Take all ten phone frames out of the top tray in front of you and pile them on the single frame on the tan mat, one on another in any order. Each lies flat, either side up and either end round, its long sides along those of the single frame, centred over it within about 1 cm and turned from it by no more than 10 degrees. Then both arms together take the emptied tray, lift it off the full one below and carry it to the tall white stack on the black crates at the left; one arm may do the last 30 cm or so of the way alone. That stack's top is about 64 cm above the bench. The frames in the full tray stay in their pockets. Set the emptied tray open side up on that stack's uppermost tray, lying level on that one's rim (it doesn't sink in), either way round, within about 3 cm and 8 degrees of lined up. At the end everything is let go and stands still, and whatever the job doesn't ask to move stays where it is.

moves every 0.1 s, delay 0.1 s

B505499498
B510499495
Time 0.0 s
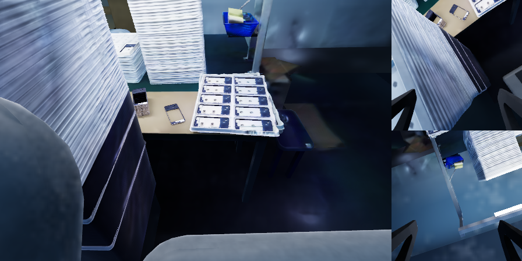C543 R566512307494537593406467507089e617561238 L452494314500580559577538449090e431486219

B515498493
B518497492
B519497491
B519496491
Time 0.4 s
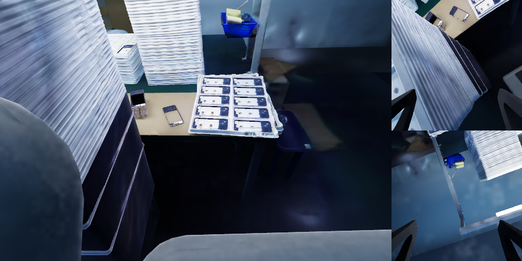C543 R565509310493537593406467506089e618559241 L452492316499580559577538450090e432484220

B519496491
B519496492
B519496492
B519497492
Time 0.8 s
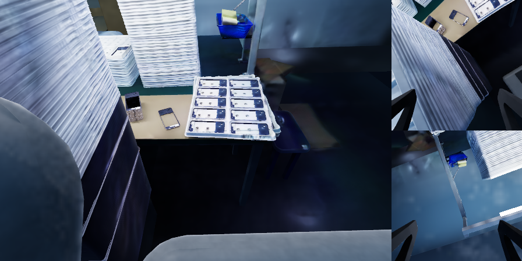C544 R566510311493537593406467506089e618559242 L453492317499580559577538449090e432485221

B519497491
B519497491
B520496491
B520496491
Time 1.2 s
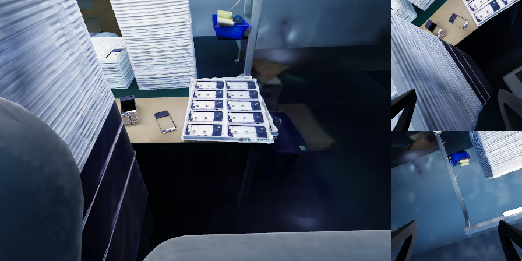C543 R566511310494537593406467507089e617560241 L452493317499580559577538449090e431486221

B520496491
B519496492
B519496492
B519496491
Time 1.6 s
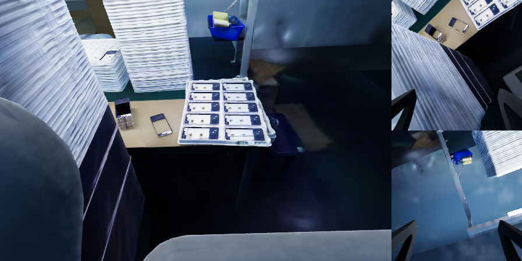C543 R571511309494537593406467507089e623560239 L458493316500580559577538449090e437485220

B519497491
B519497491
B519497492
B519496492
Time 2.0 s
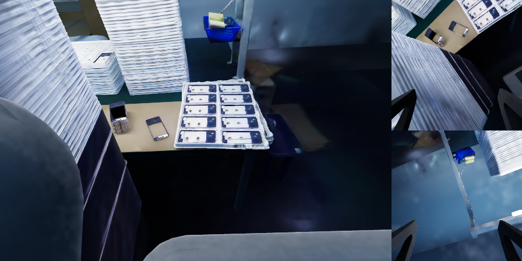C543 R564513310493537593406467506089e617562241 L451495317499580559577538449090e431488220

B519496491
B520496491
B520496491
B520497492
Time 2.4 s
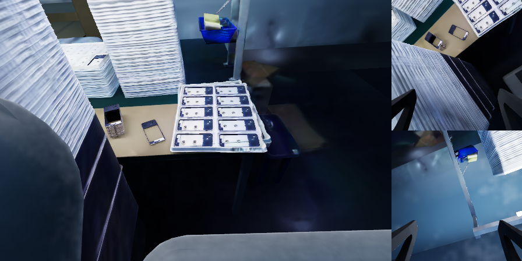C544 R567511309493537593406467507089e619560239 L454493315499580559577538449090e433485219

B519497492
B519497492
B519496491
B519496491
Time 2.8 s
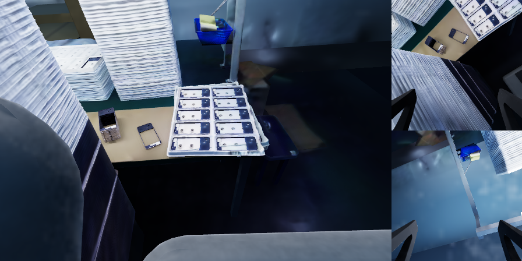C544 R564510310492537593406467506089e617560241 L451493316499580559578538450090e431485219

B519496491
B519496491
B519497491
B520497492
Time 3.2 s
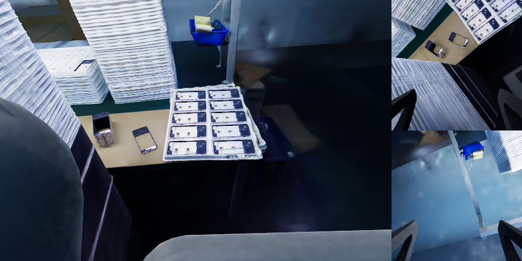C544 R566512309492537593406467506089e619561240 L453494314499580559578538450090e433486218

B520497492
B520497491
B520496491
B519496491
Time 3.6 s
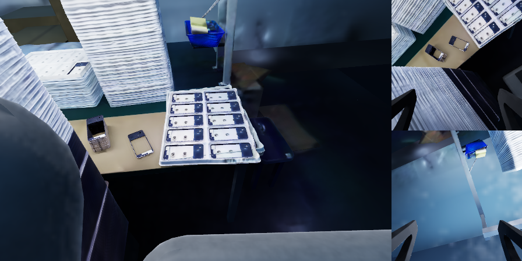C543 R565510311493537593406467506089e618559241 L452492317499580559577538449090e431485221

B519496492
B519496492
B519497491
B519497491
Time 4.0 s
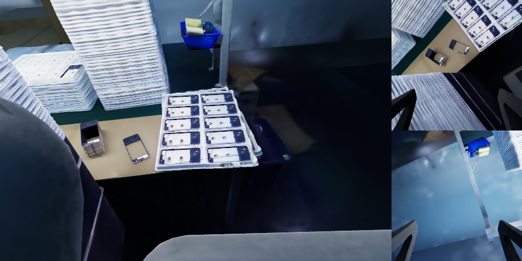C544 R565510309494537593406467507089e617559239 L452492316500580559577538449090e431484220

B519497491
B519497492
B520496492
B520496491
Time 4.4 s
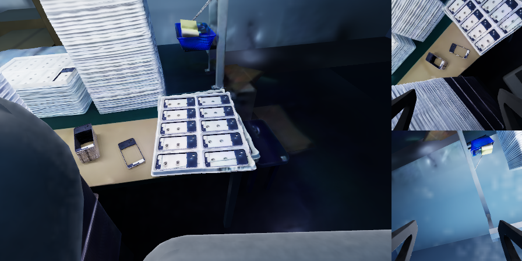C544 R570513307494537593406467507089e622562237 L457495315500580559577538448090e435488219

B520496491
B520496491
B519497492
B519497491
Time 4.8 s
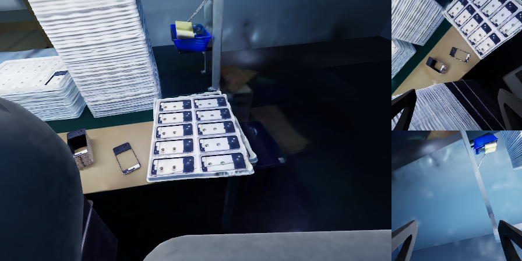C544 R567511311492537593406467506089e619561242 L453494316499580559578538450090e433486220

B519497491
B519497491
B519496492
B519496492
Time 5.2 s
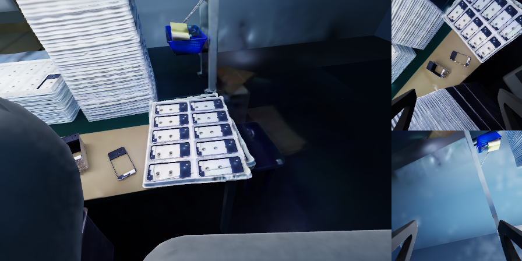C543 R565510308494537593406467507089e617559239 L452492316500580559577538449090e431484220

B520496491
B520497491
B520497491
B520497491
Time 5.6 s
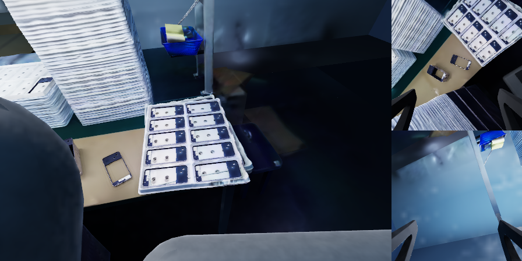C544 R566506310491537592406467505089e619555241 L452488314498580559578538451090e433480217

B519497492
B519497492
B519497492
B519496491
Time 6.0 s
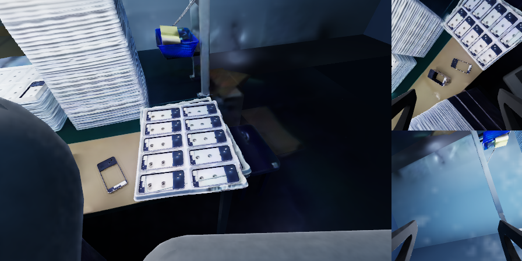C544 R565508306494537593406467508089e616557236 L452490315500580559576538448090e430482219

B519496491
B520496491
B520497491
B520497492
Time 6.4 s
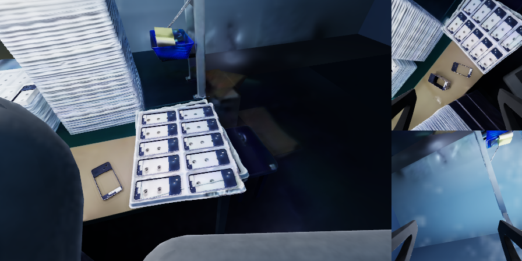C544 R566509311492537592406467505089e619559242 L453492316499580559578538450090e433484220

B520497492
B519497492
B519497491
B519497491
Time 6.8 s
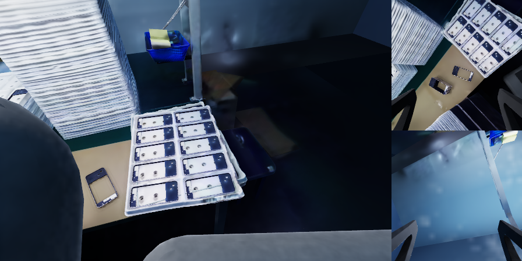C544 R564514307494537593406467507089e616563238 L451496315500580559577538449090e430488219

B519497491
B520496491
B520496492
B520496491
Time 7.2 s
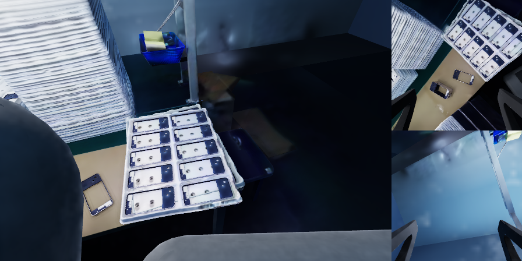C544 R568510311493537593406467506089e620560241 L454493317499580559577538449090e434485220

B519497491
B519497491
B519497492
B519497492
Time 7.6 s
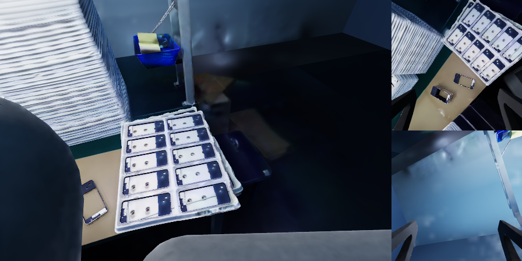C544 R566513314493537593406467506089e618562245 L452495320499580559577538449090e432487224

B520497492
B520497491
B520497491
B520497491
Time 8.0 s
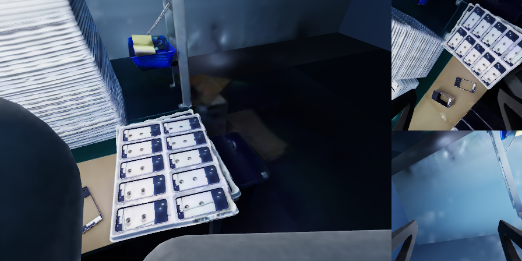C544 R565511310494537593406467507089e617560240 L452493318500580559577538449090e430485222

B519496491
B519496492
B519496492
B520497491
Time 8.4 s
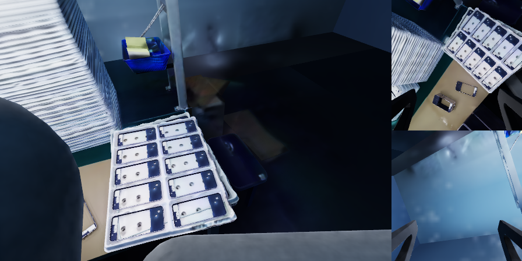C543 R566508311493537593406467506089e618558242 L452491317499580559577538449090e432483221

B520497491
B520497491
B520497491
B519497491
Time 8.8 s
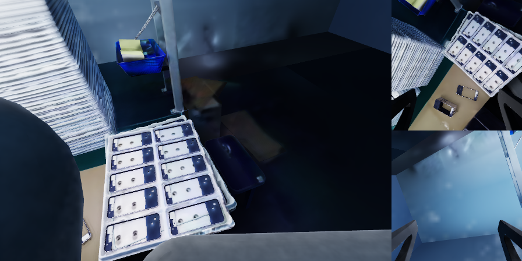C544 R562510308493537593406467506089e614560238 L448493314499580559577538449090e428485218

B519497491
B514498494
B510498497
B505499499
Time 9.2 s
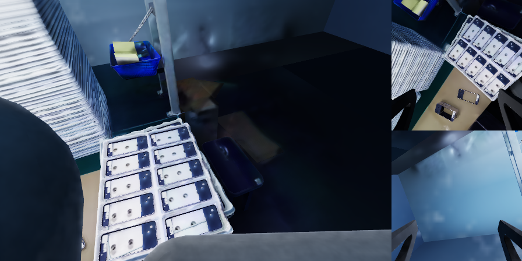C543 R567506313493537593406467506089e619555244 L453488319499580559577538450090e433480223

hold
hold
hold
L499515499498502500500
L498530498496505501500
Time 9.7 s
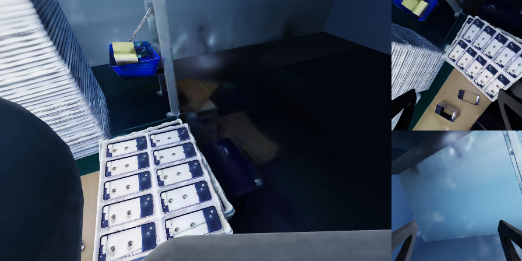C543 R568512312493537593406467506089e621561243 L454495318499581559578537449090e435486221

L499537498495507502500e506503481
L502517498499505502500e512498482
L497517496498502502495
L497528497496504502495
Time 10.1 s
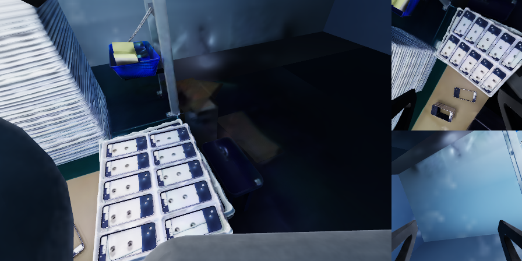C543 R568512312493537593406467506089e621561243 L454506317503584554574534442089e435488217

L497539497494505502500
L499522498497503502500
L498519498498503502500
L496527498497505502500
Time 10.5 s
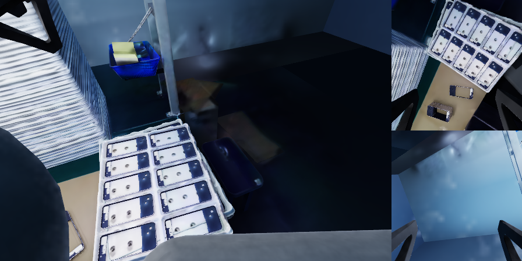C543 R568512312493537593406467506089e621561243 L453518317505588547570531435085e436489214

L496538496495505502500
L503521498498505501500
L508516500499507501494
L502522499498506502494
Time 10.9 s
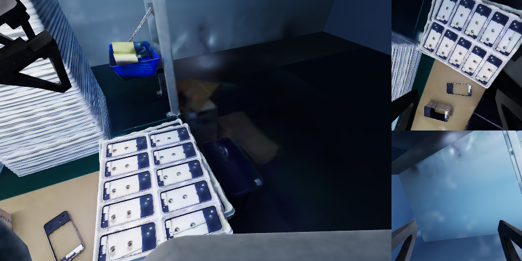C543 R568512312493537593406467506089e621561243 L451530316505590543566529431083e430495216

L502537496494506501500
L504520499497506501500
L502518499498505501500
L500527499497506501500
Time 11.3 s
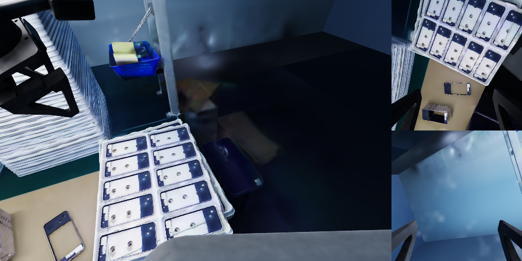C543 R568512312493537593406467506089e621561243 L450541315506593537562526426079e429499216

L501538496494507501500
L501521499497505501500
L502521499497505501495
L500528499496506501495
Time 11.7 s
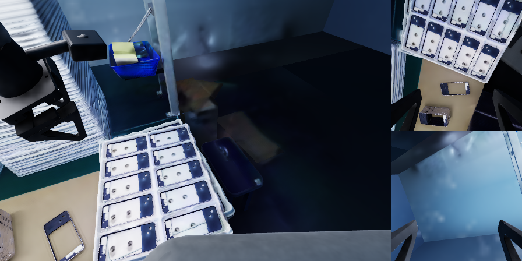C543 R568512312493537593406467506089e621561243 L450553314507595531556522420078e428501216

L500539496494506500500
L501525498496504500500
L500524499496504501500
L499531499496506502500e495507510
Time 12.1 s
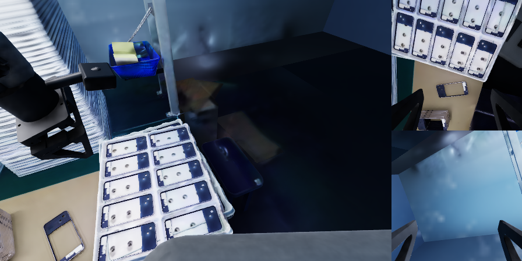C543 R568512312493537593406467506089e621561243 L449564313509596525551517416074e427501218

L500540496494506501500e493509513
L499519501498504501500
L498514506500505502494
L497528501497505502494
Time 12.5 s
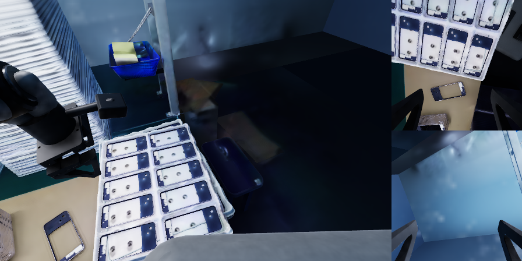C543 R568512312493537593406467506089e621561243 L449575312509598518545512412072e425503222

L496540498494505501500
L498526498496504500500
L498525499496504501500
L497531499496505501500
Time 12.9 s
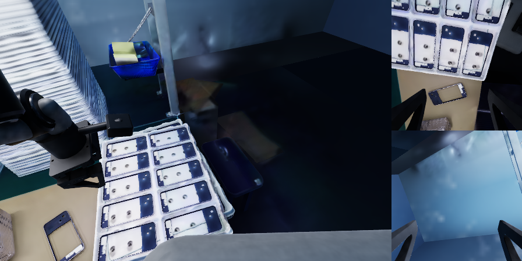C543 R568512312493537593406467506089e621561243 L448586312509599512539508408067e424504228

L497540497494506501500
L499526497496503501500
L499525499496504501495
L498532498495505501495
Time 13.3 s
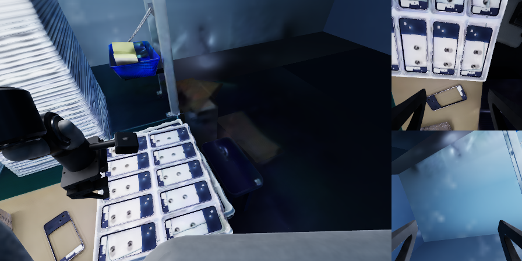C543 R568512312493537593406467506089e621561243 L448598311508599506534503406067e421506235

L496541496494506501500
L500527497496504500500e501503519
L500525498497504500500e501504520
L499525505498506501500
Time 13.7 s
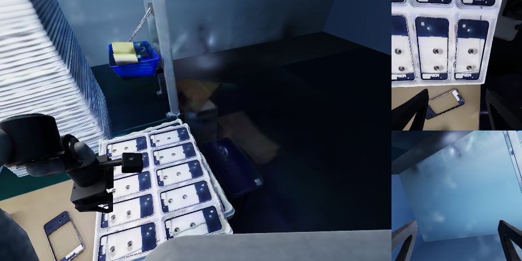C543 R568512312493537593406467506089e621561243 L446611308508600497529495404063e420509244

L499532507497507502500
L500526498496504501500
L502526498499502500494
L501531500500501500494
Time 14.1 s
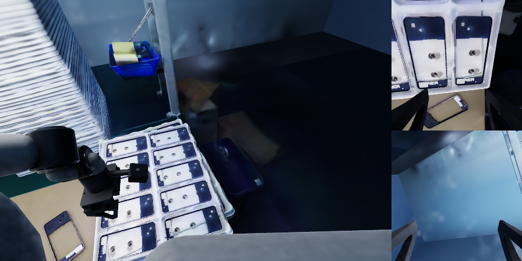C543 R568512312493537593406467506089e621561243 L446621309506600494523492403061e419512252

L501537496
L503526497
L503520497
L502519499
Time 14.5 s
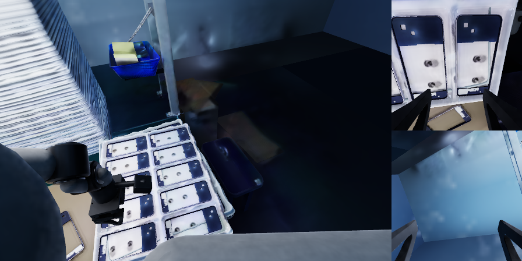C543 R568512312493537593406467506089e621561243 L446632308505600493522492403057e419517259

L502520498
L503516499
L502512501
L502509502
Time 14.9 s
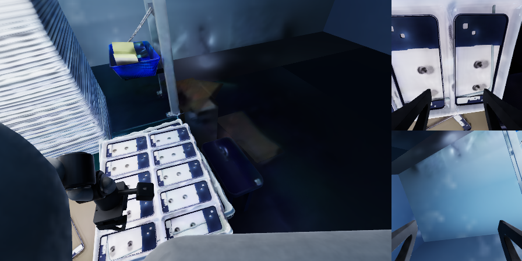C543 R568512312493537593406467506089e621561243 L446639307505600492522491403057e418521262

L502508502
L501508502
L502508501
L501508502
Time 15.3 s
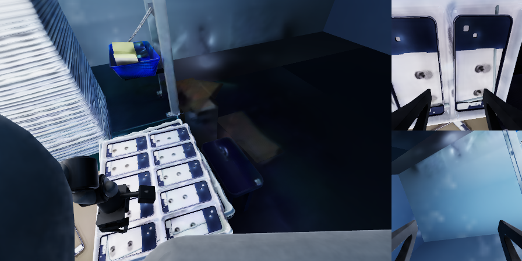C543 R568512312493537593406467506089e621561243 L447642307505600492522491403057e418523264

L501505502
L501502502
L501501502
L501501502
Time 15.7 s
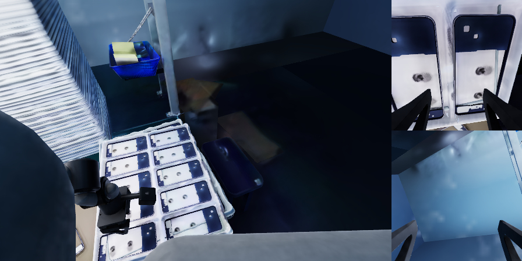C543 R568512312493537593406467506089e621561243 L447643307505600492522491403057e418524265

L501501502
L501500503
L501500502
hold
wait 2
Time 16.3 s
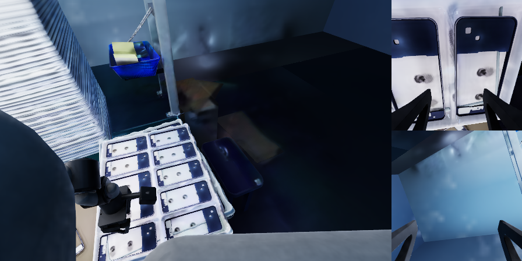C543 R568512312493537593406467506089e621561243 L447644307506600493522491403057e418525265

L498502500500501500484
L497504500499500500484
L496506499499500500479
L497506499499500499488
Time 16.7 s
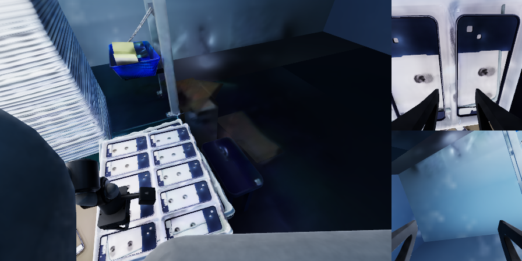C543 R568512312493537593406467506089e621561243 L446645307506600492522491403037e418525265

L497505498499500499480
L496505499499500499487
L498515499499501500494
L500525497
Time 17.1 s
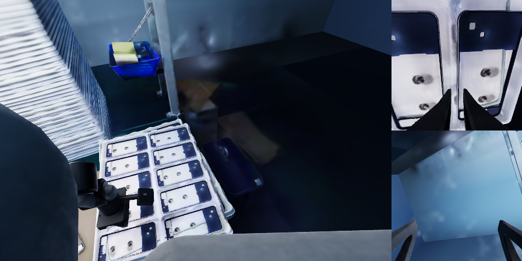C543 R568512312493537593406467506089e621561243 L445647307508599492523490403013e418527266

L503522496
L504513497
L500505501
L499503501
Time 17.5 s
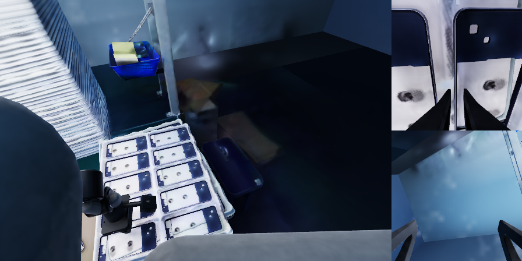C543 R568512312493537593406467506089e621561243 L446654306508599490522489403014e419532269

L499501500500500500486
L499501500500500500486
hold
hold
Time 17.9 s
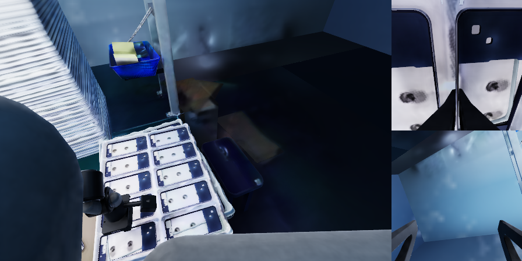C543 R568512312493537593406467506089e621561243 L446655306508599491522489403004e419532269

hold
L500498499
L500496499
L499493499
L498491499
L498485499
L499482499
L491474500500508501497
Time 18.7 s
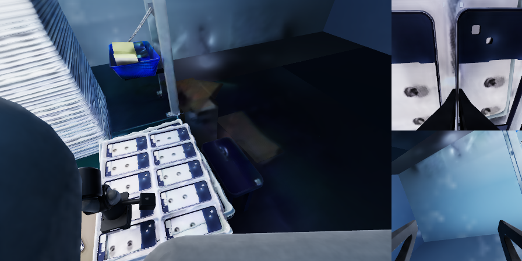C543 R568512312493537593406467506089e621561243 L446651307508599492522490403003e418529268

L484467501500515502497
L477470506501518502497
L474476509501519501497
L471488505499519502497
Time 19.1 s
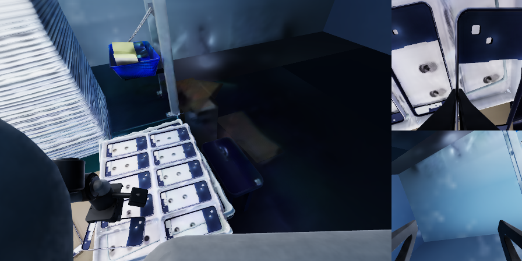C543 R568512312493537593406467506089e621561243 L441641309506599491501491400003e418521262

L464494505500518503497
L468502505500518502497
L469506505499519502497
L470508506499519503497
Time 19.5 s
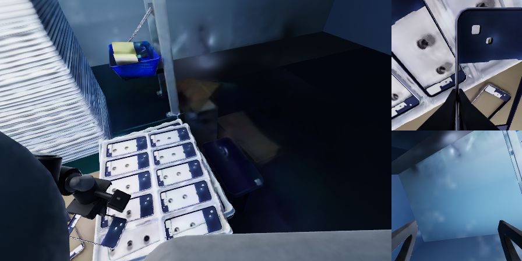C543 R568512312493537593406467506089e621561243 L428640311501600491474491404003e419520261

L476509507500520502497
L477509508500520501497
L476509508500519501497
L476509509501519501497e499513509
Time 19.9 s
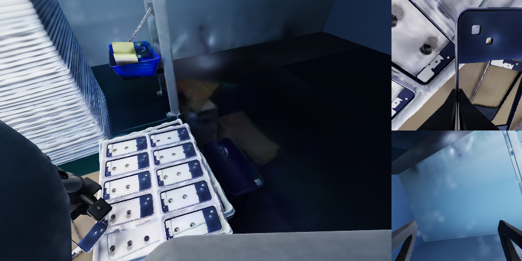C543 R568512312493537593406467506089e621561243 L417643313495599490448489415003e419523265

L480509507501519501497e499513508
L487507502500511501497
L491510497499505501497
L495512498500503500497
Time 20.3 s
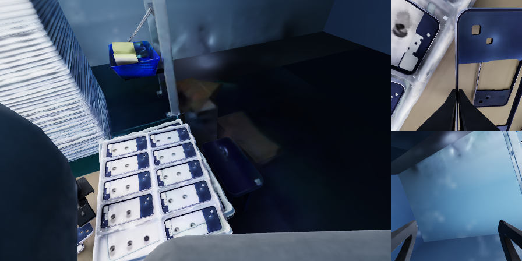C543 R568512312493537593406467506089e621561243 L409646316492599493432489427003e419527268

L494512498500503500497
L495509500
L496507501500502500497
L498506501
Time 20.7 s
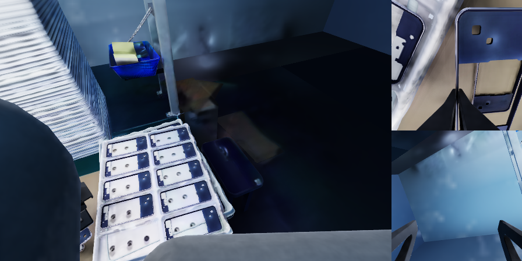C543 R568512312493537593406467506089e621561243 L407651315492599492430489430003e419530270

L498506501500502500497
L496505501
L496505501501502500497
L498503501
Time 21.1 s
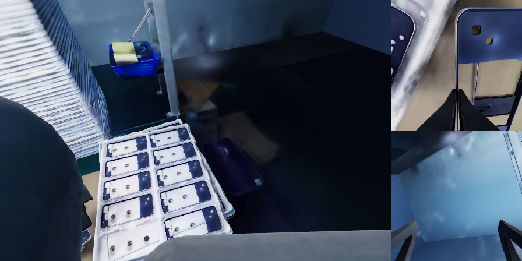C543 R568512312493537593406467506089e621561243 L406653314492599492429489431003e419532271

hold
L501499502
L500499502
L500499502
L500499502
L500499502
hold
L498500501499500501497
L495501501498500502497
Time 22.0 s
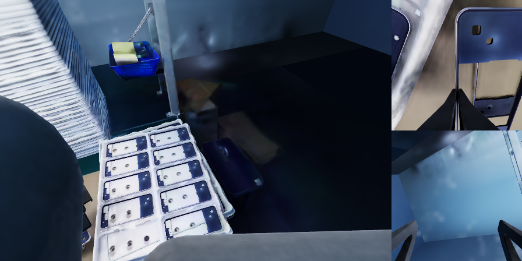C543 R568512312493537593406467506089e621561243 L406654314492599493428489432003e419533272

L493502501497499502497
L494502499
L498502497
L500502496
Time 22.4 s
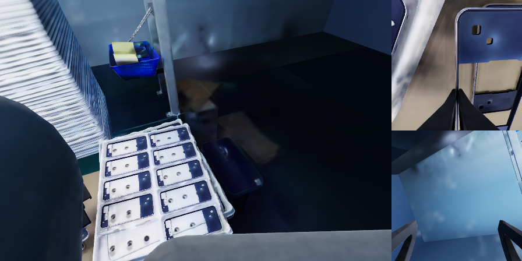C543 R568512312493537593406467506089e621561243 L404654316490599492428487432003e420534273

L500501496
L499501496
L499501496
L500501497
hold
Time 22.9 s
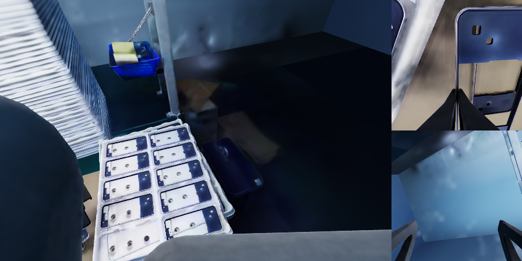C543 R568512312493537593406467506089e621561243 L404654315490599491428486432003e420534273

hold
hold
L495505494502500498497
L491509489504500496497
L488511486502500498497
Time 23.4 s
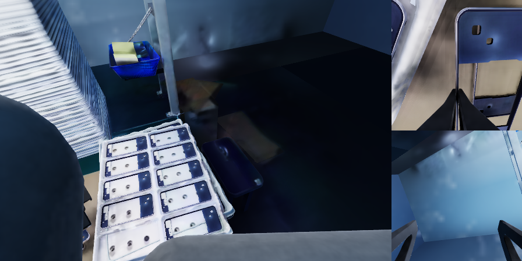C543 R568512312493537593406467506089e621561243 L404656315492599492428489431003e420535273

L486508488
L492506494
L496505497
L497503500
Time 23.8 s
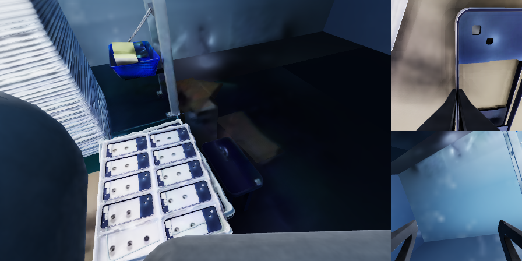C543 R568512312493537593406467506089e621561243 L400659310493599492428489431003e419537272

L498502502
L499501504502500500515
L500500505502500500515
L500499505502501500513
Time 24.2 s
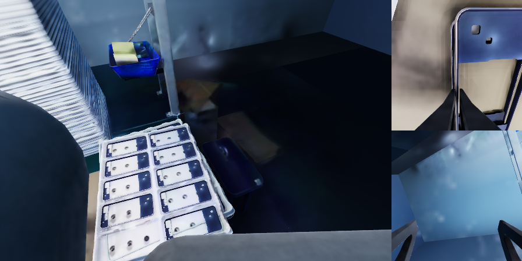C543 R568512312493537593406467506089e621561243 L399660308493599492429489431010e419537272

L500499505
L500499505
L500499504
L501499503
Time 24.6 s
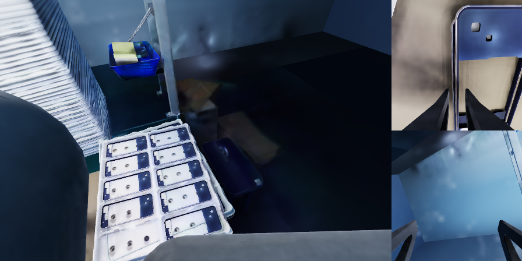C543 R568512312493537593406467506089e621561243 L399660309493599493428490431017e419537272

L500494502
L500488501
L511470501500497500500
L520456500499493500500
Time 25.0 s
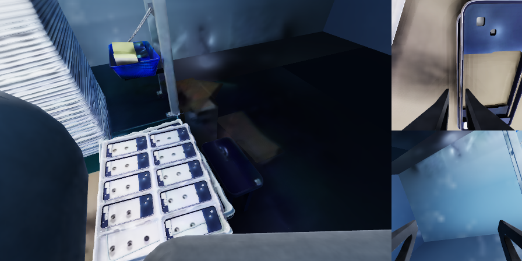C543 R568512312493537593406467506089e621561243 L401657310493600494428491431017e419535271

L533455501500489500500
L540461503500487501500
L548466500499487500500
L548466500499487499500
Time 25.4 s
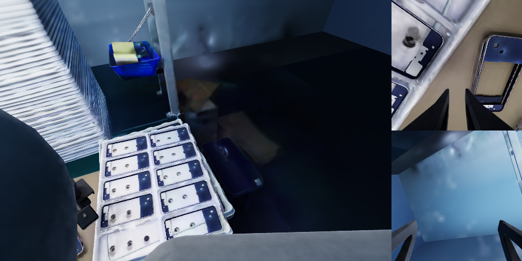C543 R568512312493537593406467506089e621561243 L416641313495600493439491421017e418522263

L546465500499486500500
L547466500499486500500
L543476499499489500500
L536484498499491500500
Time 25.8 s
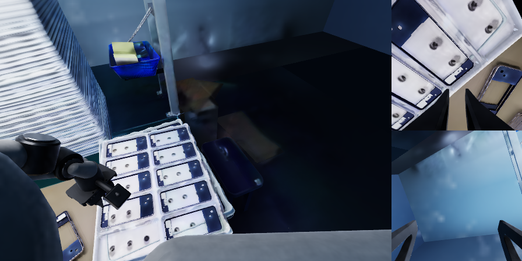C543 R568512312493537593406467506089e621561243 L436628315497600493455492411017e419515257

L533490496498491500500
L526493496498495499500
L528502497498495499500e498508509
L530509498498491500500e499513516
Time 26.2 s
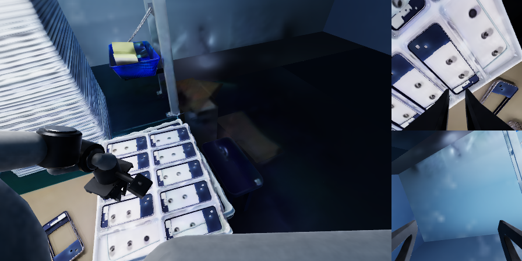C543 R568512312493537593406467506089e621561243 L446624316497600493465492406017e420515258

L541513495497491498500
L528510494497495498500
L527509496498493498500
L530510500499487499500
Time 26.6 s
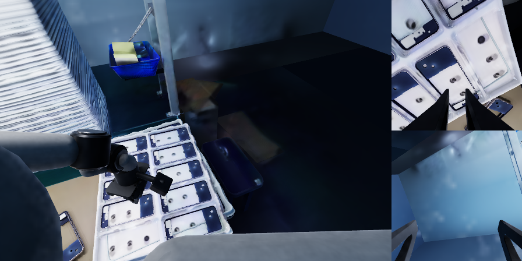C543 R568512312493537593406467506089e621561243 L457627316498600491477491403017e420520265

L537511499499489498500
L540511497499489497500
L538512498499486498500
L536511498498489498500
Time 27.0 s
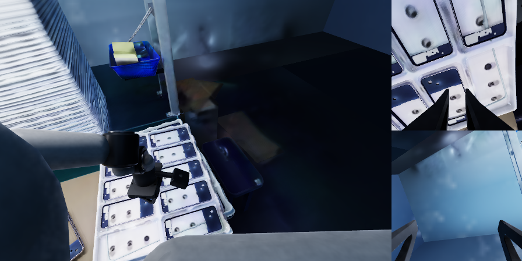C543 R568512312493537593406467506089e621561243 L469631318500600492497492400017e422527274

L537512496497489498500
L535512497498488499500
L534511497499489498500
L522509494498494498500
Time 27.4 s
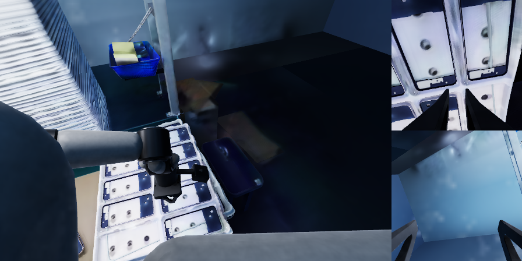C543 R568512312493537593406467506089e621561243 L482635320503600492514492401017e425538283

L514511494498496499500
L511513496499496500500
L511513496498497499500
L508512495498497499500
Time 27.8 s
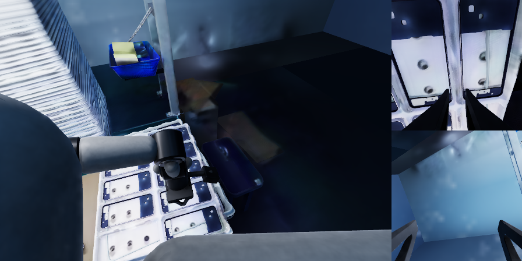C543 R568512312493537593406467506089e621561243 L488639319505600492520491402017e427547286

L505509498499497500500
L506508497
L505508496499498500500
L505507498
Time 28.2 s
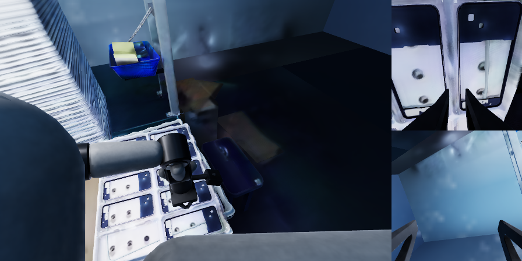C543 R568512312493537593406467506089e621561243 L490642319505600492523491403017e429551287

L505508497498497500500
L503506497
L502503497
L500501497
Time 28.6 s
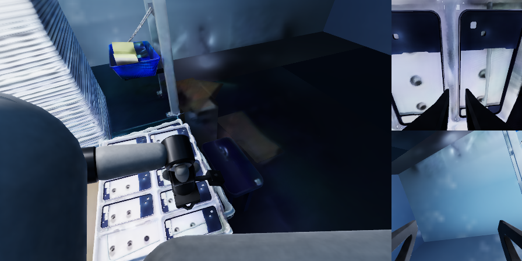C543 R568512312493537593406467506089e621561243 L492644319505599491525490404017e430555287

L500501498
L500501498
L500501498
L500501498
L500508498499500499500
L501515497497500499500
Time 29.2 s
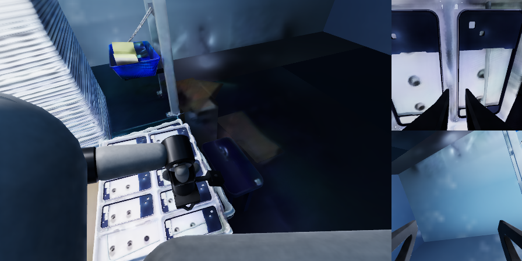C543 R568512312493537593406467506089e621561243 L491644318505599491526489404017e430555287

L502518496
L504516497
L504513495
L503511496
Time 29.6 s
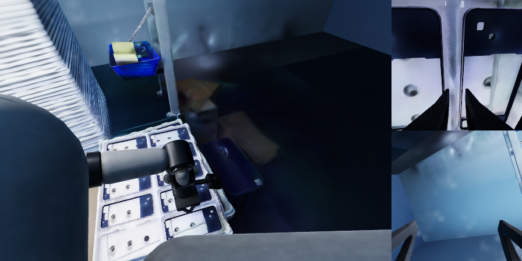C543 R568512312493537593406467506089e621561243 L491650318506599489527488404017e431558288

L503508497
L502506498
L501503498500501499483
L501502498500501499483
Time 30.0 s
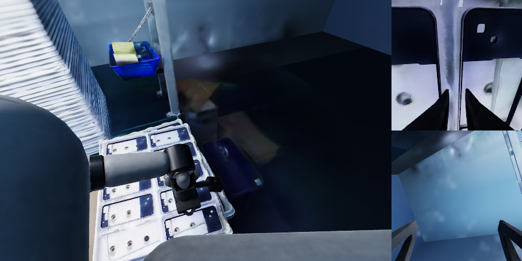C543 R568512312493537593406467506089e621561243 L492652318506599488527487404012e432559288

L501501498500501499494
L501501498
L501501498
L501501498
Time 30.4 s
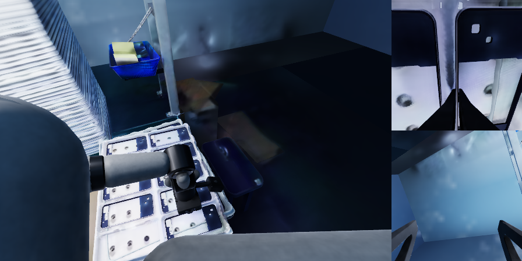C543 R568512312493537593406467506089e621561243 L492652318507599489526487404003e432559287

L500499498
L500497498
L499494498
L499491499
L499487499e499487503
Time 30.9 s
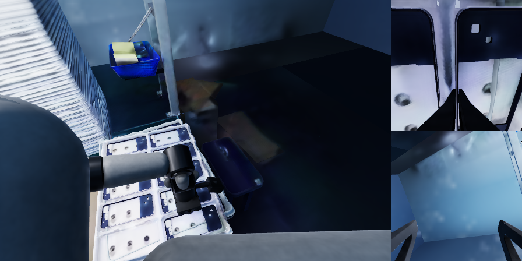C543 R568512312493537593406467506089e621561243 L492652317507599489526487404003e431558287

L498482500e498484503
L485469503502503501497
L473458503502507501497
L457458503501509501497
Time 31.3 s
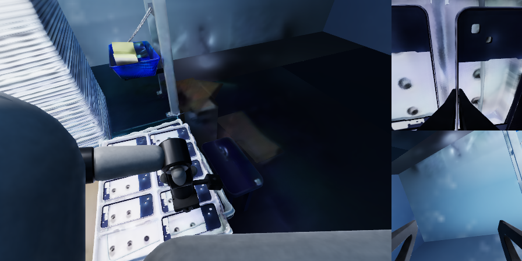C543 R568512312493537593406467506089e621561243 L489644316507599487522486403003e429550286

L449462506502510501497
L452470504502509502497
L459476503501507502497
L466480502501508500497
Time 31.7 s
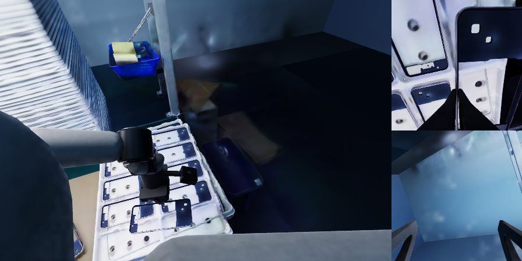C543 R568512312493537593406467506089e621561243 L472631316504599488509487401003e422529276

L478486501501505500497
L474495501501504501497
L471502500500507500497
L459504499500506501497
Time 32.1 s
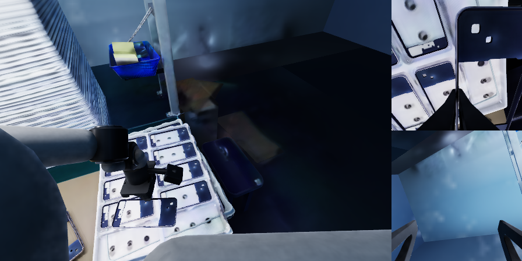C543 R568512312493537593406467506089e621561243 L463628316504599488498488401003e420522268

L469501502500503502497
L473503500500505502497
L471507500500509500497
L462509499500508501497
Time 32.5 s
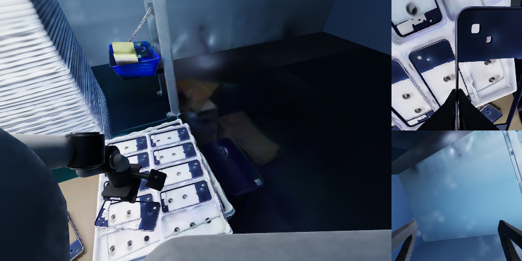C543 R568512312493537593406467506089e621561243 L452630316502599489488489401003e419520263

L460510499500510502497
L464511497500514501497
L469509497500511501497
L468509498500511501497
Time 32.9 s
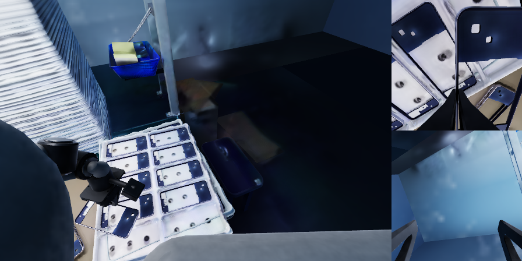C543 R568512312493537593406467506089e621561243 L437634315499599489472489405003e418520261

L468510501501514500498
L470509501501511501498
L470507504502511501498
L469508505502514500498
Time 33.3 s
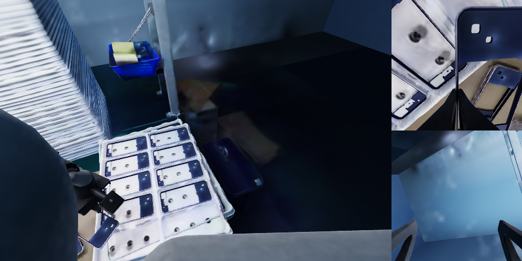C543 R568512312493537593406467506089e621561243 L425638313496599489455488411003e417521261

L470508503501511501497
L474509503501512500498
L476509505501513499497
L473508505501511501498
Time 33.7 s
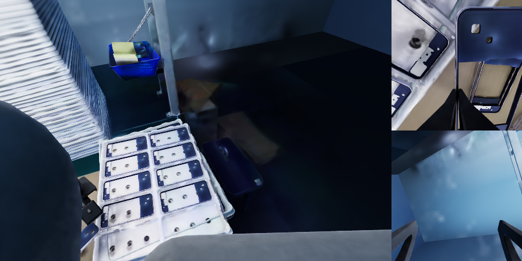C543 R568512312493537593406467506089e621561243 L413642313494599490440488421003e417524263

L486504504501506500497
L495507504501504499497
L495510505502504499498e497510503
L493511503501503500498e497511503
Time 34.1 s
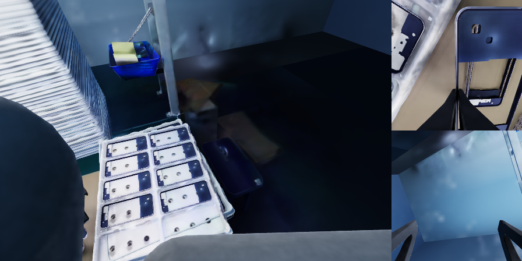C543 R568512312493537593406467506089e621561243 L406645313492599491433488427003e417527265

L494509499500502500498
L492506499
L494505502501502500498
L497505505
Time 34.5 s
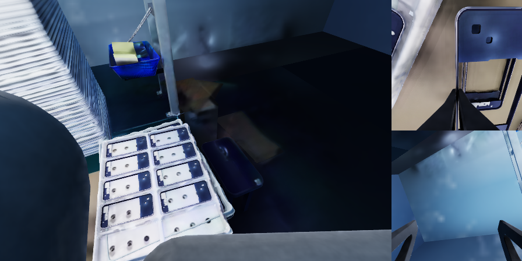C543 R568512312493537593406467506089e621561243 L403649311491599491431487429003e416530266

L498505505501502499498
L497505504
L499503505
L501501505
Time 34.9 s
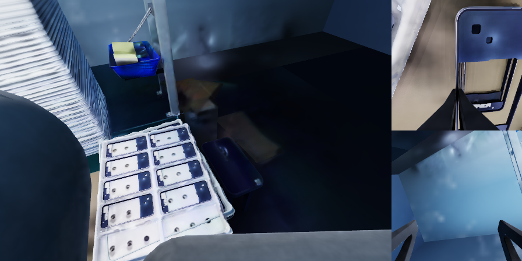C543 R568512312493537593406467506089e621561243 L402651311492599491429488430003e417532267

L501499505
L501498506
L500498505
L500499504
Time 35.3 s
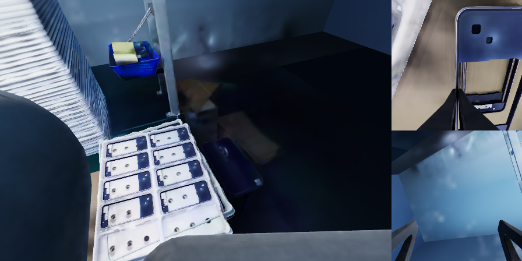C543 R568512312493537593406467506089e621561243 L402651312492599492429488430003e417532267

L500499502
L501499502
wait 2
L498506499500501501498
L495513497499501502498
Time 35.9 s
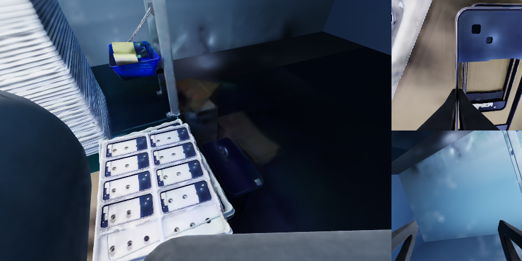C543 R568512312493537593406467506089e621561243 L402651312492599492429489431003e417533267

L493516495
L493515495
L494512498
L496510499
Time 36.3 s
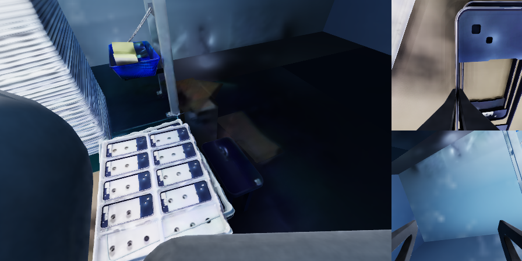C543 R568512312493537593406467506089e621561243 L400656311491599491428487432003e417536269

L498507499
L498505499
L497502500500500501516
L497501501500500501516
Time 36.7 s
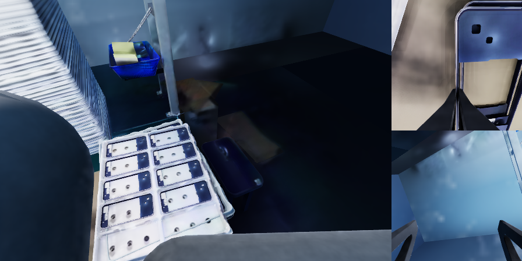C543 R568512312493537593406467506089e621561243 L400658310491599491428487432004e417538270

L497501501500499500512
L498501500
L499501498
L500501498
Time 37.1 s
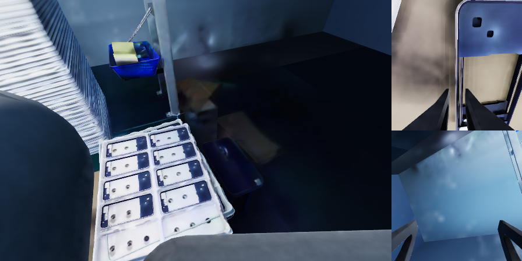C543 R568512312493537593406467506089e621561243 L399658311490599491429487431017e417538270

L500500498
L500494498
L500488499
L506475502501493500500
L512465506502486500500
L517467511503482500500
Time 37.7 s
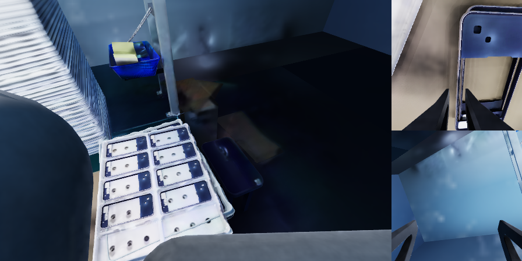C543 R568512312493537593406467506089e621561243 L402653311493599491433488427017e417534268

L519473512503480500500
L524479510502480500500
L526479510501481499500
L525480511502481499500
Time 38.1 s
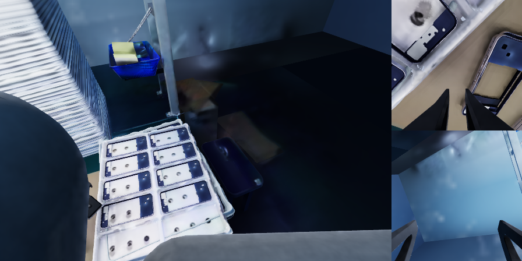C543 R568512312493537593406467506089e621561243 L411643317497600493455492411017e416526263

L524481511502480500500
L526490509501480499500
L528496510502481499500
L528500510502481499500
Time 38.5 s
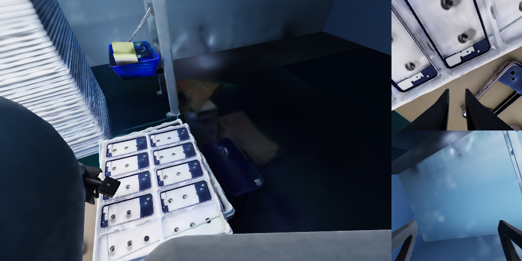C543 R568512312493537593406467506089e621561243 L421638322499600496483496402017e417523262

L533501511502482498500
L530502512502483498500
L526502511502485498500
L520500509502489498500
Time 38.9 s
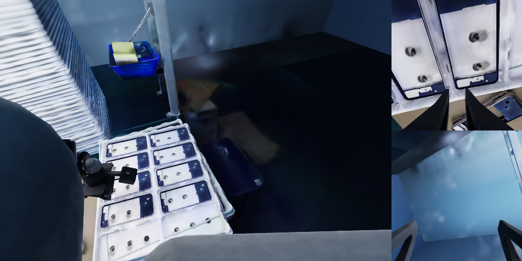C543 R568512312493537593406467506089e621561243 L431639326501600499509498400017e417525265

L514505505501493499500
L509509503500495500500
L508509503500496500500
L506507503501497499500e498510503
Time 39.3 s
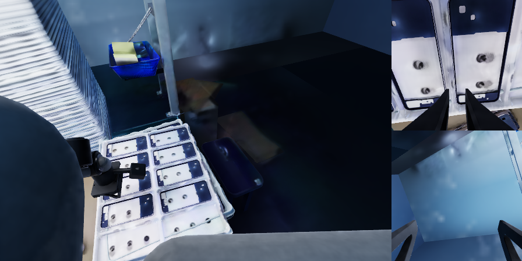C543 R568512312493537593406467506089e621561243 L437641327503600500518500402017e417528268

L503506503501497500500e498509501
L502507500500497500500
L504507499
L504505502500498500500
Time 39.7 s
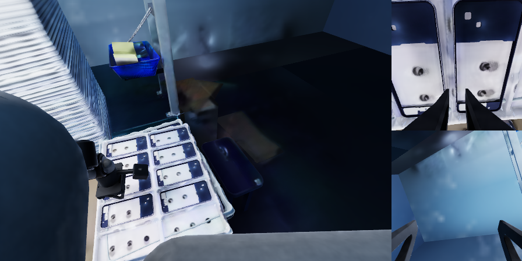C543 R568512312493537593406467506089e621561243 L438644328503600501522500402017e417531269

L504502503
L501500502
hold
L499499502
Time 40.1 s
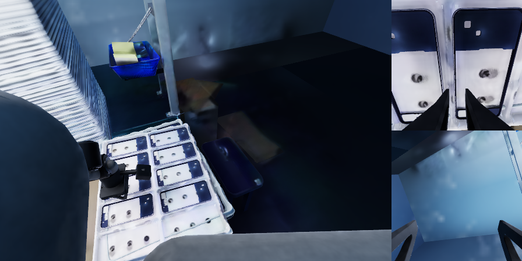C543 R568512312493537593406467506089e621561243 L439645328504600501522500403017e417533270

L499499502
hold
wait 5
L500507500
L500514501499499499500
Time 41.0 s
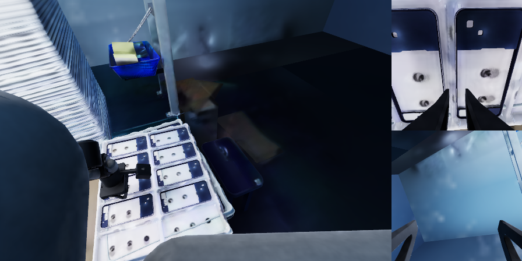C543 R568512312493537593406467506089e621561243 L439645329503600501523500403017e417533270

L501518499
L503517499
L505513500
L504510501
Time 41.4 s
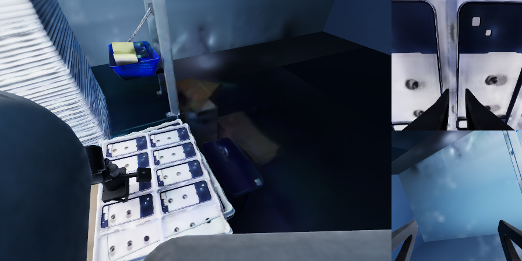C543 R568512312493537593406467506089e621561243 L438651329504600500525499403017e418537272

L503506501
L502504501
L502502501500501500483
L501501501500501500483
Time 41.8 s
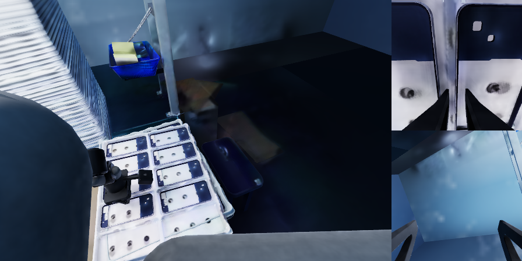C543 R568512312493537593406467506089e621561243 L439653329504600499525498403012e418539273

L501500500500501500495
L501500500
hold
hold
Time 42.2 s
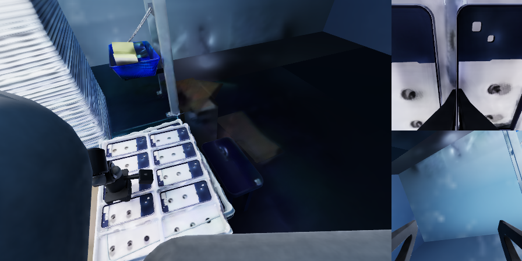C543 R568512312493537593406467506089e621561243 L439653329504600500525499403003e418539273

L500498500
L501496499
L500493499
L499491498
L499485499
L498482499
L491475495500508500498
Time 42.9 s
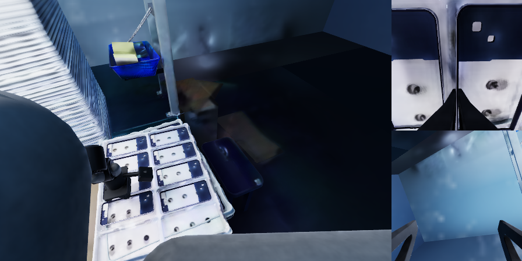C543 R568512312493537593406467506089e621561243 L439650330504600501524500403002e418536272

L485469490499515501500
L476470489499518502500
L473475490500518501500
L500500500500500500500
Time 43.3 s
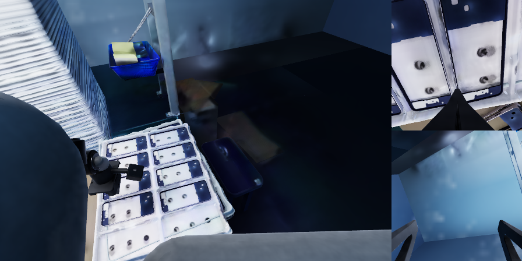C543 R568512312493537593406467506089e621561243 L434639328503600500504500400000e417528266

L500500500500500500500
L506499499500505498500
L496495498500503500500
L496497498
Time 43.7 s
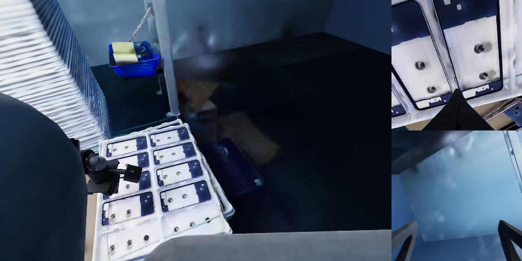C543 R568512312493537593406467506089e621561243 L434639328504600500500500400000e417527265

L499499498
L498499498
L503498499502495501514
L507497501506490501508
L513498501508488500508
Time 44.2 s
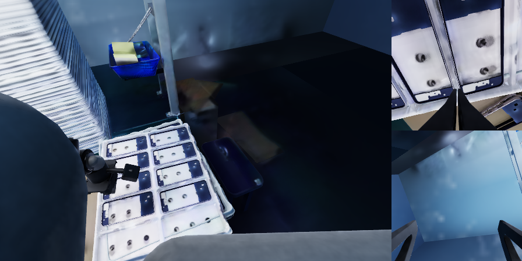C543 R568512312493537593406467506089e621561243 L433638329502600503505503400005e417526265

L512501498507488500500
L506502498503492500500
L505506496501496500505
L504508497501496500505
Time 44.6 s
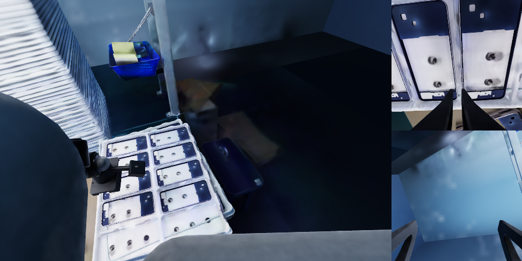C543 R568512312493537593406467506089e621561243 L435637330500599512518512402010e416527264

L508509497501497499500
L510509498501497499500
L509508499502497500500
L508506498
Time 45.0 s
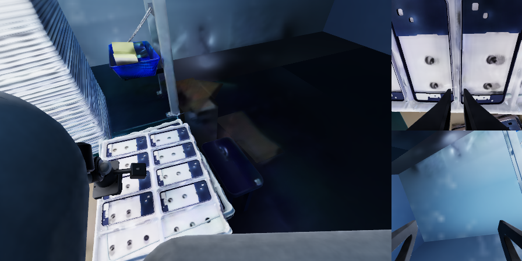C543 R568512312493537593406467506089e621561243 L436640329498599513523514404013e416528265

L507503498
L505501499
L505501499
L504501499
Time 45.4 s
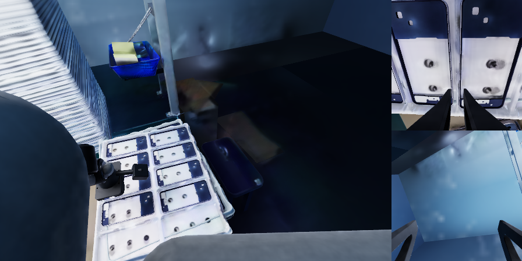C543 R568512312493537593406467506089e621561243 L437641329498599514523514404013e416529266

L502501499
hold
hold
L503508501500500498500
L506517502501501497500
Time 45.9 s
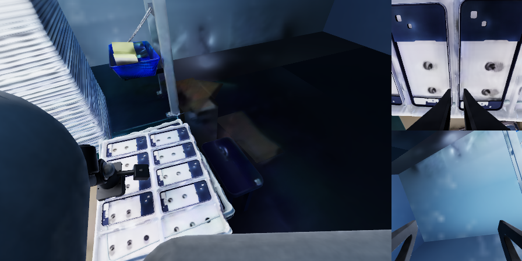C543 R568512312493537593406467506089e621561243 L438641329498599514523514404013e417530266

L507522502
L503520503
L501515505
L500512505
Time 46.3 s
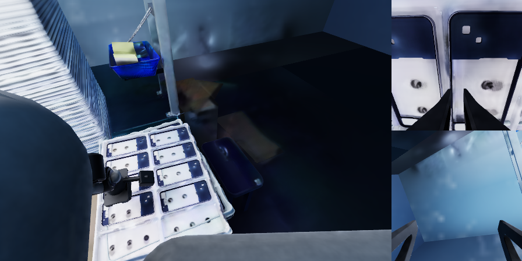C543 R568512312493537593406467506089e621561243 L441649329501599514523513404013e417535269

L497507505
L497505503
L497505499500500500487
L497505499500500500487
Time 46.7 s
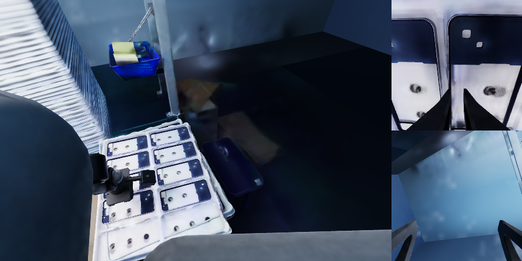C543 R568512312493537593406467506089e621561243 L441650331501599516524515404009e417537270

L498505497
L499505496
L498505496
L499505496
L499503496
L499501496
L498497496
L498494496
L497488496
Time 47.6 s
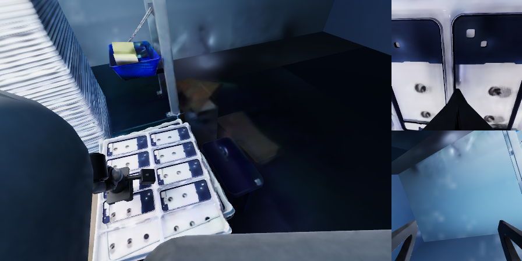C543 R568512312493537593406467506089e621561243 L441650331501599516524516404000e417536270

L498484497
L491471499499507501500
L483462496498513502500
L473465494499517503500
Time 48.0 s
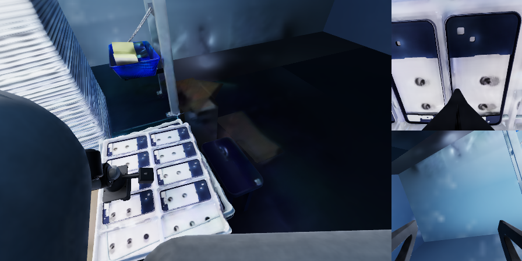C543 R568512312493537593406467506089e621561243 L441643329503599513517512402000e417531267

L469472493499519503500
L466485487498519503500
L462492487498518503500
L460500486497517504500
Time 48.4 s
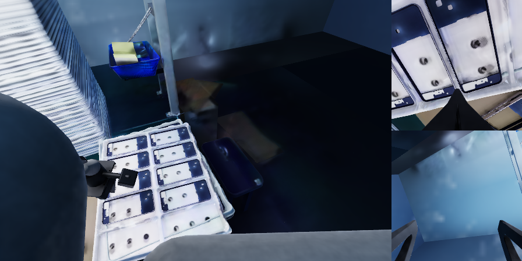C543 R568512312493537593406467506089e621561243 L432635326505599511488511401000e416522259

L463505486497518504500
L467508487498519503500
L468509488498518502500
L468507491498518502500
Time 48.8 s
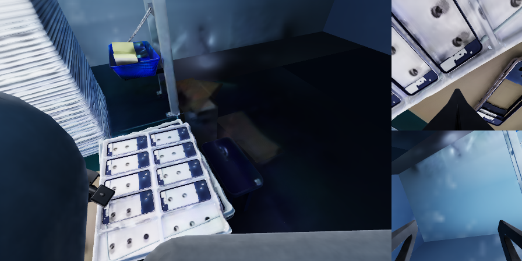C543 R568512312493537593406467506089e621561243 L419638319503600506462506408000e416522258

L469506492498518503500
L475508492498519502500
L478508493499517501500
L484505495499511501500
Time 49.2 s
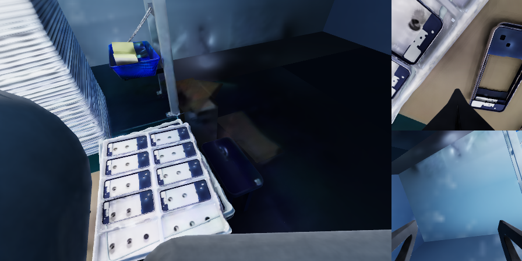C543 R568512312493537593406467506089e621561243 L408641315501600502439502421000e415525260

L490507497499506501500
L494508500500505500500
L493509500500504500500
L493507499
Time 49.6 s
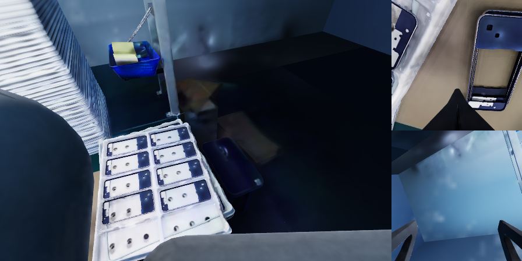C543 R568512312493537593406467506089e621561243 L404645313501600501432501427000e415528262

L494505500500502500500e497506499
L495504500500503500500
L493505495
L495506492499502501500
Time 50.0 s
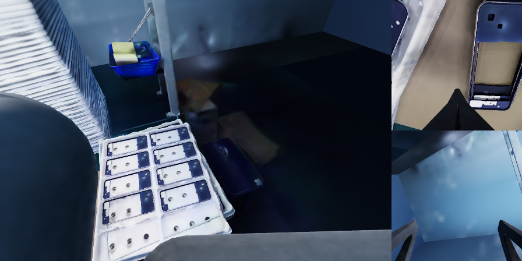C543 R568512312493537593406467506089e621561243 L402647315501600502430502429000e415531263

L495503496
L495500499
L496499500
L496499500
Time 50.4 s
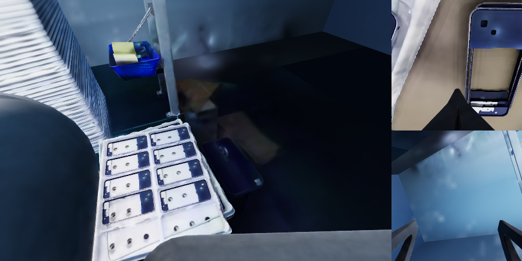C543 R568512312493537593406467506089e621561243 L402649313501600501429501430000e414532263

L497499501
L497499501
L498499500
L498499500
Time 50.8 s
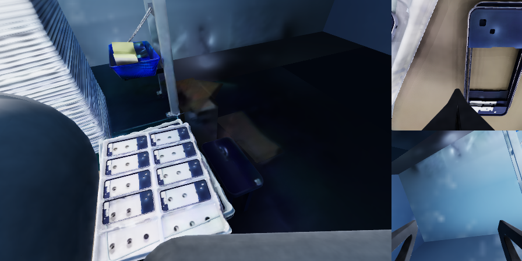C543 R568512312493537593406467506089e621561243 L401649313500600501429501430000e414531263

L499499501
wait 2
L509492504501492499514
L519485508502485498506
L525480509502481498505
L523479510502481499500
L523480508502481499500
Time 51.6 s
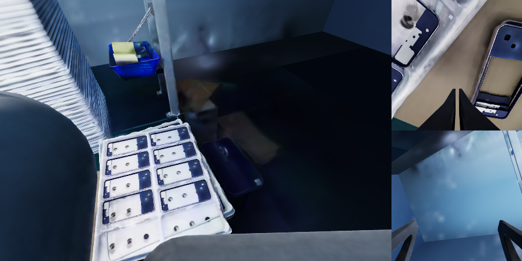C543 R568512312493537593406467506089e621561243 L409644316502600504445505417004e415527260

L523481507502481499500
L525483507501481499505
L525485508501480499505
L527492508501480498505
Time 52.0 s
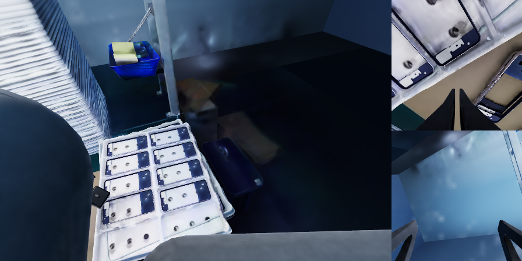C543 R568512312493537593406467506089e621561243 L418637321502600508470508405006e415523257

L529498507501481498500
L529502506501481498500
L534502508502482497500
L531502509502483497500
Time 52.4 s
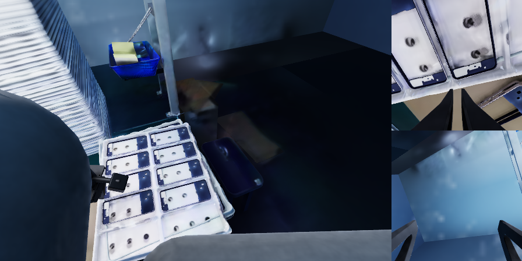C543 R568512312493537593406467506089e621561243 L427636324501599511498511401009e415523258

L527503507502485497500
L522502505501489498500
L516506503500494498505
L511508505501496498505
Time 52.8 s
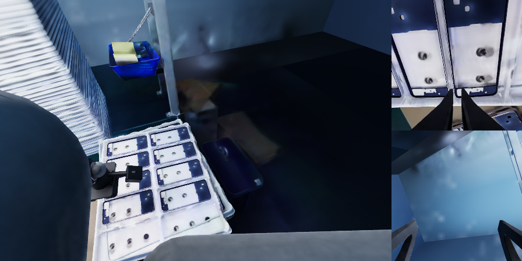C543 R568512312493537593406467506089e621561243 L435638327500599514517513402010e416526261

L509509503500496499500
L506509501499496499500
L505507503
L504506503500497500500
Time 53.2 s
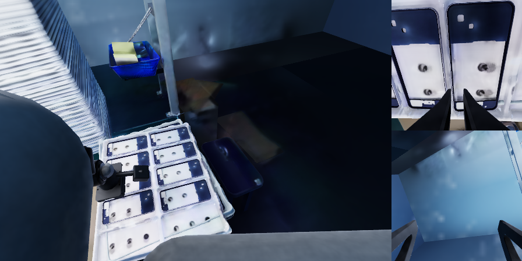C543 R568512312493537593406467506089e621561243 L439641328501599514521514403013e416529264

L504507501500497500500
L505506502500497499500
L502504501
hold
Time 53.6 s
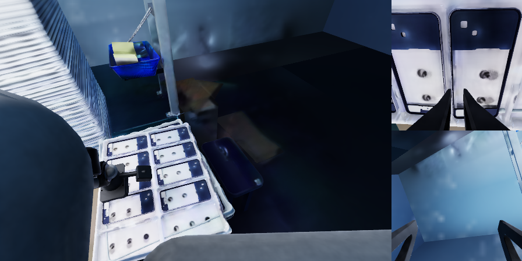C543 R568512312493537593406467506089e621561243 L440643329501599515524514404013e416532266

hold
hold
L500505502
L499508503
L499509503
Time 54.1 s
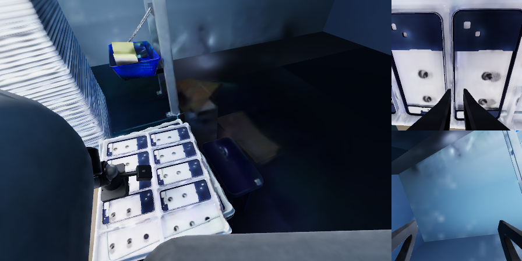C543 R568512312493537593406467506089e621561243 L440644330501599515525514404013e416533267

L501506503
L501506503
L502506503
L502507503
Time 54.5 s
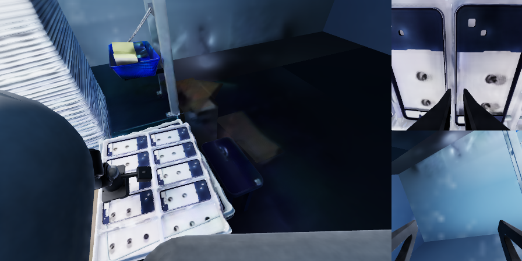C543 R568512312493537593406467506089e621561243 L439647331500599514526513404013e416535268

L502505503
L502504502
L502502502
L502500502
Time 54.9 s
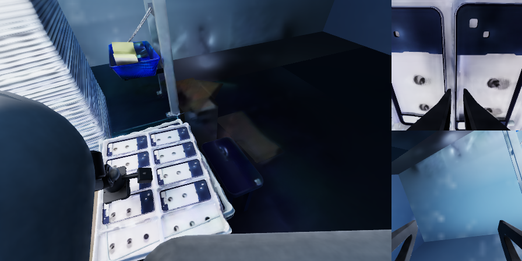C543 R568512312493537593406467506089e621561243 L439649331501599514526513404013e416536269

L502499502
L502500501
L502499502
hold
hold
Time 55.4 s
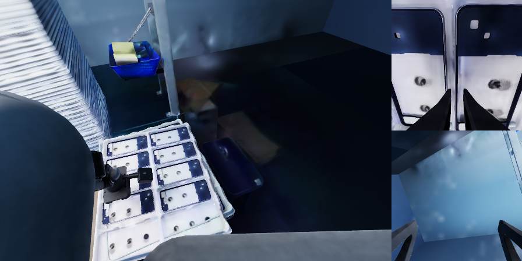C543 R568512312493537593406467506089e621561243 L439649331501599514526513404013e417537269

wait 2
L501503500
L501506501
L500506501
L499505501
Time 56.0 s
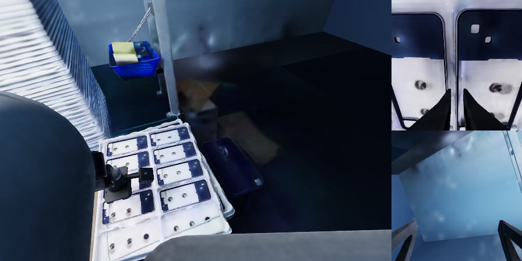C543 R568512312493537593406467506089e621561243 L440650332501599514525513404013e417538269

L499504501
L498503501
L498503500
L498501501501499501487
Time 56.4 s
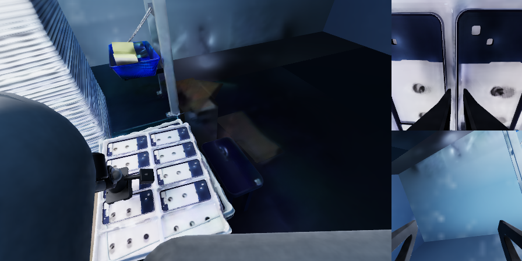C543 R568512312493537593406467506089e621561243 L440651332501599514525513404013e417539270

L499501501501499501487
hold
hold
hold
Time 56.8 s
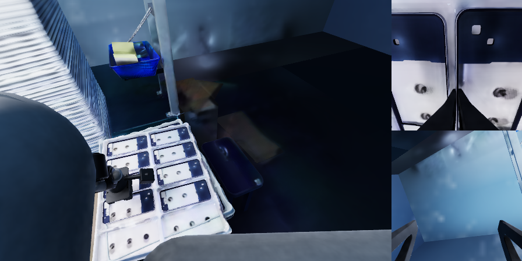C543 R568512312493537593406467506089e621561243 L440651333501599515525515404003e417539270

hold
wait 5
L500498499
L500496499
L499493499
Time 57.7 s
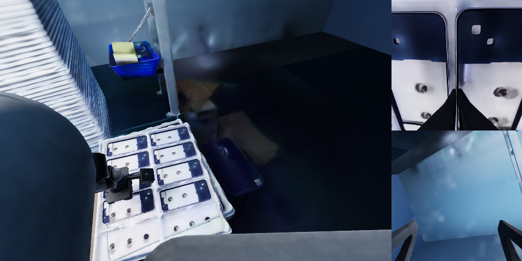C543 R568512312493537593406467506089e621561243 L440651333500599515525515404003e417539270

L498490500
L499485500
L499481501
L494471497498508500498
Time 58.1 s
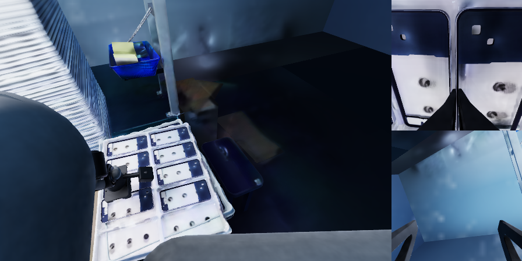C543 R568512312493537593406467506089e621561243 L439648333500599516526515405003e416536269

L487463493497515501498
L476464493499519502498
L472472492499520502498
L470486485497520502498
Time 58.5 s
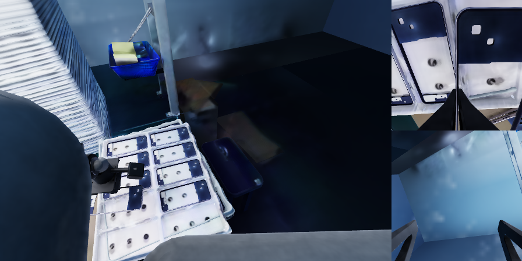C543 R568512312493537593406467506089e621561243 L435637330502599513505513401003e416527262

L468492484497519503498
L465500484497519503498
L467506483497519502498
L468508485497519503498
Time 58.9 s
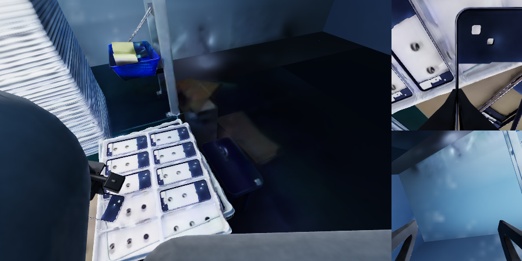C543 R568512312493537593406467506089e621561243 L424635324503600509477509403003e415522258

L471508486497519502498
L473506490498520502498
L473507489498520502498
L477509488497520501498
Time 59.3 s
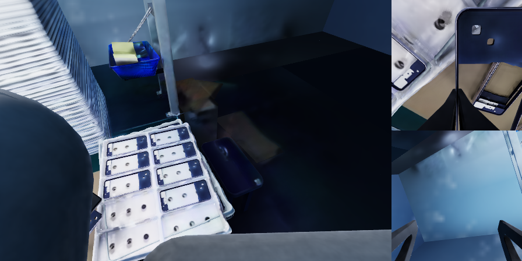C543 R568512312493537593406467506089e621561243 L412639318501600504451504413003e415524258

L480508490498518501498
L486504494499512501498
L492507496499507500498
L495509498499506500498
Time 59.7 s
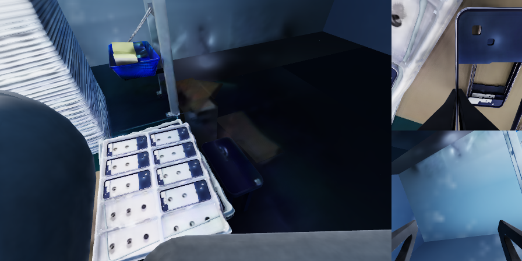C543 R568512312493537593406467506089e621561243 L404642314500600502435501424003e415527260

L495509497499505500498
L497507496499504499498
L496505498
L496504499499503500498
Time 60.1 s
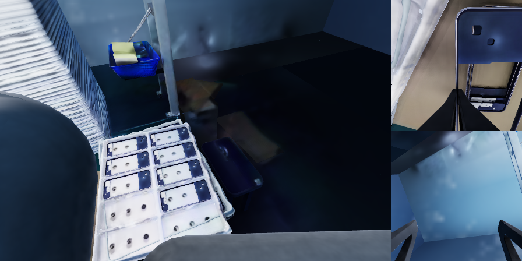C543 R568512312493537593406467506089e621561243 L403646313500600502431501428003e415529262

L497505499499503500498
L497505499499503500498
L498503498
hold
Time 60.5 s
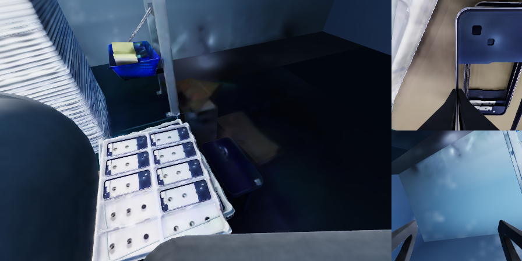C543 R568512312493537593406467506089e621561243 L401649312500600501429500429003e415531263

hold
L499498501
L499498501
L499498501
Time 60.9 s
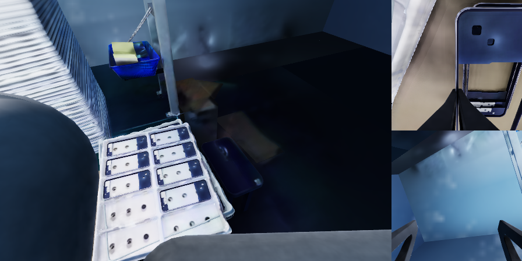C543 R568512312493537593406467506089e621561243 L401649312500600500429500430003e415532263

hold
hold
L498506498
L496513496
L495516495
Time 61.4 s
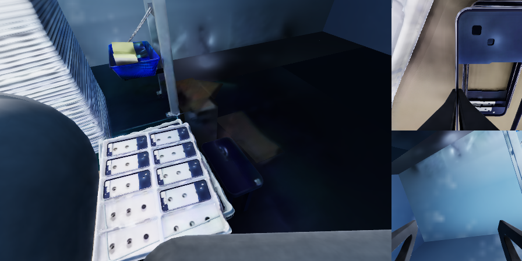C543 R568512312493537593406467506089e621561243 L401650312500600501428501430003e415532263

L496516493
L497512497
L497510499
L498507501
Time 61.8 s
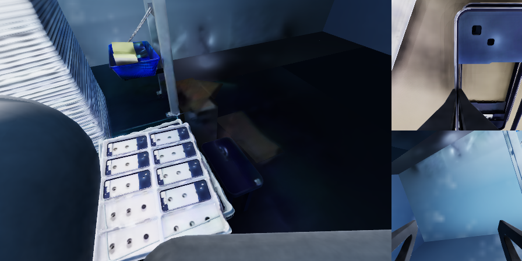C543 R568512312493537593406467506089e621561243 L399655310501600499428500430003e415536265

L499505501
L499502501501500500516
L498501501500500500516
L497501500500500501513
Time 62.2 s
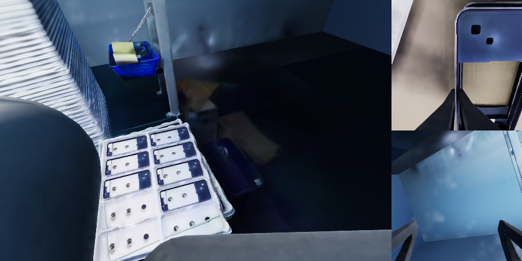C543 R568512312493537593406467506089e621561243 L399656310501600500428501431011e415537265

hold
L501501498
L500501498
hold
L500495500
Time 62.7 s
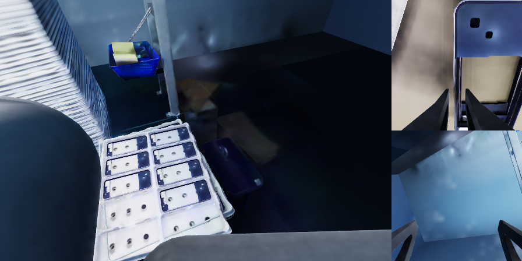C543 R568512312493537593406467506089e621561243 L399656311501600500428501430018e415537265

L500488500
L514473504500493500500
L526460509500486500500
L539457517501484500500
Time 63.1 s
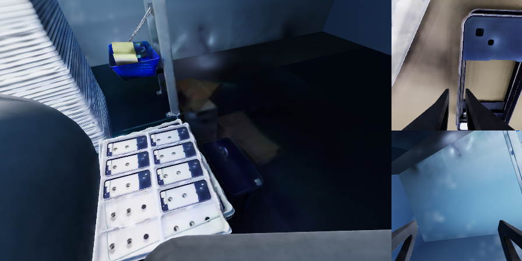C543 R568512312493537593406467506089e621561243 L403651311501600499433500426018e415533263

L541460519501484501500
L545464515500484500500
L545465515500484500500
L544464515500484500500
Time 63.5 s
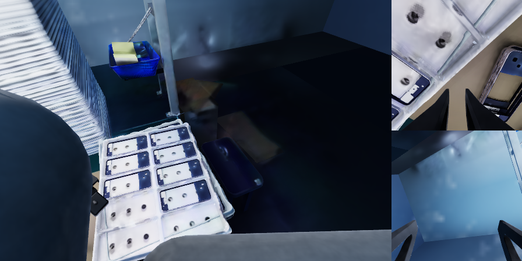C543 R568512312493537593406467506089e621561243 L421636318501600500451500413018e415522258

L546464515499484500500
L542476513499486500500
L538488512500489499500
L539495509499490499500
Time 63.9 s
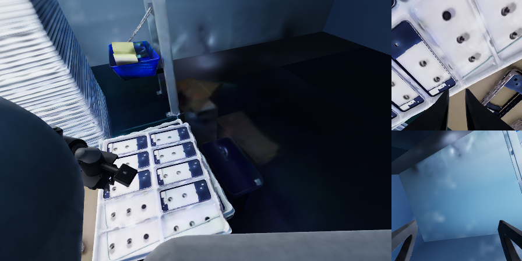C543 R568512312493537593406467506089e621561243 L437625325500600501472501404018e416519257

L527498504499494499500
L527502506499495499500
L528508508499491500500
L540511510500490499500e502524525
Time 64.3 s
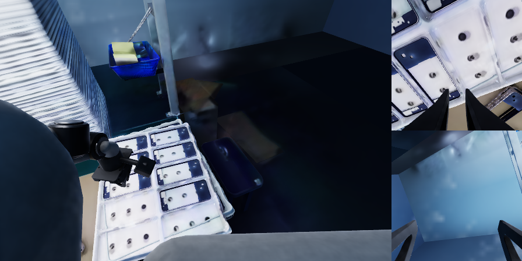C543 R568512312493537593406467506089e621561243 L447625328500600500485500401018e417522262

L533508505500494498500e501520517
L531509506500494498500
L530510508499490499500
L539510513500490498500
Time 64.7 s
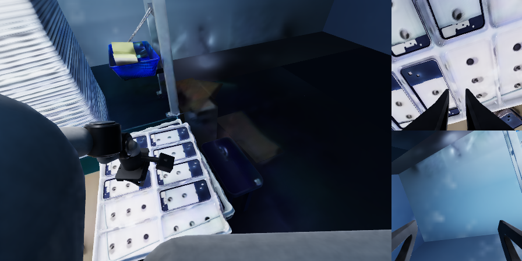C543 R568512312492537593406467506089e621561243 L459629331500600499497499400018e418530270

L529507510500493498500
L526509509500492499500
L527510511500489500500
L535511511500490499500
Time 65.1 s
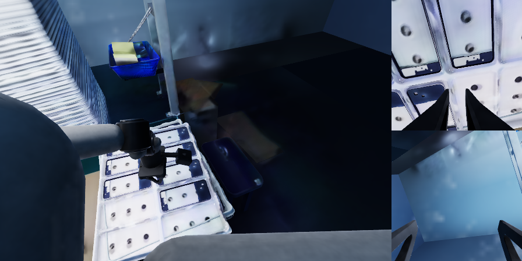C543 R568512312493537593406467506089e621561243 L470632335501600499510499400018e422539279

L529509507500493499500
L519511505500495499500
L512513505500495499500
L510513504500496500500
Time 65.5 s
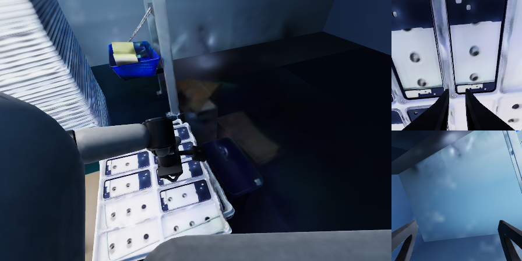C543 R568512312493537593406467506089e621561243 L480636338502600500519499402018e427548286

L510511502500497500500
L508508503
L505506504500498500500
L504506504
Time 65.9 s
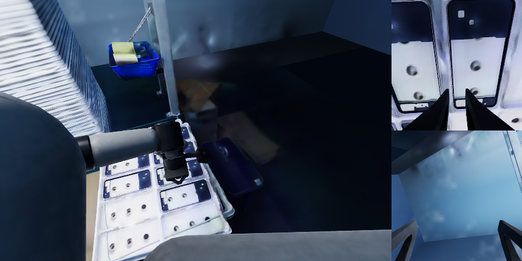C543 R568512312493537593406467506089e621561243 L483641338503600499522498403018e429553288

L505505504501497500500
L505505503
L504505503
L502503503
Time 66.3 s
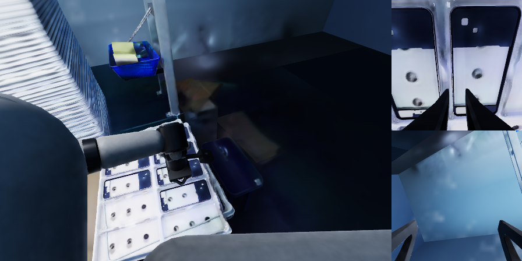C543 R568512312493537593406467506089e621561243 L485643339503600499525499403018e431556289

L500501503
L499500502
L499500502
L499499502
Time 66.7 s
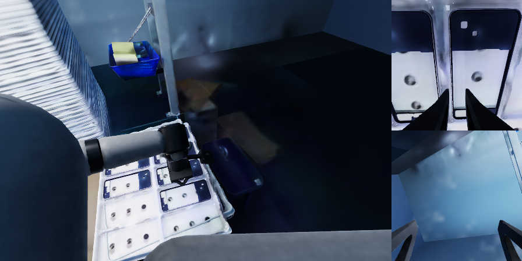C543 R568512312493537593406467506089e621561243 L486643339503600499525498403018e432556289

L499499502
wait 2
L500507502499499500500
L499512503498499500500
L501511501
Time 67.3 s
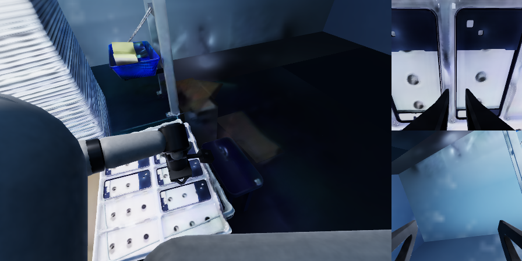C543 R568512312493537593406467506089e621561243 L485645340502600499527499404018e432557290

L503510499
L504509499
L502510499
L502507500
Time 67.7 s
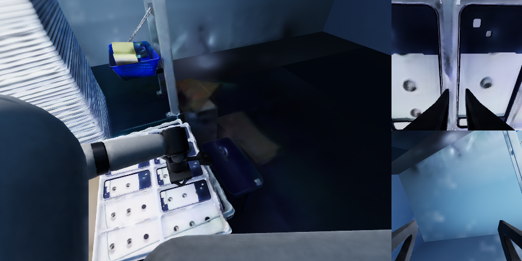C543 R568512312493537593406467506089e621561243 L484648341502600498527498404018e433559290

L503507499
L503507499
L503506499
L503504500
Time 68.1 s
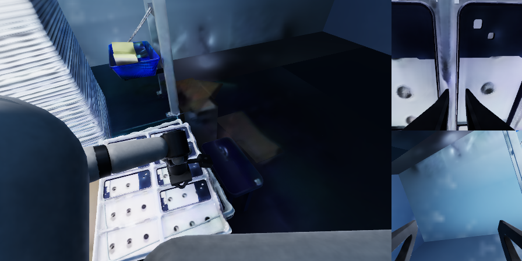C543 R568512312493537593406467506089e621561243 L484651340502600497527497404018e434560290

L503503501
L502502501500501499482
L501501501500501499482
L502501500500501499494
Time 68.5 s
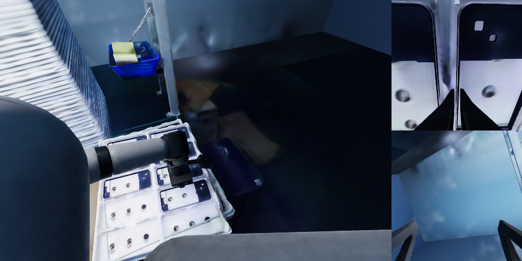C543 R568512312493537593406467506089e621561243 L485652341502600497527497404005e434561290

hold
hold
hold
hold
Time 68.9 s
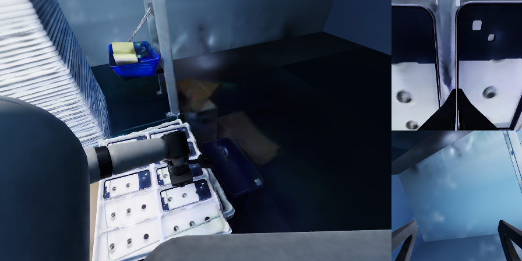C543 R568512312493537593406467506089e621561243 L485652341502600498526497404003e434561290

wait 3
L500498499
L500496499
L500493499
L498490499
L498486499
L498481500
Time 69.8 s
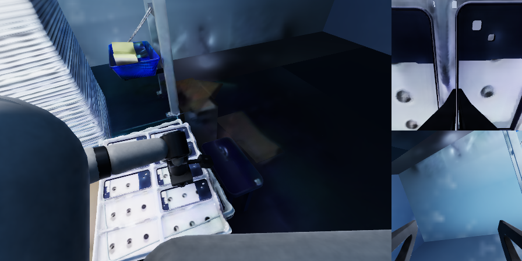C543 R568512312493537593406467506089e621561243 L485651340503600498526497403003e433560290

L485469496500507501498
L474459492500514501498
L457458491500517502498
L448461492501517503498
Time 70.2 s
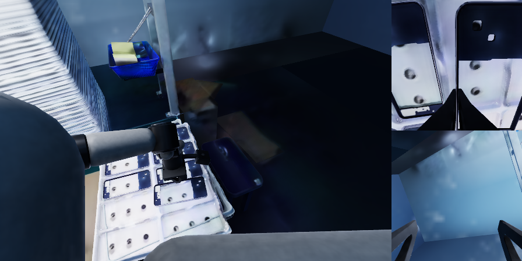C543 R568512312493537593406467506089e621561243 L481639338504600497512496401003e428548286

L444465488501517503498
L446466486501517502498
L452477487500515502498
L457488488500513503498
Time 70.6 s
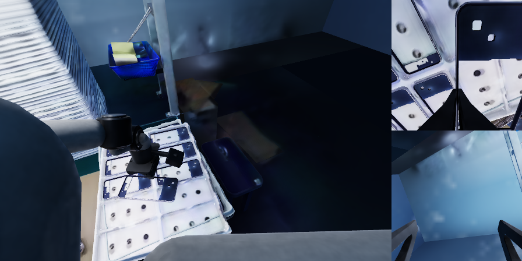C543 R568512312493537593406467506089e621561243 L461627334502600497486497401003e419529273

L463495487499511502498
L461502487499510502498
L458506490500509502498
L460511489500509501498
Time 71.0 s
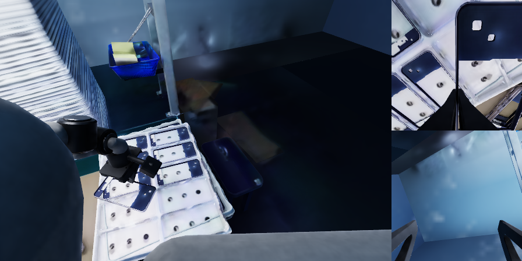C543 R568512312493537593406467506089e621561243 L448625329500600496468497405003e417523264

L475508492500505501498
L475508491500505501498
L472509491501509500498
L461512489500508501498
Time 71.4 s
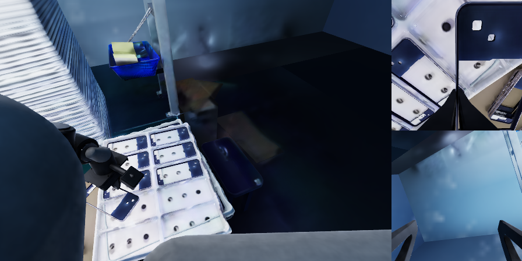C543 R568512312493537593406467506089e621561243 L438629325500600497456497410003e416522261

L471507493500504502498
L476506494501505501498
L473506495501508500498
L461510491500508501498
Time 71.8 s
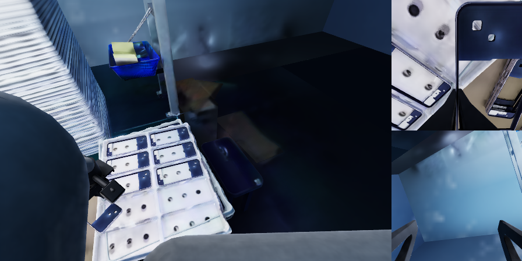C543 R568512312493537593406467506089e621561243 L427633321499600496446496416003e416522259

L472506494501505502498
L477506494501506501498
L474507494501508500498
L466509493501507501498
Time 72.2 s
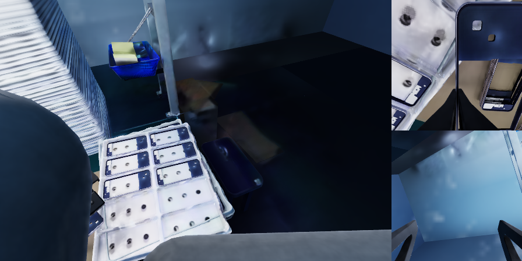C543 R568512312493537593406467506089e621561243 L416637317497600496437495422003e415524259

L477507495501505500498
L486508498501504500498
L489510500501503500498
L491511499501503500498
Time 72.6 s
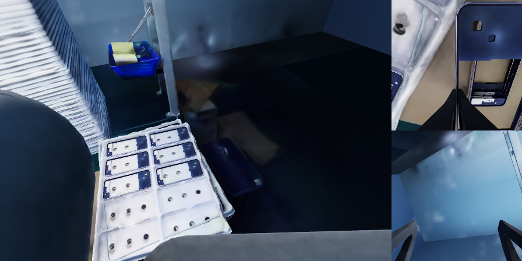C543 R568512312493537593406467506089e621561243 L406641314496600496432494427003e415526260

L494510499
L495507501501502499498
L495505503
L495504503
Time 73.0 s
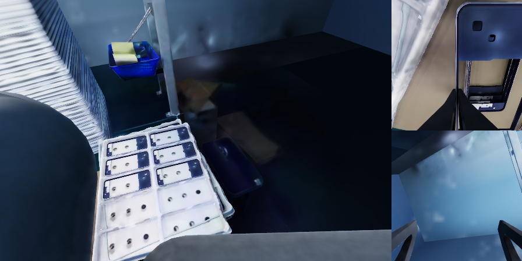C543 R568512312493537593406467506089e621561243 L403645313496600496430495429003e414529261

L496504502501501500498
L497505502
L497504502501501500498
L498501503
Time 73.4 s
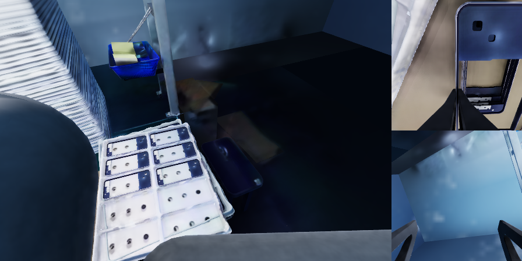C543 R568512312493537593406467506089e621561243 L402647312496600496429494430003e414530262

L500499504
L500498505
L500499505
L500499505
L501498505
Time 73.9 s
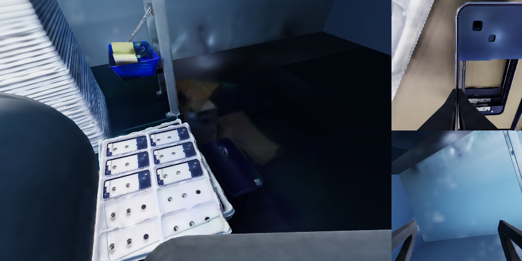C543 R568512312493537593406467506089e621561243 L401647312496600496429494430003e414531263

L500499503
L500499502
L500499502
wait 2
L497507498501501500498
L494513496
L492516495
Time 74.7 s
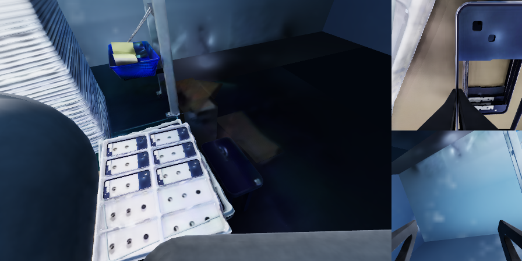C543 R568512312493537593406467506089e621561243 L401648313497600498428496431003e414531263

L493515495
L496511498
L497509499
L497507499
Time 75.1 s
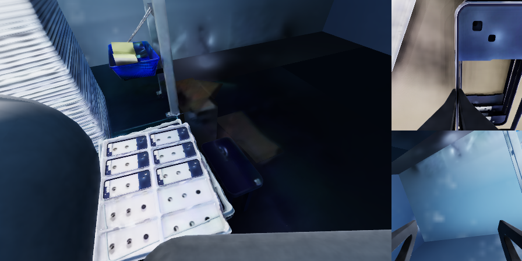C543 R568512312493537593406467506089e621561243 L399653311497600497428496431003e414535264

L498505500
L498503500501499500516
L498501501501499500516
L498501500500500500513
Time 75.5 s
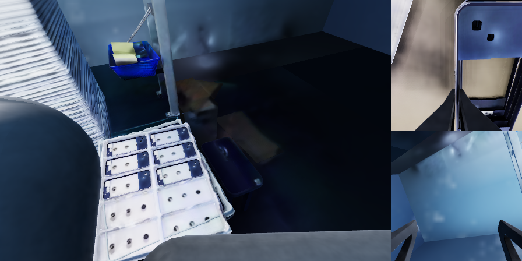C543 R568512312493537593406467506089e621561243 L399655311497600498428497431010e414536265

L497500500
hold
hold
hold
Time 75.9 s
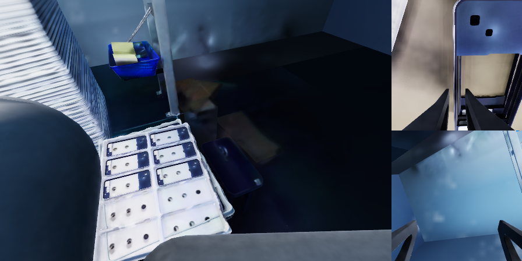C543 R568512312493537593406467506089e621561243 L398655311497600498428496431017e414536265

L500494499
L501488499
L506476507501492500500
L513466516501484499500
L518467523502481500500
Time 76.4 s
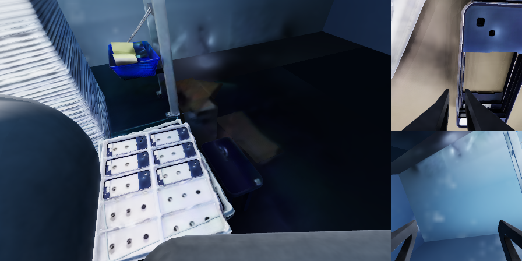C543 R568512312493537593406467506089e621561243 L400649313499600498433498426017e414533263

L519472524502480500500
L522476523501480499500
L522476523500481499500
L522478523501481500500
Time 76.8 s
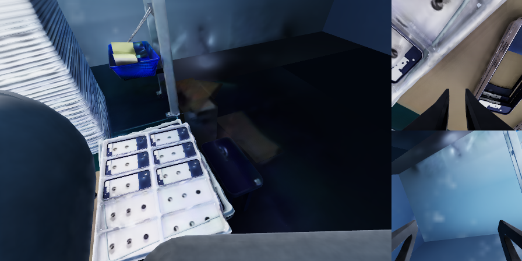C543 R568512312493537593406467506089e621561243 L409639324500600501457501410017e415527261

L523482523501481500500
L517490512500489499500
L520499514500489498500
L522505519500483499500
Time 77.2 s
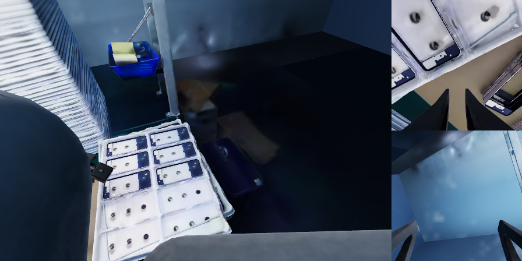C543 R568512312493537593406467506089e621561243 L415633332500600504478503403017e415525262

L522504515499489499500
L525504516500490498500
L522504521501484498500
L526505525501482498500
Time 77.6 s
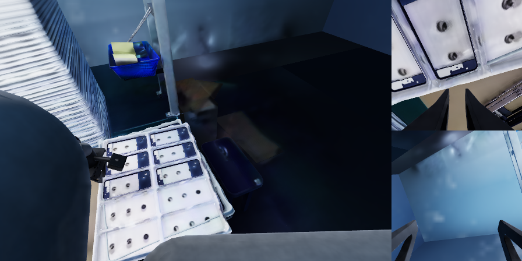C543 R568512312493537593406467506089e621561243 L421635339500600504498504400017e416529267

L527506521501485498500
L520506514500488498500
L512509509500492499500
L507511506500495499500e501514506
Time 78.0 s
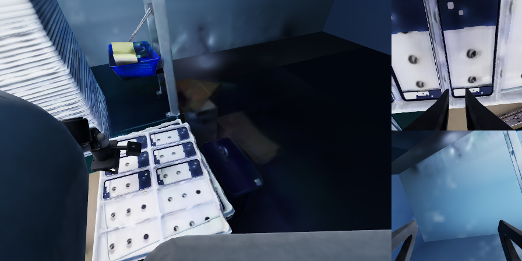C543 R568512312493537593406467506089e621561243 L430637348501600506517506402017e418534273

L505512503500496499500e500514504
L504510500499497500500
L504509501499497500500
L503506504
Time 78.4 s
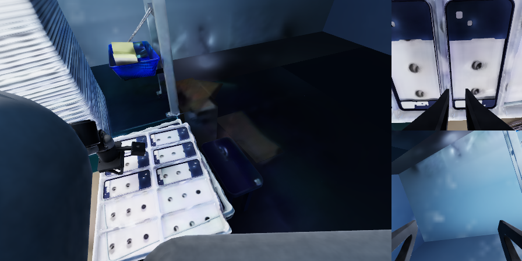C543 R568512312493537593406467506089e621561243 L432641349502600506522505403017e419539275

L501506503500497500500
L502507502500497500500
L502505501
L501502500
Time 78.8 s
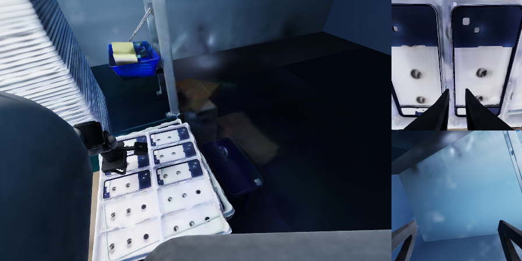C543 R568512312493537593406467506089e621561243 L433643351502600506524506403017e419541277

hold
hold
hold
hold
L499507502499499500500
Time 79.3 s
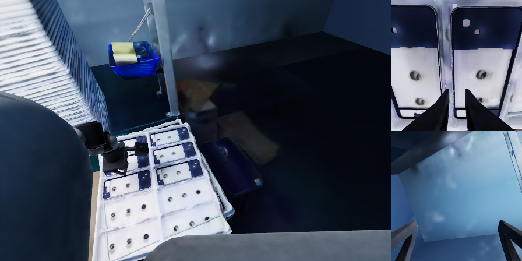C543 R568512312493537593406467506089e621561243 L433644351502600506525506403017e420542277

L499512503
L501512501498499500500
L503511500
L501508502
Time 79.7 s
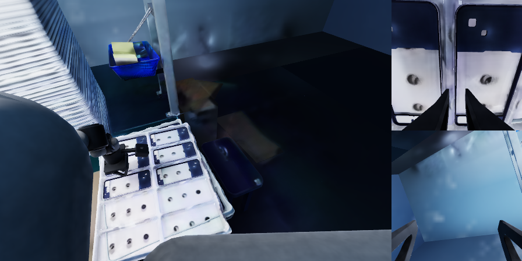C543 R568512312493537593406467506089e621561243 L433647352502600505527505404017e421544279

L500508501
L501508499
L502507500
L502507500
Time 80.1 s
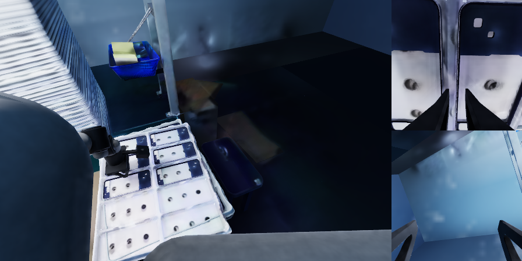C543 R568512312493537593406467506089e621561243 L432650352501600505528504404017e421546280

L502505500
L502504500
L502503501
L501502501500502500483
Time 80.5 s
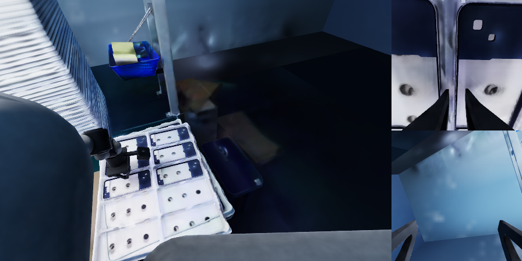C543 R568512312493537593406467506089e621561243 L433652352501600504528504404017e422548280

L501501501500502500483
L501501500500501500494
hold
hold
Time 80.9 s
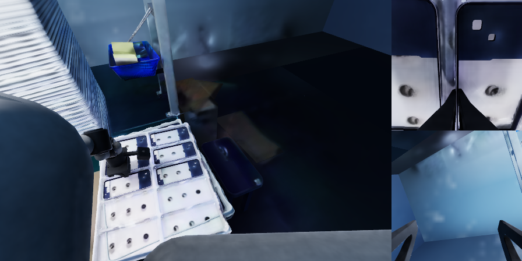C543 R568512312493537593406467506089e621561243 L433652352501600504528504404003e422548280

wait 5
L501498499
L501496499
L500493499
L499490500
L499485500
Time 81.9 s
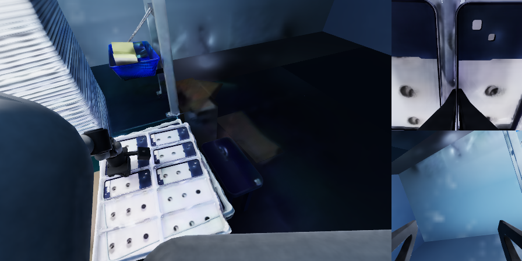C543 R568512312493537593406467506089e621561243 L433652352501600505527504404003e422547280

L497480500
L491470492500507501498
L484463485499514501498
L475465479500518502498
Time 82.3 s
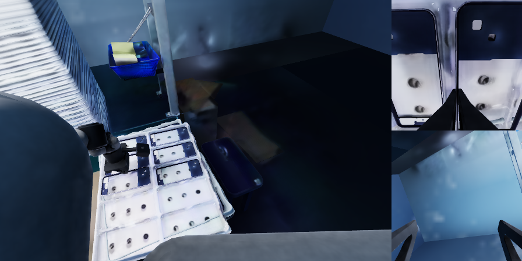C543 R568512312493537593406467506089e621561243 L433644350503600504519503402003e420542277

L469469477501518503498
L471475471499519502498
L473477471498519502498
L472484472500518502498
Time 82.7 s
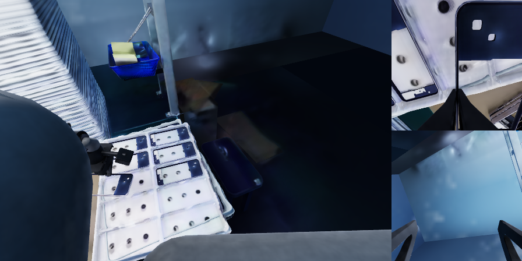C543 R568512312493537593406467506089e621561243 L424634341503600503491504400003e416530268

L473492471500518502498
L473503470499518502498
L473507472500518502498
L479507480500510501498
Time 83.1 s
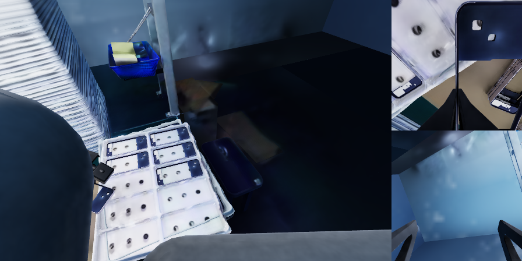C543 R568512312493537593406467506089e621561243 L416632331502600503462503407003e415525261

L481506480499510501498
L480507479500516501498
L475509475500517501498
L475508476499514502498
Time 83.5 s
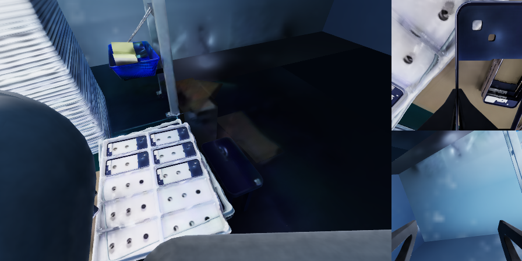C543 R568512312493537593406467506089e621561243 L410636322502600501443502418003e414525260

L482505483500510501498
L489506491501506500498
L490507494501503501498
L491508496500502501498
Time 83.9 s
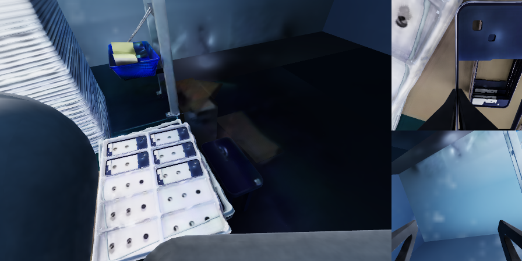C543 R568512312493537593406467506089e621561243 L404640315501600500432501426003e414526259

L494506498501502500498
L496505499501502500498
L497504499
L496505499501502500498
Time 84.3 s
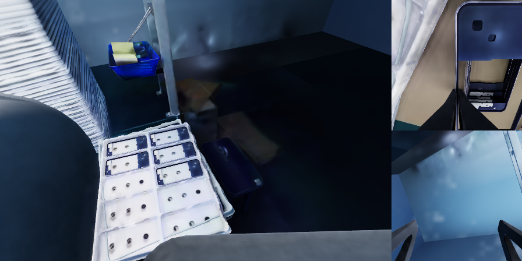C543 R568512312493537593406467506089e621561243 L402643313500600500430500429003e414528260

L496505499
L496503500501501500498
L498500502
L498498503
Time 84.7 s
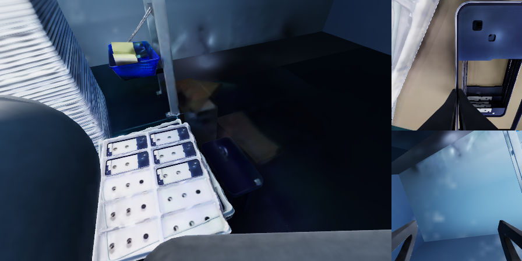C543 R568512312493537593406467506089e621561243 L401645312500600500428500430003e414529260

L499498504
L499498504
L498498503
L498498502
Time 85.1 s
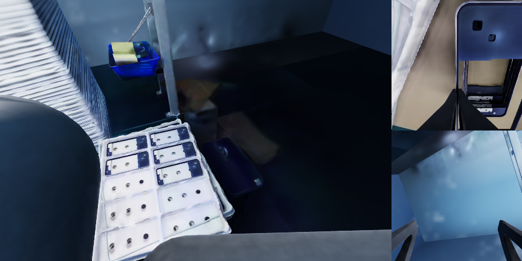C543 R568512312493537593406467506089e621561243 L401645312500600500428500430003e414530260

L499498501
L499499501
hold
L496506499
L493512498500501501498
L493516495
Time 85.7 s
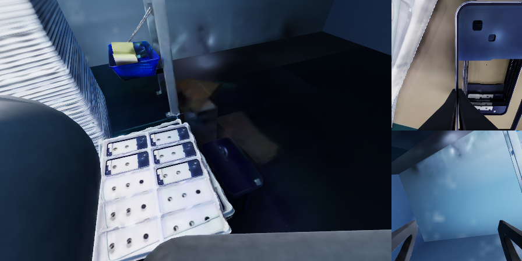C543 R568512312493537593406467506089e621561243 L400646312500600501428501430003e414530261

L498517495
L499513498
L498510499
L499507500
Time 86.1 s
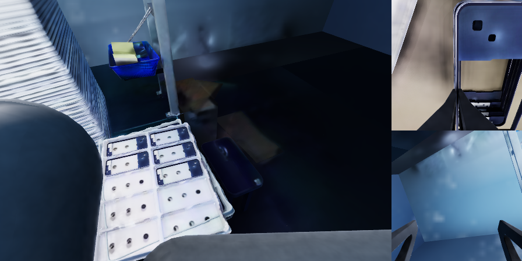C543 R568512312493537593406467506089e621561243 L398651311500600500428500431003e414534262

L500506500
L500504500501499500516
L500503501501499500516
L500502500500500500513
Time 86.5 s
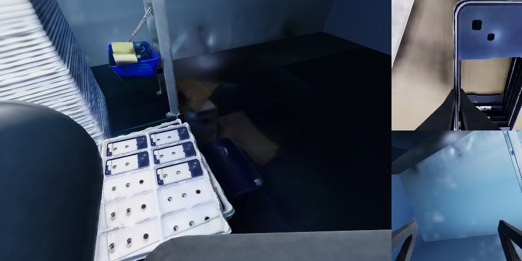C543 R568512312493537593406467506089e621561243 L398653311500600501428500431010e414535263

hold
hold
hold
hold
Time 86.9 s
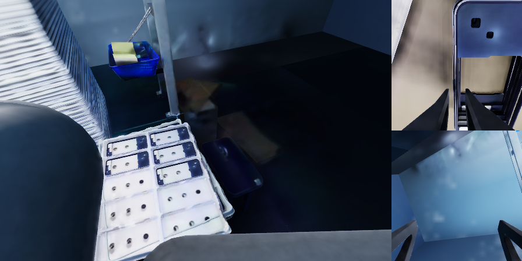C543 R568512312493537593406467506089e621561243 L398653311500600501428500431018e414535263

L500494500
L500488500
L511474506500493500500
L524461514500486500500
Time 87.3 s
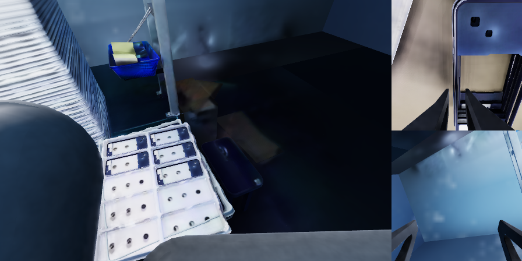C543 R568512312493537593406467506089e621561243 L399650311500600501429500429018e414533262

L534460523501484500500
L535464524501484500500
L537467522500484500500
L539468521500485500500
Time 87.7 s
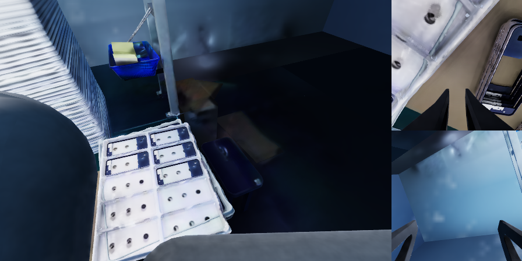C543 R568512312493537593406467506089e621561243 L412636321500600502447502415018e414524258

L540468522500485500500
L540468522500484500500
L537477519500486499500
L537486517500489499500
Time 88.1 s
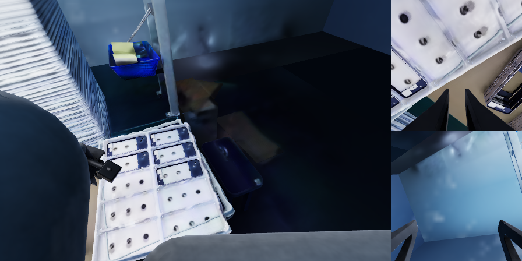C543 R568512312493537593406467506089e621561243 L426624331499600504468503405018e415521258

L534491515499489499500
L536499516499490498500
L537505517499491499500
L537509517499491499500
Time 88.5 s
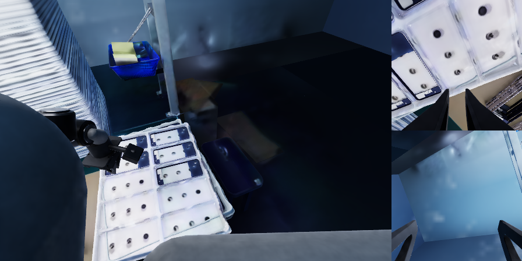C543 R568512312493537593406467506089e621561243 L438623338499600504484504401018e416524264

L539509517499491498500e504525524
L537512515499491498500e505528524
L537515512498492498500
L525511504498496499500
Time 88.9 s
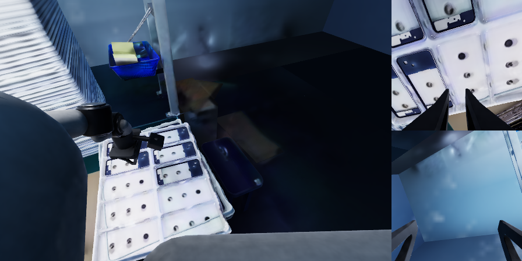C543 R568512312493537593406467506089e621561243 L451625347499600506498505400018e418532273

L523509507498495499500
L522508513499491500500
L534511517499491498500
L526509507499496498500
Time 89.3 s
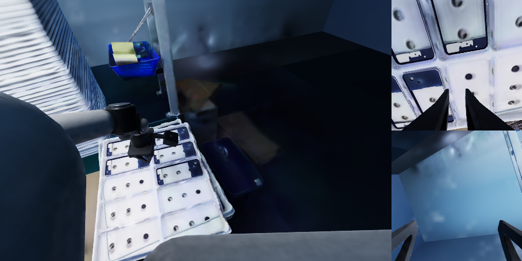C543 R568512312493537593406467506089e621561243 L460629353499600505508505400018e422540281

L523509508499495499500
L522510512499492500500
L530511514499492499500
L525507509500495499500
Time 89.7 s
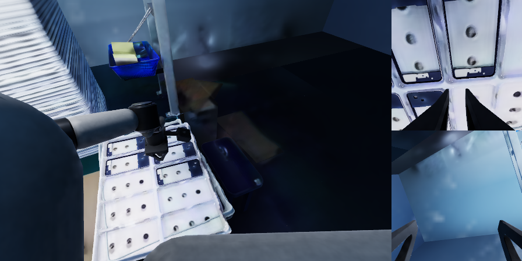C543 R568512312493537593406467506089e621561243 L469633357499600504517504402018e428547288

L516509507500497499500
L509512506500497500500
L507513505500497500500
L509511503500498500500
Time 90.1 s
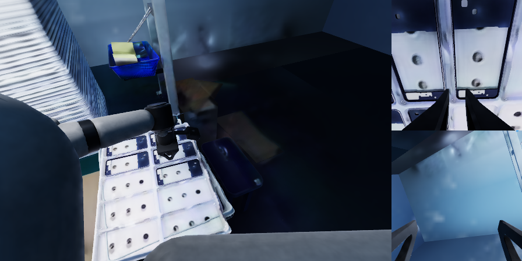C543 R568512312493537593406467506089e621561243 L475637360500600504522504403018e433552293

L506507504
L504506503500498500500
L504505503
L504506502
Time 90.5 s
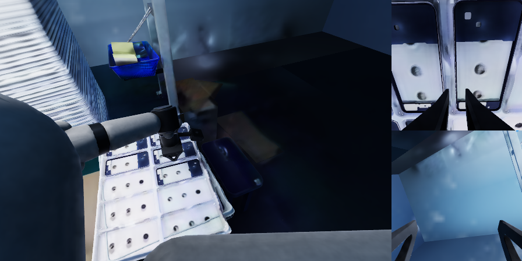C543 R568512312493537593406467506089e621561243 L477640362500600504524504403018e436555294

L504506502500498500500
L503505502
L501502501
hold
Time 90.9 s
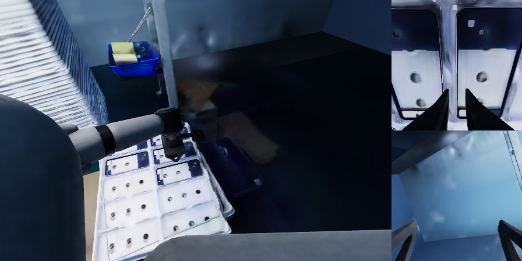C543 R568512312493537593406467506089e621561243 L479643363500600504526504403018e438557295

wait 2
L499507501
L499512501499500500500
L500512499
L503509499
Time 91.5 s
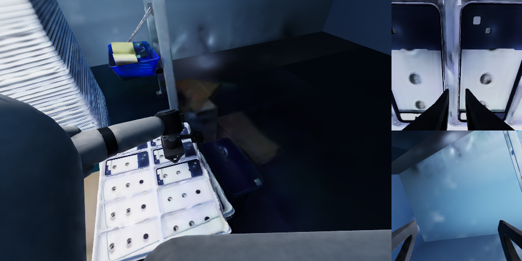C543 R568512312493537593406467506089e621561243 L477645363499600504527504404018e438559295

L504508500
L503509500
L502507500
L502507500
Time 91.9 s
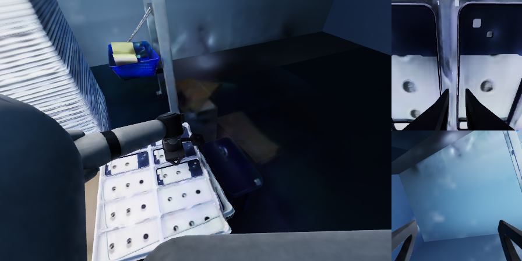C543 R568512312493537593406467506089e621561243 L478649363500600503527503404018e440561296

L502507501
L502506500
L502504500
L502502501
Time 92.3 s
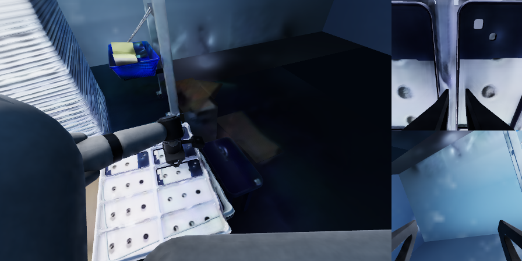C543 R568512312493537593406467506089e621561243 L478651363500600503527503404018e440562296

L502501500500501499482
L502501500500501499482
L502501500500501499494
hold
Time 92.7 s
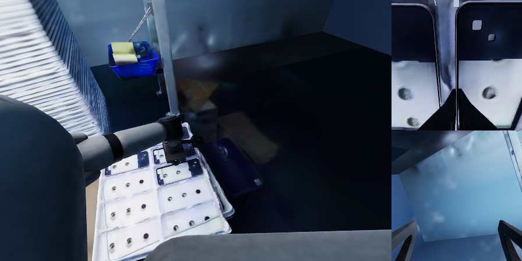C543 R568512312493537593406467506089e621561243 L478651363500600503526503404003e440562296

hold
hold
hold
hold
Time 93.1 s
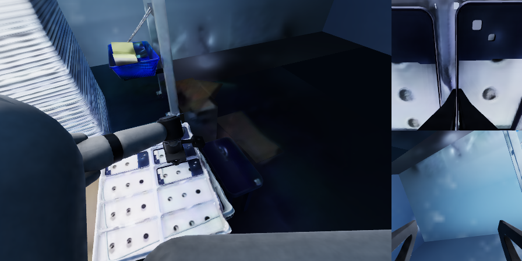C543 R568512312493537593406467506089e621561243 L478651363501600503526503403003e440562295

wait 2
L500498499
L500496499
L500493499
L498490499
L500485499
L500480501
L490468495500506501498
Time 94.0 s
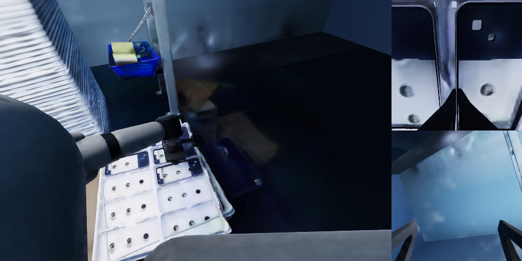C543 R568512312493537593406467506089e621561243 L478649363501600504526503403003e438560295

L480459487500513501498
L466459482500517502498
L457463480500517502498
L455467476499518502498
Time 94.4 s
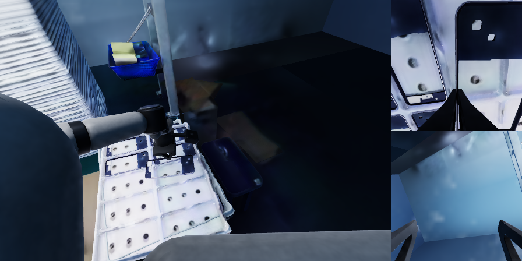C543 R568512312493537593406467506089e621561243 L471635358502600504507504400003e429548289

L455467476499518502498
L456467476500518503498
L456468476500517503498
L460481477499516502498
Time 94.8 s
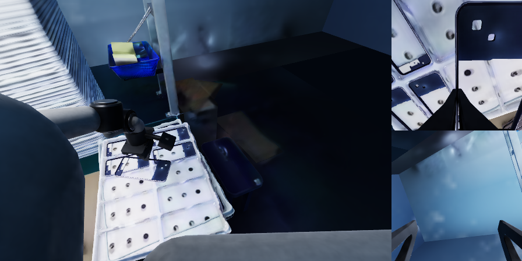C543 R568512312493537593406467506089e621561243 L456624348502600503480503402003e419533275

L462493479500514502498
L469500481500511502498
L470505482500509502498
L468509482499508501498
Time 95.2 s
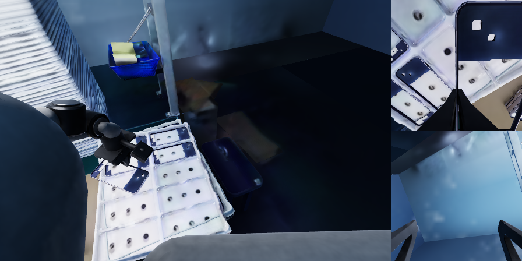C543 R568512312493537593406467506089e621561243 L444621340501600503460503408003e416525265

L466512479499508501498
L465512479500507502498
L467511479500507502498
L467511479499507501498
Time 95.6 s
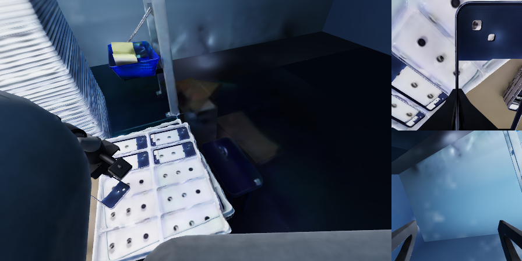C543 R568512312493537593406467506089e621561243 L432625333501600502449503414003e415523261

L478506487499503501498
L478506488500503501498
L475508486500506501498
L466511480499507502498
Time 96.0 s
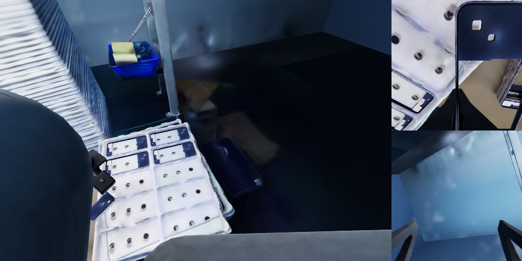C543 R568512312493537593406467506089e621561243 L423629327501600502442502419003e415523259

L477506487500504502498
L480505489500504501498
L476507487501506500498
L469509484500506501498
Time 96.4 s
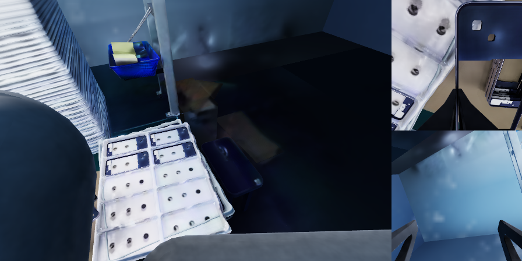C543 R568512312493537593406467506089e621561243 L414633320501600501435501424003e414523258

L477505488500504501498
L486506495
L489509497501502501498
L489510496
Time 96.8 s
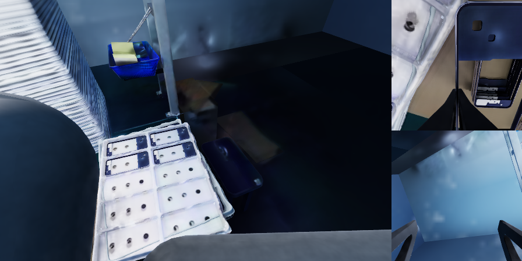C543 R568512312493537593406467506089e621561243 L406637315500600500431500427003e414524258

L494509499501502500498
L497506502
L496505501501502501498
L496504501
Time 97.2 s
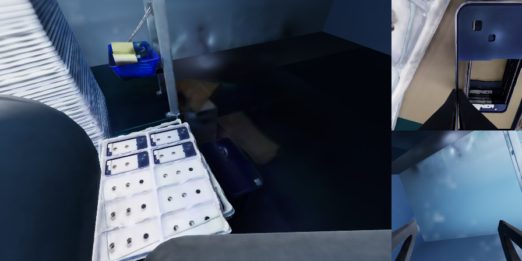C543 R568512312493537593406467506089e621561243 L403641313500600500430500429003e414527258

L497504502
L496504502501501500498
L497503502
L498501503
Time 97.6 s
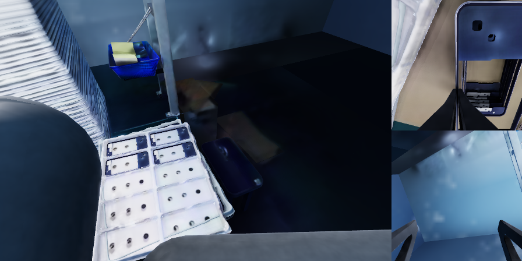C543 R568512312493537593406467506089e621561243 L401643312500600500429500429003e414528259

L500499504
L500498505
L500498505
L500498505
L500498505
L501499504
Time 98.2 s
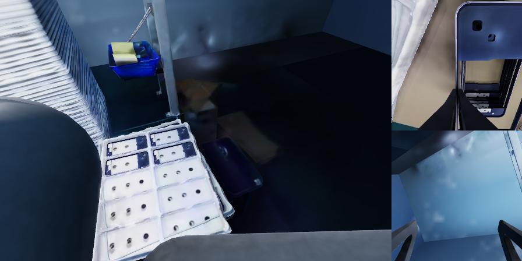C543 R568512312493537593406467506089e621561243 L401643311500600500429500430003e413528259

L500499503
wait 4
L497506499500501500498
L494513497
L494516495
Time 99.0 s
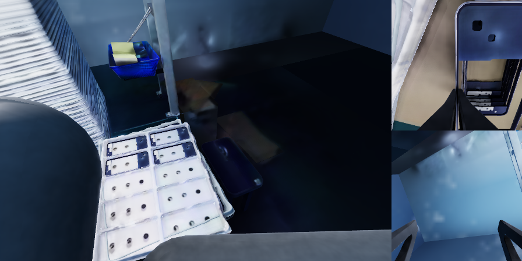C543 R568512312493537593406467506089e621561243 L400644313499600501428501430003e413529260

L497517492
L498513496
L497509499
L498507498
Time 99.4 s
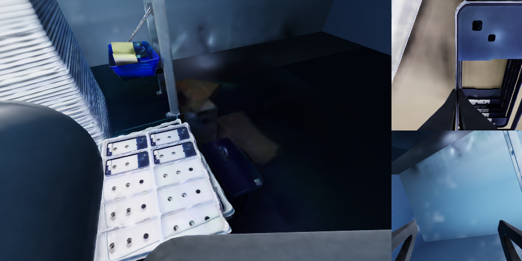C543 R568512312493537593406467506089e621561243 L399649311500600501428500431003e413533261

L499506498
L500504499500500500516
L500502500500500501516
L500501500500500501513
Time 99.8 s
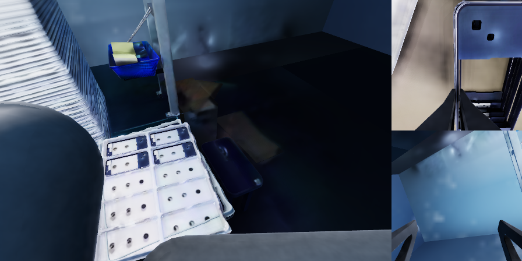C543 R568512312493537593406467506089e621561243 L398651311500600500428500431010e413534262

hold
L500501498
L500501498
L499501498
L499494498
L499488498
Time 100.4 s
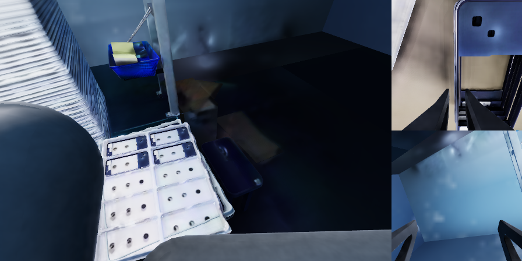C543 R568512312493537593406467506089e621561243 L398651311499600501428500431017e413533262

L506474511500492499500
L512463523501484499500
L518461537502481499500
L519466540502481499500
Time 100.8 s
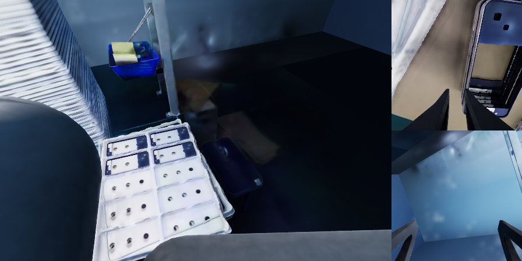C543 R568512312493537593406467506089e621561243 L401641317500600501439501421017e414529260

L520469541501481499500
L525469545502482499500
L525475544503484499500
L522483538502486498500
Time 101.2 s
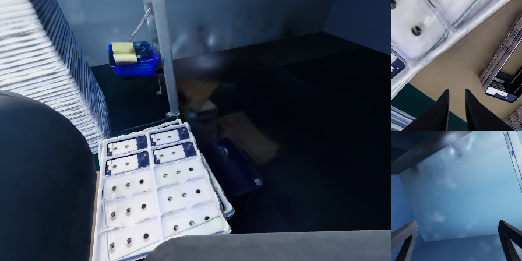C543 R568512312493537593406467506089e621561243 L407630333499600502463501407017e415526262

L519491529501488498500
L519500529501488498500
L518506532501487499500
L519509532501488498500
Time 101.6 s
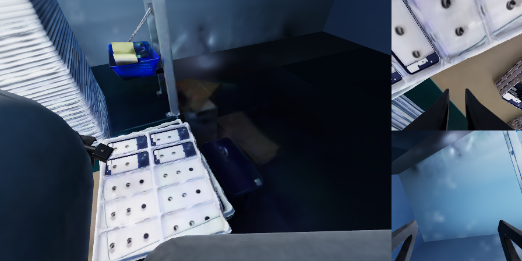C543 R568512312493537593406467506089e621561243 L414627345499600504481504402017e416529267

L518511530500487498500
L517513529500485498500
L518512525500487498500
L519512525500488498500
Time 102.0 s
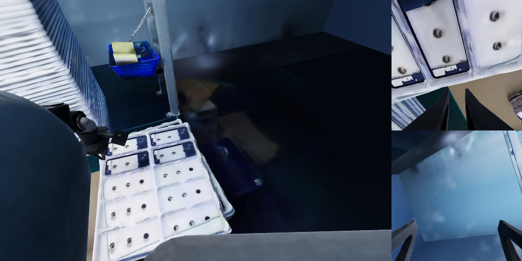C543 R568512312493537593406467506089e621561243 L419630358499600506500506400017e419536276

L516511526500487499500e511524519
L516510524500488498500e512523518
L512509512500494498500
L506513506499496499500
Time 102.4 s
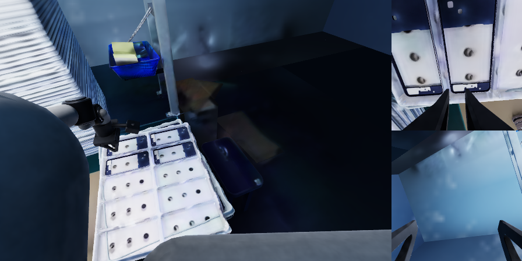C543 R568512312493537593406467506089e621561243 L425633368500600507516507402017e423544283

L502513506499495500500
L503513507500496500500
L506511506500498499500
L503509505500497499500
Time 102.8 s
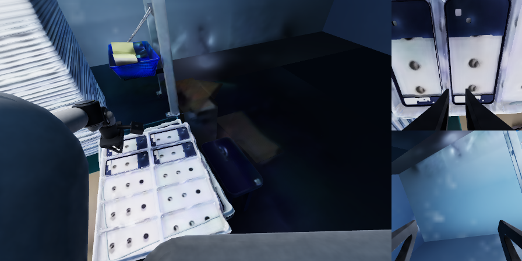C543 R568512312493537593406467506089e621561243 L426638370500600506521506402017e425548286

L501507505
L502507504500498500500
L502508504
L502508504500498500500
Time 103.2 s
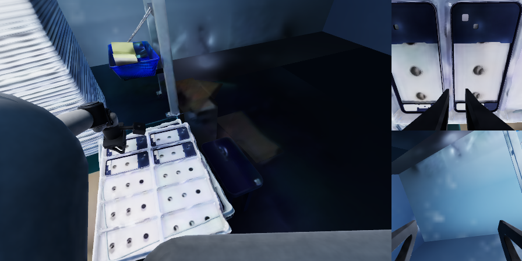C543 R568512312493537593406467506089e621561243 L427641372500600506524506403017e427550288

L501505503
L501502501
hold
hold
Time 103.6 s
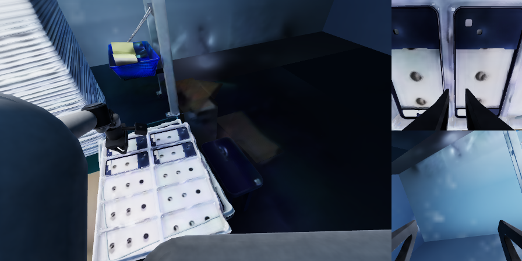C543 R568512312493537593406467506089e621561243 L428642373500600505525505403017e429552289

hold
L499507502
L499513502
L501513500
L505511501
L503508504
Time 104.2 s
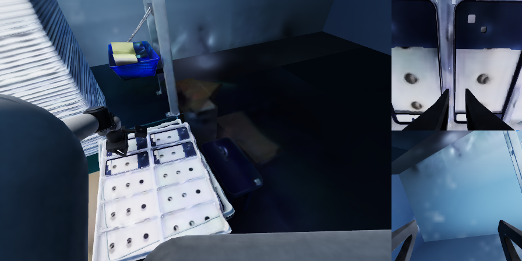C543 R568512312493537593406467506089e621561243 L427646373499600505527505404017e430554290

L502508503
L502508501
L503508501
L502507503
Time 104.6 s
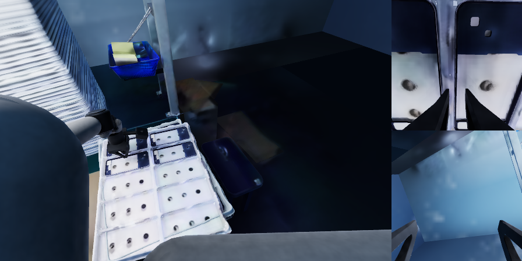C543 R568512312493537593406467506089e621561243 L427649373499600505527505404017e431556291

L502506502
L502504501
L503503501
L502502502501502499483
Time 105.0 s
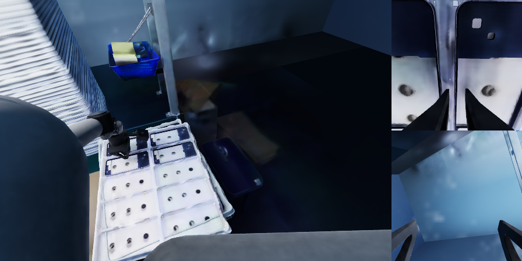C543 R568512312493537593406467506089e621561243 L427651373499600505527505404017e432557292

L502502502501502499483
L501501501501501499494
L502501501
L502501501
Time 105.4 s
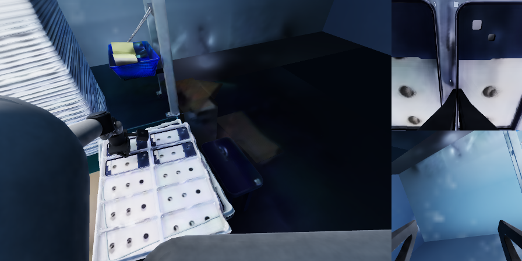C543 R568512312493537593406467506089e621561243 L427651374500600505526505403003e432557292

hold
hold
hold
hold
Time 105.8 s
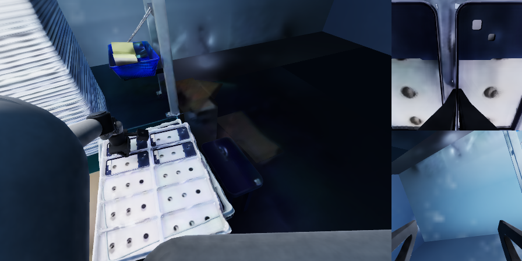C543 R568512312493537593406467506089e621561243 L427651374500600506525506403003e432557292

hold
L500499499
L500497499
L501494499
L499490499
L499485500
L498482499
L492467490500504501498
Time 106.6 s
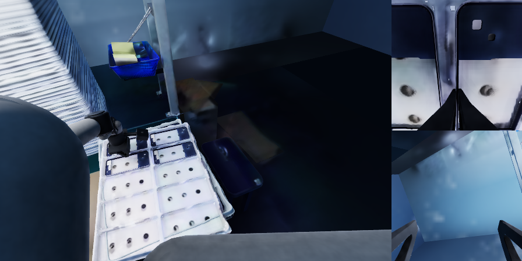C543 R568512312493537593406467506089e621561243 L428649373501600506525505403003e430555290

L487456479499508502498
L477455467499512503498
L472459461500515502498
L473465456499516502498
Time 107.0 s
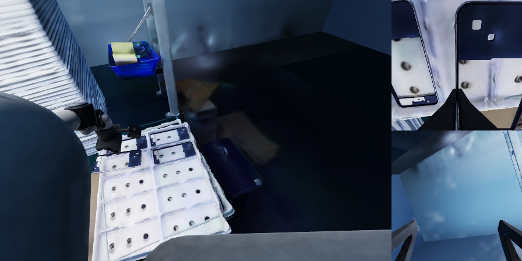C543 R568512312493537593406467506089e621561243 L425635364502600505510505401003e422543281

L472466456499516502498
L477477462500514502498
L479489466501512502498
L483499467500512501498
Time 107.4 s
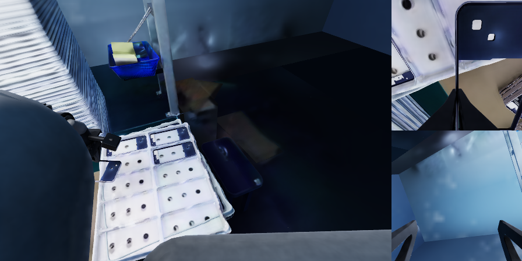C543 R568512312493537593406467506089e621561243 L416626348501600504488504401003e415530268

L485504466499514501498
L483508466499515502498
L489507475499510501498
L490507477499511501498
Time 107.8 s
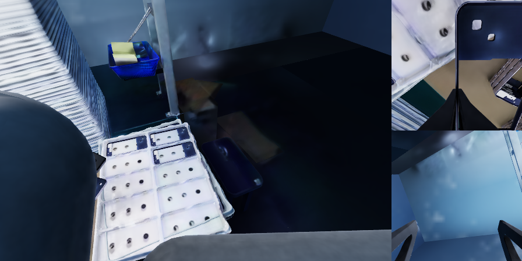C543 R568512312493537593406467506089e621561243 L411628336501600504470504405003e414526261

L488506476499516501498
L484509468498518502498
L482511467499517502498
L483510469499516502498
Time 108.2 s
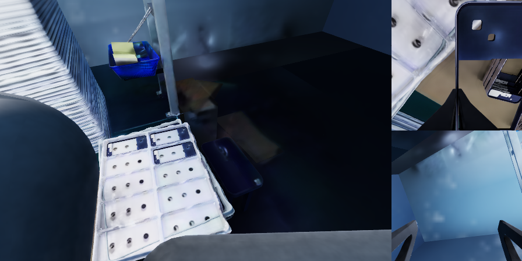C543 R568512312493537593406467506089e621561243 L408631326502600503448503415003e414525259

L485509473498514502498
L488506481499510502498
L491508487500506501498
L493509490499504501498
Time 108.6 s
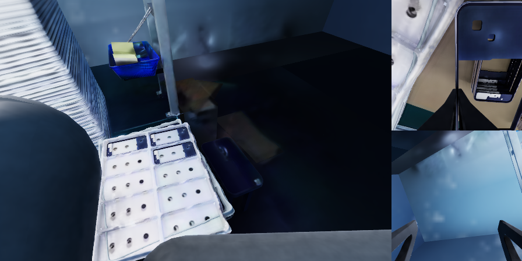C543 R568512312493537593406467506089e621561243 L404634318501600502433502426003e414525257

L494510491499503501498
L496508494
L498508496500502500498
L497507496
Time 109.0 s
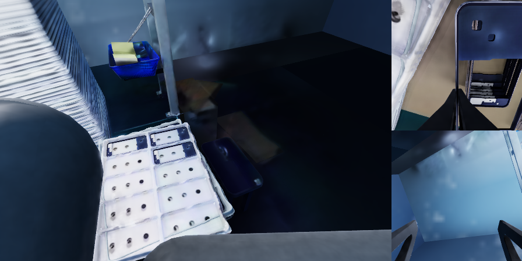C543 R568512312493537593406467506089e621561243 L402638315500600502430501428003e413526258

L497507496499502501498
L498506496
L499505497500502500498
L499502499
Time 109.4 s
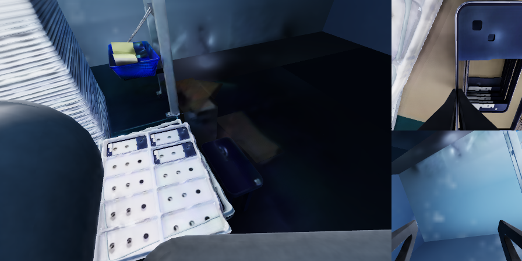C543 R568512312493537593406467506089e621561243 L401640313500600501429501430003e413527258

hold
hold
hold
L496506499
L493513498
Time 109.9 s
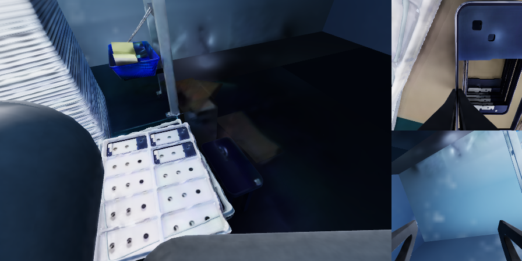C543 R568512312493537593406467506089e621561243 L401641313500600501428501430003e413528258

L493516497
L496515498
L497510502
L497507503
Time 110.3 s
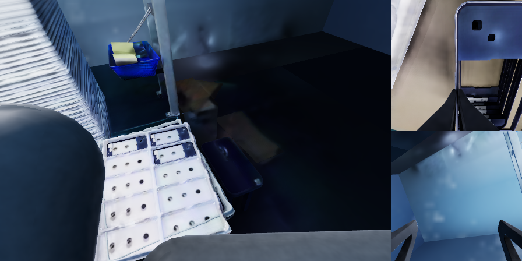C543 R568512312493537593406467506089e621561243 L399647310501600499428500430003e413531260

L497505502
L498503503
L498501504502500501516
L498500504502500501516
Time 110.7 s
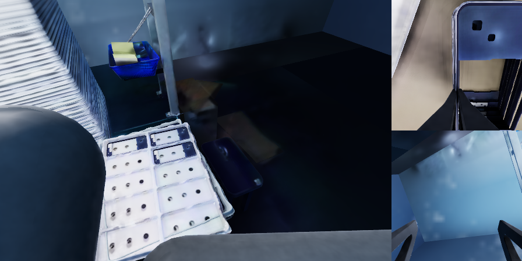C543 R568512312493537593406467506089e621561243 L399649310501600499428500431004e413533261

L499500503501500501513
L499499503
L499499503
L499499503
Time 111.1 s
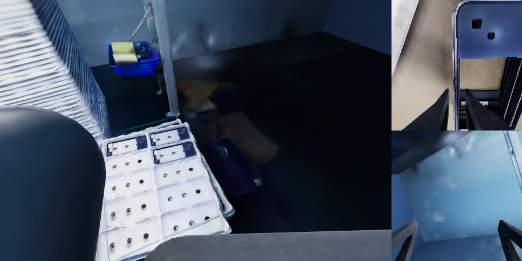C543 R568512312493537593406467506089e621561243 L398649310500600500428500431018e413533261

L500499503
L500493502
L500488501
L509474509500493500500
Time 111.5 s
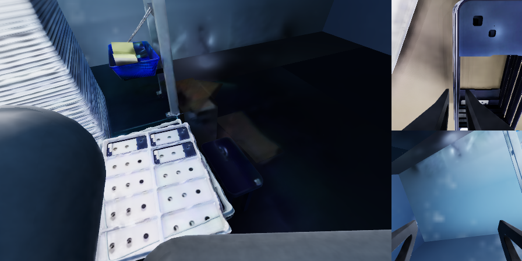C543 R568512312493537593406467506089e621561243 L398649311500600501428500431018e413532260

L518462518500486500500
L527460528501484500500
L530465529501484500500
L533469529500485500500
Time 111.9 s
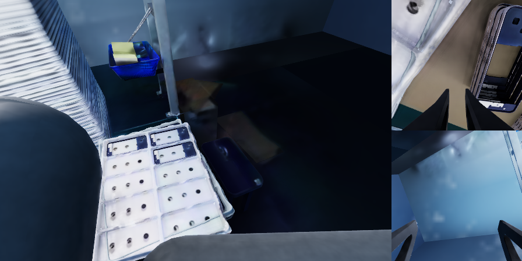C543 R568512312493537593406467506089e621561243 L406636320500600502442501419018e414525258

L533470528500485499500
L534469530501484499500
L537470531500485499500
L535478528500487499500
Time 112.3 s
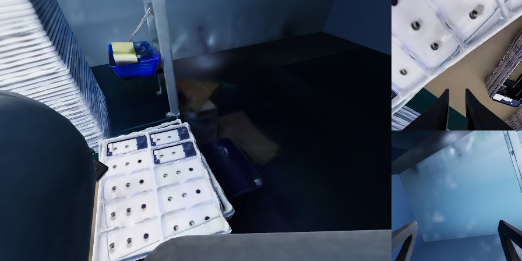C543 R568512312493537593406467506089e621561243 L418624333499600503463502407018e414522258

L532485525500489498500
L529488523500490498500
L529495525501490499500
L531502525501490499500
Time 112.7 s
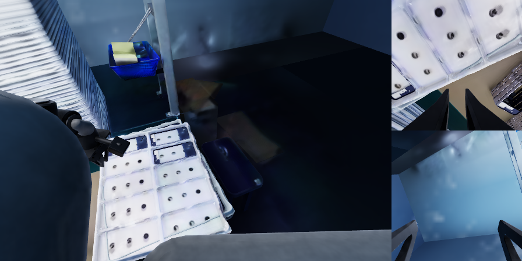C543 R568512312493537593406467506089e621561243 L428619343499600503480503402018e415524264

L533508523500491498500
L532509524500491498500e505526524
L529510524499491499500e507528524
L528516519498491499500
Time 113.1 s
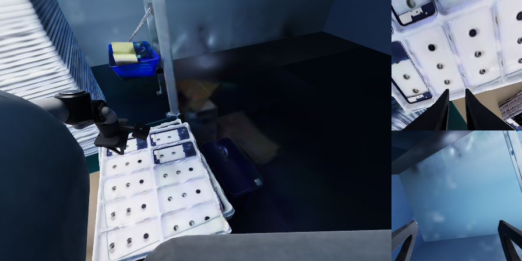C543 R568512312493537593406467506089e621561243 L439619355499600506494506400018e418532273

L530518519498493498500
L527515521499494499500
L527511524500494499500
L529512523500494499500
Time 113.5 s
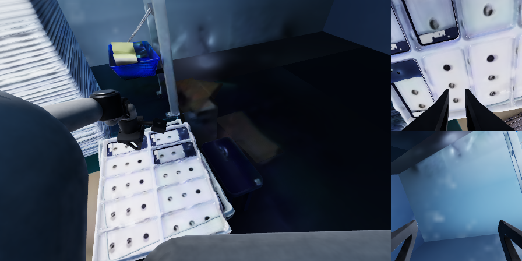C543 R568512312493537593406467506089e621561243 L450625364500600505505505400018e423541283

L529514522499493499500
L528513522499493499500
L529512523499494499500
L528512522500494499500
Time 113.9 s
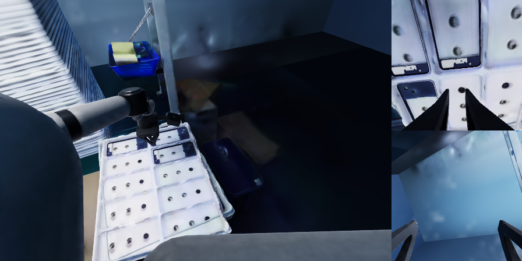C543 R568512312493537593406467506089e621561243 L459630374499600505515505401018e431549292

L526512519500495499500
L519509513499497499500
L513511508499497500500
L508513507
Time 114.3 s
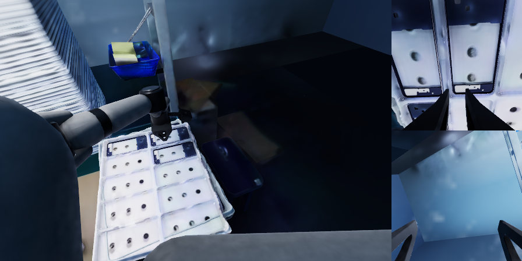C543 R568512312493537593406467506089e621561243 L468634381500600506521506402018e441555299

L507514505499498500500
L507512504
L506509504
L505507504500500499500
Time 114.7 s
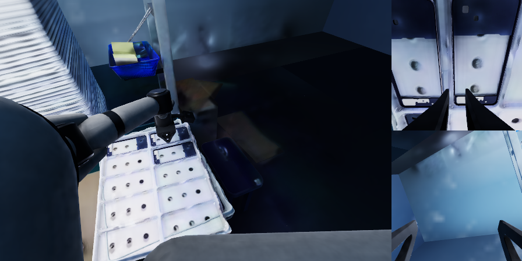C543 R568512312493537593406467506089e621561243 L470638383499600504525504403018e446558302

L504507504
L504507504501499500500
L505507504
L504506503
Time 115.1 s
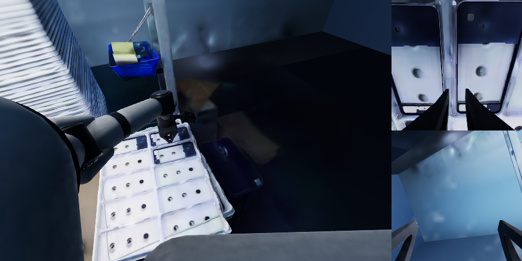C543 R568512312493537593406467506089e621561243 L471640384500600505526505403018e448559303

L500504501
L500502501
hold
hold
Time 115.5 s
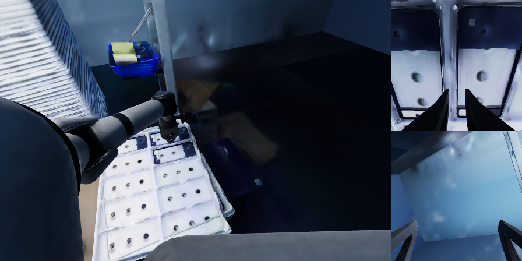C543 R568512312493537593406467506089e621561243 L472641385499600505526505404018e450560303

hold
hold
L500507500
L500513500
L501512499
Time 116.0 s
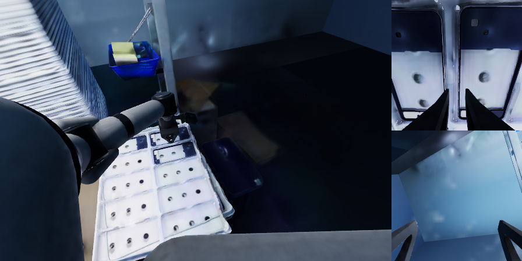C543 R568512312493537593406467506089e621561243 L472643385499600505526505404018e450560303

L502510499
L502507501
L501508501
L500508500
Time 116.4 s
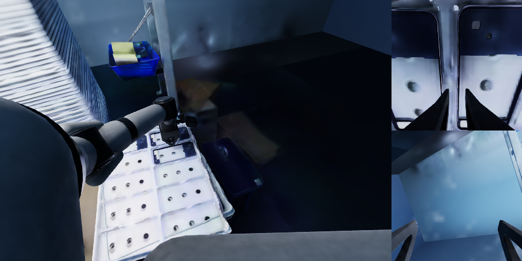C543 R568512312493537593406467506089e621561243 L472647385499600505526505404018e452562303

L500507500
L501507500
L501505500
L501504500
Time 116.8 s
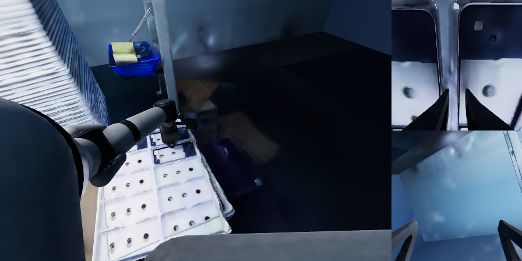C543 R568512312493537593406467506089e621561243 L472649385499600505526505404018e453563304

L501503500
L501502500500500499482
L501501500500501499482
L500501499500500500494
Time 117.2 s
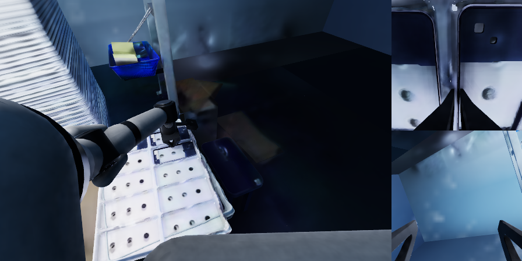C543 R568512312493537593406467506089e621561243 L472650386500600505526505404005e454564304

L499501498
L500501498
hold
hold
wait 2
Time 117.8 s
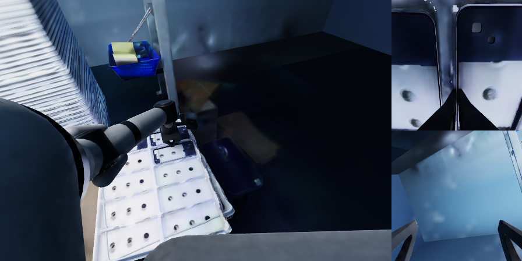C543 R568512312493537593406467506089e621561243 L472650386500600505526505404003e454564304

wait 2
L499499500
L499497499
L499494499
L500490500
L502485501
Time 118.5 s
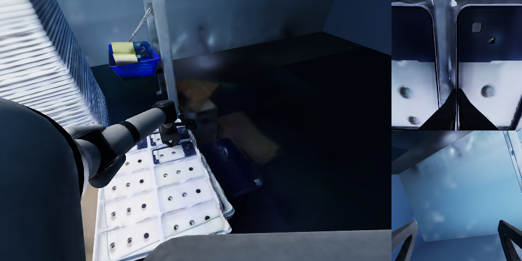C543 R568512312493537593406467506089e621561243 L471650385500600505527505404003e452563303

L502481501
L491466493500508500498
L481455484500515500498
L464455477500517501498
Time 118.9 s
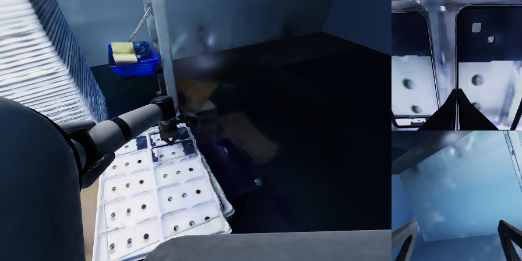C543 R568512312493537593406467506089e621561243 L472642382502600504520504402003e446559300

L455460472500517502498
L456465466499518502498
L459465465499518502498
L459463467500517502498
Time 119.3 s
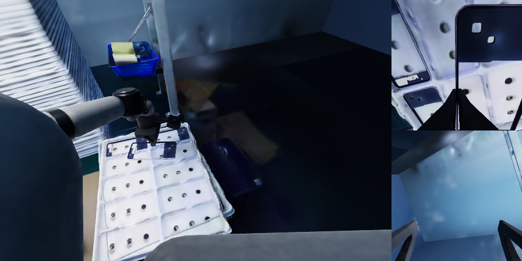C543 R568512312493537593406467506089e621561243 L458628369502600504494504400003e428545288

L459464466500517502498
L463477469499516502498
L467490473499513502498
L472497475500512501498
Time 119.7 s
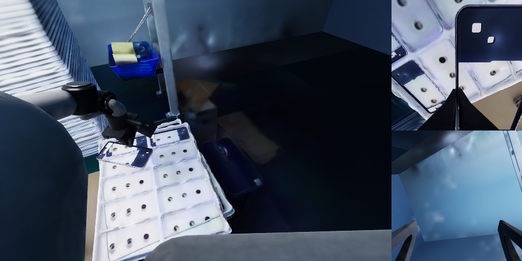C543 R568512312493537593406467506089e621561243 L443617356501600502472503404003e418532274

L484497484500509500498
L482502485500508501498
L480508480500511501498
L472512474500512501498
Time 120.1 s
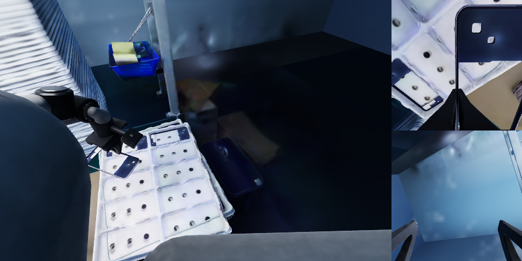C543 R568512312493537593406467506089e621561243 L436617349501600503459503409003e416528268

L479508481500508501498
L480507483499506501498
L477508481500507501498
L471511475500507502498
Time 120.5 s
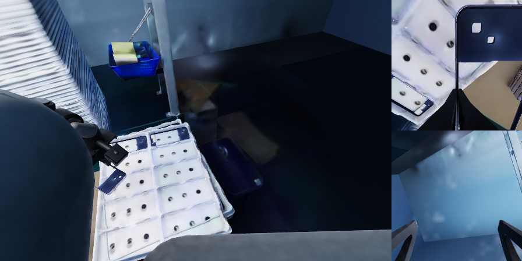C543 R568512312493537593406467506089e621561243 L429621341502600503449503414003e415526263

L478508481499505502498
L480507482499505501498
L477508481500507500498
L470511474499507501498
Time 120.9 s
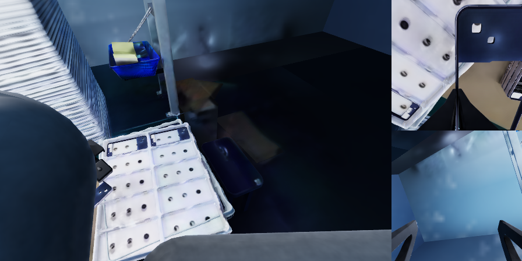C543 R568512312493537593406467506089e621561243 L421625333501600503442503419003e414524260

L477509480499505502498
L481508481499505501498
L479508480500507500498
L472510475499507501498
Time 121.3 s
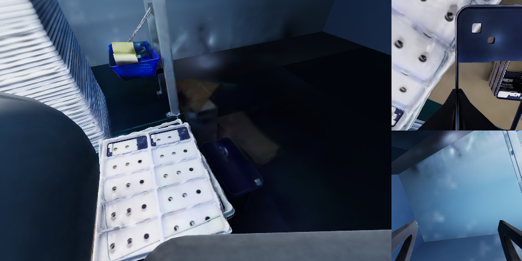C543 R568512312493537593406467506089e621561243 L413629325501600503435503424003e414523258

L478508480498505501498
L486510486499503501498
L490512490500503501498
L490512490
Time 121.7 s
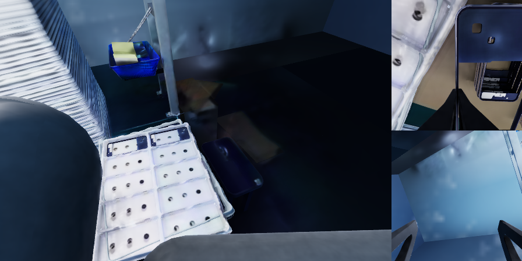C543 R568512312493537593406467506089e621561243 L406633318500600502431502428003e413523257

L490510491499502501498
L493508494
L494507495499502500498
L496506496
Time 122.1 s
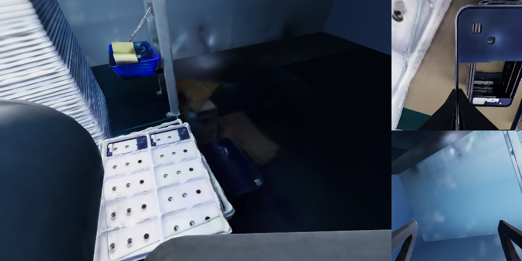C543 R568512312493537593406467506089e621561243 L402636315499600502430501428003e413525257

L497506497
L498505498500503500498
L497505498
L498503499
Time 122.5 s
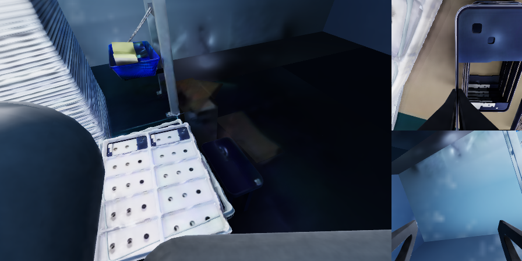C543 R568512312493537593406467506089e621561243 L401639313499600501429500429003e413526257

hold
hold
hold
hold
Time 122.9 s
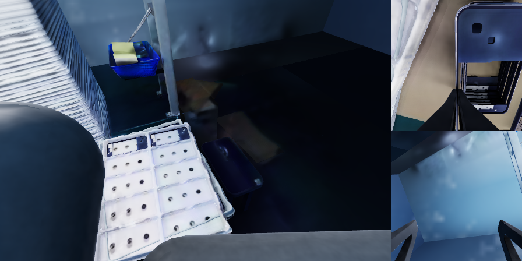C543 R568512312493537593406467506089e621561243 L401640312500600501429500430003e413526257

hold
hold
L498506499
L495513497
L495516496
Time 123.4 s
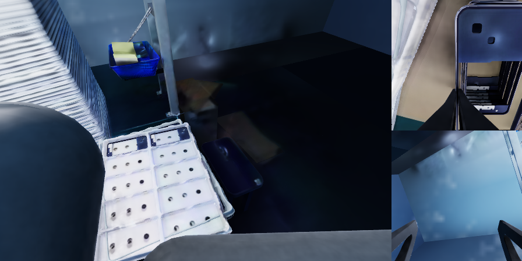C543 R568512312493537593406467506089e621561243 L400641312500600501428500431003e413527258

L496515497
L497510501
L496508502
L497506502
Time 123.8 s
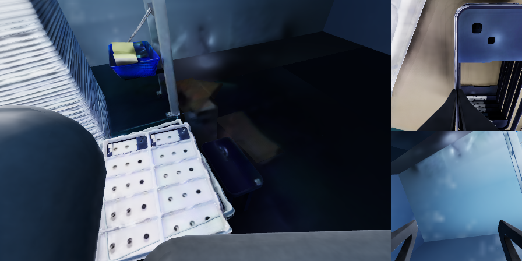C543 R568512312493537593406467506089e621561243 L399646310500600500428500431003e413531259

L498504502
L498502503501500501516
L498500503501500501516
L498500503501499500513
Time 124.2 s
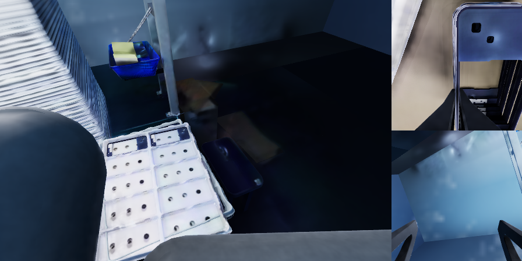C543 R568512312493537593406467506089e621561243 L399648310500600500427500431010e413532260

L498500503
L499500502
hold
hold
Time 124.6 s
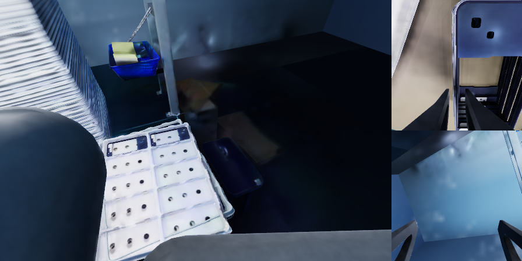C543 R568512312493537593406467506089e621561243 L398647311500600500428500431017e413532260

L500494500
L500488501
L509474510501494500500
L518461519502487500500
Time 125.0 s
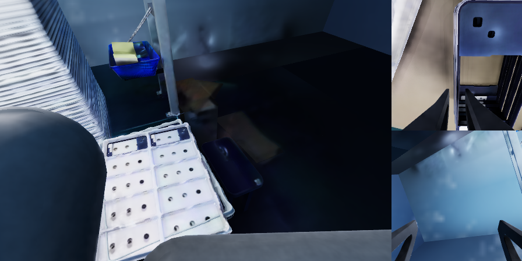C543 R568512312493537593406467506089e621561243 L399645311501600501430501429017e413530259

L527459529504484500500
L527465530503483500500
L531469530503483499500
L532469530503484499500
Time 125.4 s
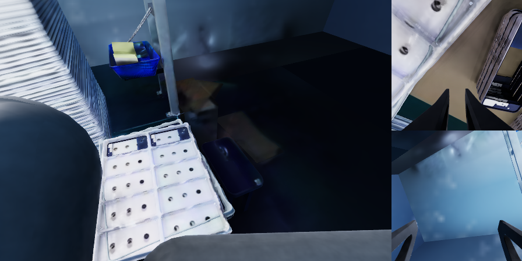C543 R568512312493537593406467506089e621561243 L409631324501600506448506415017e414523256

L533468530502484499500
L533468531502484499500
L534478529502487499500
L532487527502488499500
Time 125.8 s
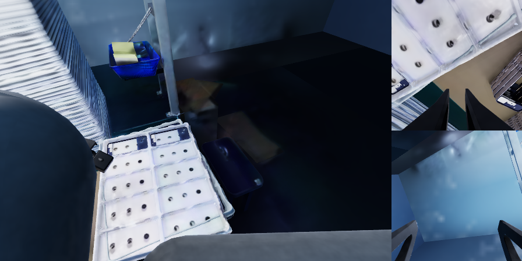C543 R568512312493537593406467506089e621561243 L421620336500599510470510405017e415520257

L528492523502489499500
L529498524502491498500
L529504526502492498500
L529510525501492498500
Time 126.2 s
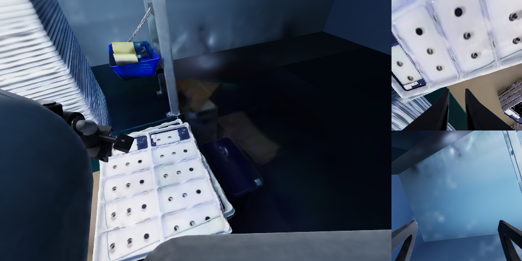C543 R568512312493537593406467506089e621561243 L431618347499599514486514402017e415524263

L529511524501492499500
L526513523500493499500e505529524
L528513523500494499500e507530524
L527514522500494499500
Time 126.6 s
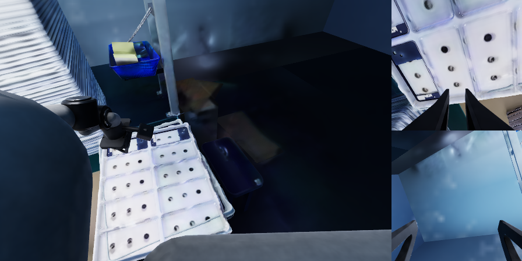C543 R568512312493537593406467506089e621561243 L441621358498598517498517402017e417534272

L528516521499494499500
L527514523500494499500
L528511526501494499500
L528511525501494499500
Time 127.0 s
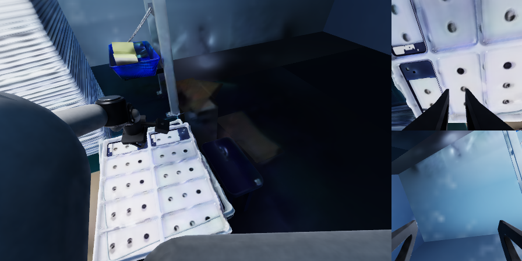C543 R568512312493537593406467506089e621561243 L451626368498598518507518402017e422544282

L528512523500494499500
L529512523500494499500
L528511524501494499500
L526511521501495499500
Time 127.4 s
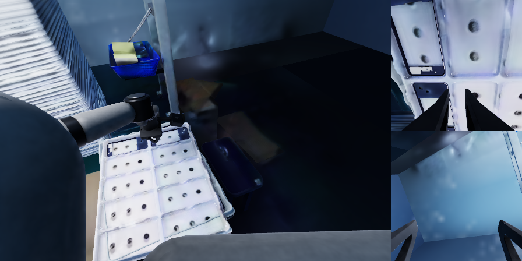C543 R568512312493537593406467506089e621561243 L461631378497598519517520403017e431552291

L518508514500496500500
L512509511
L508511509500498500500
L507512508
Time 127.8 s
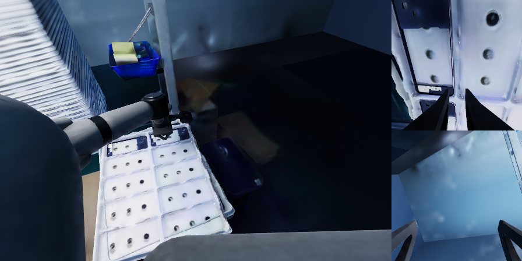C543 R568512312493537593406467506089e621561243 L467635384496598520522520405017e439557297

L507511506500499499500
L506508506
L504505506
L504505505500500500500
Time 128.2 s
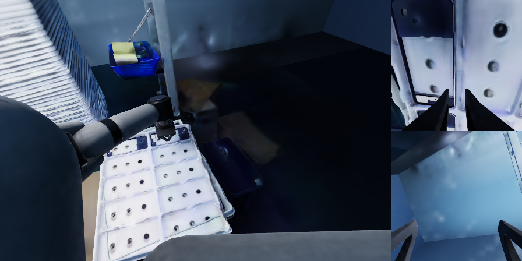C543 R568512312493537593406467506089e621561243 L469639386496598519525520405017e443560299

L504505505
L504505505
L504505504
L502502503
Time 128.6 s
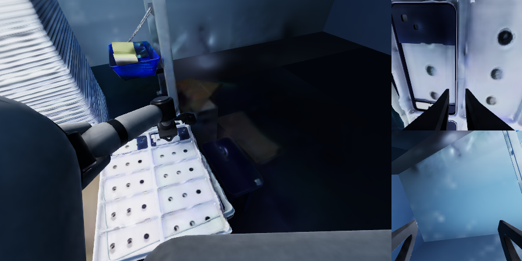C543 R568512312493537593406467506089e621561243 L470641387496598519525519405017e446561300

L501500502
L500499502
L500499502
hold
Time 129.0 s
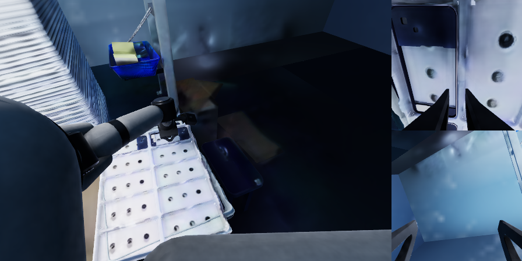C543 R568512312493537593406467506089e621561243 L470641388496598519525520405017e446562300

hold
L500507502
L500512503502500500500
L501512500
L502511498
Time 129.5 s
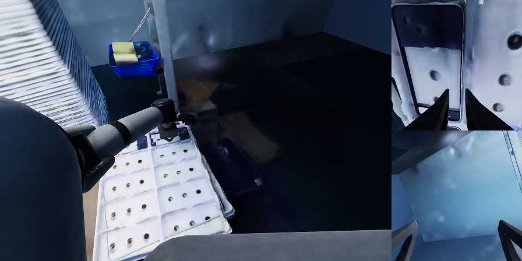C543 R568512312493537593406467506089e621561243 L470644389496598521525522406017e447563301

L501508501
L500508502
L501508500
L501508500
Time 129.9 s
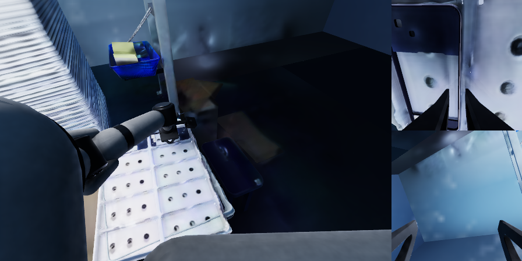C543 R568512312493537593406467506089e621561243 L470647389496598521525522406017e449565301

L501508500
L500506500
L500504499
L500503500
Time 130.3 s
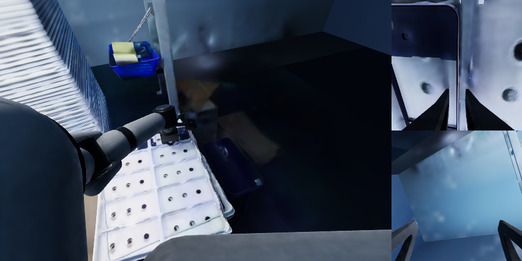C543 R568512312493537593406467506089e621561243 L470649390496598521525521406017e450566301

L500502500500500500483
L501502500499500500483
L500501499499500500494
L500501498
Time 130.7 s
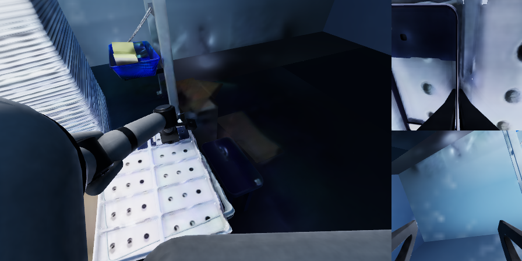C543 R568512312493537593406467506089e621561243 L470650390496598521525522406003e451566301

L500501498
L500501498
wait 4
L501498499
L500496499
L498494499
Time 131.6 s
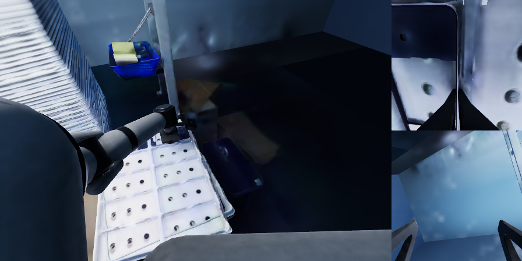C543 R568512312493537593406467506089e621561243 L470649390496598521525521406003e451566301

L499492499
L500487499
L499482500
L489469492500506501498
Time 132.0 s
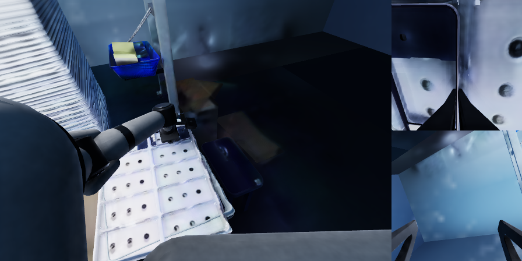C543 R568512312493537593406467506089e621561243 L471647389497598520525520405003e448564300

L479459482500512501498
L463457474500513502498
L455462469500512502498
L455468464499513502498
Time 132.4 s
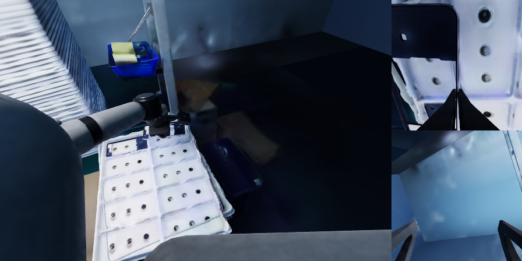C543 R568512312493537593406467506089e621561243 L464632381500598520509520402003e434553293

L457469463499513502498
L459467464499513502498
L459466464499513502498
L465471469499511502498
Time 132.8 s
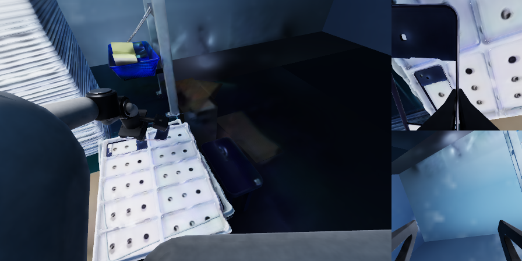C543 R568512312493537593406467506089e621561243 L450620366503598518488519402003e420538278

L470477474499509502498
L475481476499509501498
L485488482500506500498
L481494482500505501498
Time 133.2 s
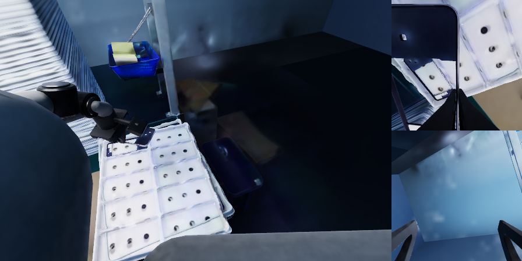C543 R568512312493537593406467506089e621561243 L439611356504599516474516405003e415527267

L481499477500508500498
L474501473500509501498
L479500483500505501498
L481506483500505501498
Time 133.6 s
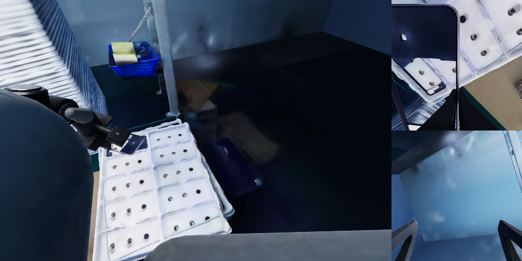C543 R568512312493537593406467506089e621561243 L431610347505599515464516408003e415521260

L480512479500508500498
L471515473499508501498
L476510481499504501498
L480509482500503500498
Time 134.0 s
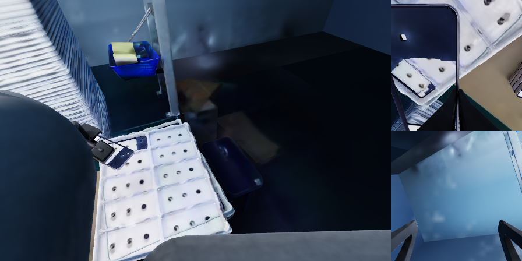C543 R568512312493537593406467506089e621561243 L424613339506599513453514413003e414519256

L478510479501505500498
L471514472499505501498
L478510480499503501498
L481509483500503500498
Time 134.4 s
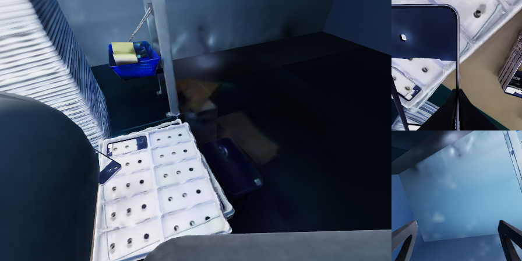C543 R568512312493537593406467506089e621561243 L416617331506599512447514416003e414517253

L479511479500505500498
L471514472499504501498
L480510480
L481509481500503500498
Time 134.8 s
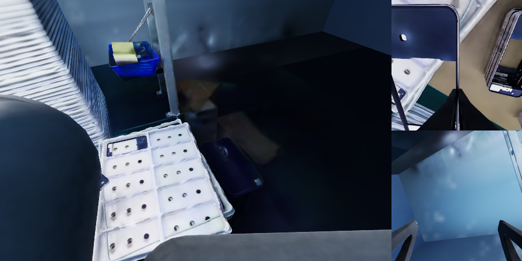C543 R568512312493537593406467506089e621561243 L408621323507599511442513420003e414517252

L479510479501506500498
L471513472499505501498
L481509479
L483509481500503500498
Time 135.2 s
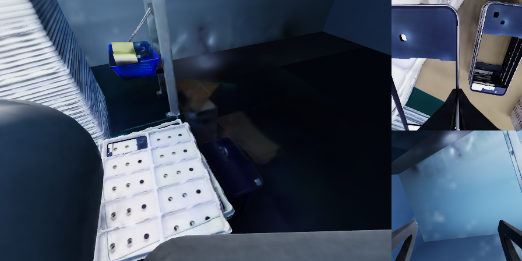C543 R568512312493537593406467506089e621561243 L401624315507599510436512424003e414517251

L479510478500505500498
L474512473499504501498
L481509480499503500498
L489511486
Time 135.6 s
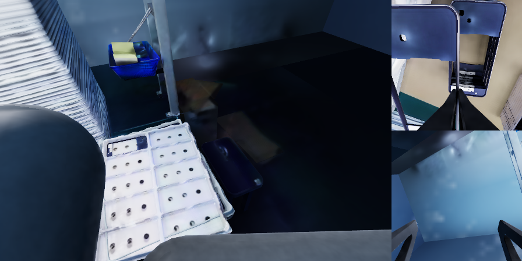C543 R568512312493537593406467506089e621561243 L393628307507599510431512428003e414518251

L491513490500502500498
L493514493
L495513496
L495510498
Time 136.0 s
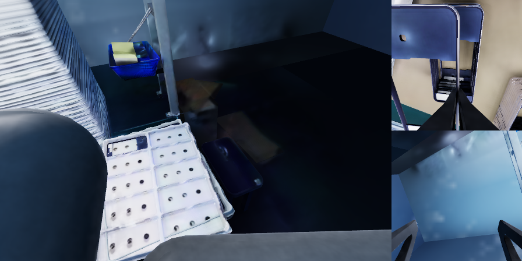C543 R568512312493537593406467506089e621561243 L390632302508599508430511430003e413520252

L495508498501501500498
L496507499
L496508499
L497507499
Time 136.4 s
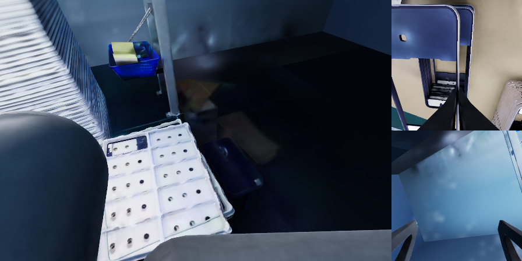C543 R568512312493537593406467506089e621561243 L388635299508599507429510430003e413522253

L497507499502501500498
L498504501
L499502502
L499501503
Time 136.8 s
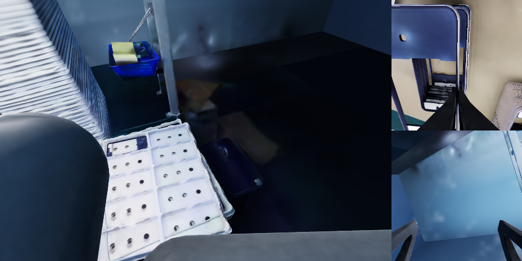C543 R568512312493537593406467506089e621561243 L387637298508599508429511431003e413523254

L499501503
L499502503
L500502503
hold
hold
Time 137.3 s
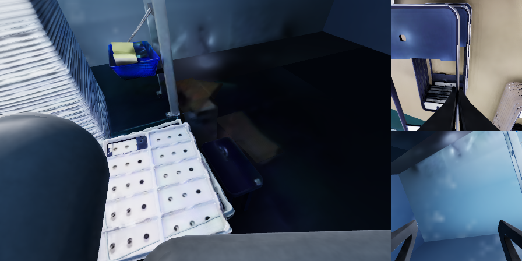C543 R568512312493537593406467506089e621561243 L387637299508599508429511431003e413524254

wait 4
L497507499
L496514498
L497517497
L498514500
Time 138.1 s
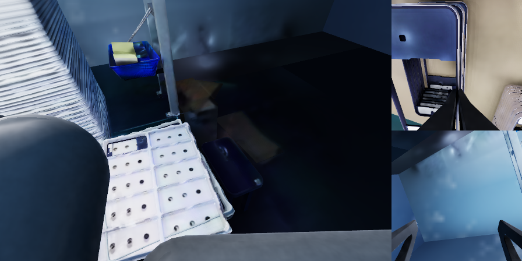C543 R568512312493537593406467506089e621561243 L386641298508599508429511431003e412526255

L497510502
L498508502
L500505502
L500503502
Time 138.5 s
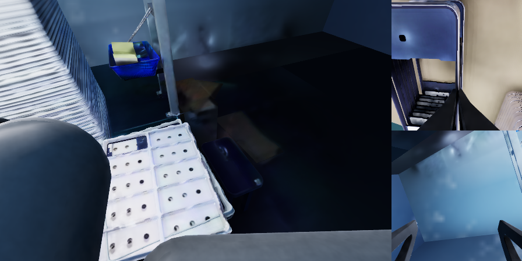C543 R568512312493537593406467506089e621561243 L385645297508599508429511431003e412530256

L499501502501500500514
L499500502501500500512
L499500502501500500510
L499499502
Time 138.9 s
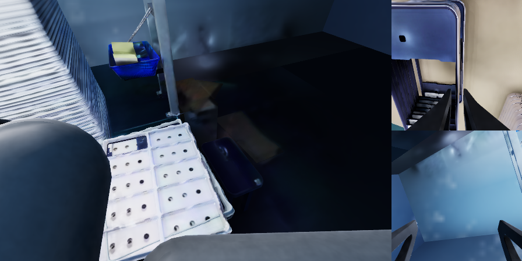C543 R568512312493537593406467506089e621561243 L385646298508599509429512431013e412530256

L499499502
hold
L500493501
L500487500
L506473511500492500500
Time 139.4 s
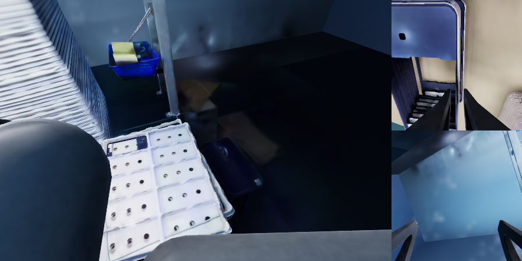C543 R568512312493537593406467506089e621561243 L385645298508599509429512431014e412529256

L514461526501485499500
L523459536502483498500
L524463537501483499500
L525467538501482499500
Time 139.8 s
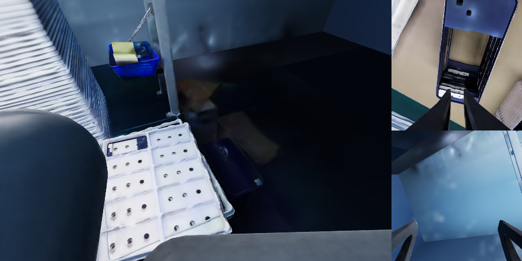C543 R568512312493537593406467506089e621561243 L390632310507599513444515418014e413522253

L525467540501482499500
L522476535501484500500
L521485531501487500500
L522492528500488499500
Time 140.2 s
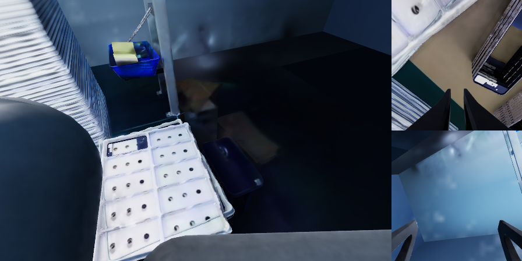C543 R568512312493537593406467506089e621561243 L398621325503599517466517407014e414518252

L524501529500489498500
L524507530501490498500
L525510531501490498500
L520506521500495498500
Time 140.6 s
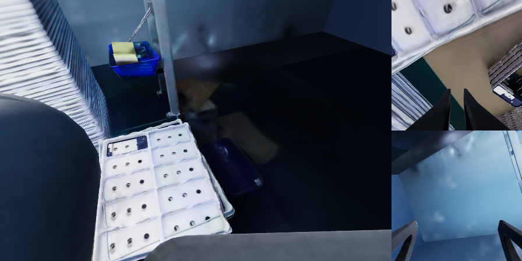C543 R568512312493537593406467506089e621561243 L404623336500598518483518403014e414521256

L520507520500495498500
L518509524500492499500
L524511531501491498500
L518508520500495498500
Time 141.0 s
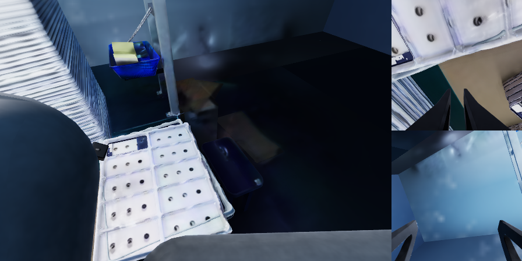C543 R568512312493537593406467506089e621561243 L411625347499598520493520402014e414527262

L515509517499494498500
L514511522499490499500
L521512529500490498500
L521510518499495497500e503521513
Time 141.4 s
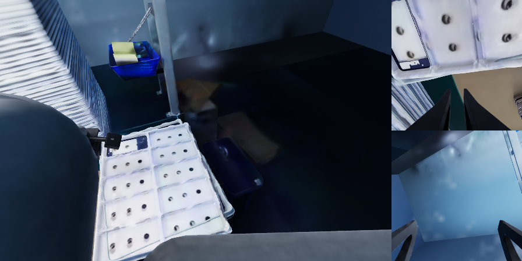C543 R568512312493537593406467506089e621561243 L416629357497598521504521402014e415534268

L518510517499494498500e504522513
L514512520499491500500
L525514525499493498500
L518510518499495498500
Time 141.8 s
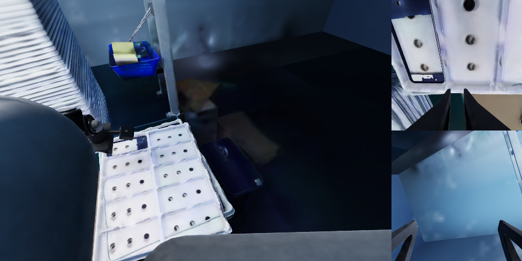C543 R568512312493537593406467506089e621561243 L422632366496598521515522404014e417543275

L511510513500496499500
L506513510500497500500
L506514508499498500500
L507512507499498499500
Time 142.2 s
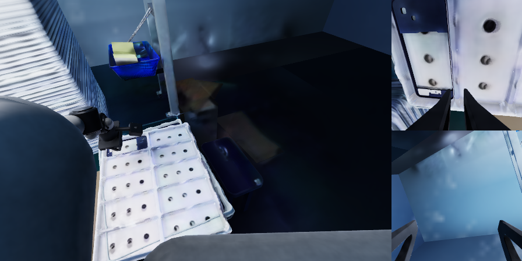C543 R568512312493537593406467506089e621561243 L425637372495598522521522405014e421549280

L505508506
L503506504
L503506503499499500500
L504506503
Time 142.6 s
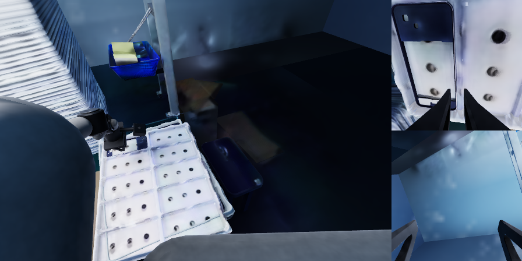C543 R568512312493537593406467506089e621561243 L426640375495597522523522405014e423552283

L504506503499498499500
L503506503
L502504501
L502502499
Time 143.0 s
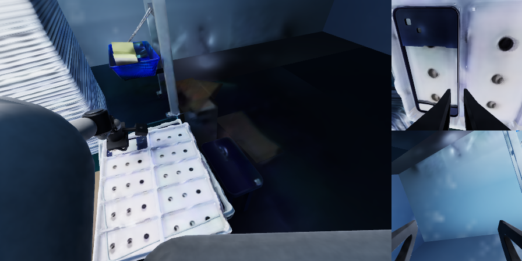C543 R568512312493537593406467506089e621561243 L427642376495597522525522406014e425554285

L501501498
L501500498
L501500498
hold
hold
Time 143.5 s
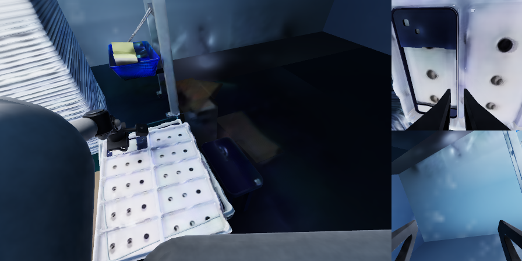C543 R568512312493537593406467506089e621561243 L427642376495598521525522406014e425555285

L500507501
L500512502
L501512501499500499500
L504510502
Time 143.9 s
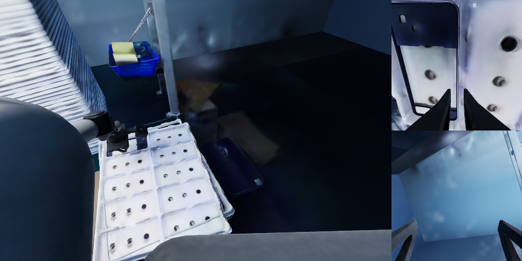C543 R568512312493537593406467506089e621561243 L427645376495598520526521406014e426556286

L502507504
L501508503
L502508501
L502507502
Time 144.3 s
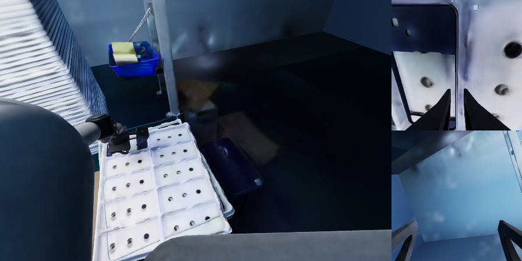C543 R568512312493537593406467506089e621561243 L427648377496598520526520406014e428558287

L501506503
L501505503
L501504502
L501502502
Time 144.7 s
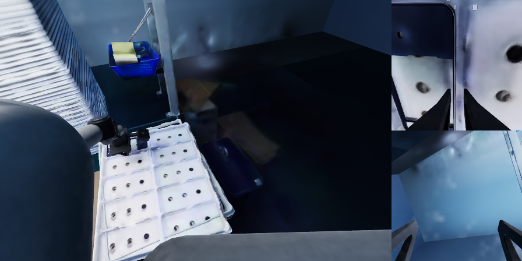C543 R568512312493537593406467506089e621561243 L427650377496598519526519405014e429560287

L501501503501500500486
L501501502501500500486
L501500502
hold
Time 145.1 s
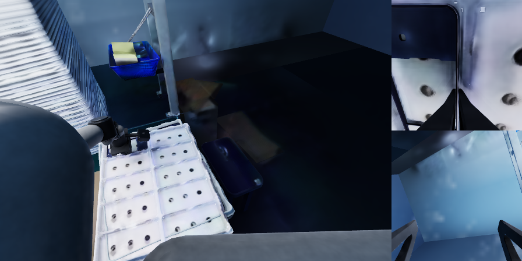C543 R568512312493537593406467506089e621561243 L427651377496598519526519405003e429560288

hold
hold
hold
hold
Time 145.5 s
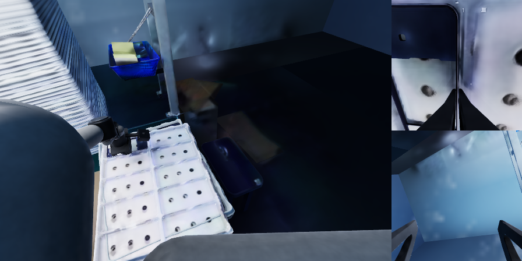C543 R568512312493537593406467506089e621561243 L427651377496598520526520406003e429560288

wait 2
L500498500
L500496500
L500493500
L499491499
L499486498
L498481499
L491469487499507501497
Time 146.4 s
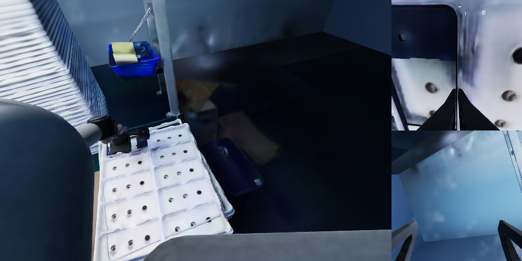C543 R568512312493537593406467506089e621561243 L427648378497598521526521406003e427558286

L486459475498515501497
L474458463497518502498
L467461458498518503498
L469467452497518503498
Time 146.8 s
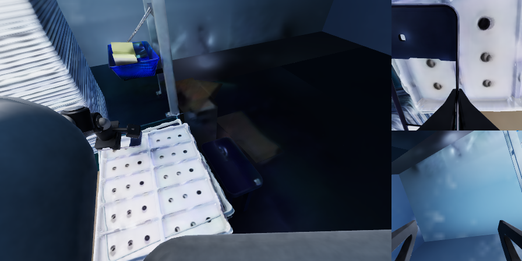C543 R568512312493537593406467506089e621561243 L423633369500598520505520402003e419545277

L471468452497518502498
L471465455498518502498
L471464455499518502498
L475476459499516502498
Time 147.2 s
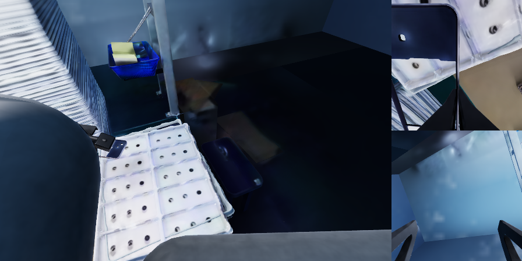C543 R568512312493537593406467506089e621561243 L414621350504599516477517404003e414529264

L477489462499514502498
L482497466498513501498
L481503466498511501498
L479510465498509502498
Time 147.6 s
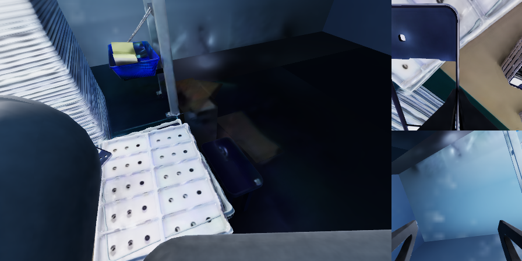C543 R568512312493537593406467506089e621561243 L407616338506599516456517412003e414521256

L478514462497508502498
L485510473498505501498
L485508475499505501498
L484509471499507500498
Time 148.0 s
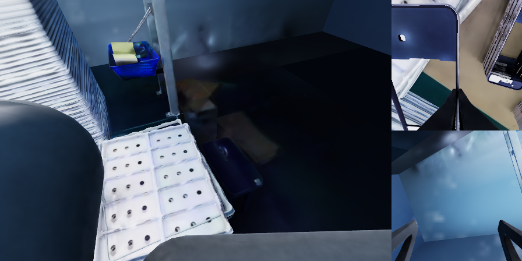C543 R568512312493537593406467506089e621561243 L402619327507599514446515417003e414519254

L479513462497507501498
L483510471497504501498
L486509473498504501498
L484509471499506501498
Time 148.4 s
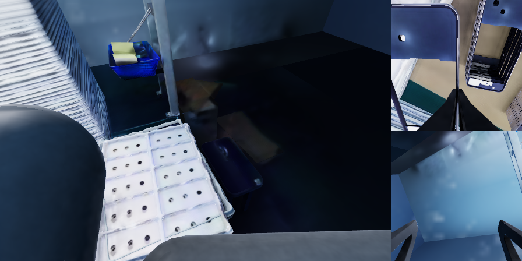C543 R568512312493537593406467506089e621561243 L396623317508599512438514422003e414519253

L481512464498507501498
L484509472498504501498
L489510480499502501498
L492512485499502501498
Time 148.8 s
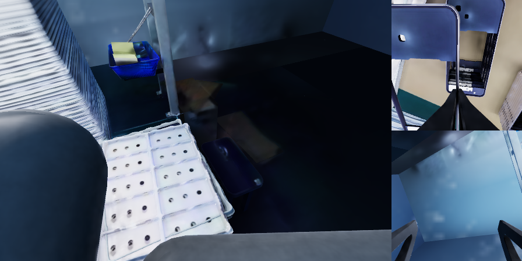C543 R568512312493537593406467506089e621561243 L391627307508599511432513428003e414519252

L492514484498502501498
L492512488
L496510492
L497509493500501500498
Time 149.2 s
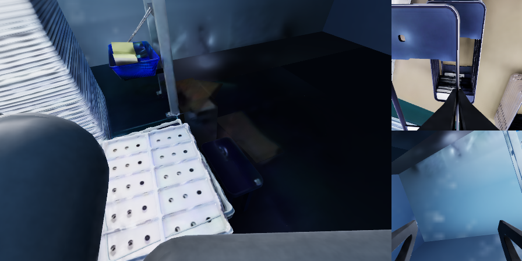C543 R568512312493537593406467506089e621561243 L389631303508599509430512430003e413520253

L496508494
L496507494
L497507495500501501498
L496507495
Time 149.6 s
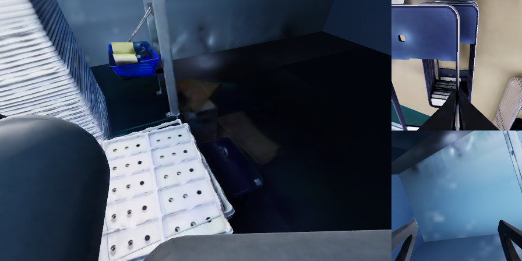C543 R568512312493537593406467506089e621561243 L388634301509599509429512431003e413522253

L497505495
L498502497
L498501498
L498501498
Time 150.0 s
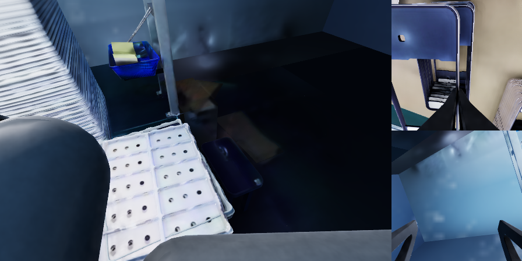C543 R568512312493537593406467506089e621561243 L387635300508599509428512431003e413522253

L498501498
L498501498
L499501498
hold
hold
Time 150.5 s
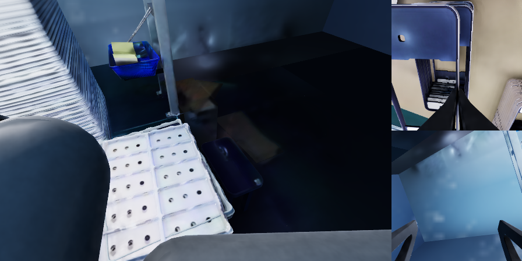C543 R568512312493537593406467506089e621561243 L387635300508599509428512431003e413523253

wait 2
L498507499
L496514497500500501498
L496518496
L499516498
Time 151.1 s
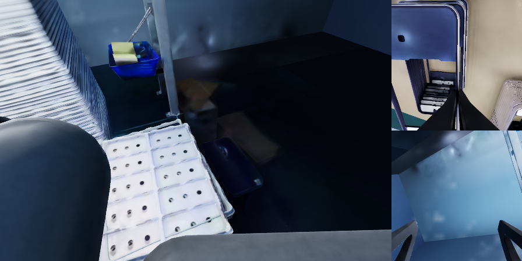C543 R568512312493537593406467506089e621561243 L385638298506599509428511431003e412524254

L499513499
L499510500
L500507501
L500505502
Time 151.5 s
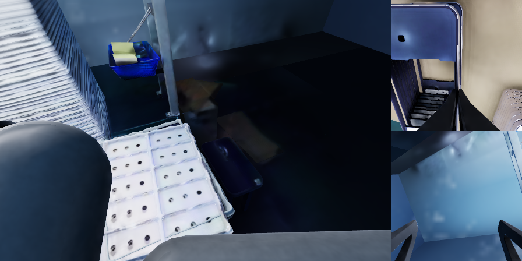C543 R568512312493537593406467506089e621561243 L385643297507599508428510431003e412528255

L499502503500500500514
L499500503500500500512
L500500503500500500510
L500500502
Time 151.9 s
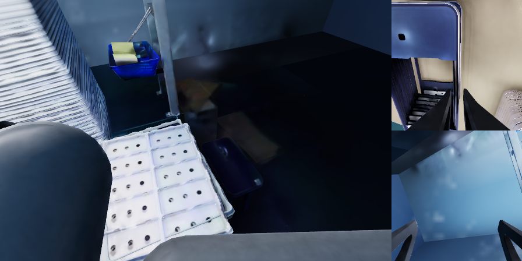C543 R568512312493537593406467506089e621561243 L385644297507599508429510431013e412528255

L501500502
hold
L501494502
L500488501
L499480500
L499475501
L500470500
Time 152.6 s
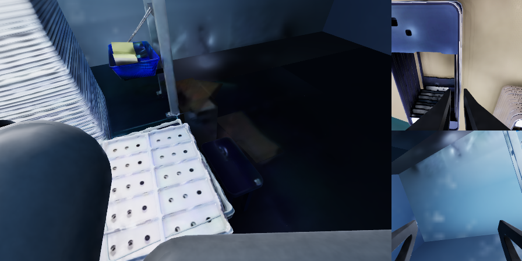C543 R568512312493537593406467506089e621561243 L384640297507599508428510431014e412526254

L500467499
L500478498
L499491497
L503500496
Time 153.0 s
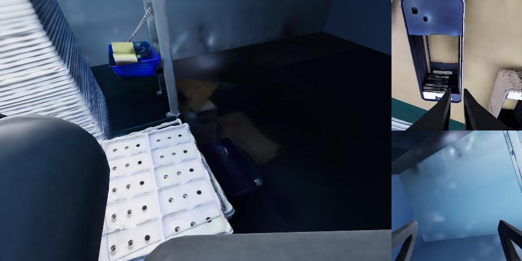C543 R568512312493537593406467506089e621561243 L383630299506599509428511431014e413519252

L504501496
L504501496
L503500497
L502500498
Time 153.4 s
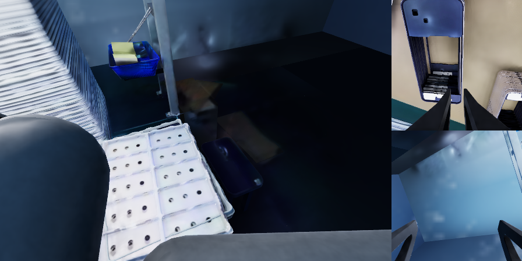C543 R568512312493537593406467506089e621561243 L384630298506599509428511431014e413519252

hold
hold
hold
hold
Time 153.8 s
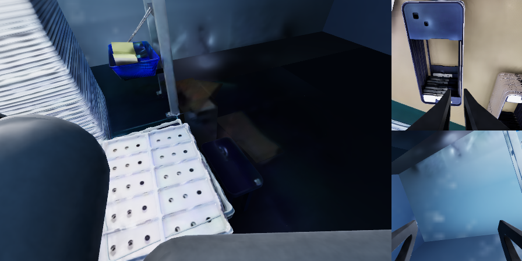C543 R568512312493537593406467506089e620562243 L384631298507599508429510431014e414519252

hold
R507505504503495502500 L511493506500497500500
R515511508507490504500 L523486512501493500500
R518513508506491506500 L523483517502493500500
R516513508505491507500 L518481518502493501500
R515515512506488506500 L520481518501492502500
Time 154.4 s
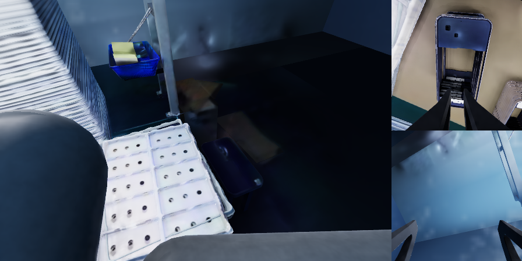C543 R573515315480529593408462492089e617572241 L393626301508599508435511425014e415515249

R515514511505490506500 L522484517501493501500
R513513512504491507493 L520484518501493501500
R512514514504489509493e490519505 L520483517501491502500
R512514514503490508500e491516505 L521484518502493502500
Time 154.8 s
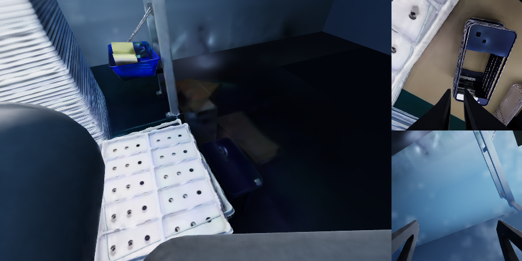C543 R577522321463522590414455476084e612581242 L403620307506599508443510418014e416511246

R510516516501490509500 L521484518501493502506
R507520521499489510500 L521484518500491503506
R507516518500491508500 L521485518501492502500
R504515519498492508494 L520487519501492503500
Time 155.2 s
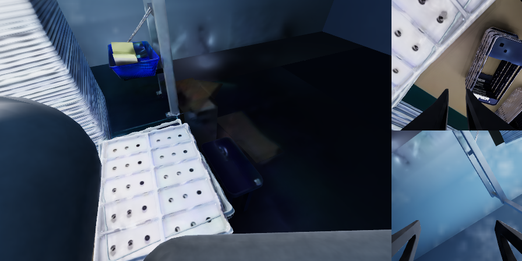C543 R581530329447517583425444464082e609587246 L413614314503600509452509413019e418508244

R502518523496491510494 L522487520500490504500
R501518522496492509500 L525488520501492502500
R500516521495493508500e502499508 L526490522501492502506
R497518524493492509500e506495507 L524491525501489504506
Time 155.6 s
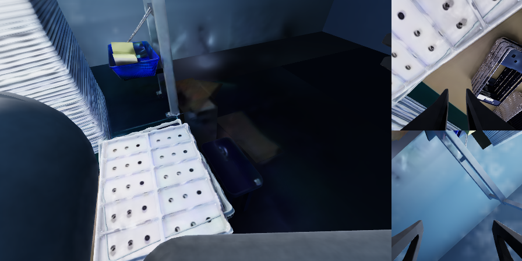C543 R581537338436514576438433460076e608589252 L421610320498600507463506407020e418508244

R497518523492494508500 L526493523502492503500
R496516523492495508495 L526495524503492502500
R494517525490495508495 L523498524503488502500
R495516522491496507500 L523498523504491500500
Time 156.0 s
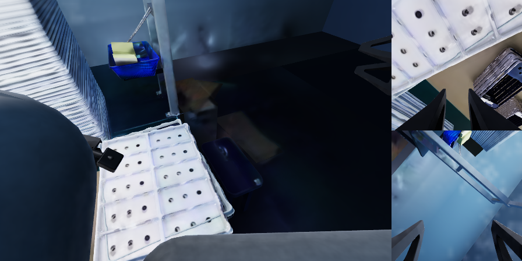C543 R579545347427514567450421463073e609587255 L430609327492599507478505403024e416512248

R495515521491496506500 L524500521505492499505
R492517525489496508500 L522502521505489499505
R494516521490497506500 L522502519505491498500
R493514520490498506495e509485509 L523503518506492496500
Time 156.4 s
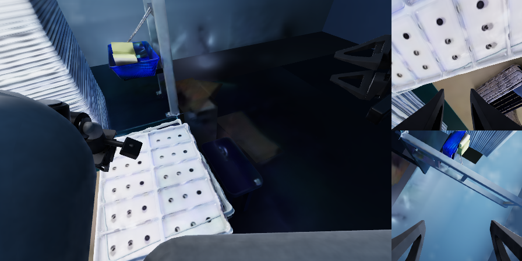C543 R575553356422517560461412473071e611584260 L438610333492599510492509401028e415518254

R491516524487497507495 L521505520507489496500
R492515518489497505500 L518505516505492497500
R493512518490499505500 L521505515505492496500
R489515522487498506500 L521505517507489495500
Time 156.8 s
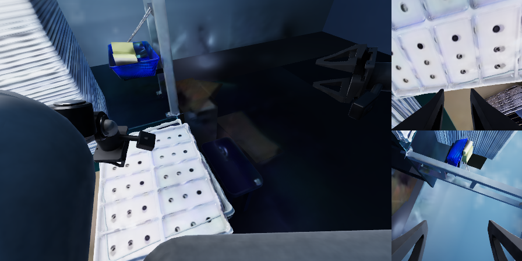C543 R572560363418519554469406487066e614579264 L445613339495599515505515401029e414523260

R491514517489498504500 L518504514506493496500
R494513517489500504500 L518505512505492495505
R489515521486499506500 L520505516506488494505e504513516
R491514515489499504500 L517504513505493495500e504508514
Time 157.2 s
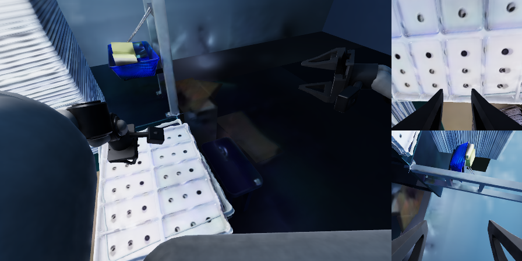C543 R567566370415521547477403503066e615574270 L453615343500598521520521404032e415529265

R494511515489500504493 L514504513505492496500
R488515518485500505493 L514502518507488495500
R485523521481500505495 L522505518507487492500
R484520520482500506500 L522509514506487492500
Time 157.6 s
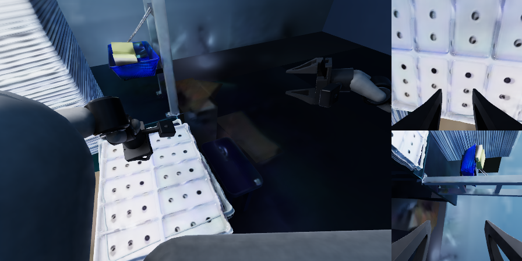C543 R562575377413526541483404524059e613570277 L461616348505596528534525409033e416534270

R485520519482501506500 L520510514506487492500
R484518517482501505500 L522509514506487492500
R484520514481502504495 L520508513505487492500
R484521512481502504495e487506512 L521509512505487491500e508529509
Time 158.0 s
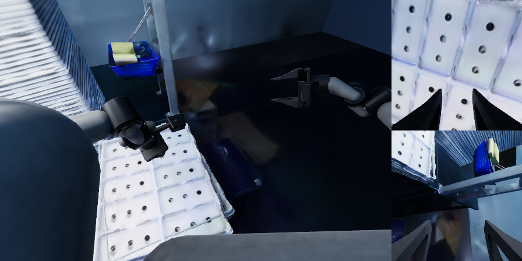C543 R556585383411530535490414549057e609569284 L471619353512592538552527419033e417546274

R484522509481502504500e488508509 L520509513505487491505
R484525507481503504500 L521507514506487491505
R484525504481504502500 L523505515506487491500
R487524504480504501500 L524507513505488490500
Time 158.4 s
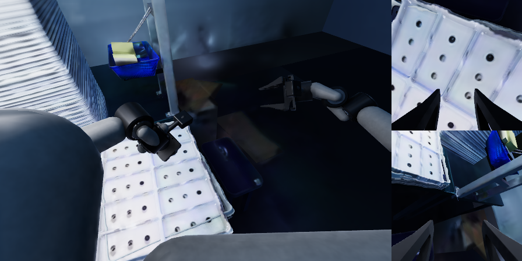C543 R550595387411535530496430571053e605571287 L479621357515587547568525432037e421559277

R488523501481504501495 L523507513505488490500e522559494
R486521499482505501495 L521506513505487490500e536581484
R489524495481506499495 L525510507504487490500
R490524492481506498500 L530513503503488488500
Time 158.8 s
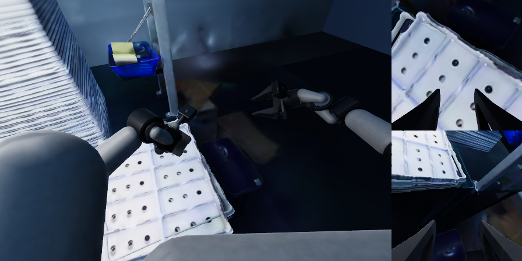C543 R545605387413543525502452588048e604571288 L487622364517580557582520447037e430580275

R494524491482508497500 L526507508504488489500
R495523490483508496500e505501494 L520502512505487490500
R496521488485508495500e505501493 L520503510504488491500
R498519487487507496500 L515505508503489492500
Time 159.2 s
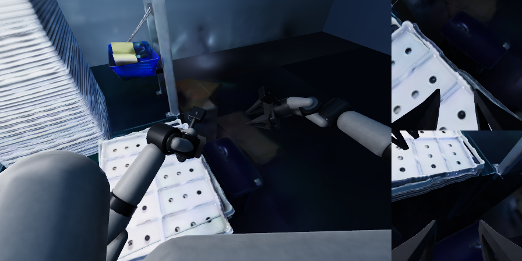C543 R542614383418553521509476597046e605570286 L498625366521574564591509460037e448599269

R500518488489506496500 L511503508503490493500
R500515489491505496494 L506504507502492495500
R499509492494504497494 L503505506501493497500
R501507493495503498500 L501504505501494498500e525509493
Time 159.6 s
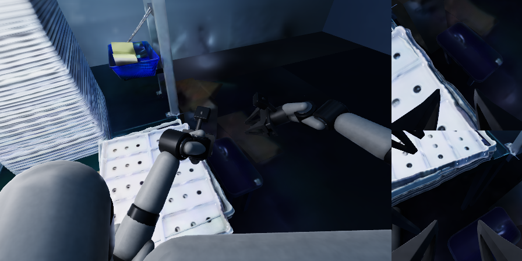C543 R541620379423560519516489598042e607569285 L504625369521569569595502469037e460606266

R501507494496503498500 L502504504501495498500e525509492
R500507495496503498500 L503505502500496497500
R499506495496503498500 L501504502500496498500
R500505495497502498500 L502503503500496498500
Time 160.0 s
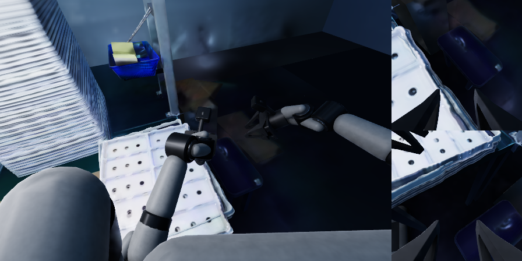C543 R541623377425563519520494598040e608569284 L506626370520567572596499474037e467608264

R500503496497502498500 L501504503500496499500e521505494
R501502498 L498504502500497500500e518504495
L500504499
L498504499
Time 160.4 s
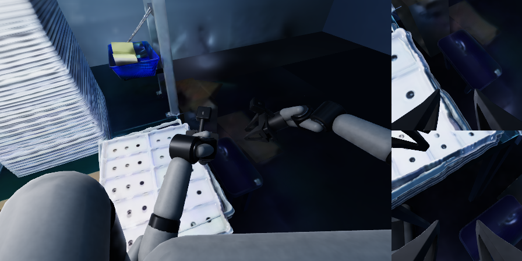C543 R541625375427565518521497598040e608568284 L507626371519565573597498477037e472609263

L497503499
L497503499
L497503499
L498502500
hold
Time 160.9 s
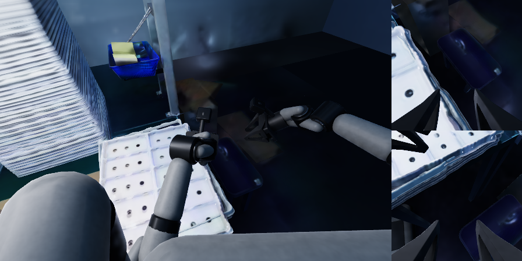C543 R541625375427566518522497598040e608568284 L507626371519566573597497477037e473610262

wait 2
B501499506
B500498511
B500497516
B499496518
B499495519
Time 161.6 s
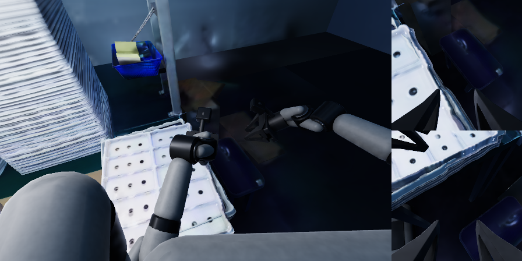C543 R541625375427566518521497598040e608568284 L506626371519566573597497477037e473610262

B498495519
B498495519
B498495519
B498495518
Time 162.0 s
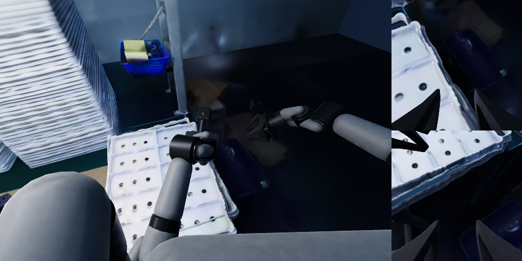C544 R541625375427566519522497597040e607568283 L506626371519566573597498477037e472610262

B498495518
B497496518
B497496519
B497496519
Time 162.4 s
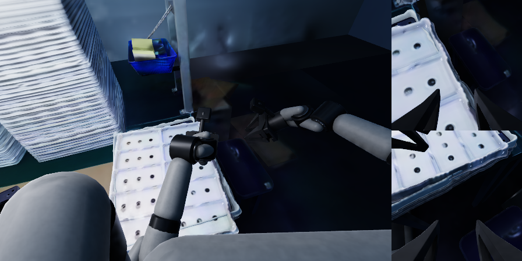C543 R540619376427566518521497598040e607562285 L505621371519566573597498477037e471604263

B498495519
B498495519
B498495519
B498495519
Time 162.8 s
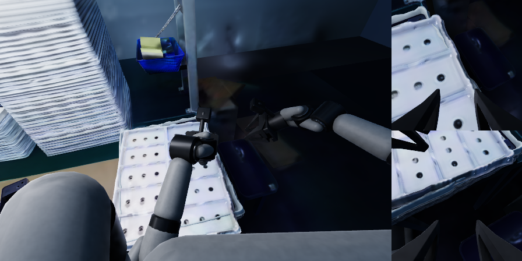C543 R540619376427566518521497598040e607562285 L505621371519566573597498477037e471604263

B497495518
B497495518
B497495518
B498495519
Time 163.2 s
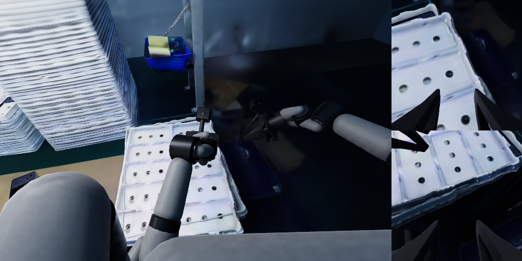C544 R539625371427566519523497597040e605569280 L504627368519566573597498476037e469610259

B498496519
B498496519
B497496519
B497495519
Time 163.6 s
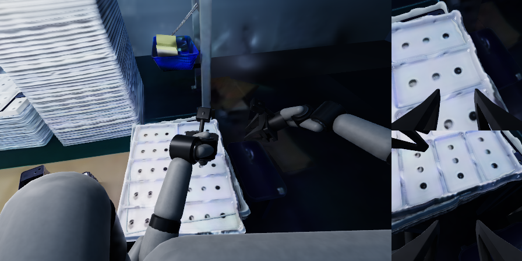C544 R539625372427566519523497597040e605569280 L504627368519566573597498476037e469610259

B497495519
B497495518
B498495518
B498495518
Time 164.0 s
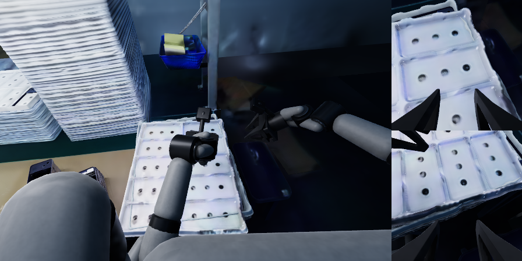C543 R538626371427566519522497597040e604570280 L504628367519566573597498477037e469611259

B498495519
B497496519
B497496519
B497496519
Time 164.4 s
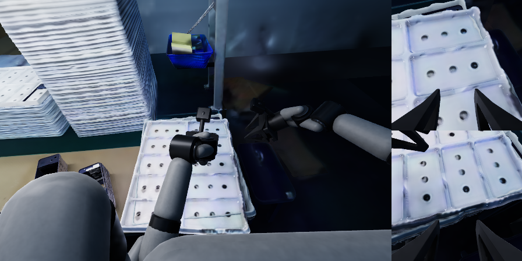C543 R538626371427566519522497597040e604570280 L504628367519566573597498477037e469611259

B497495519
B497495519
B497495519
B497496518
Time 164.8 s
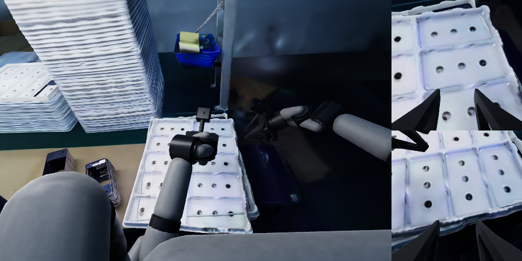C543 R540623371427566520523497597040e605566278 L505625367520566572597498475037e470608259

B498496518
B498496518
B498495519
B497495519
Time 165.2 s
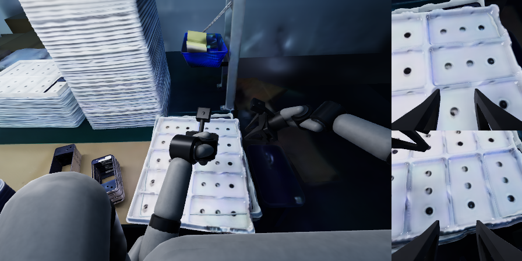C543 R540623371427566520523497597040e605566278 L505625367520566572597498475037e470608259

B497495519
B497496519
B497496519
B497496519
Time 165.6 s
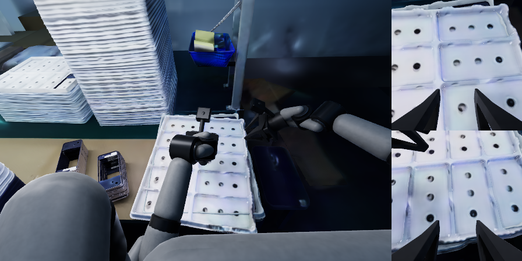C544 R540626372427566519523497597040e606569280 L505628368519566573597498476037e470611259

B497495518
B497495518
B497495518
B497496519
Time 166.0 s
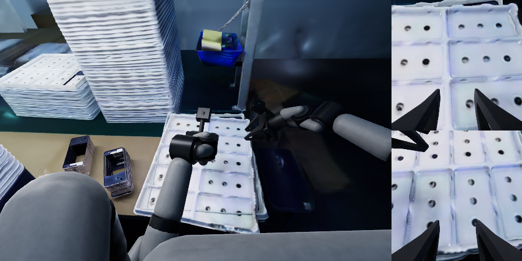C544 R540626372427566519523497597040e606569280 L506628368520566573597498476037e470611259

B498497513
B498498508
hold
hold
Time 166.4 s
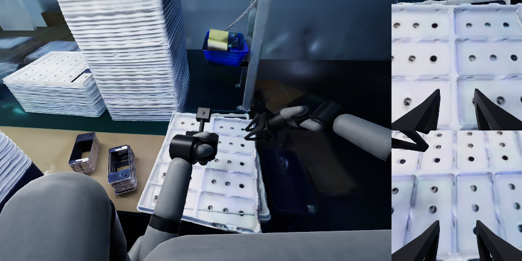C544 R541626372427566519523497597040e606569280 L506628368520566573597498476037e470611260

hold
hold
R499515500501500500494 L500514499
R499530499501499500494 L499529498499499500500
R498532498 L499532497
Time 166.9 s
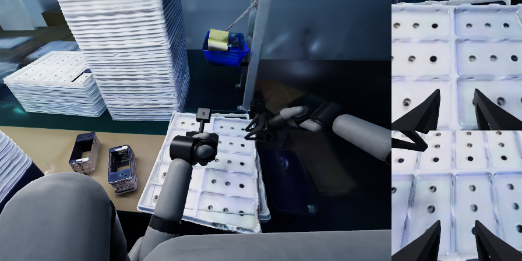C544 R541628372427566520523495597036e605570280 L506630368520565573597497476037e471611259

R496534495499499501493 L498533496499499501490e509504486
R496533499500499501493 L498532499501500501490e512504486
R497528499 L501530497500500499494
R497524498499500501495 L501524498500500499495
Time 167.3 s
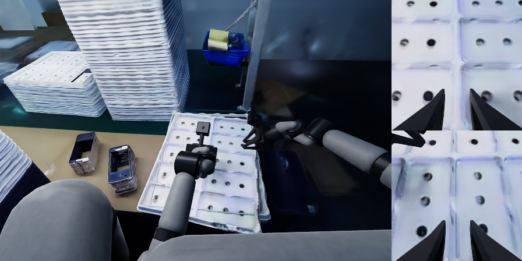C544 R541641372427566520523496597027e601576280 L505643367518567572597498477027e473612254

R498519500500499500495 L501517502501500499495
R499515501 L500516502
R499511501e492511498 L500513500e510501496
R500508501e494510498 L500508501e512501496
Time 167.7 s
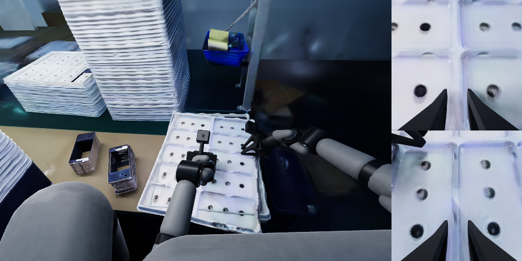C544 R540649372428566520523496597021e597580281 L505651366519567572597498477022e474613253

R499508499 L502505501
R498504498500500501478 L503503501500500500478
R500503498500500500478 L502503500500500500478
R501503498500500500492 L501503499500500500491
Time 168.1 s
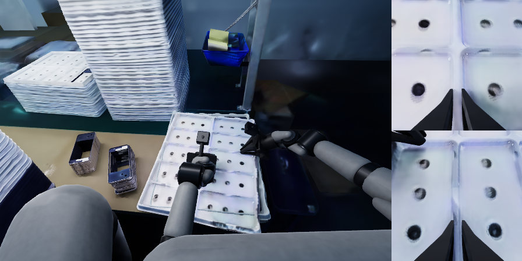C544 R540650372427565520522496597006e596582281 L505652367519566573597498477007e476613252

R501504497 L500503499
R501503497 L500503499
R501502498 L500503499
R502501498 L500501499
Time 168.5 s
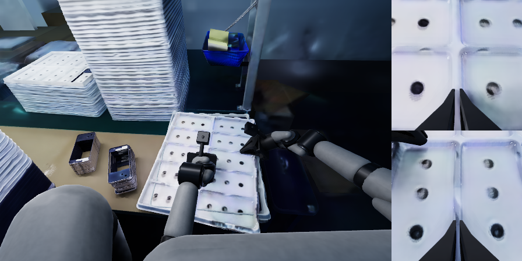C544 R539650372427565520522496597004e596582281 L505652367519566573597498477005e476613252

R502499498 L500499499
R502495498 L501495499
R502492499 L501491500
R501486498 L501484499
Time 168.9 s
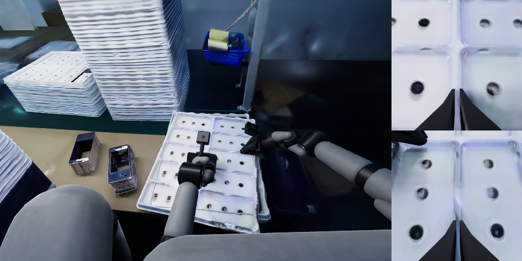C544 R540650372427565520523496597004e597582280 L506652367519566572597498477005e476613252

R501479500 L500479500
R501467502 L499466502e505499504
R501460502 L499459502e506499507
R501470503 L500470503
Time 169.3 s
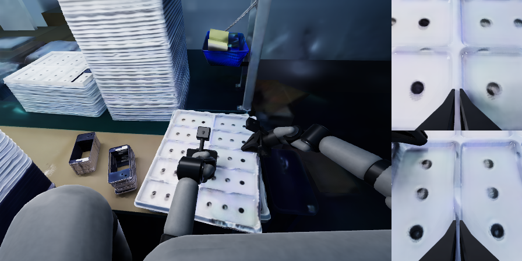C544 R540642370427566519523497597004e600579279 L505644366519568571597498477005e477613252

R502487503 L501487503
R501498500 L500496501
L500497501
L500497501
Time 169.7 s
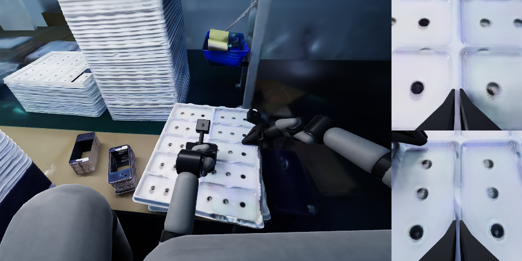C544 R540636371427565520523495597004e602576279 L505638367519566573597497477005e478613253

R502499500 L500497501
L500498500
L500498501
hold
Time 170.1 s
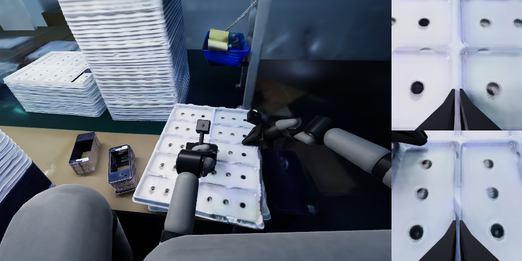C544 R540637371427565520523496597004e603576278 L506639366519567572597497477005e477613253

L500498501
L500498501
hold
R497495486499506500497 L496493495499506501496
R494490473498512501497 L493488489499512501496
R492489471499512501497 L490489487499512501496
R496485473498514501497 L494484492497514502496
R498475474497518502497 L497473497497517503496
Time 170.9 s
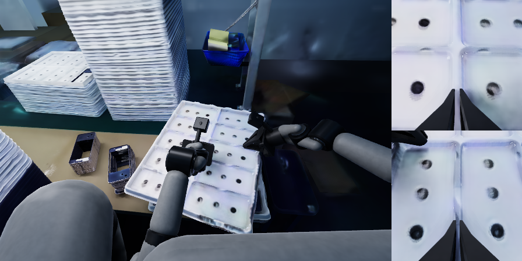C544 R539632362430565529537499593004e609573271 L504634363529568567593498463005e468611255

R501459484498517503497 L502455509499518503496
R505452494498516503497 L506448517499517503496
R508450503499513502497e510482495 L510445523499513503496
R509451507499510502497e507483499 L512447524499511503496e484460556
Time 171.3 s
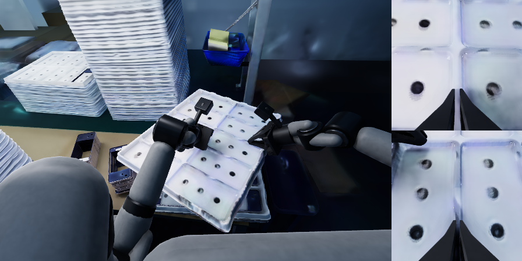C544 R540616357436564543559505581004e616565266 L507616366542571556581499441005e456603269

R510452510499508502497 L514449523498508503496e491457552
R509451511499507501497 L513448523499507504496
R510446513501506501497 L513444523500505503496
R510446513500505501497 L513444522500505502496
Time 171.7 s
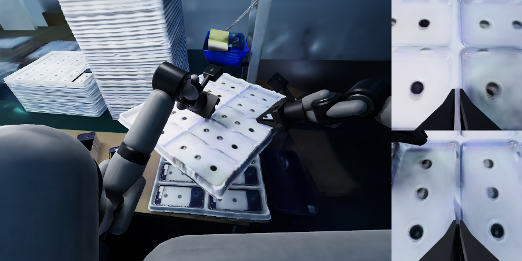C544 R545597362439563549568509573004e618557267 L513596374546574549573500432005e453587289

R509446511500503501497 L512445518500503502496
R508444510500502501497 L510442517500502501496
R507442508 L508440514501501501496
R506440506501501500497 L506439512
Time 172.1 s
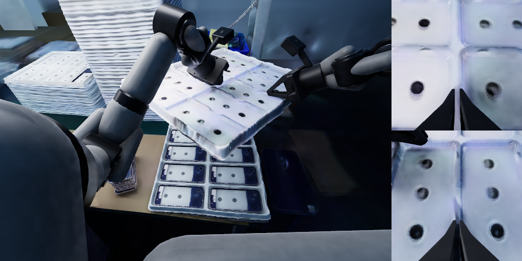C544 R549576366441562551571511569004e619547269 L518574380547576545569500428005e454566302

R503440502 L504439506
R501440499 L502438503
R499440495501499500497 L499438497e498442503
R498441491502498500497 L496438493502498501496e496444498
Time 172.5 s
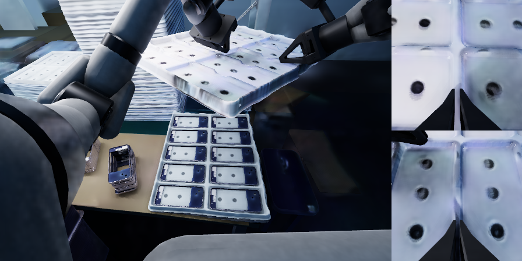C544 R552552366441562552572511569004e618536271 L521551381547576545569500427005e454545307

R496442486502497499497 L493440488502497500496
R494445482501497499497 L492443484502496500496
R490447477501497498497 L488445479502496499496e475423462
R487446475502496499497 L483442476504495499496
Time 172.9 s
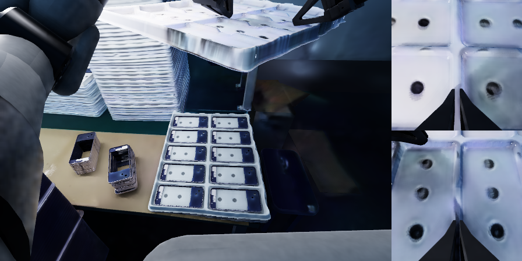C544 R551531361440562551570510571004e617525271 L519529375546576546570501429005e450521302

R485448471503496498497 L482445471503495498496
R485454469502496498497 L482451469503495497496e486452454
R484456467502496498497 L481454466503494497496
R482457464502496498497e491466481 L479455464503494497496
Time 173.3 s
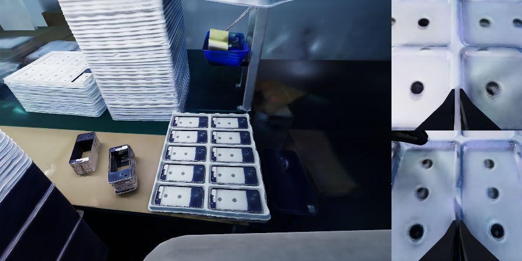C544 R546511349439562549567506574004e614514268 L514510362545574550574501432005e444499285

R481459462502496497497e490465478 L479458463503495497496
R481460460502496497497 L479459461504495497496
R488476475502497498497 L486474477503496498496e497483464
R494493491 L493490495502497499496e501492484
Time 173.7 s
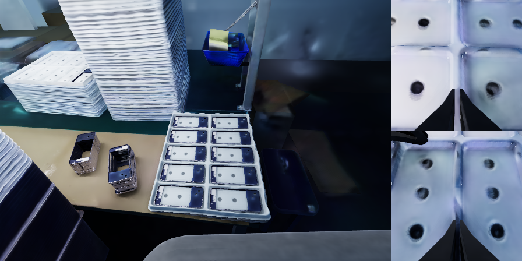C544 R540495335438562548563502578004e611503262 L507494346544571555577502436005e440488268

R499504500 L499502503
R499504500 L499502504
R499503500 L499501503
R499504500 L499501503
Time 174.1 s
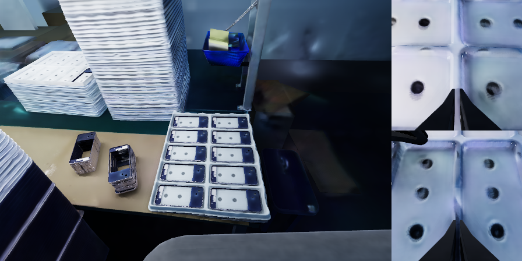C543 R539492333437562548562502579004e611501260 L506492343543571556578503438005e440485262

R499503500 L499501503
R499502500 L500500503
R500502500 L500499502
R500502499 L500499502
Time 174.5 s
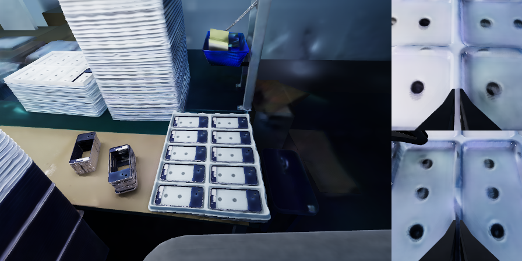C543 R539493334438562548562502579004e611501261 L506492344543571556578502438005e440485262

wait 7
B498503505
B496507511
B493511515
R499501499 B492514518
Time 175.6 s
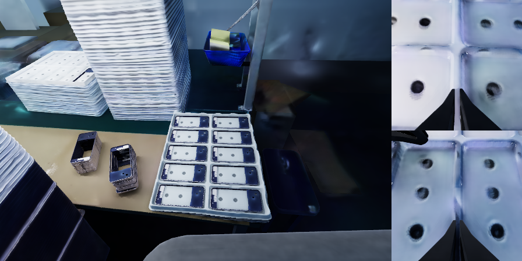C543 R538493334438562548562502579004e610501261 L505492344543571556579501438005e440485262

B491516519
R499500499 B491516518
R498500498 B491516518
R499501498 B491516518
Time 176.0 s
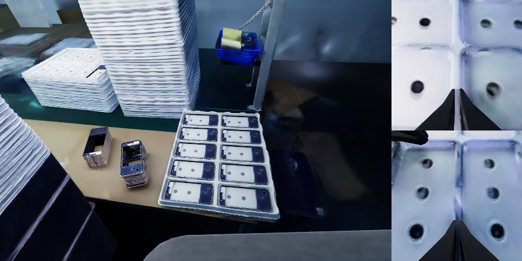C544 R538495337438562548562502578004e610503264 L505494347543571556578501438005e439487265

R499501499 B491516518
R499501499 B491516519
R499501499 B491516519
R499501499 B491516519
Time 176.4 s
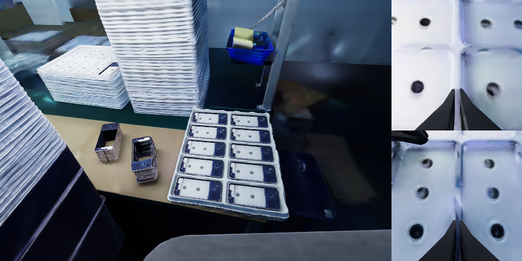C543 R538494337438562548563502578004e610502263 L505494348544571556578501437005e439486266

R499500498 B491516519
R499500498 B491516518
R499501499 B491516518
R499501499 B491516518
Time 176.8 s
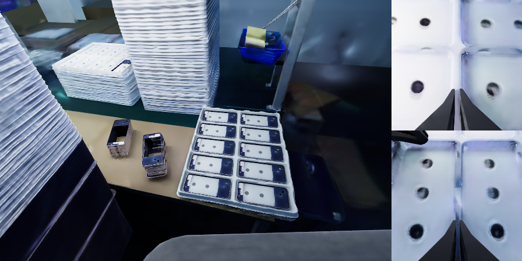C544 R534493334438562548562502578004e606502261 L501493345543571556578501438005e436486263

R499500498 B492516519
R499500498 B492516519
B492516519
B491516518
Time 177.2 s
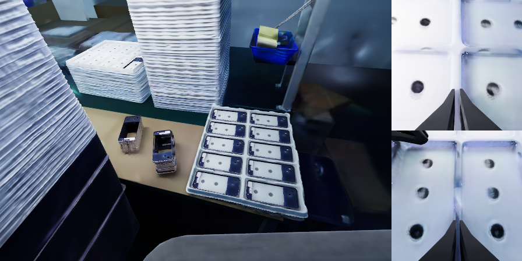C544 R541494333438562548563502578004e612502259 L508493343544571556578501437005e442486262

B491516518
B491516518
R499501499 B491516519
R499501499 B491516519
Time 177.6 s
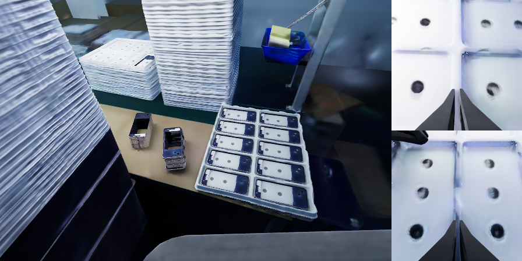C544 R537493336437562547561502579004e609501263 L503492346543571556579501439005e439485263

R499501499 B491516519
R499501499 B491516519
R499500498 B492516518
R499500498 B492516518
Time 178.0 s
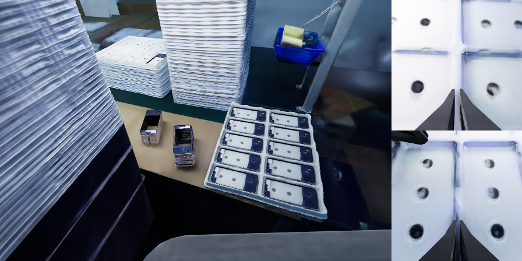C544 R539492335438562548562502578004e611500263 L506491346543571556578501438005e440484264

R499500499 B492516518
R499501499 B491516519
B491516519
R499501499 B491516519
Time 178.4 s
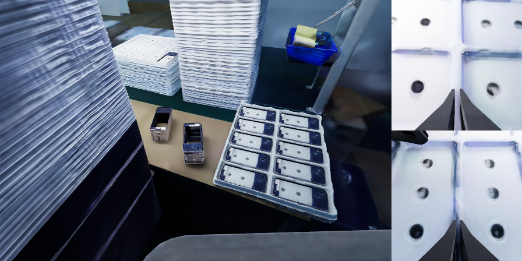C544 R536494333438562548562502579004e609503260 L503494343543571556579501438005e438487261

R499501498 B491516518
R499500498 B492516518
R499500498 B492516518
B492516519
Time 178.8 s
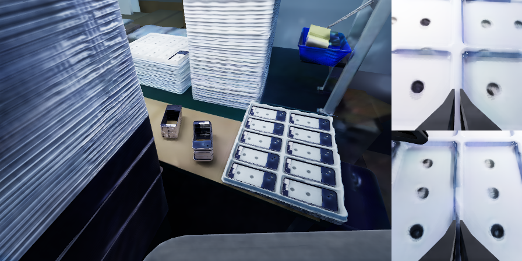C543 R542496333438562548562502578004e614504260 L509495344543571556578501438005e443488262

B491516519
B491516519
B491516519
B492517518
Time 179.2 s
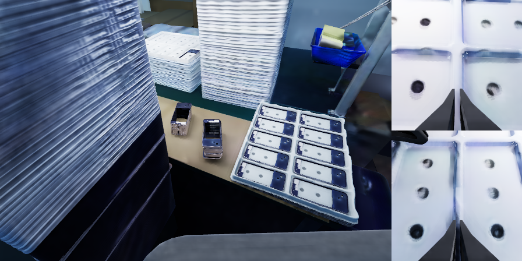C544 R539494331438562548562502578004e611502258 L506494341543571556578501438005e440487260

B492517518
B492516518
B491516518
B491516518
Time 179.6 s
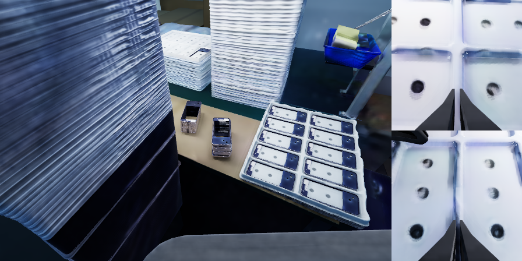C544 R539492334438562548562502578004e610500261 L506491345543571556578501438005e440484263

B491516518
B492517519
B492516519
B492516519
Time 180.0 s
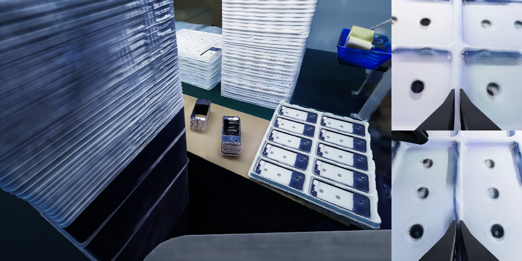C543 R537496335437562547561502579004e610504263 L503496345542571557579501439005e439489262

B492516519
B492516518
B492516518
B492516518
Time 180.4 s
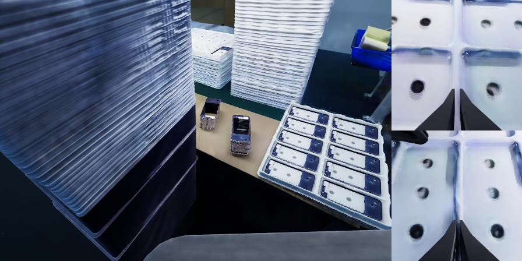C544 R535491335438562547561502579004e608500262 L502491345543571556579501439005e437484263

B492516518
B492517519
B491517519
B491517519
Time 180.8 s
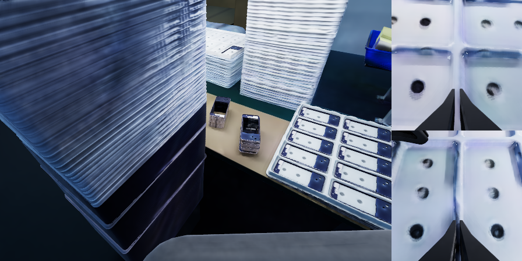C544 R537493337438562548562502579004e609501265 L504492348543571556579501438005e439485266

B491516518
B492516518
B492516518
B492516518
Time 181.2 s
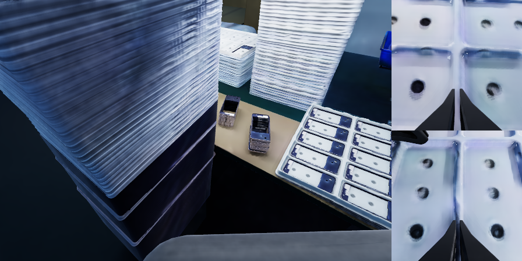C543 R536491337437562547561502579004e608499264 L503490347543571556579501439005e438483265

B492516518
B492516519
B492516519
B492516519
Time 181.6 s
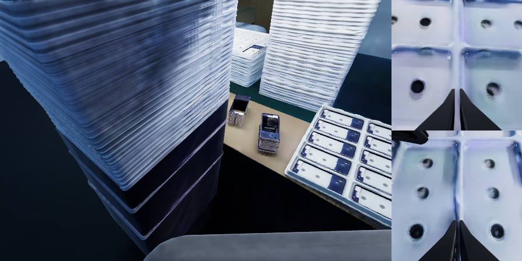C544 R538491335438562548562502578004e610499262 L505490346543571556578501438005e439483265

B494513513
B496509507
B498505503
hold
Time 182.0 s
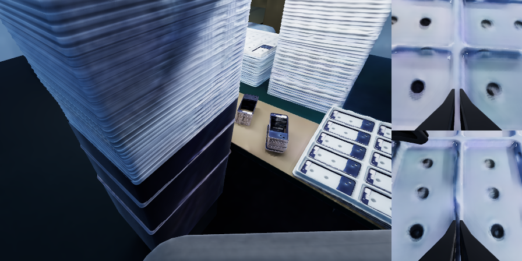C545 R537494334437562547561502579004e610502262 L504493344542571557579501439005e440486262

hold
hold
R488501510 L489500510
R478501520 L478500520
R472500526499499500497 L472502526
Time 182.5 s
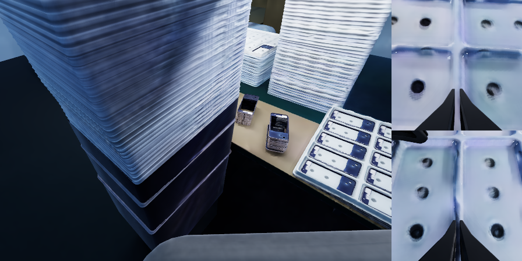C545 R535494336437562547561502579004e609501265 L502493347542571557579503439005e439487263

R480498519 L481502518e499504507
R481499518e483490512 L481502518499501499496e499503505
R476498520e480487511 L478499520
R472495524 L472498524
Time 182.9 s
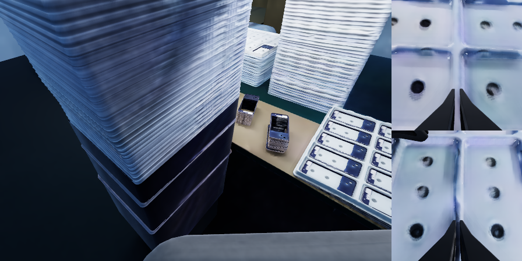C545 R526495345437563545560504580004e602500274 L493493355542570557579503439005e438490268

R481498516 L481504517
R481500518 L482507518e501504507
R476499521500501500497e477492514 L478503522498501500496e504499503
R471498525e471489515 L472500525
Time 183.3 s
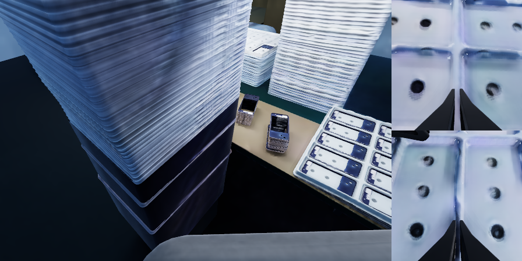C545 R517495352437563545560504580004e594498280 L484493363543570556578501438005e437493273

R481497517 L482500516
R481496517 L481499516501500500496
R476497521 L478499521e511492497
R471499524501500500497 L472501524e515491500
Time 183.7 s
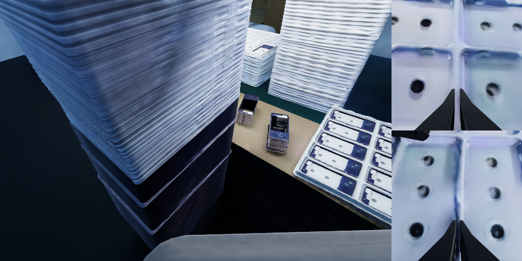C545 R508495360438563546561503579004e585496285 L475493371544570556578501437005e439493274

R481498515e478493506 L482499514
R482500515e479492503 L483503514
R478503519 L480506519
R474508522501501499496 L475510522499500500496
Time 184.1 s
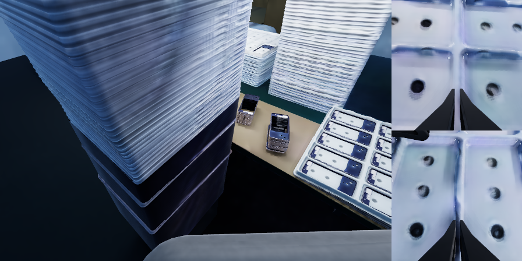C545 R500495368437563546561503579004e575495290 L467493379544569557578502437005e443491275

R484513512 L486516512
R495515504 L497518504
R499512500 L500514500
R500510500 L500512499
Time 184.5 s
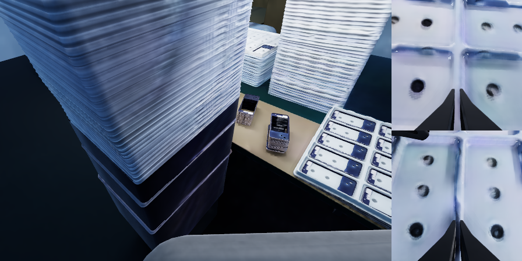C545 R494500372439563547562502578004e570496293 L461498383545570556578501437005e443493278

R499507500 L500509498
R499505500 L499508499
R499504500500500501523 L500507499499500500522
R499503501500500501523e501497497 L500506499499500500522
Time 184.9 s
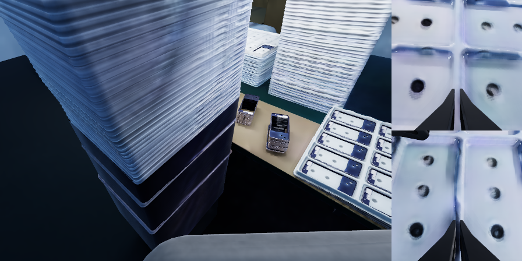C545 R494501371438563547562502579007e572497293 L461499383544569557578502437007e441494277

R501501504501501500518e499496497 L502505498498501500517
R505499507 L507503496498502499500
R506499508 L510503496498503499500
R505499508 L508503497498502499500
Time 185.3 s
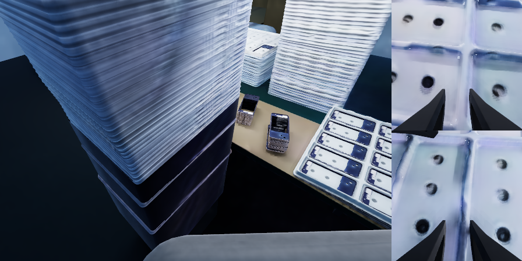C545 R492503369437564544560503580026e572496292 L459500384542569558579503439026e441494277

R505499507 L506502498
R511485500501501500507 L499487491499501500508
R517471492501501500507 L492473485499501500508
R524468484501501500511 L483468479501499500511
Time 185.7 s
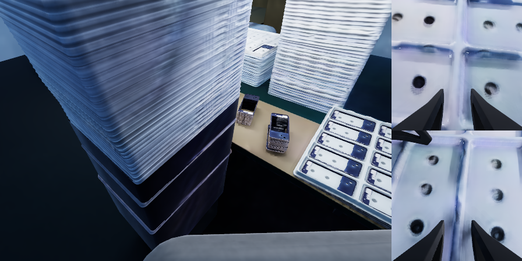C545 R494501370438564545561503579031e573496291 L460499382544571555577501437031e441493276

R524471478502500500508 L479473475502499500508
R518485483 L482487481500499499505
R518488485500500500507 L481489482500499499508
R518488483500500500507 L483490480500500500507
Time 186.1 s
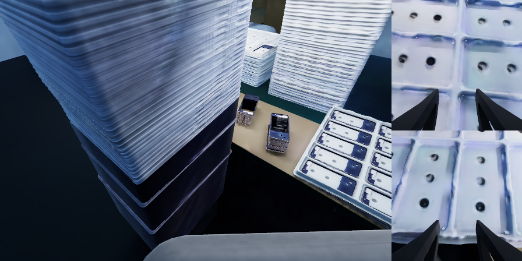C545 R504493365438563547562502579041e578492285 L453491374544570556578501437042e440490270

R518487483e513490479 L483487480
R512490490e507490482 L488490487
R508491491501500500507 L492493490501499500508
R507491490501499501507 L492495490500500500508
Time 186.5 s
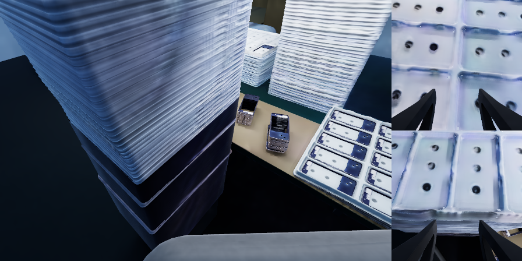C545 R510490360439564547562502578048e582489280 L448488368544570556578501438048e438489265

R508494490 L491493490500500500504
R509494493 L491493491
R505494493 L492494493
R504495493e500493489 L492495494
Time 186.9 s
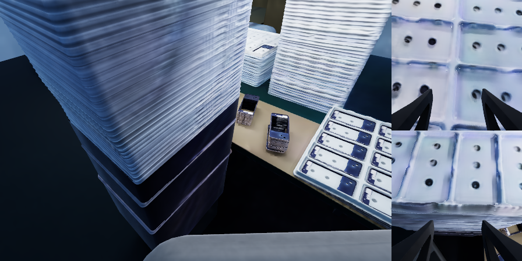C545 R513488358438563547562503579052e584489277 L447487365545570555578500437053e437488263

R503494493e500492488 L493495494
R503492494 L493495494
R505492495 L493495494
R503494496 L495495495
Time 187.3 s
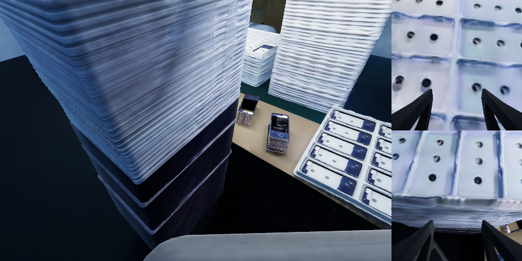C545 R515488356438564546561503579052e585487274 L445486363545570555578500438053e436488261

R500496497 L497496497
R497497497 L498497499
R497496498 L499498499
R498496498 L499498499
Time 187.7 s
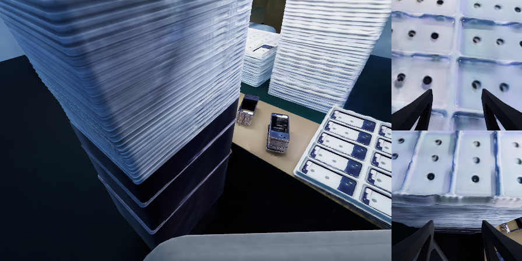C545 R516487356438564546562503579052e586487274 L444485362544570556578500438053e436488261

R498496498 L499498499
R499497499
R499498499
hold
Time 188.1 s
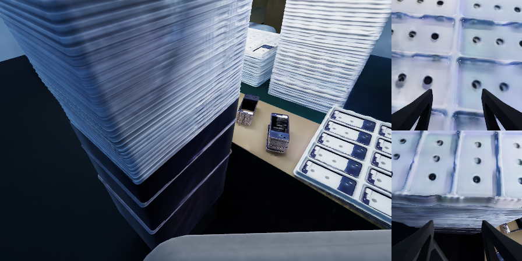C545 R516487355438564546561503579052e586487274 L444485362544570556578501438053e436488261

hold
hold
hold
hold
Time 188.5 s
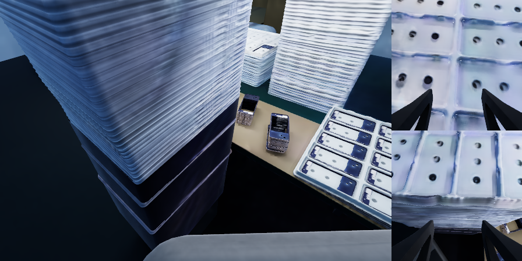C545 R516487355438563546561503579052e586487273 L444485362544570556578501438053e436488261

hold
hold
hold
hold
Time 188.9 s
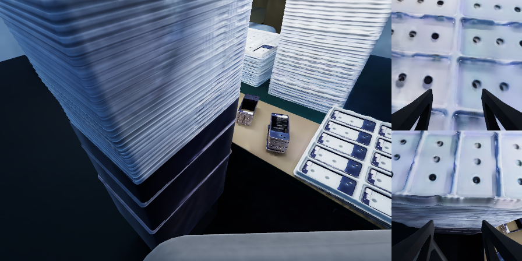C545 R516487355438563546561503579052e586487273 L444485362544570556578501438053e436488260

hold
hold
hold
hold
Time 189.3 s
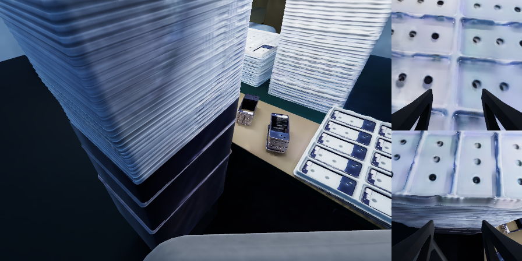C545 R516487355438563546561503579052e586487273 L444485362544570556578501438053e436488260

hold
hold
hold
hold
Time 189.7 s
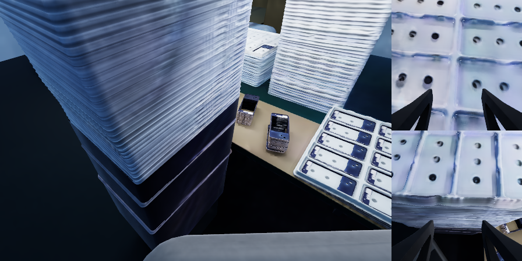C545 R516487355438563546561503579052e586487273 L444485362544570556578501438053e436488260

done
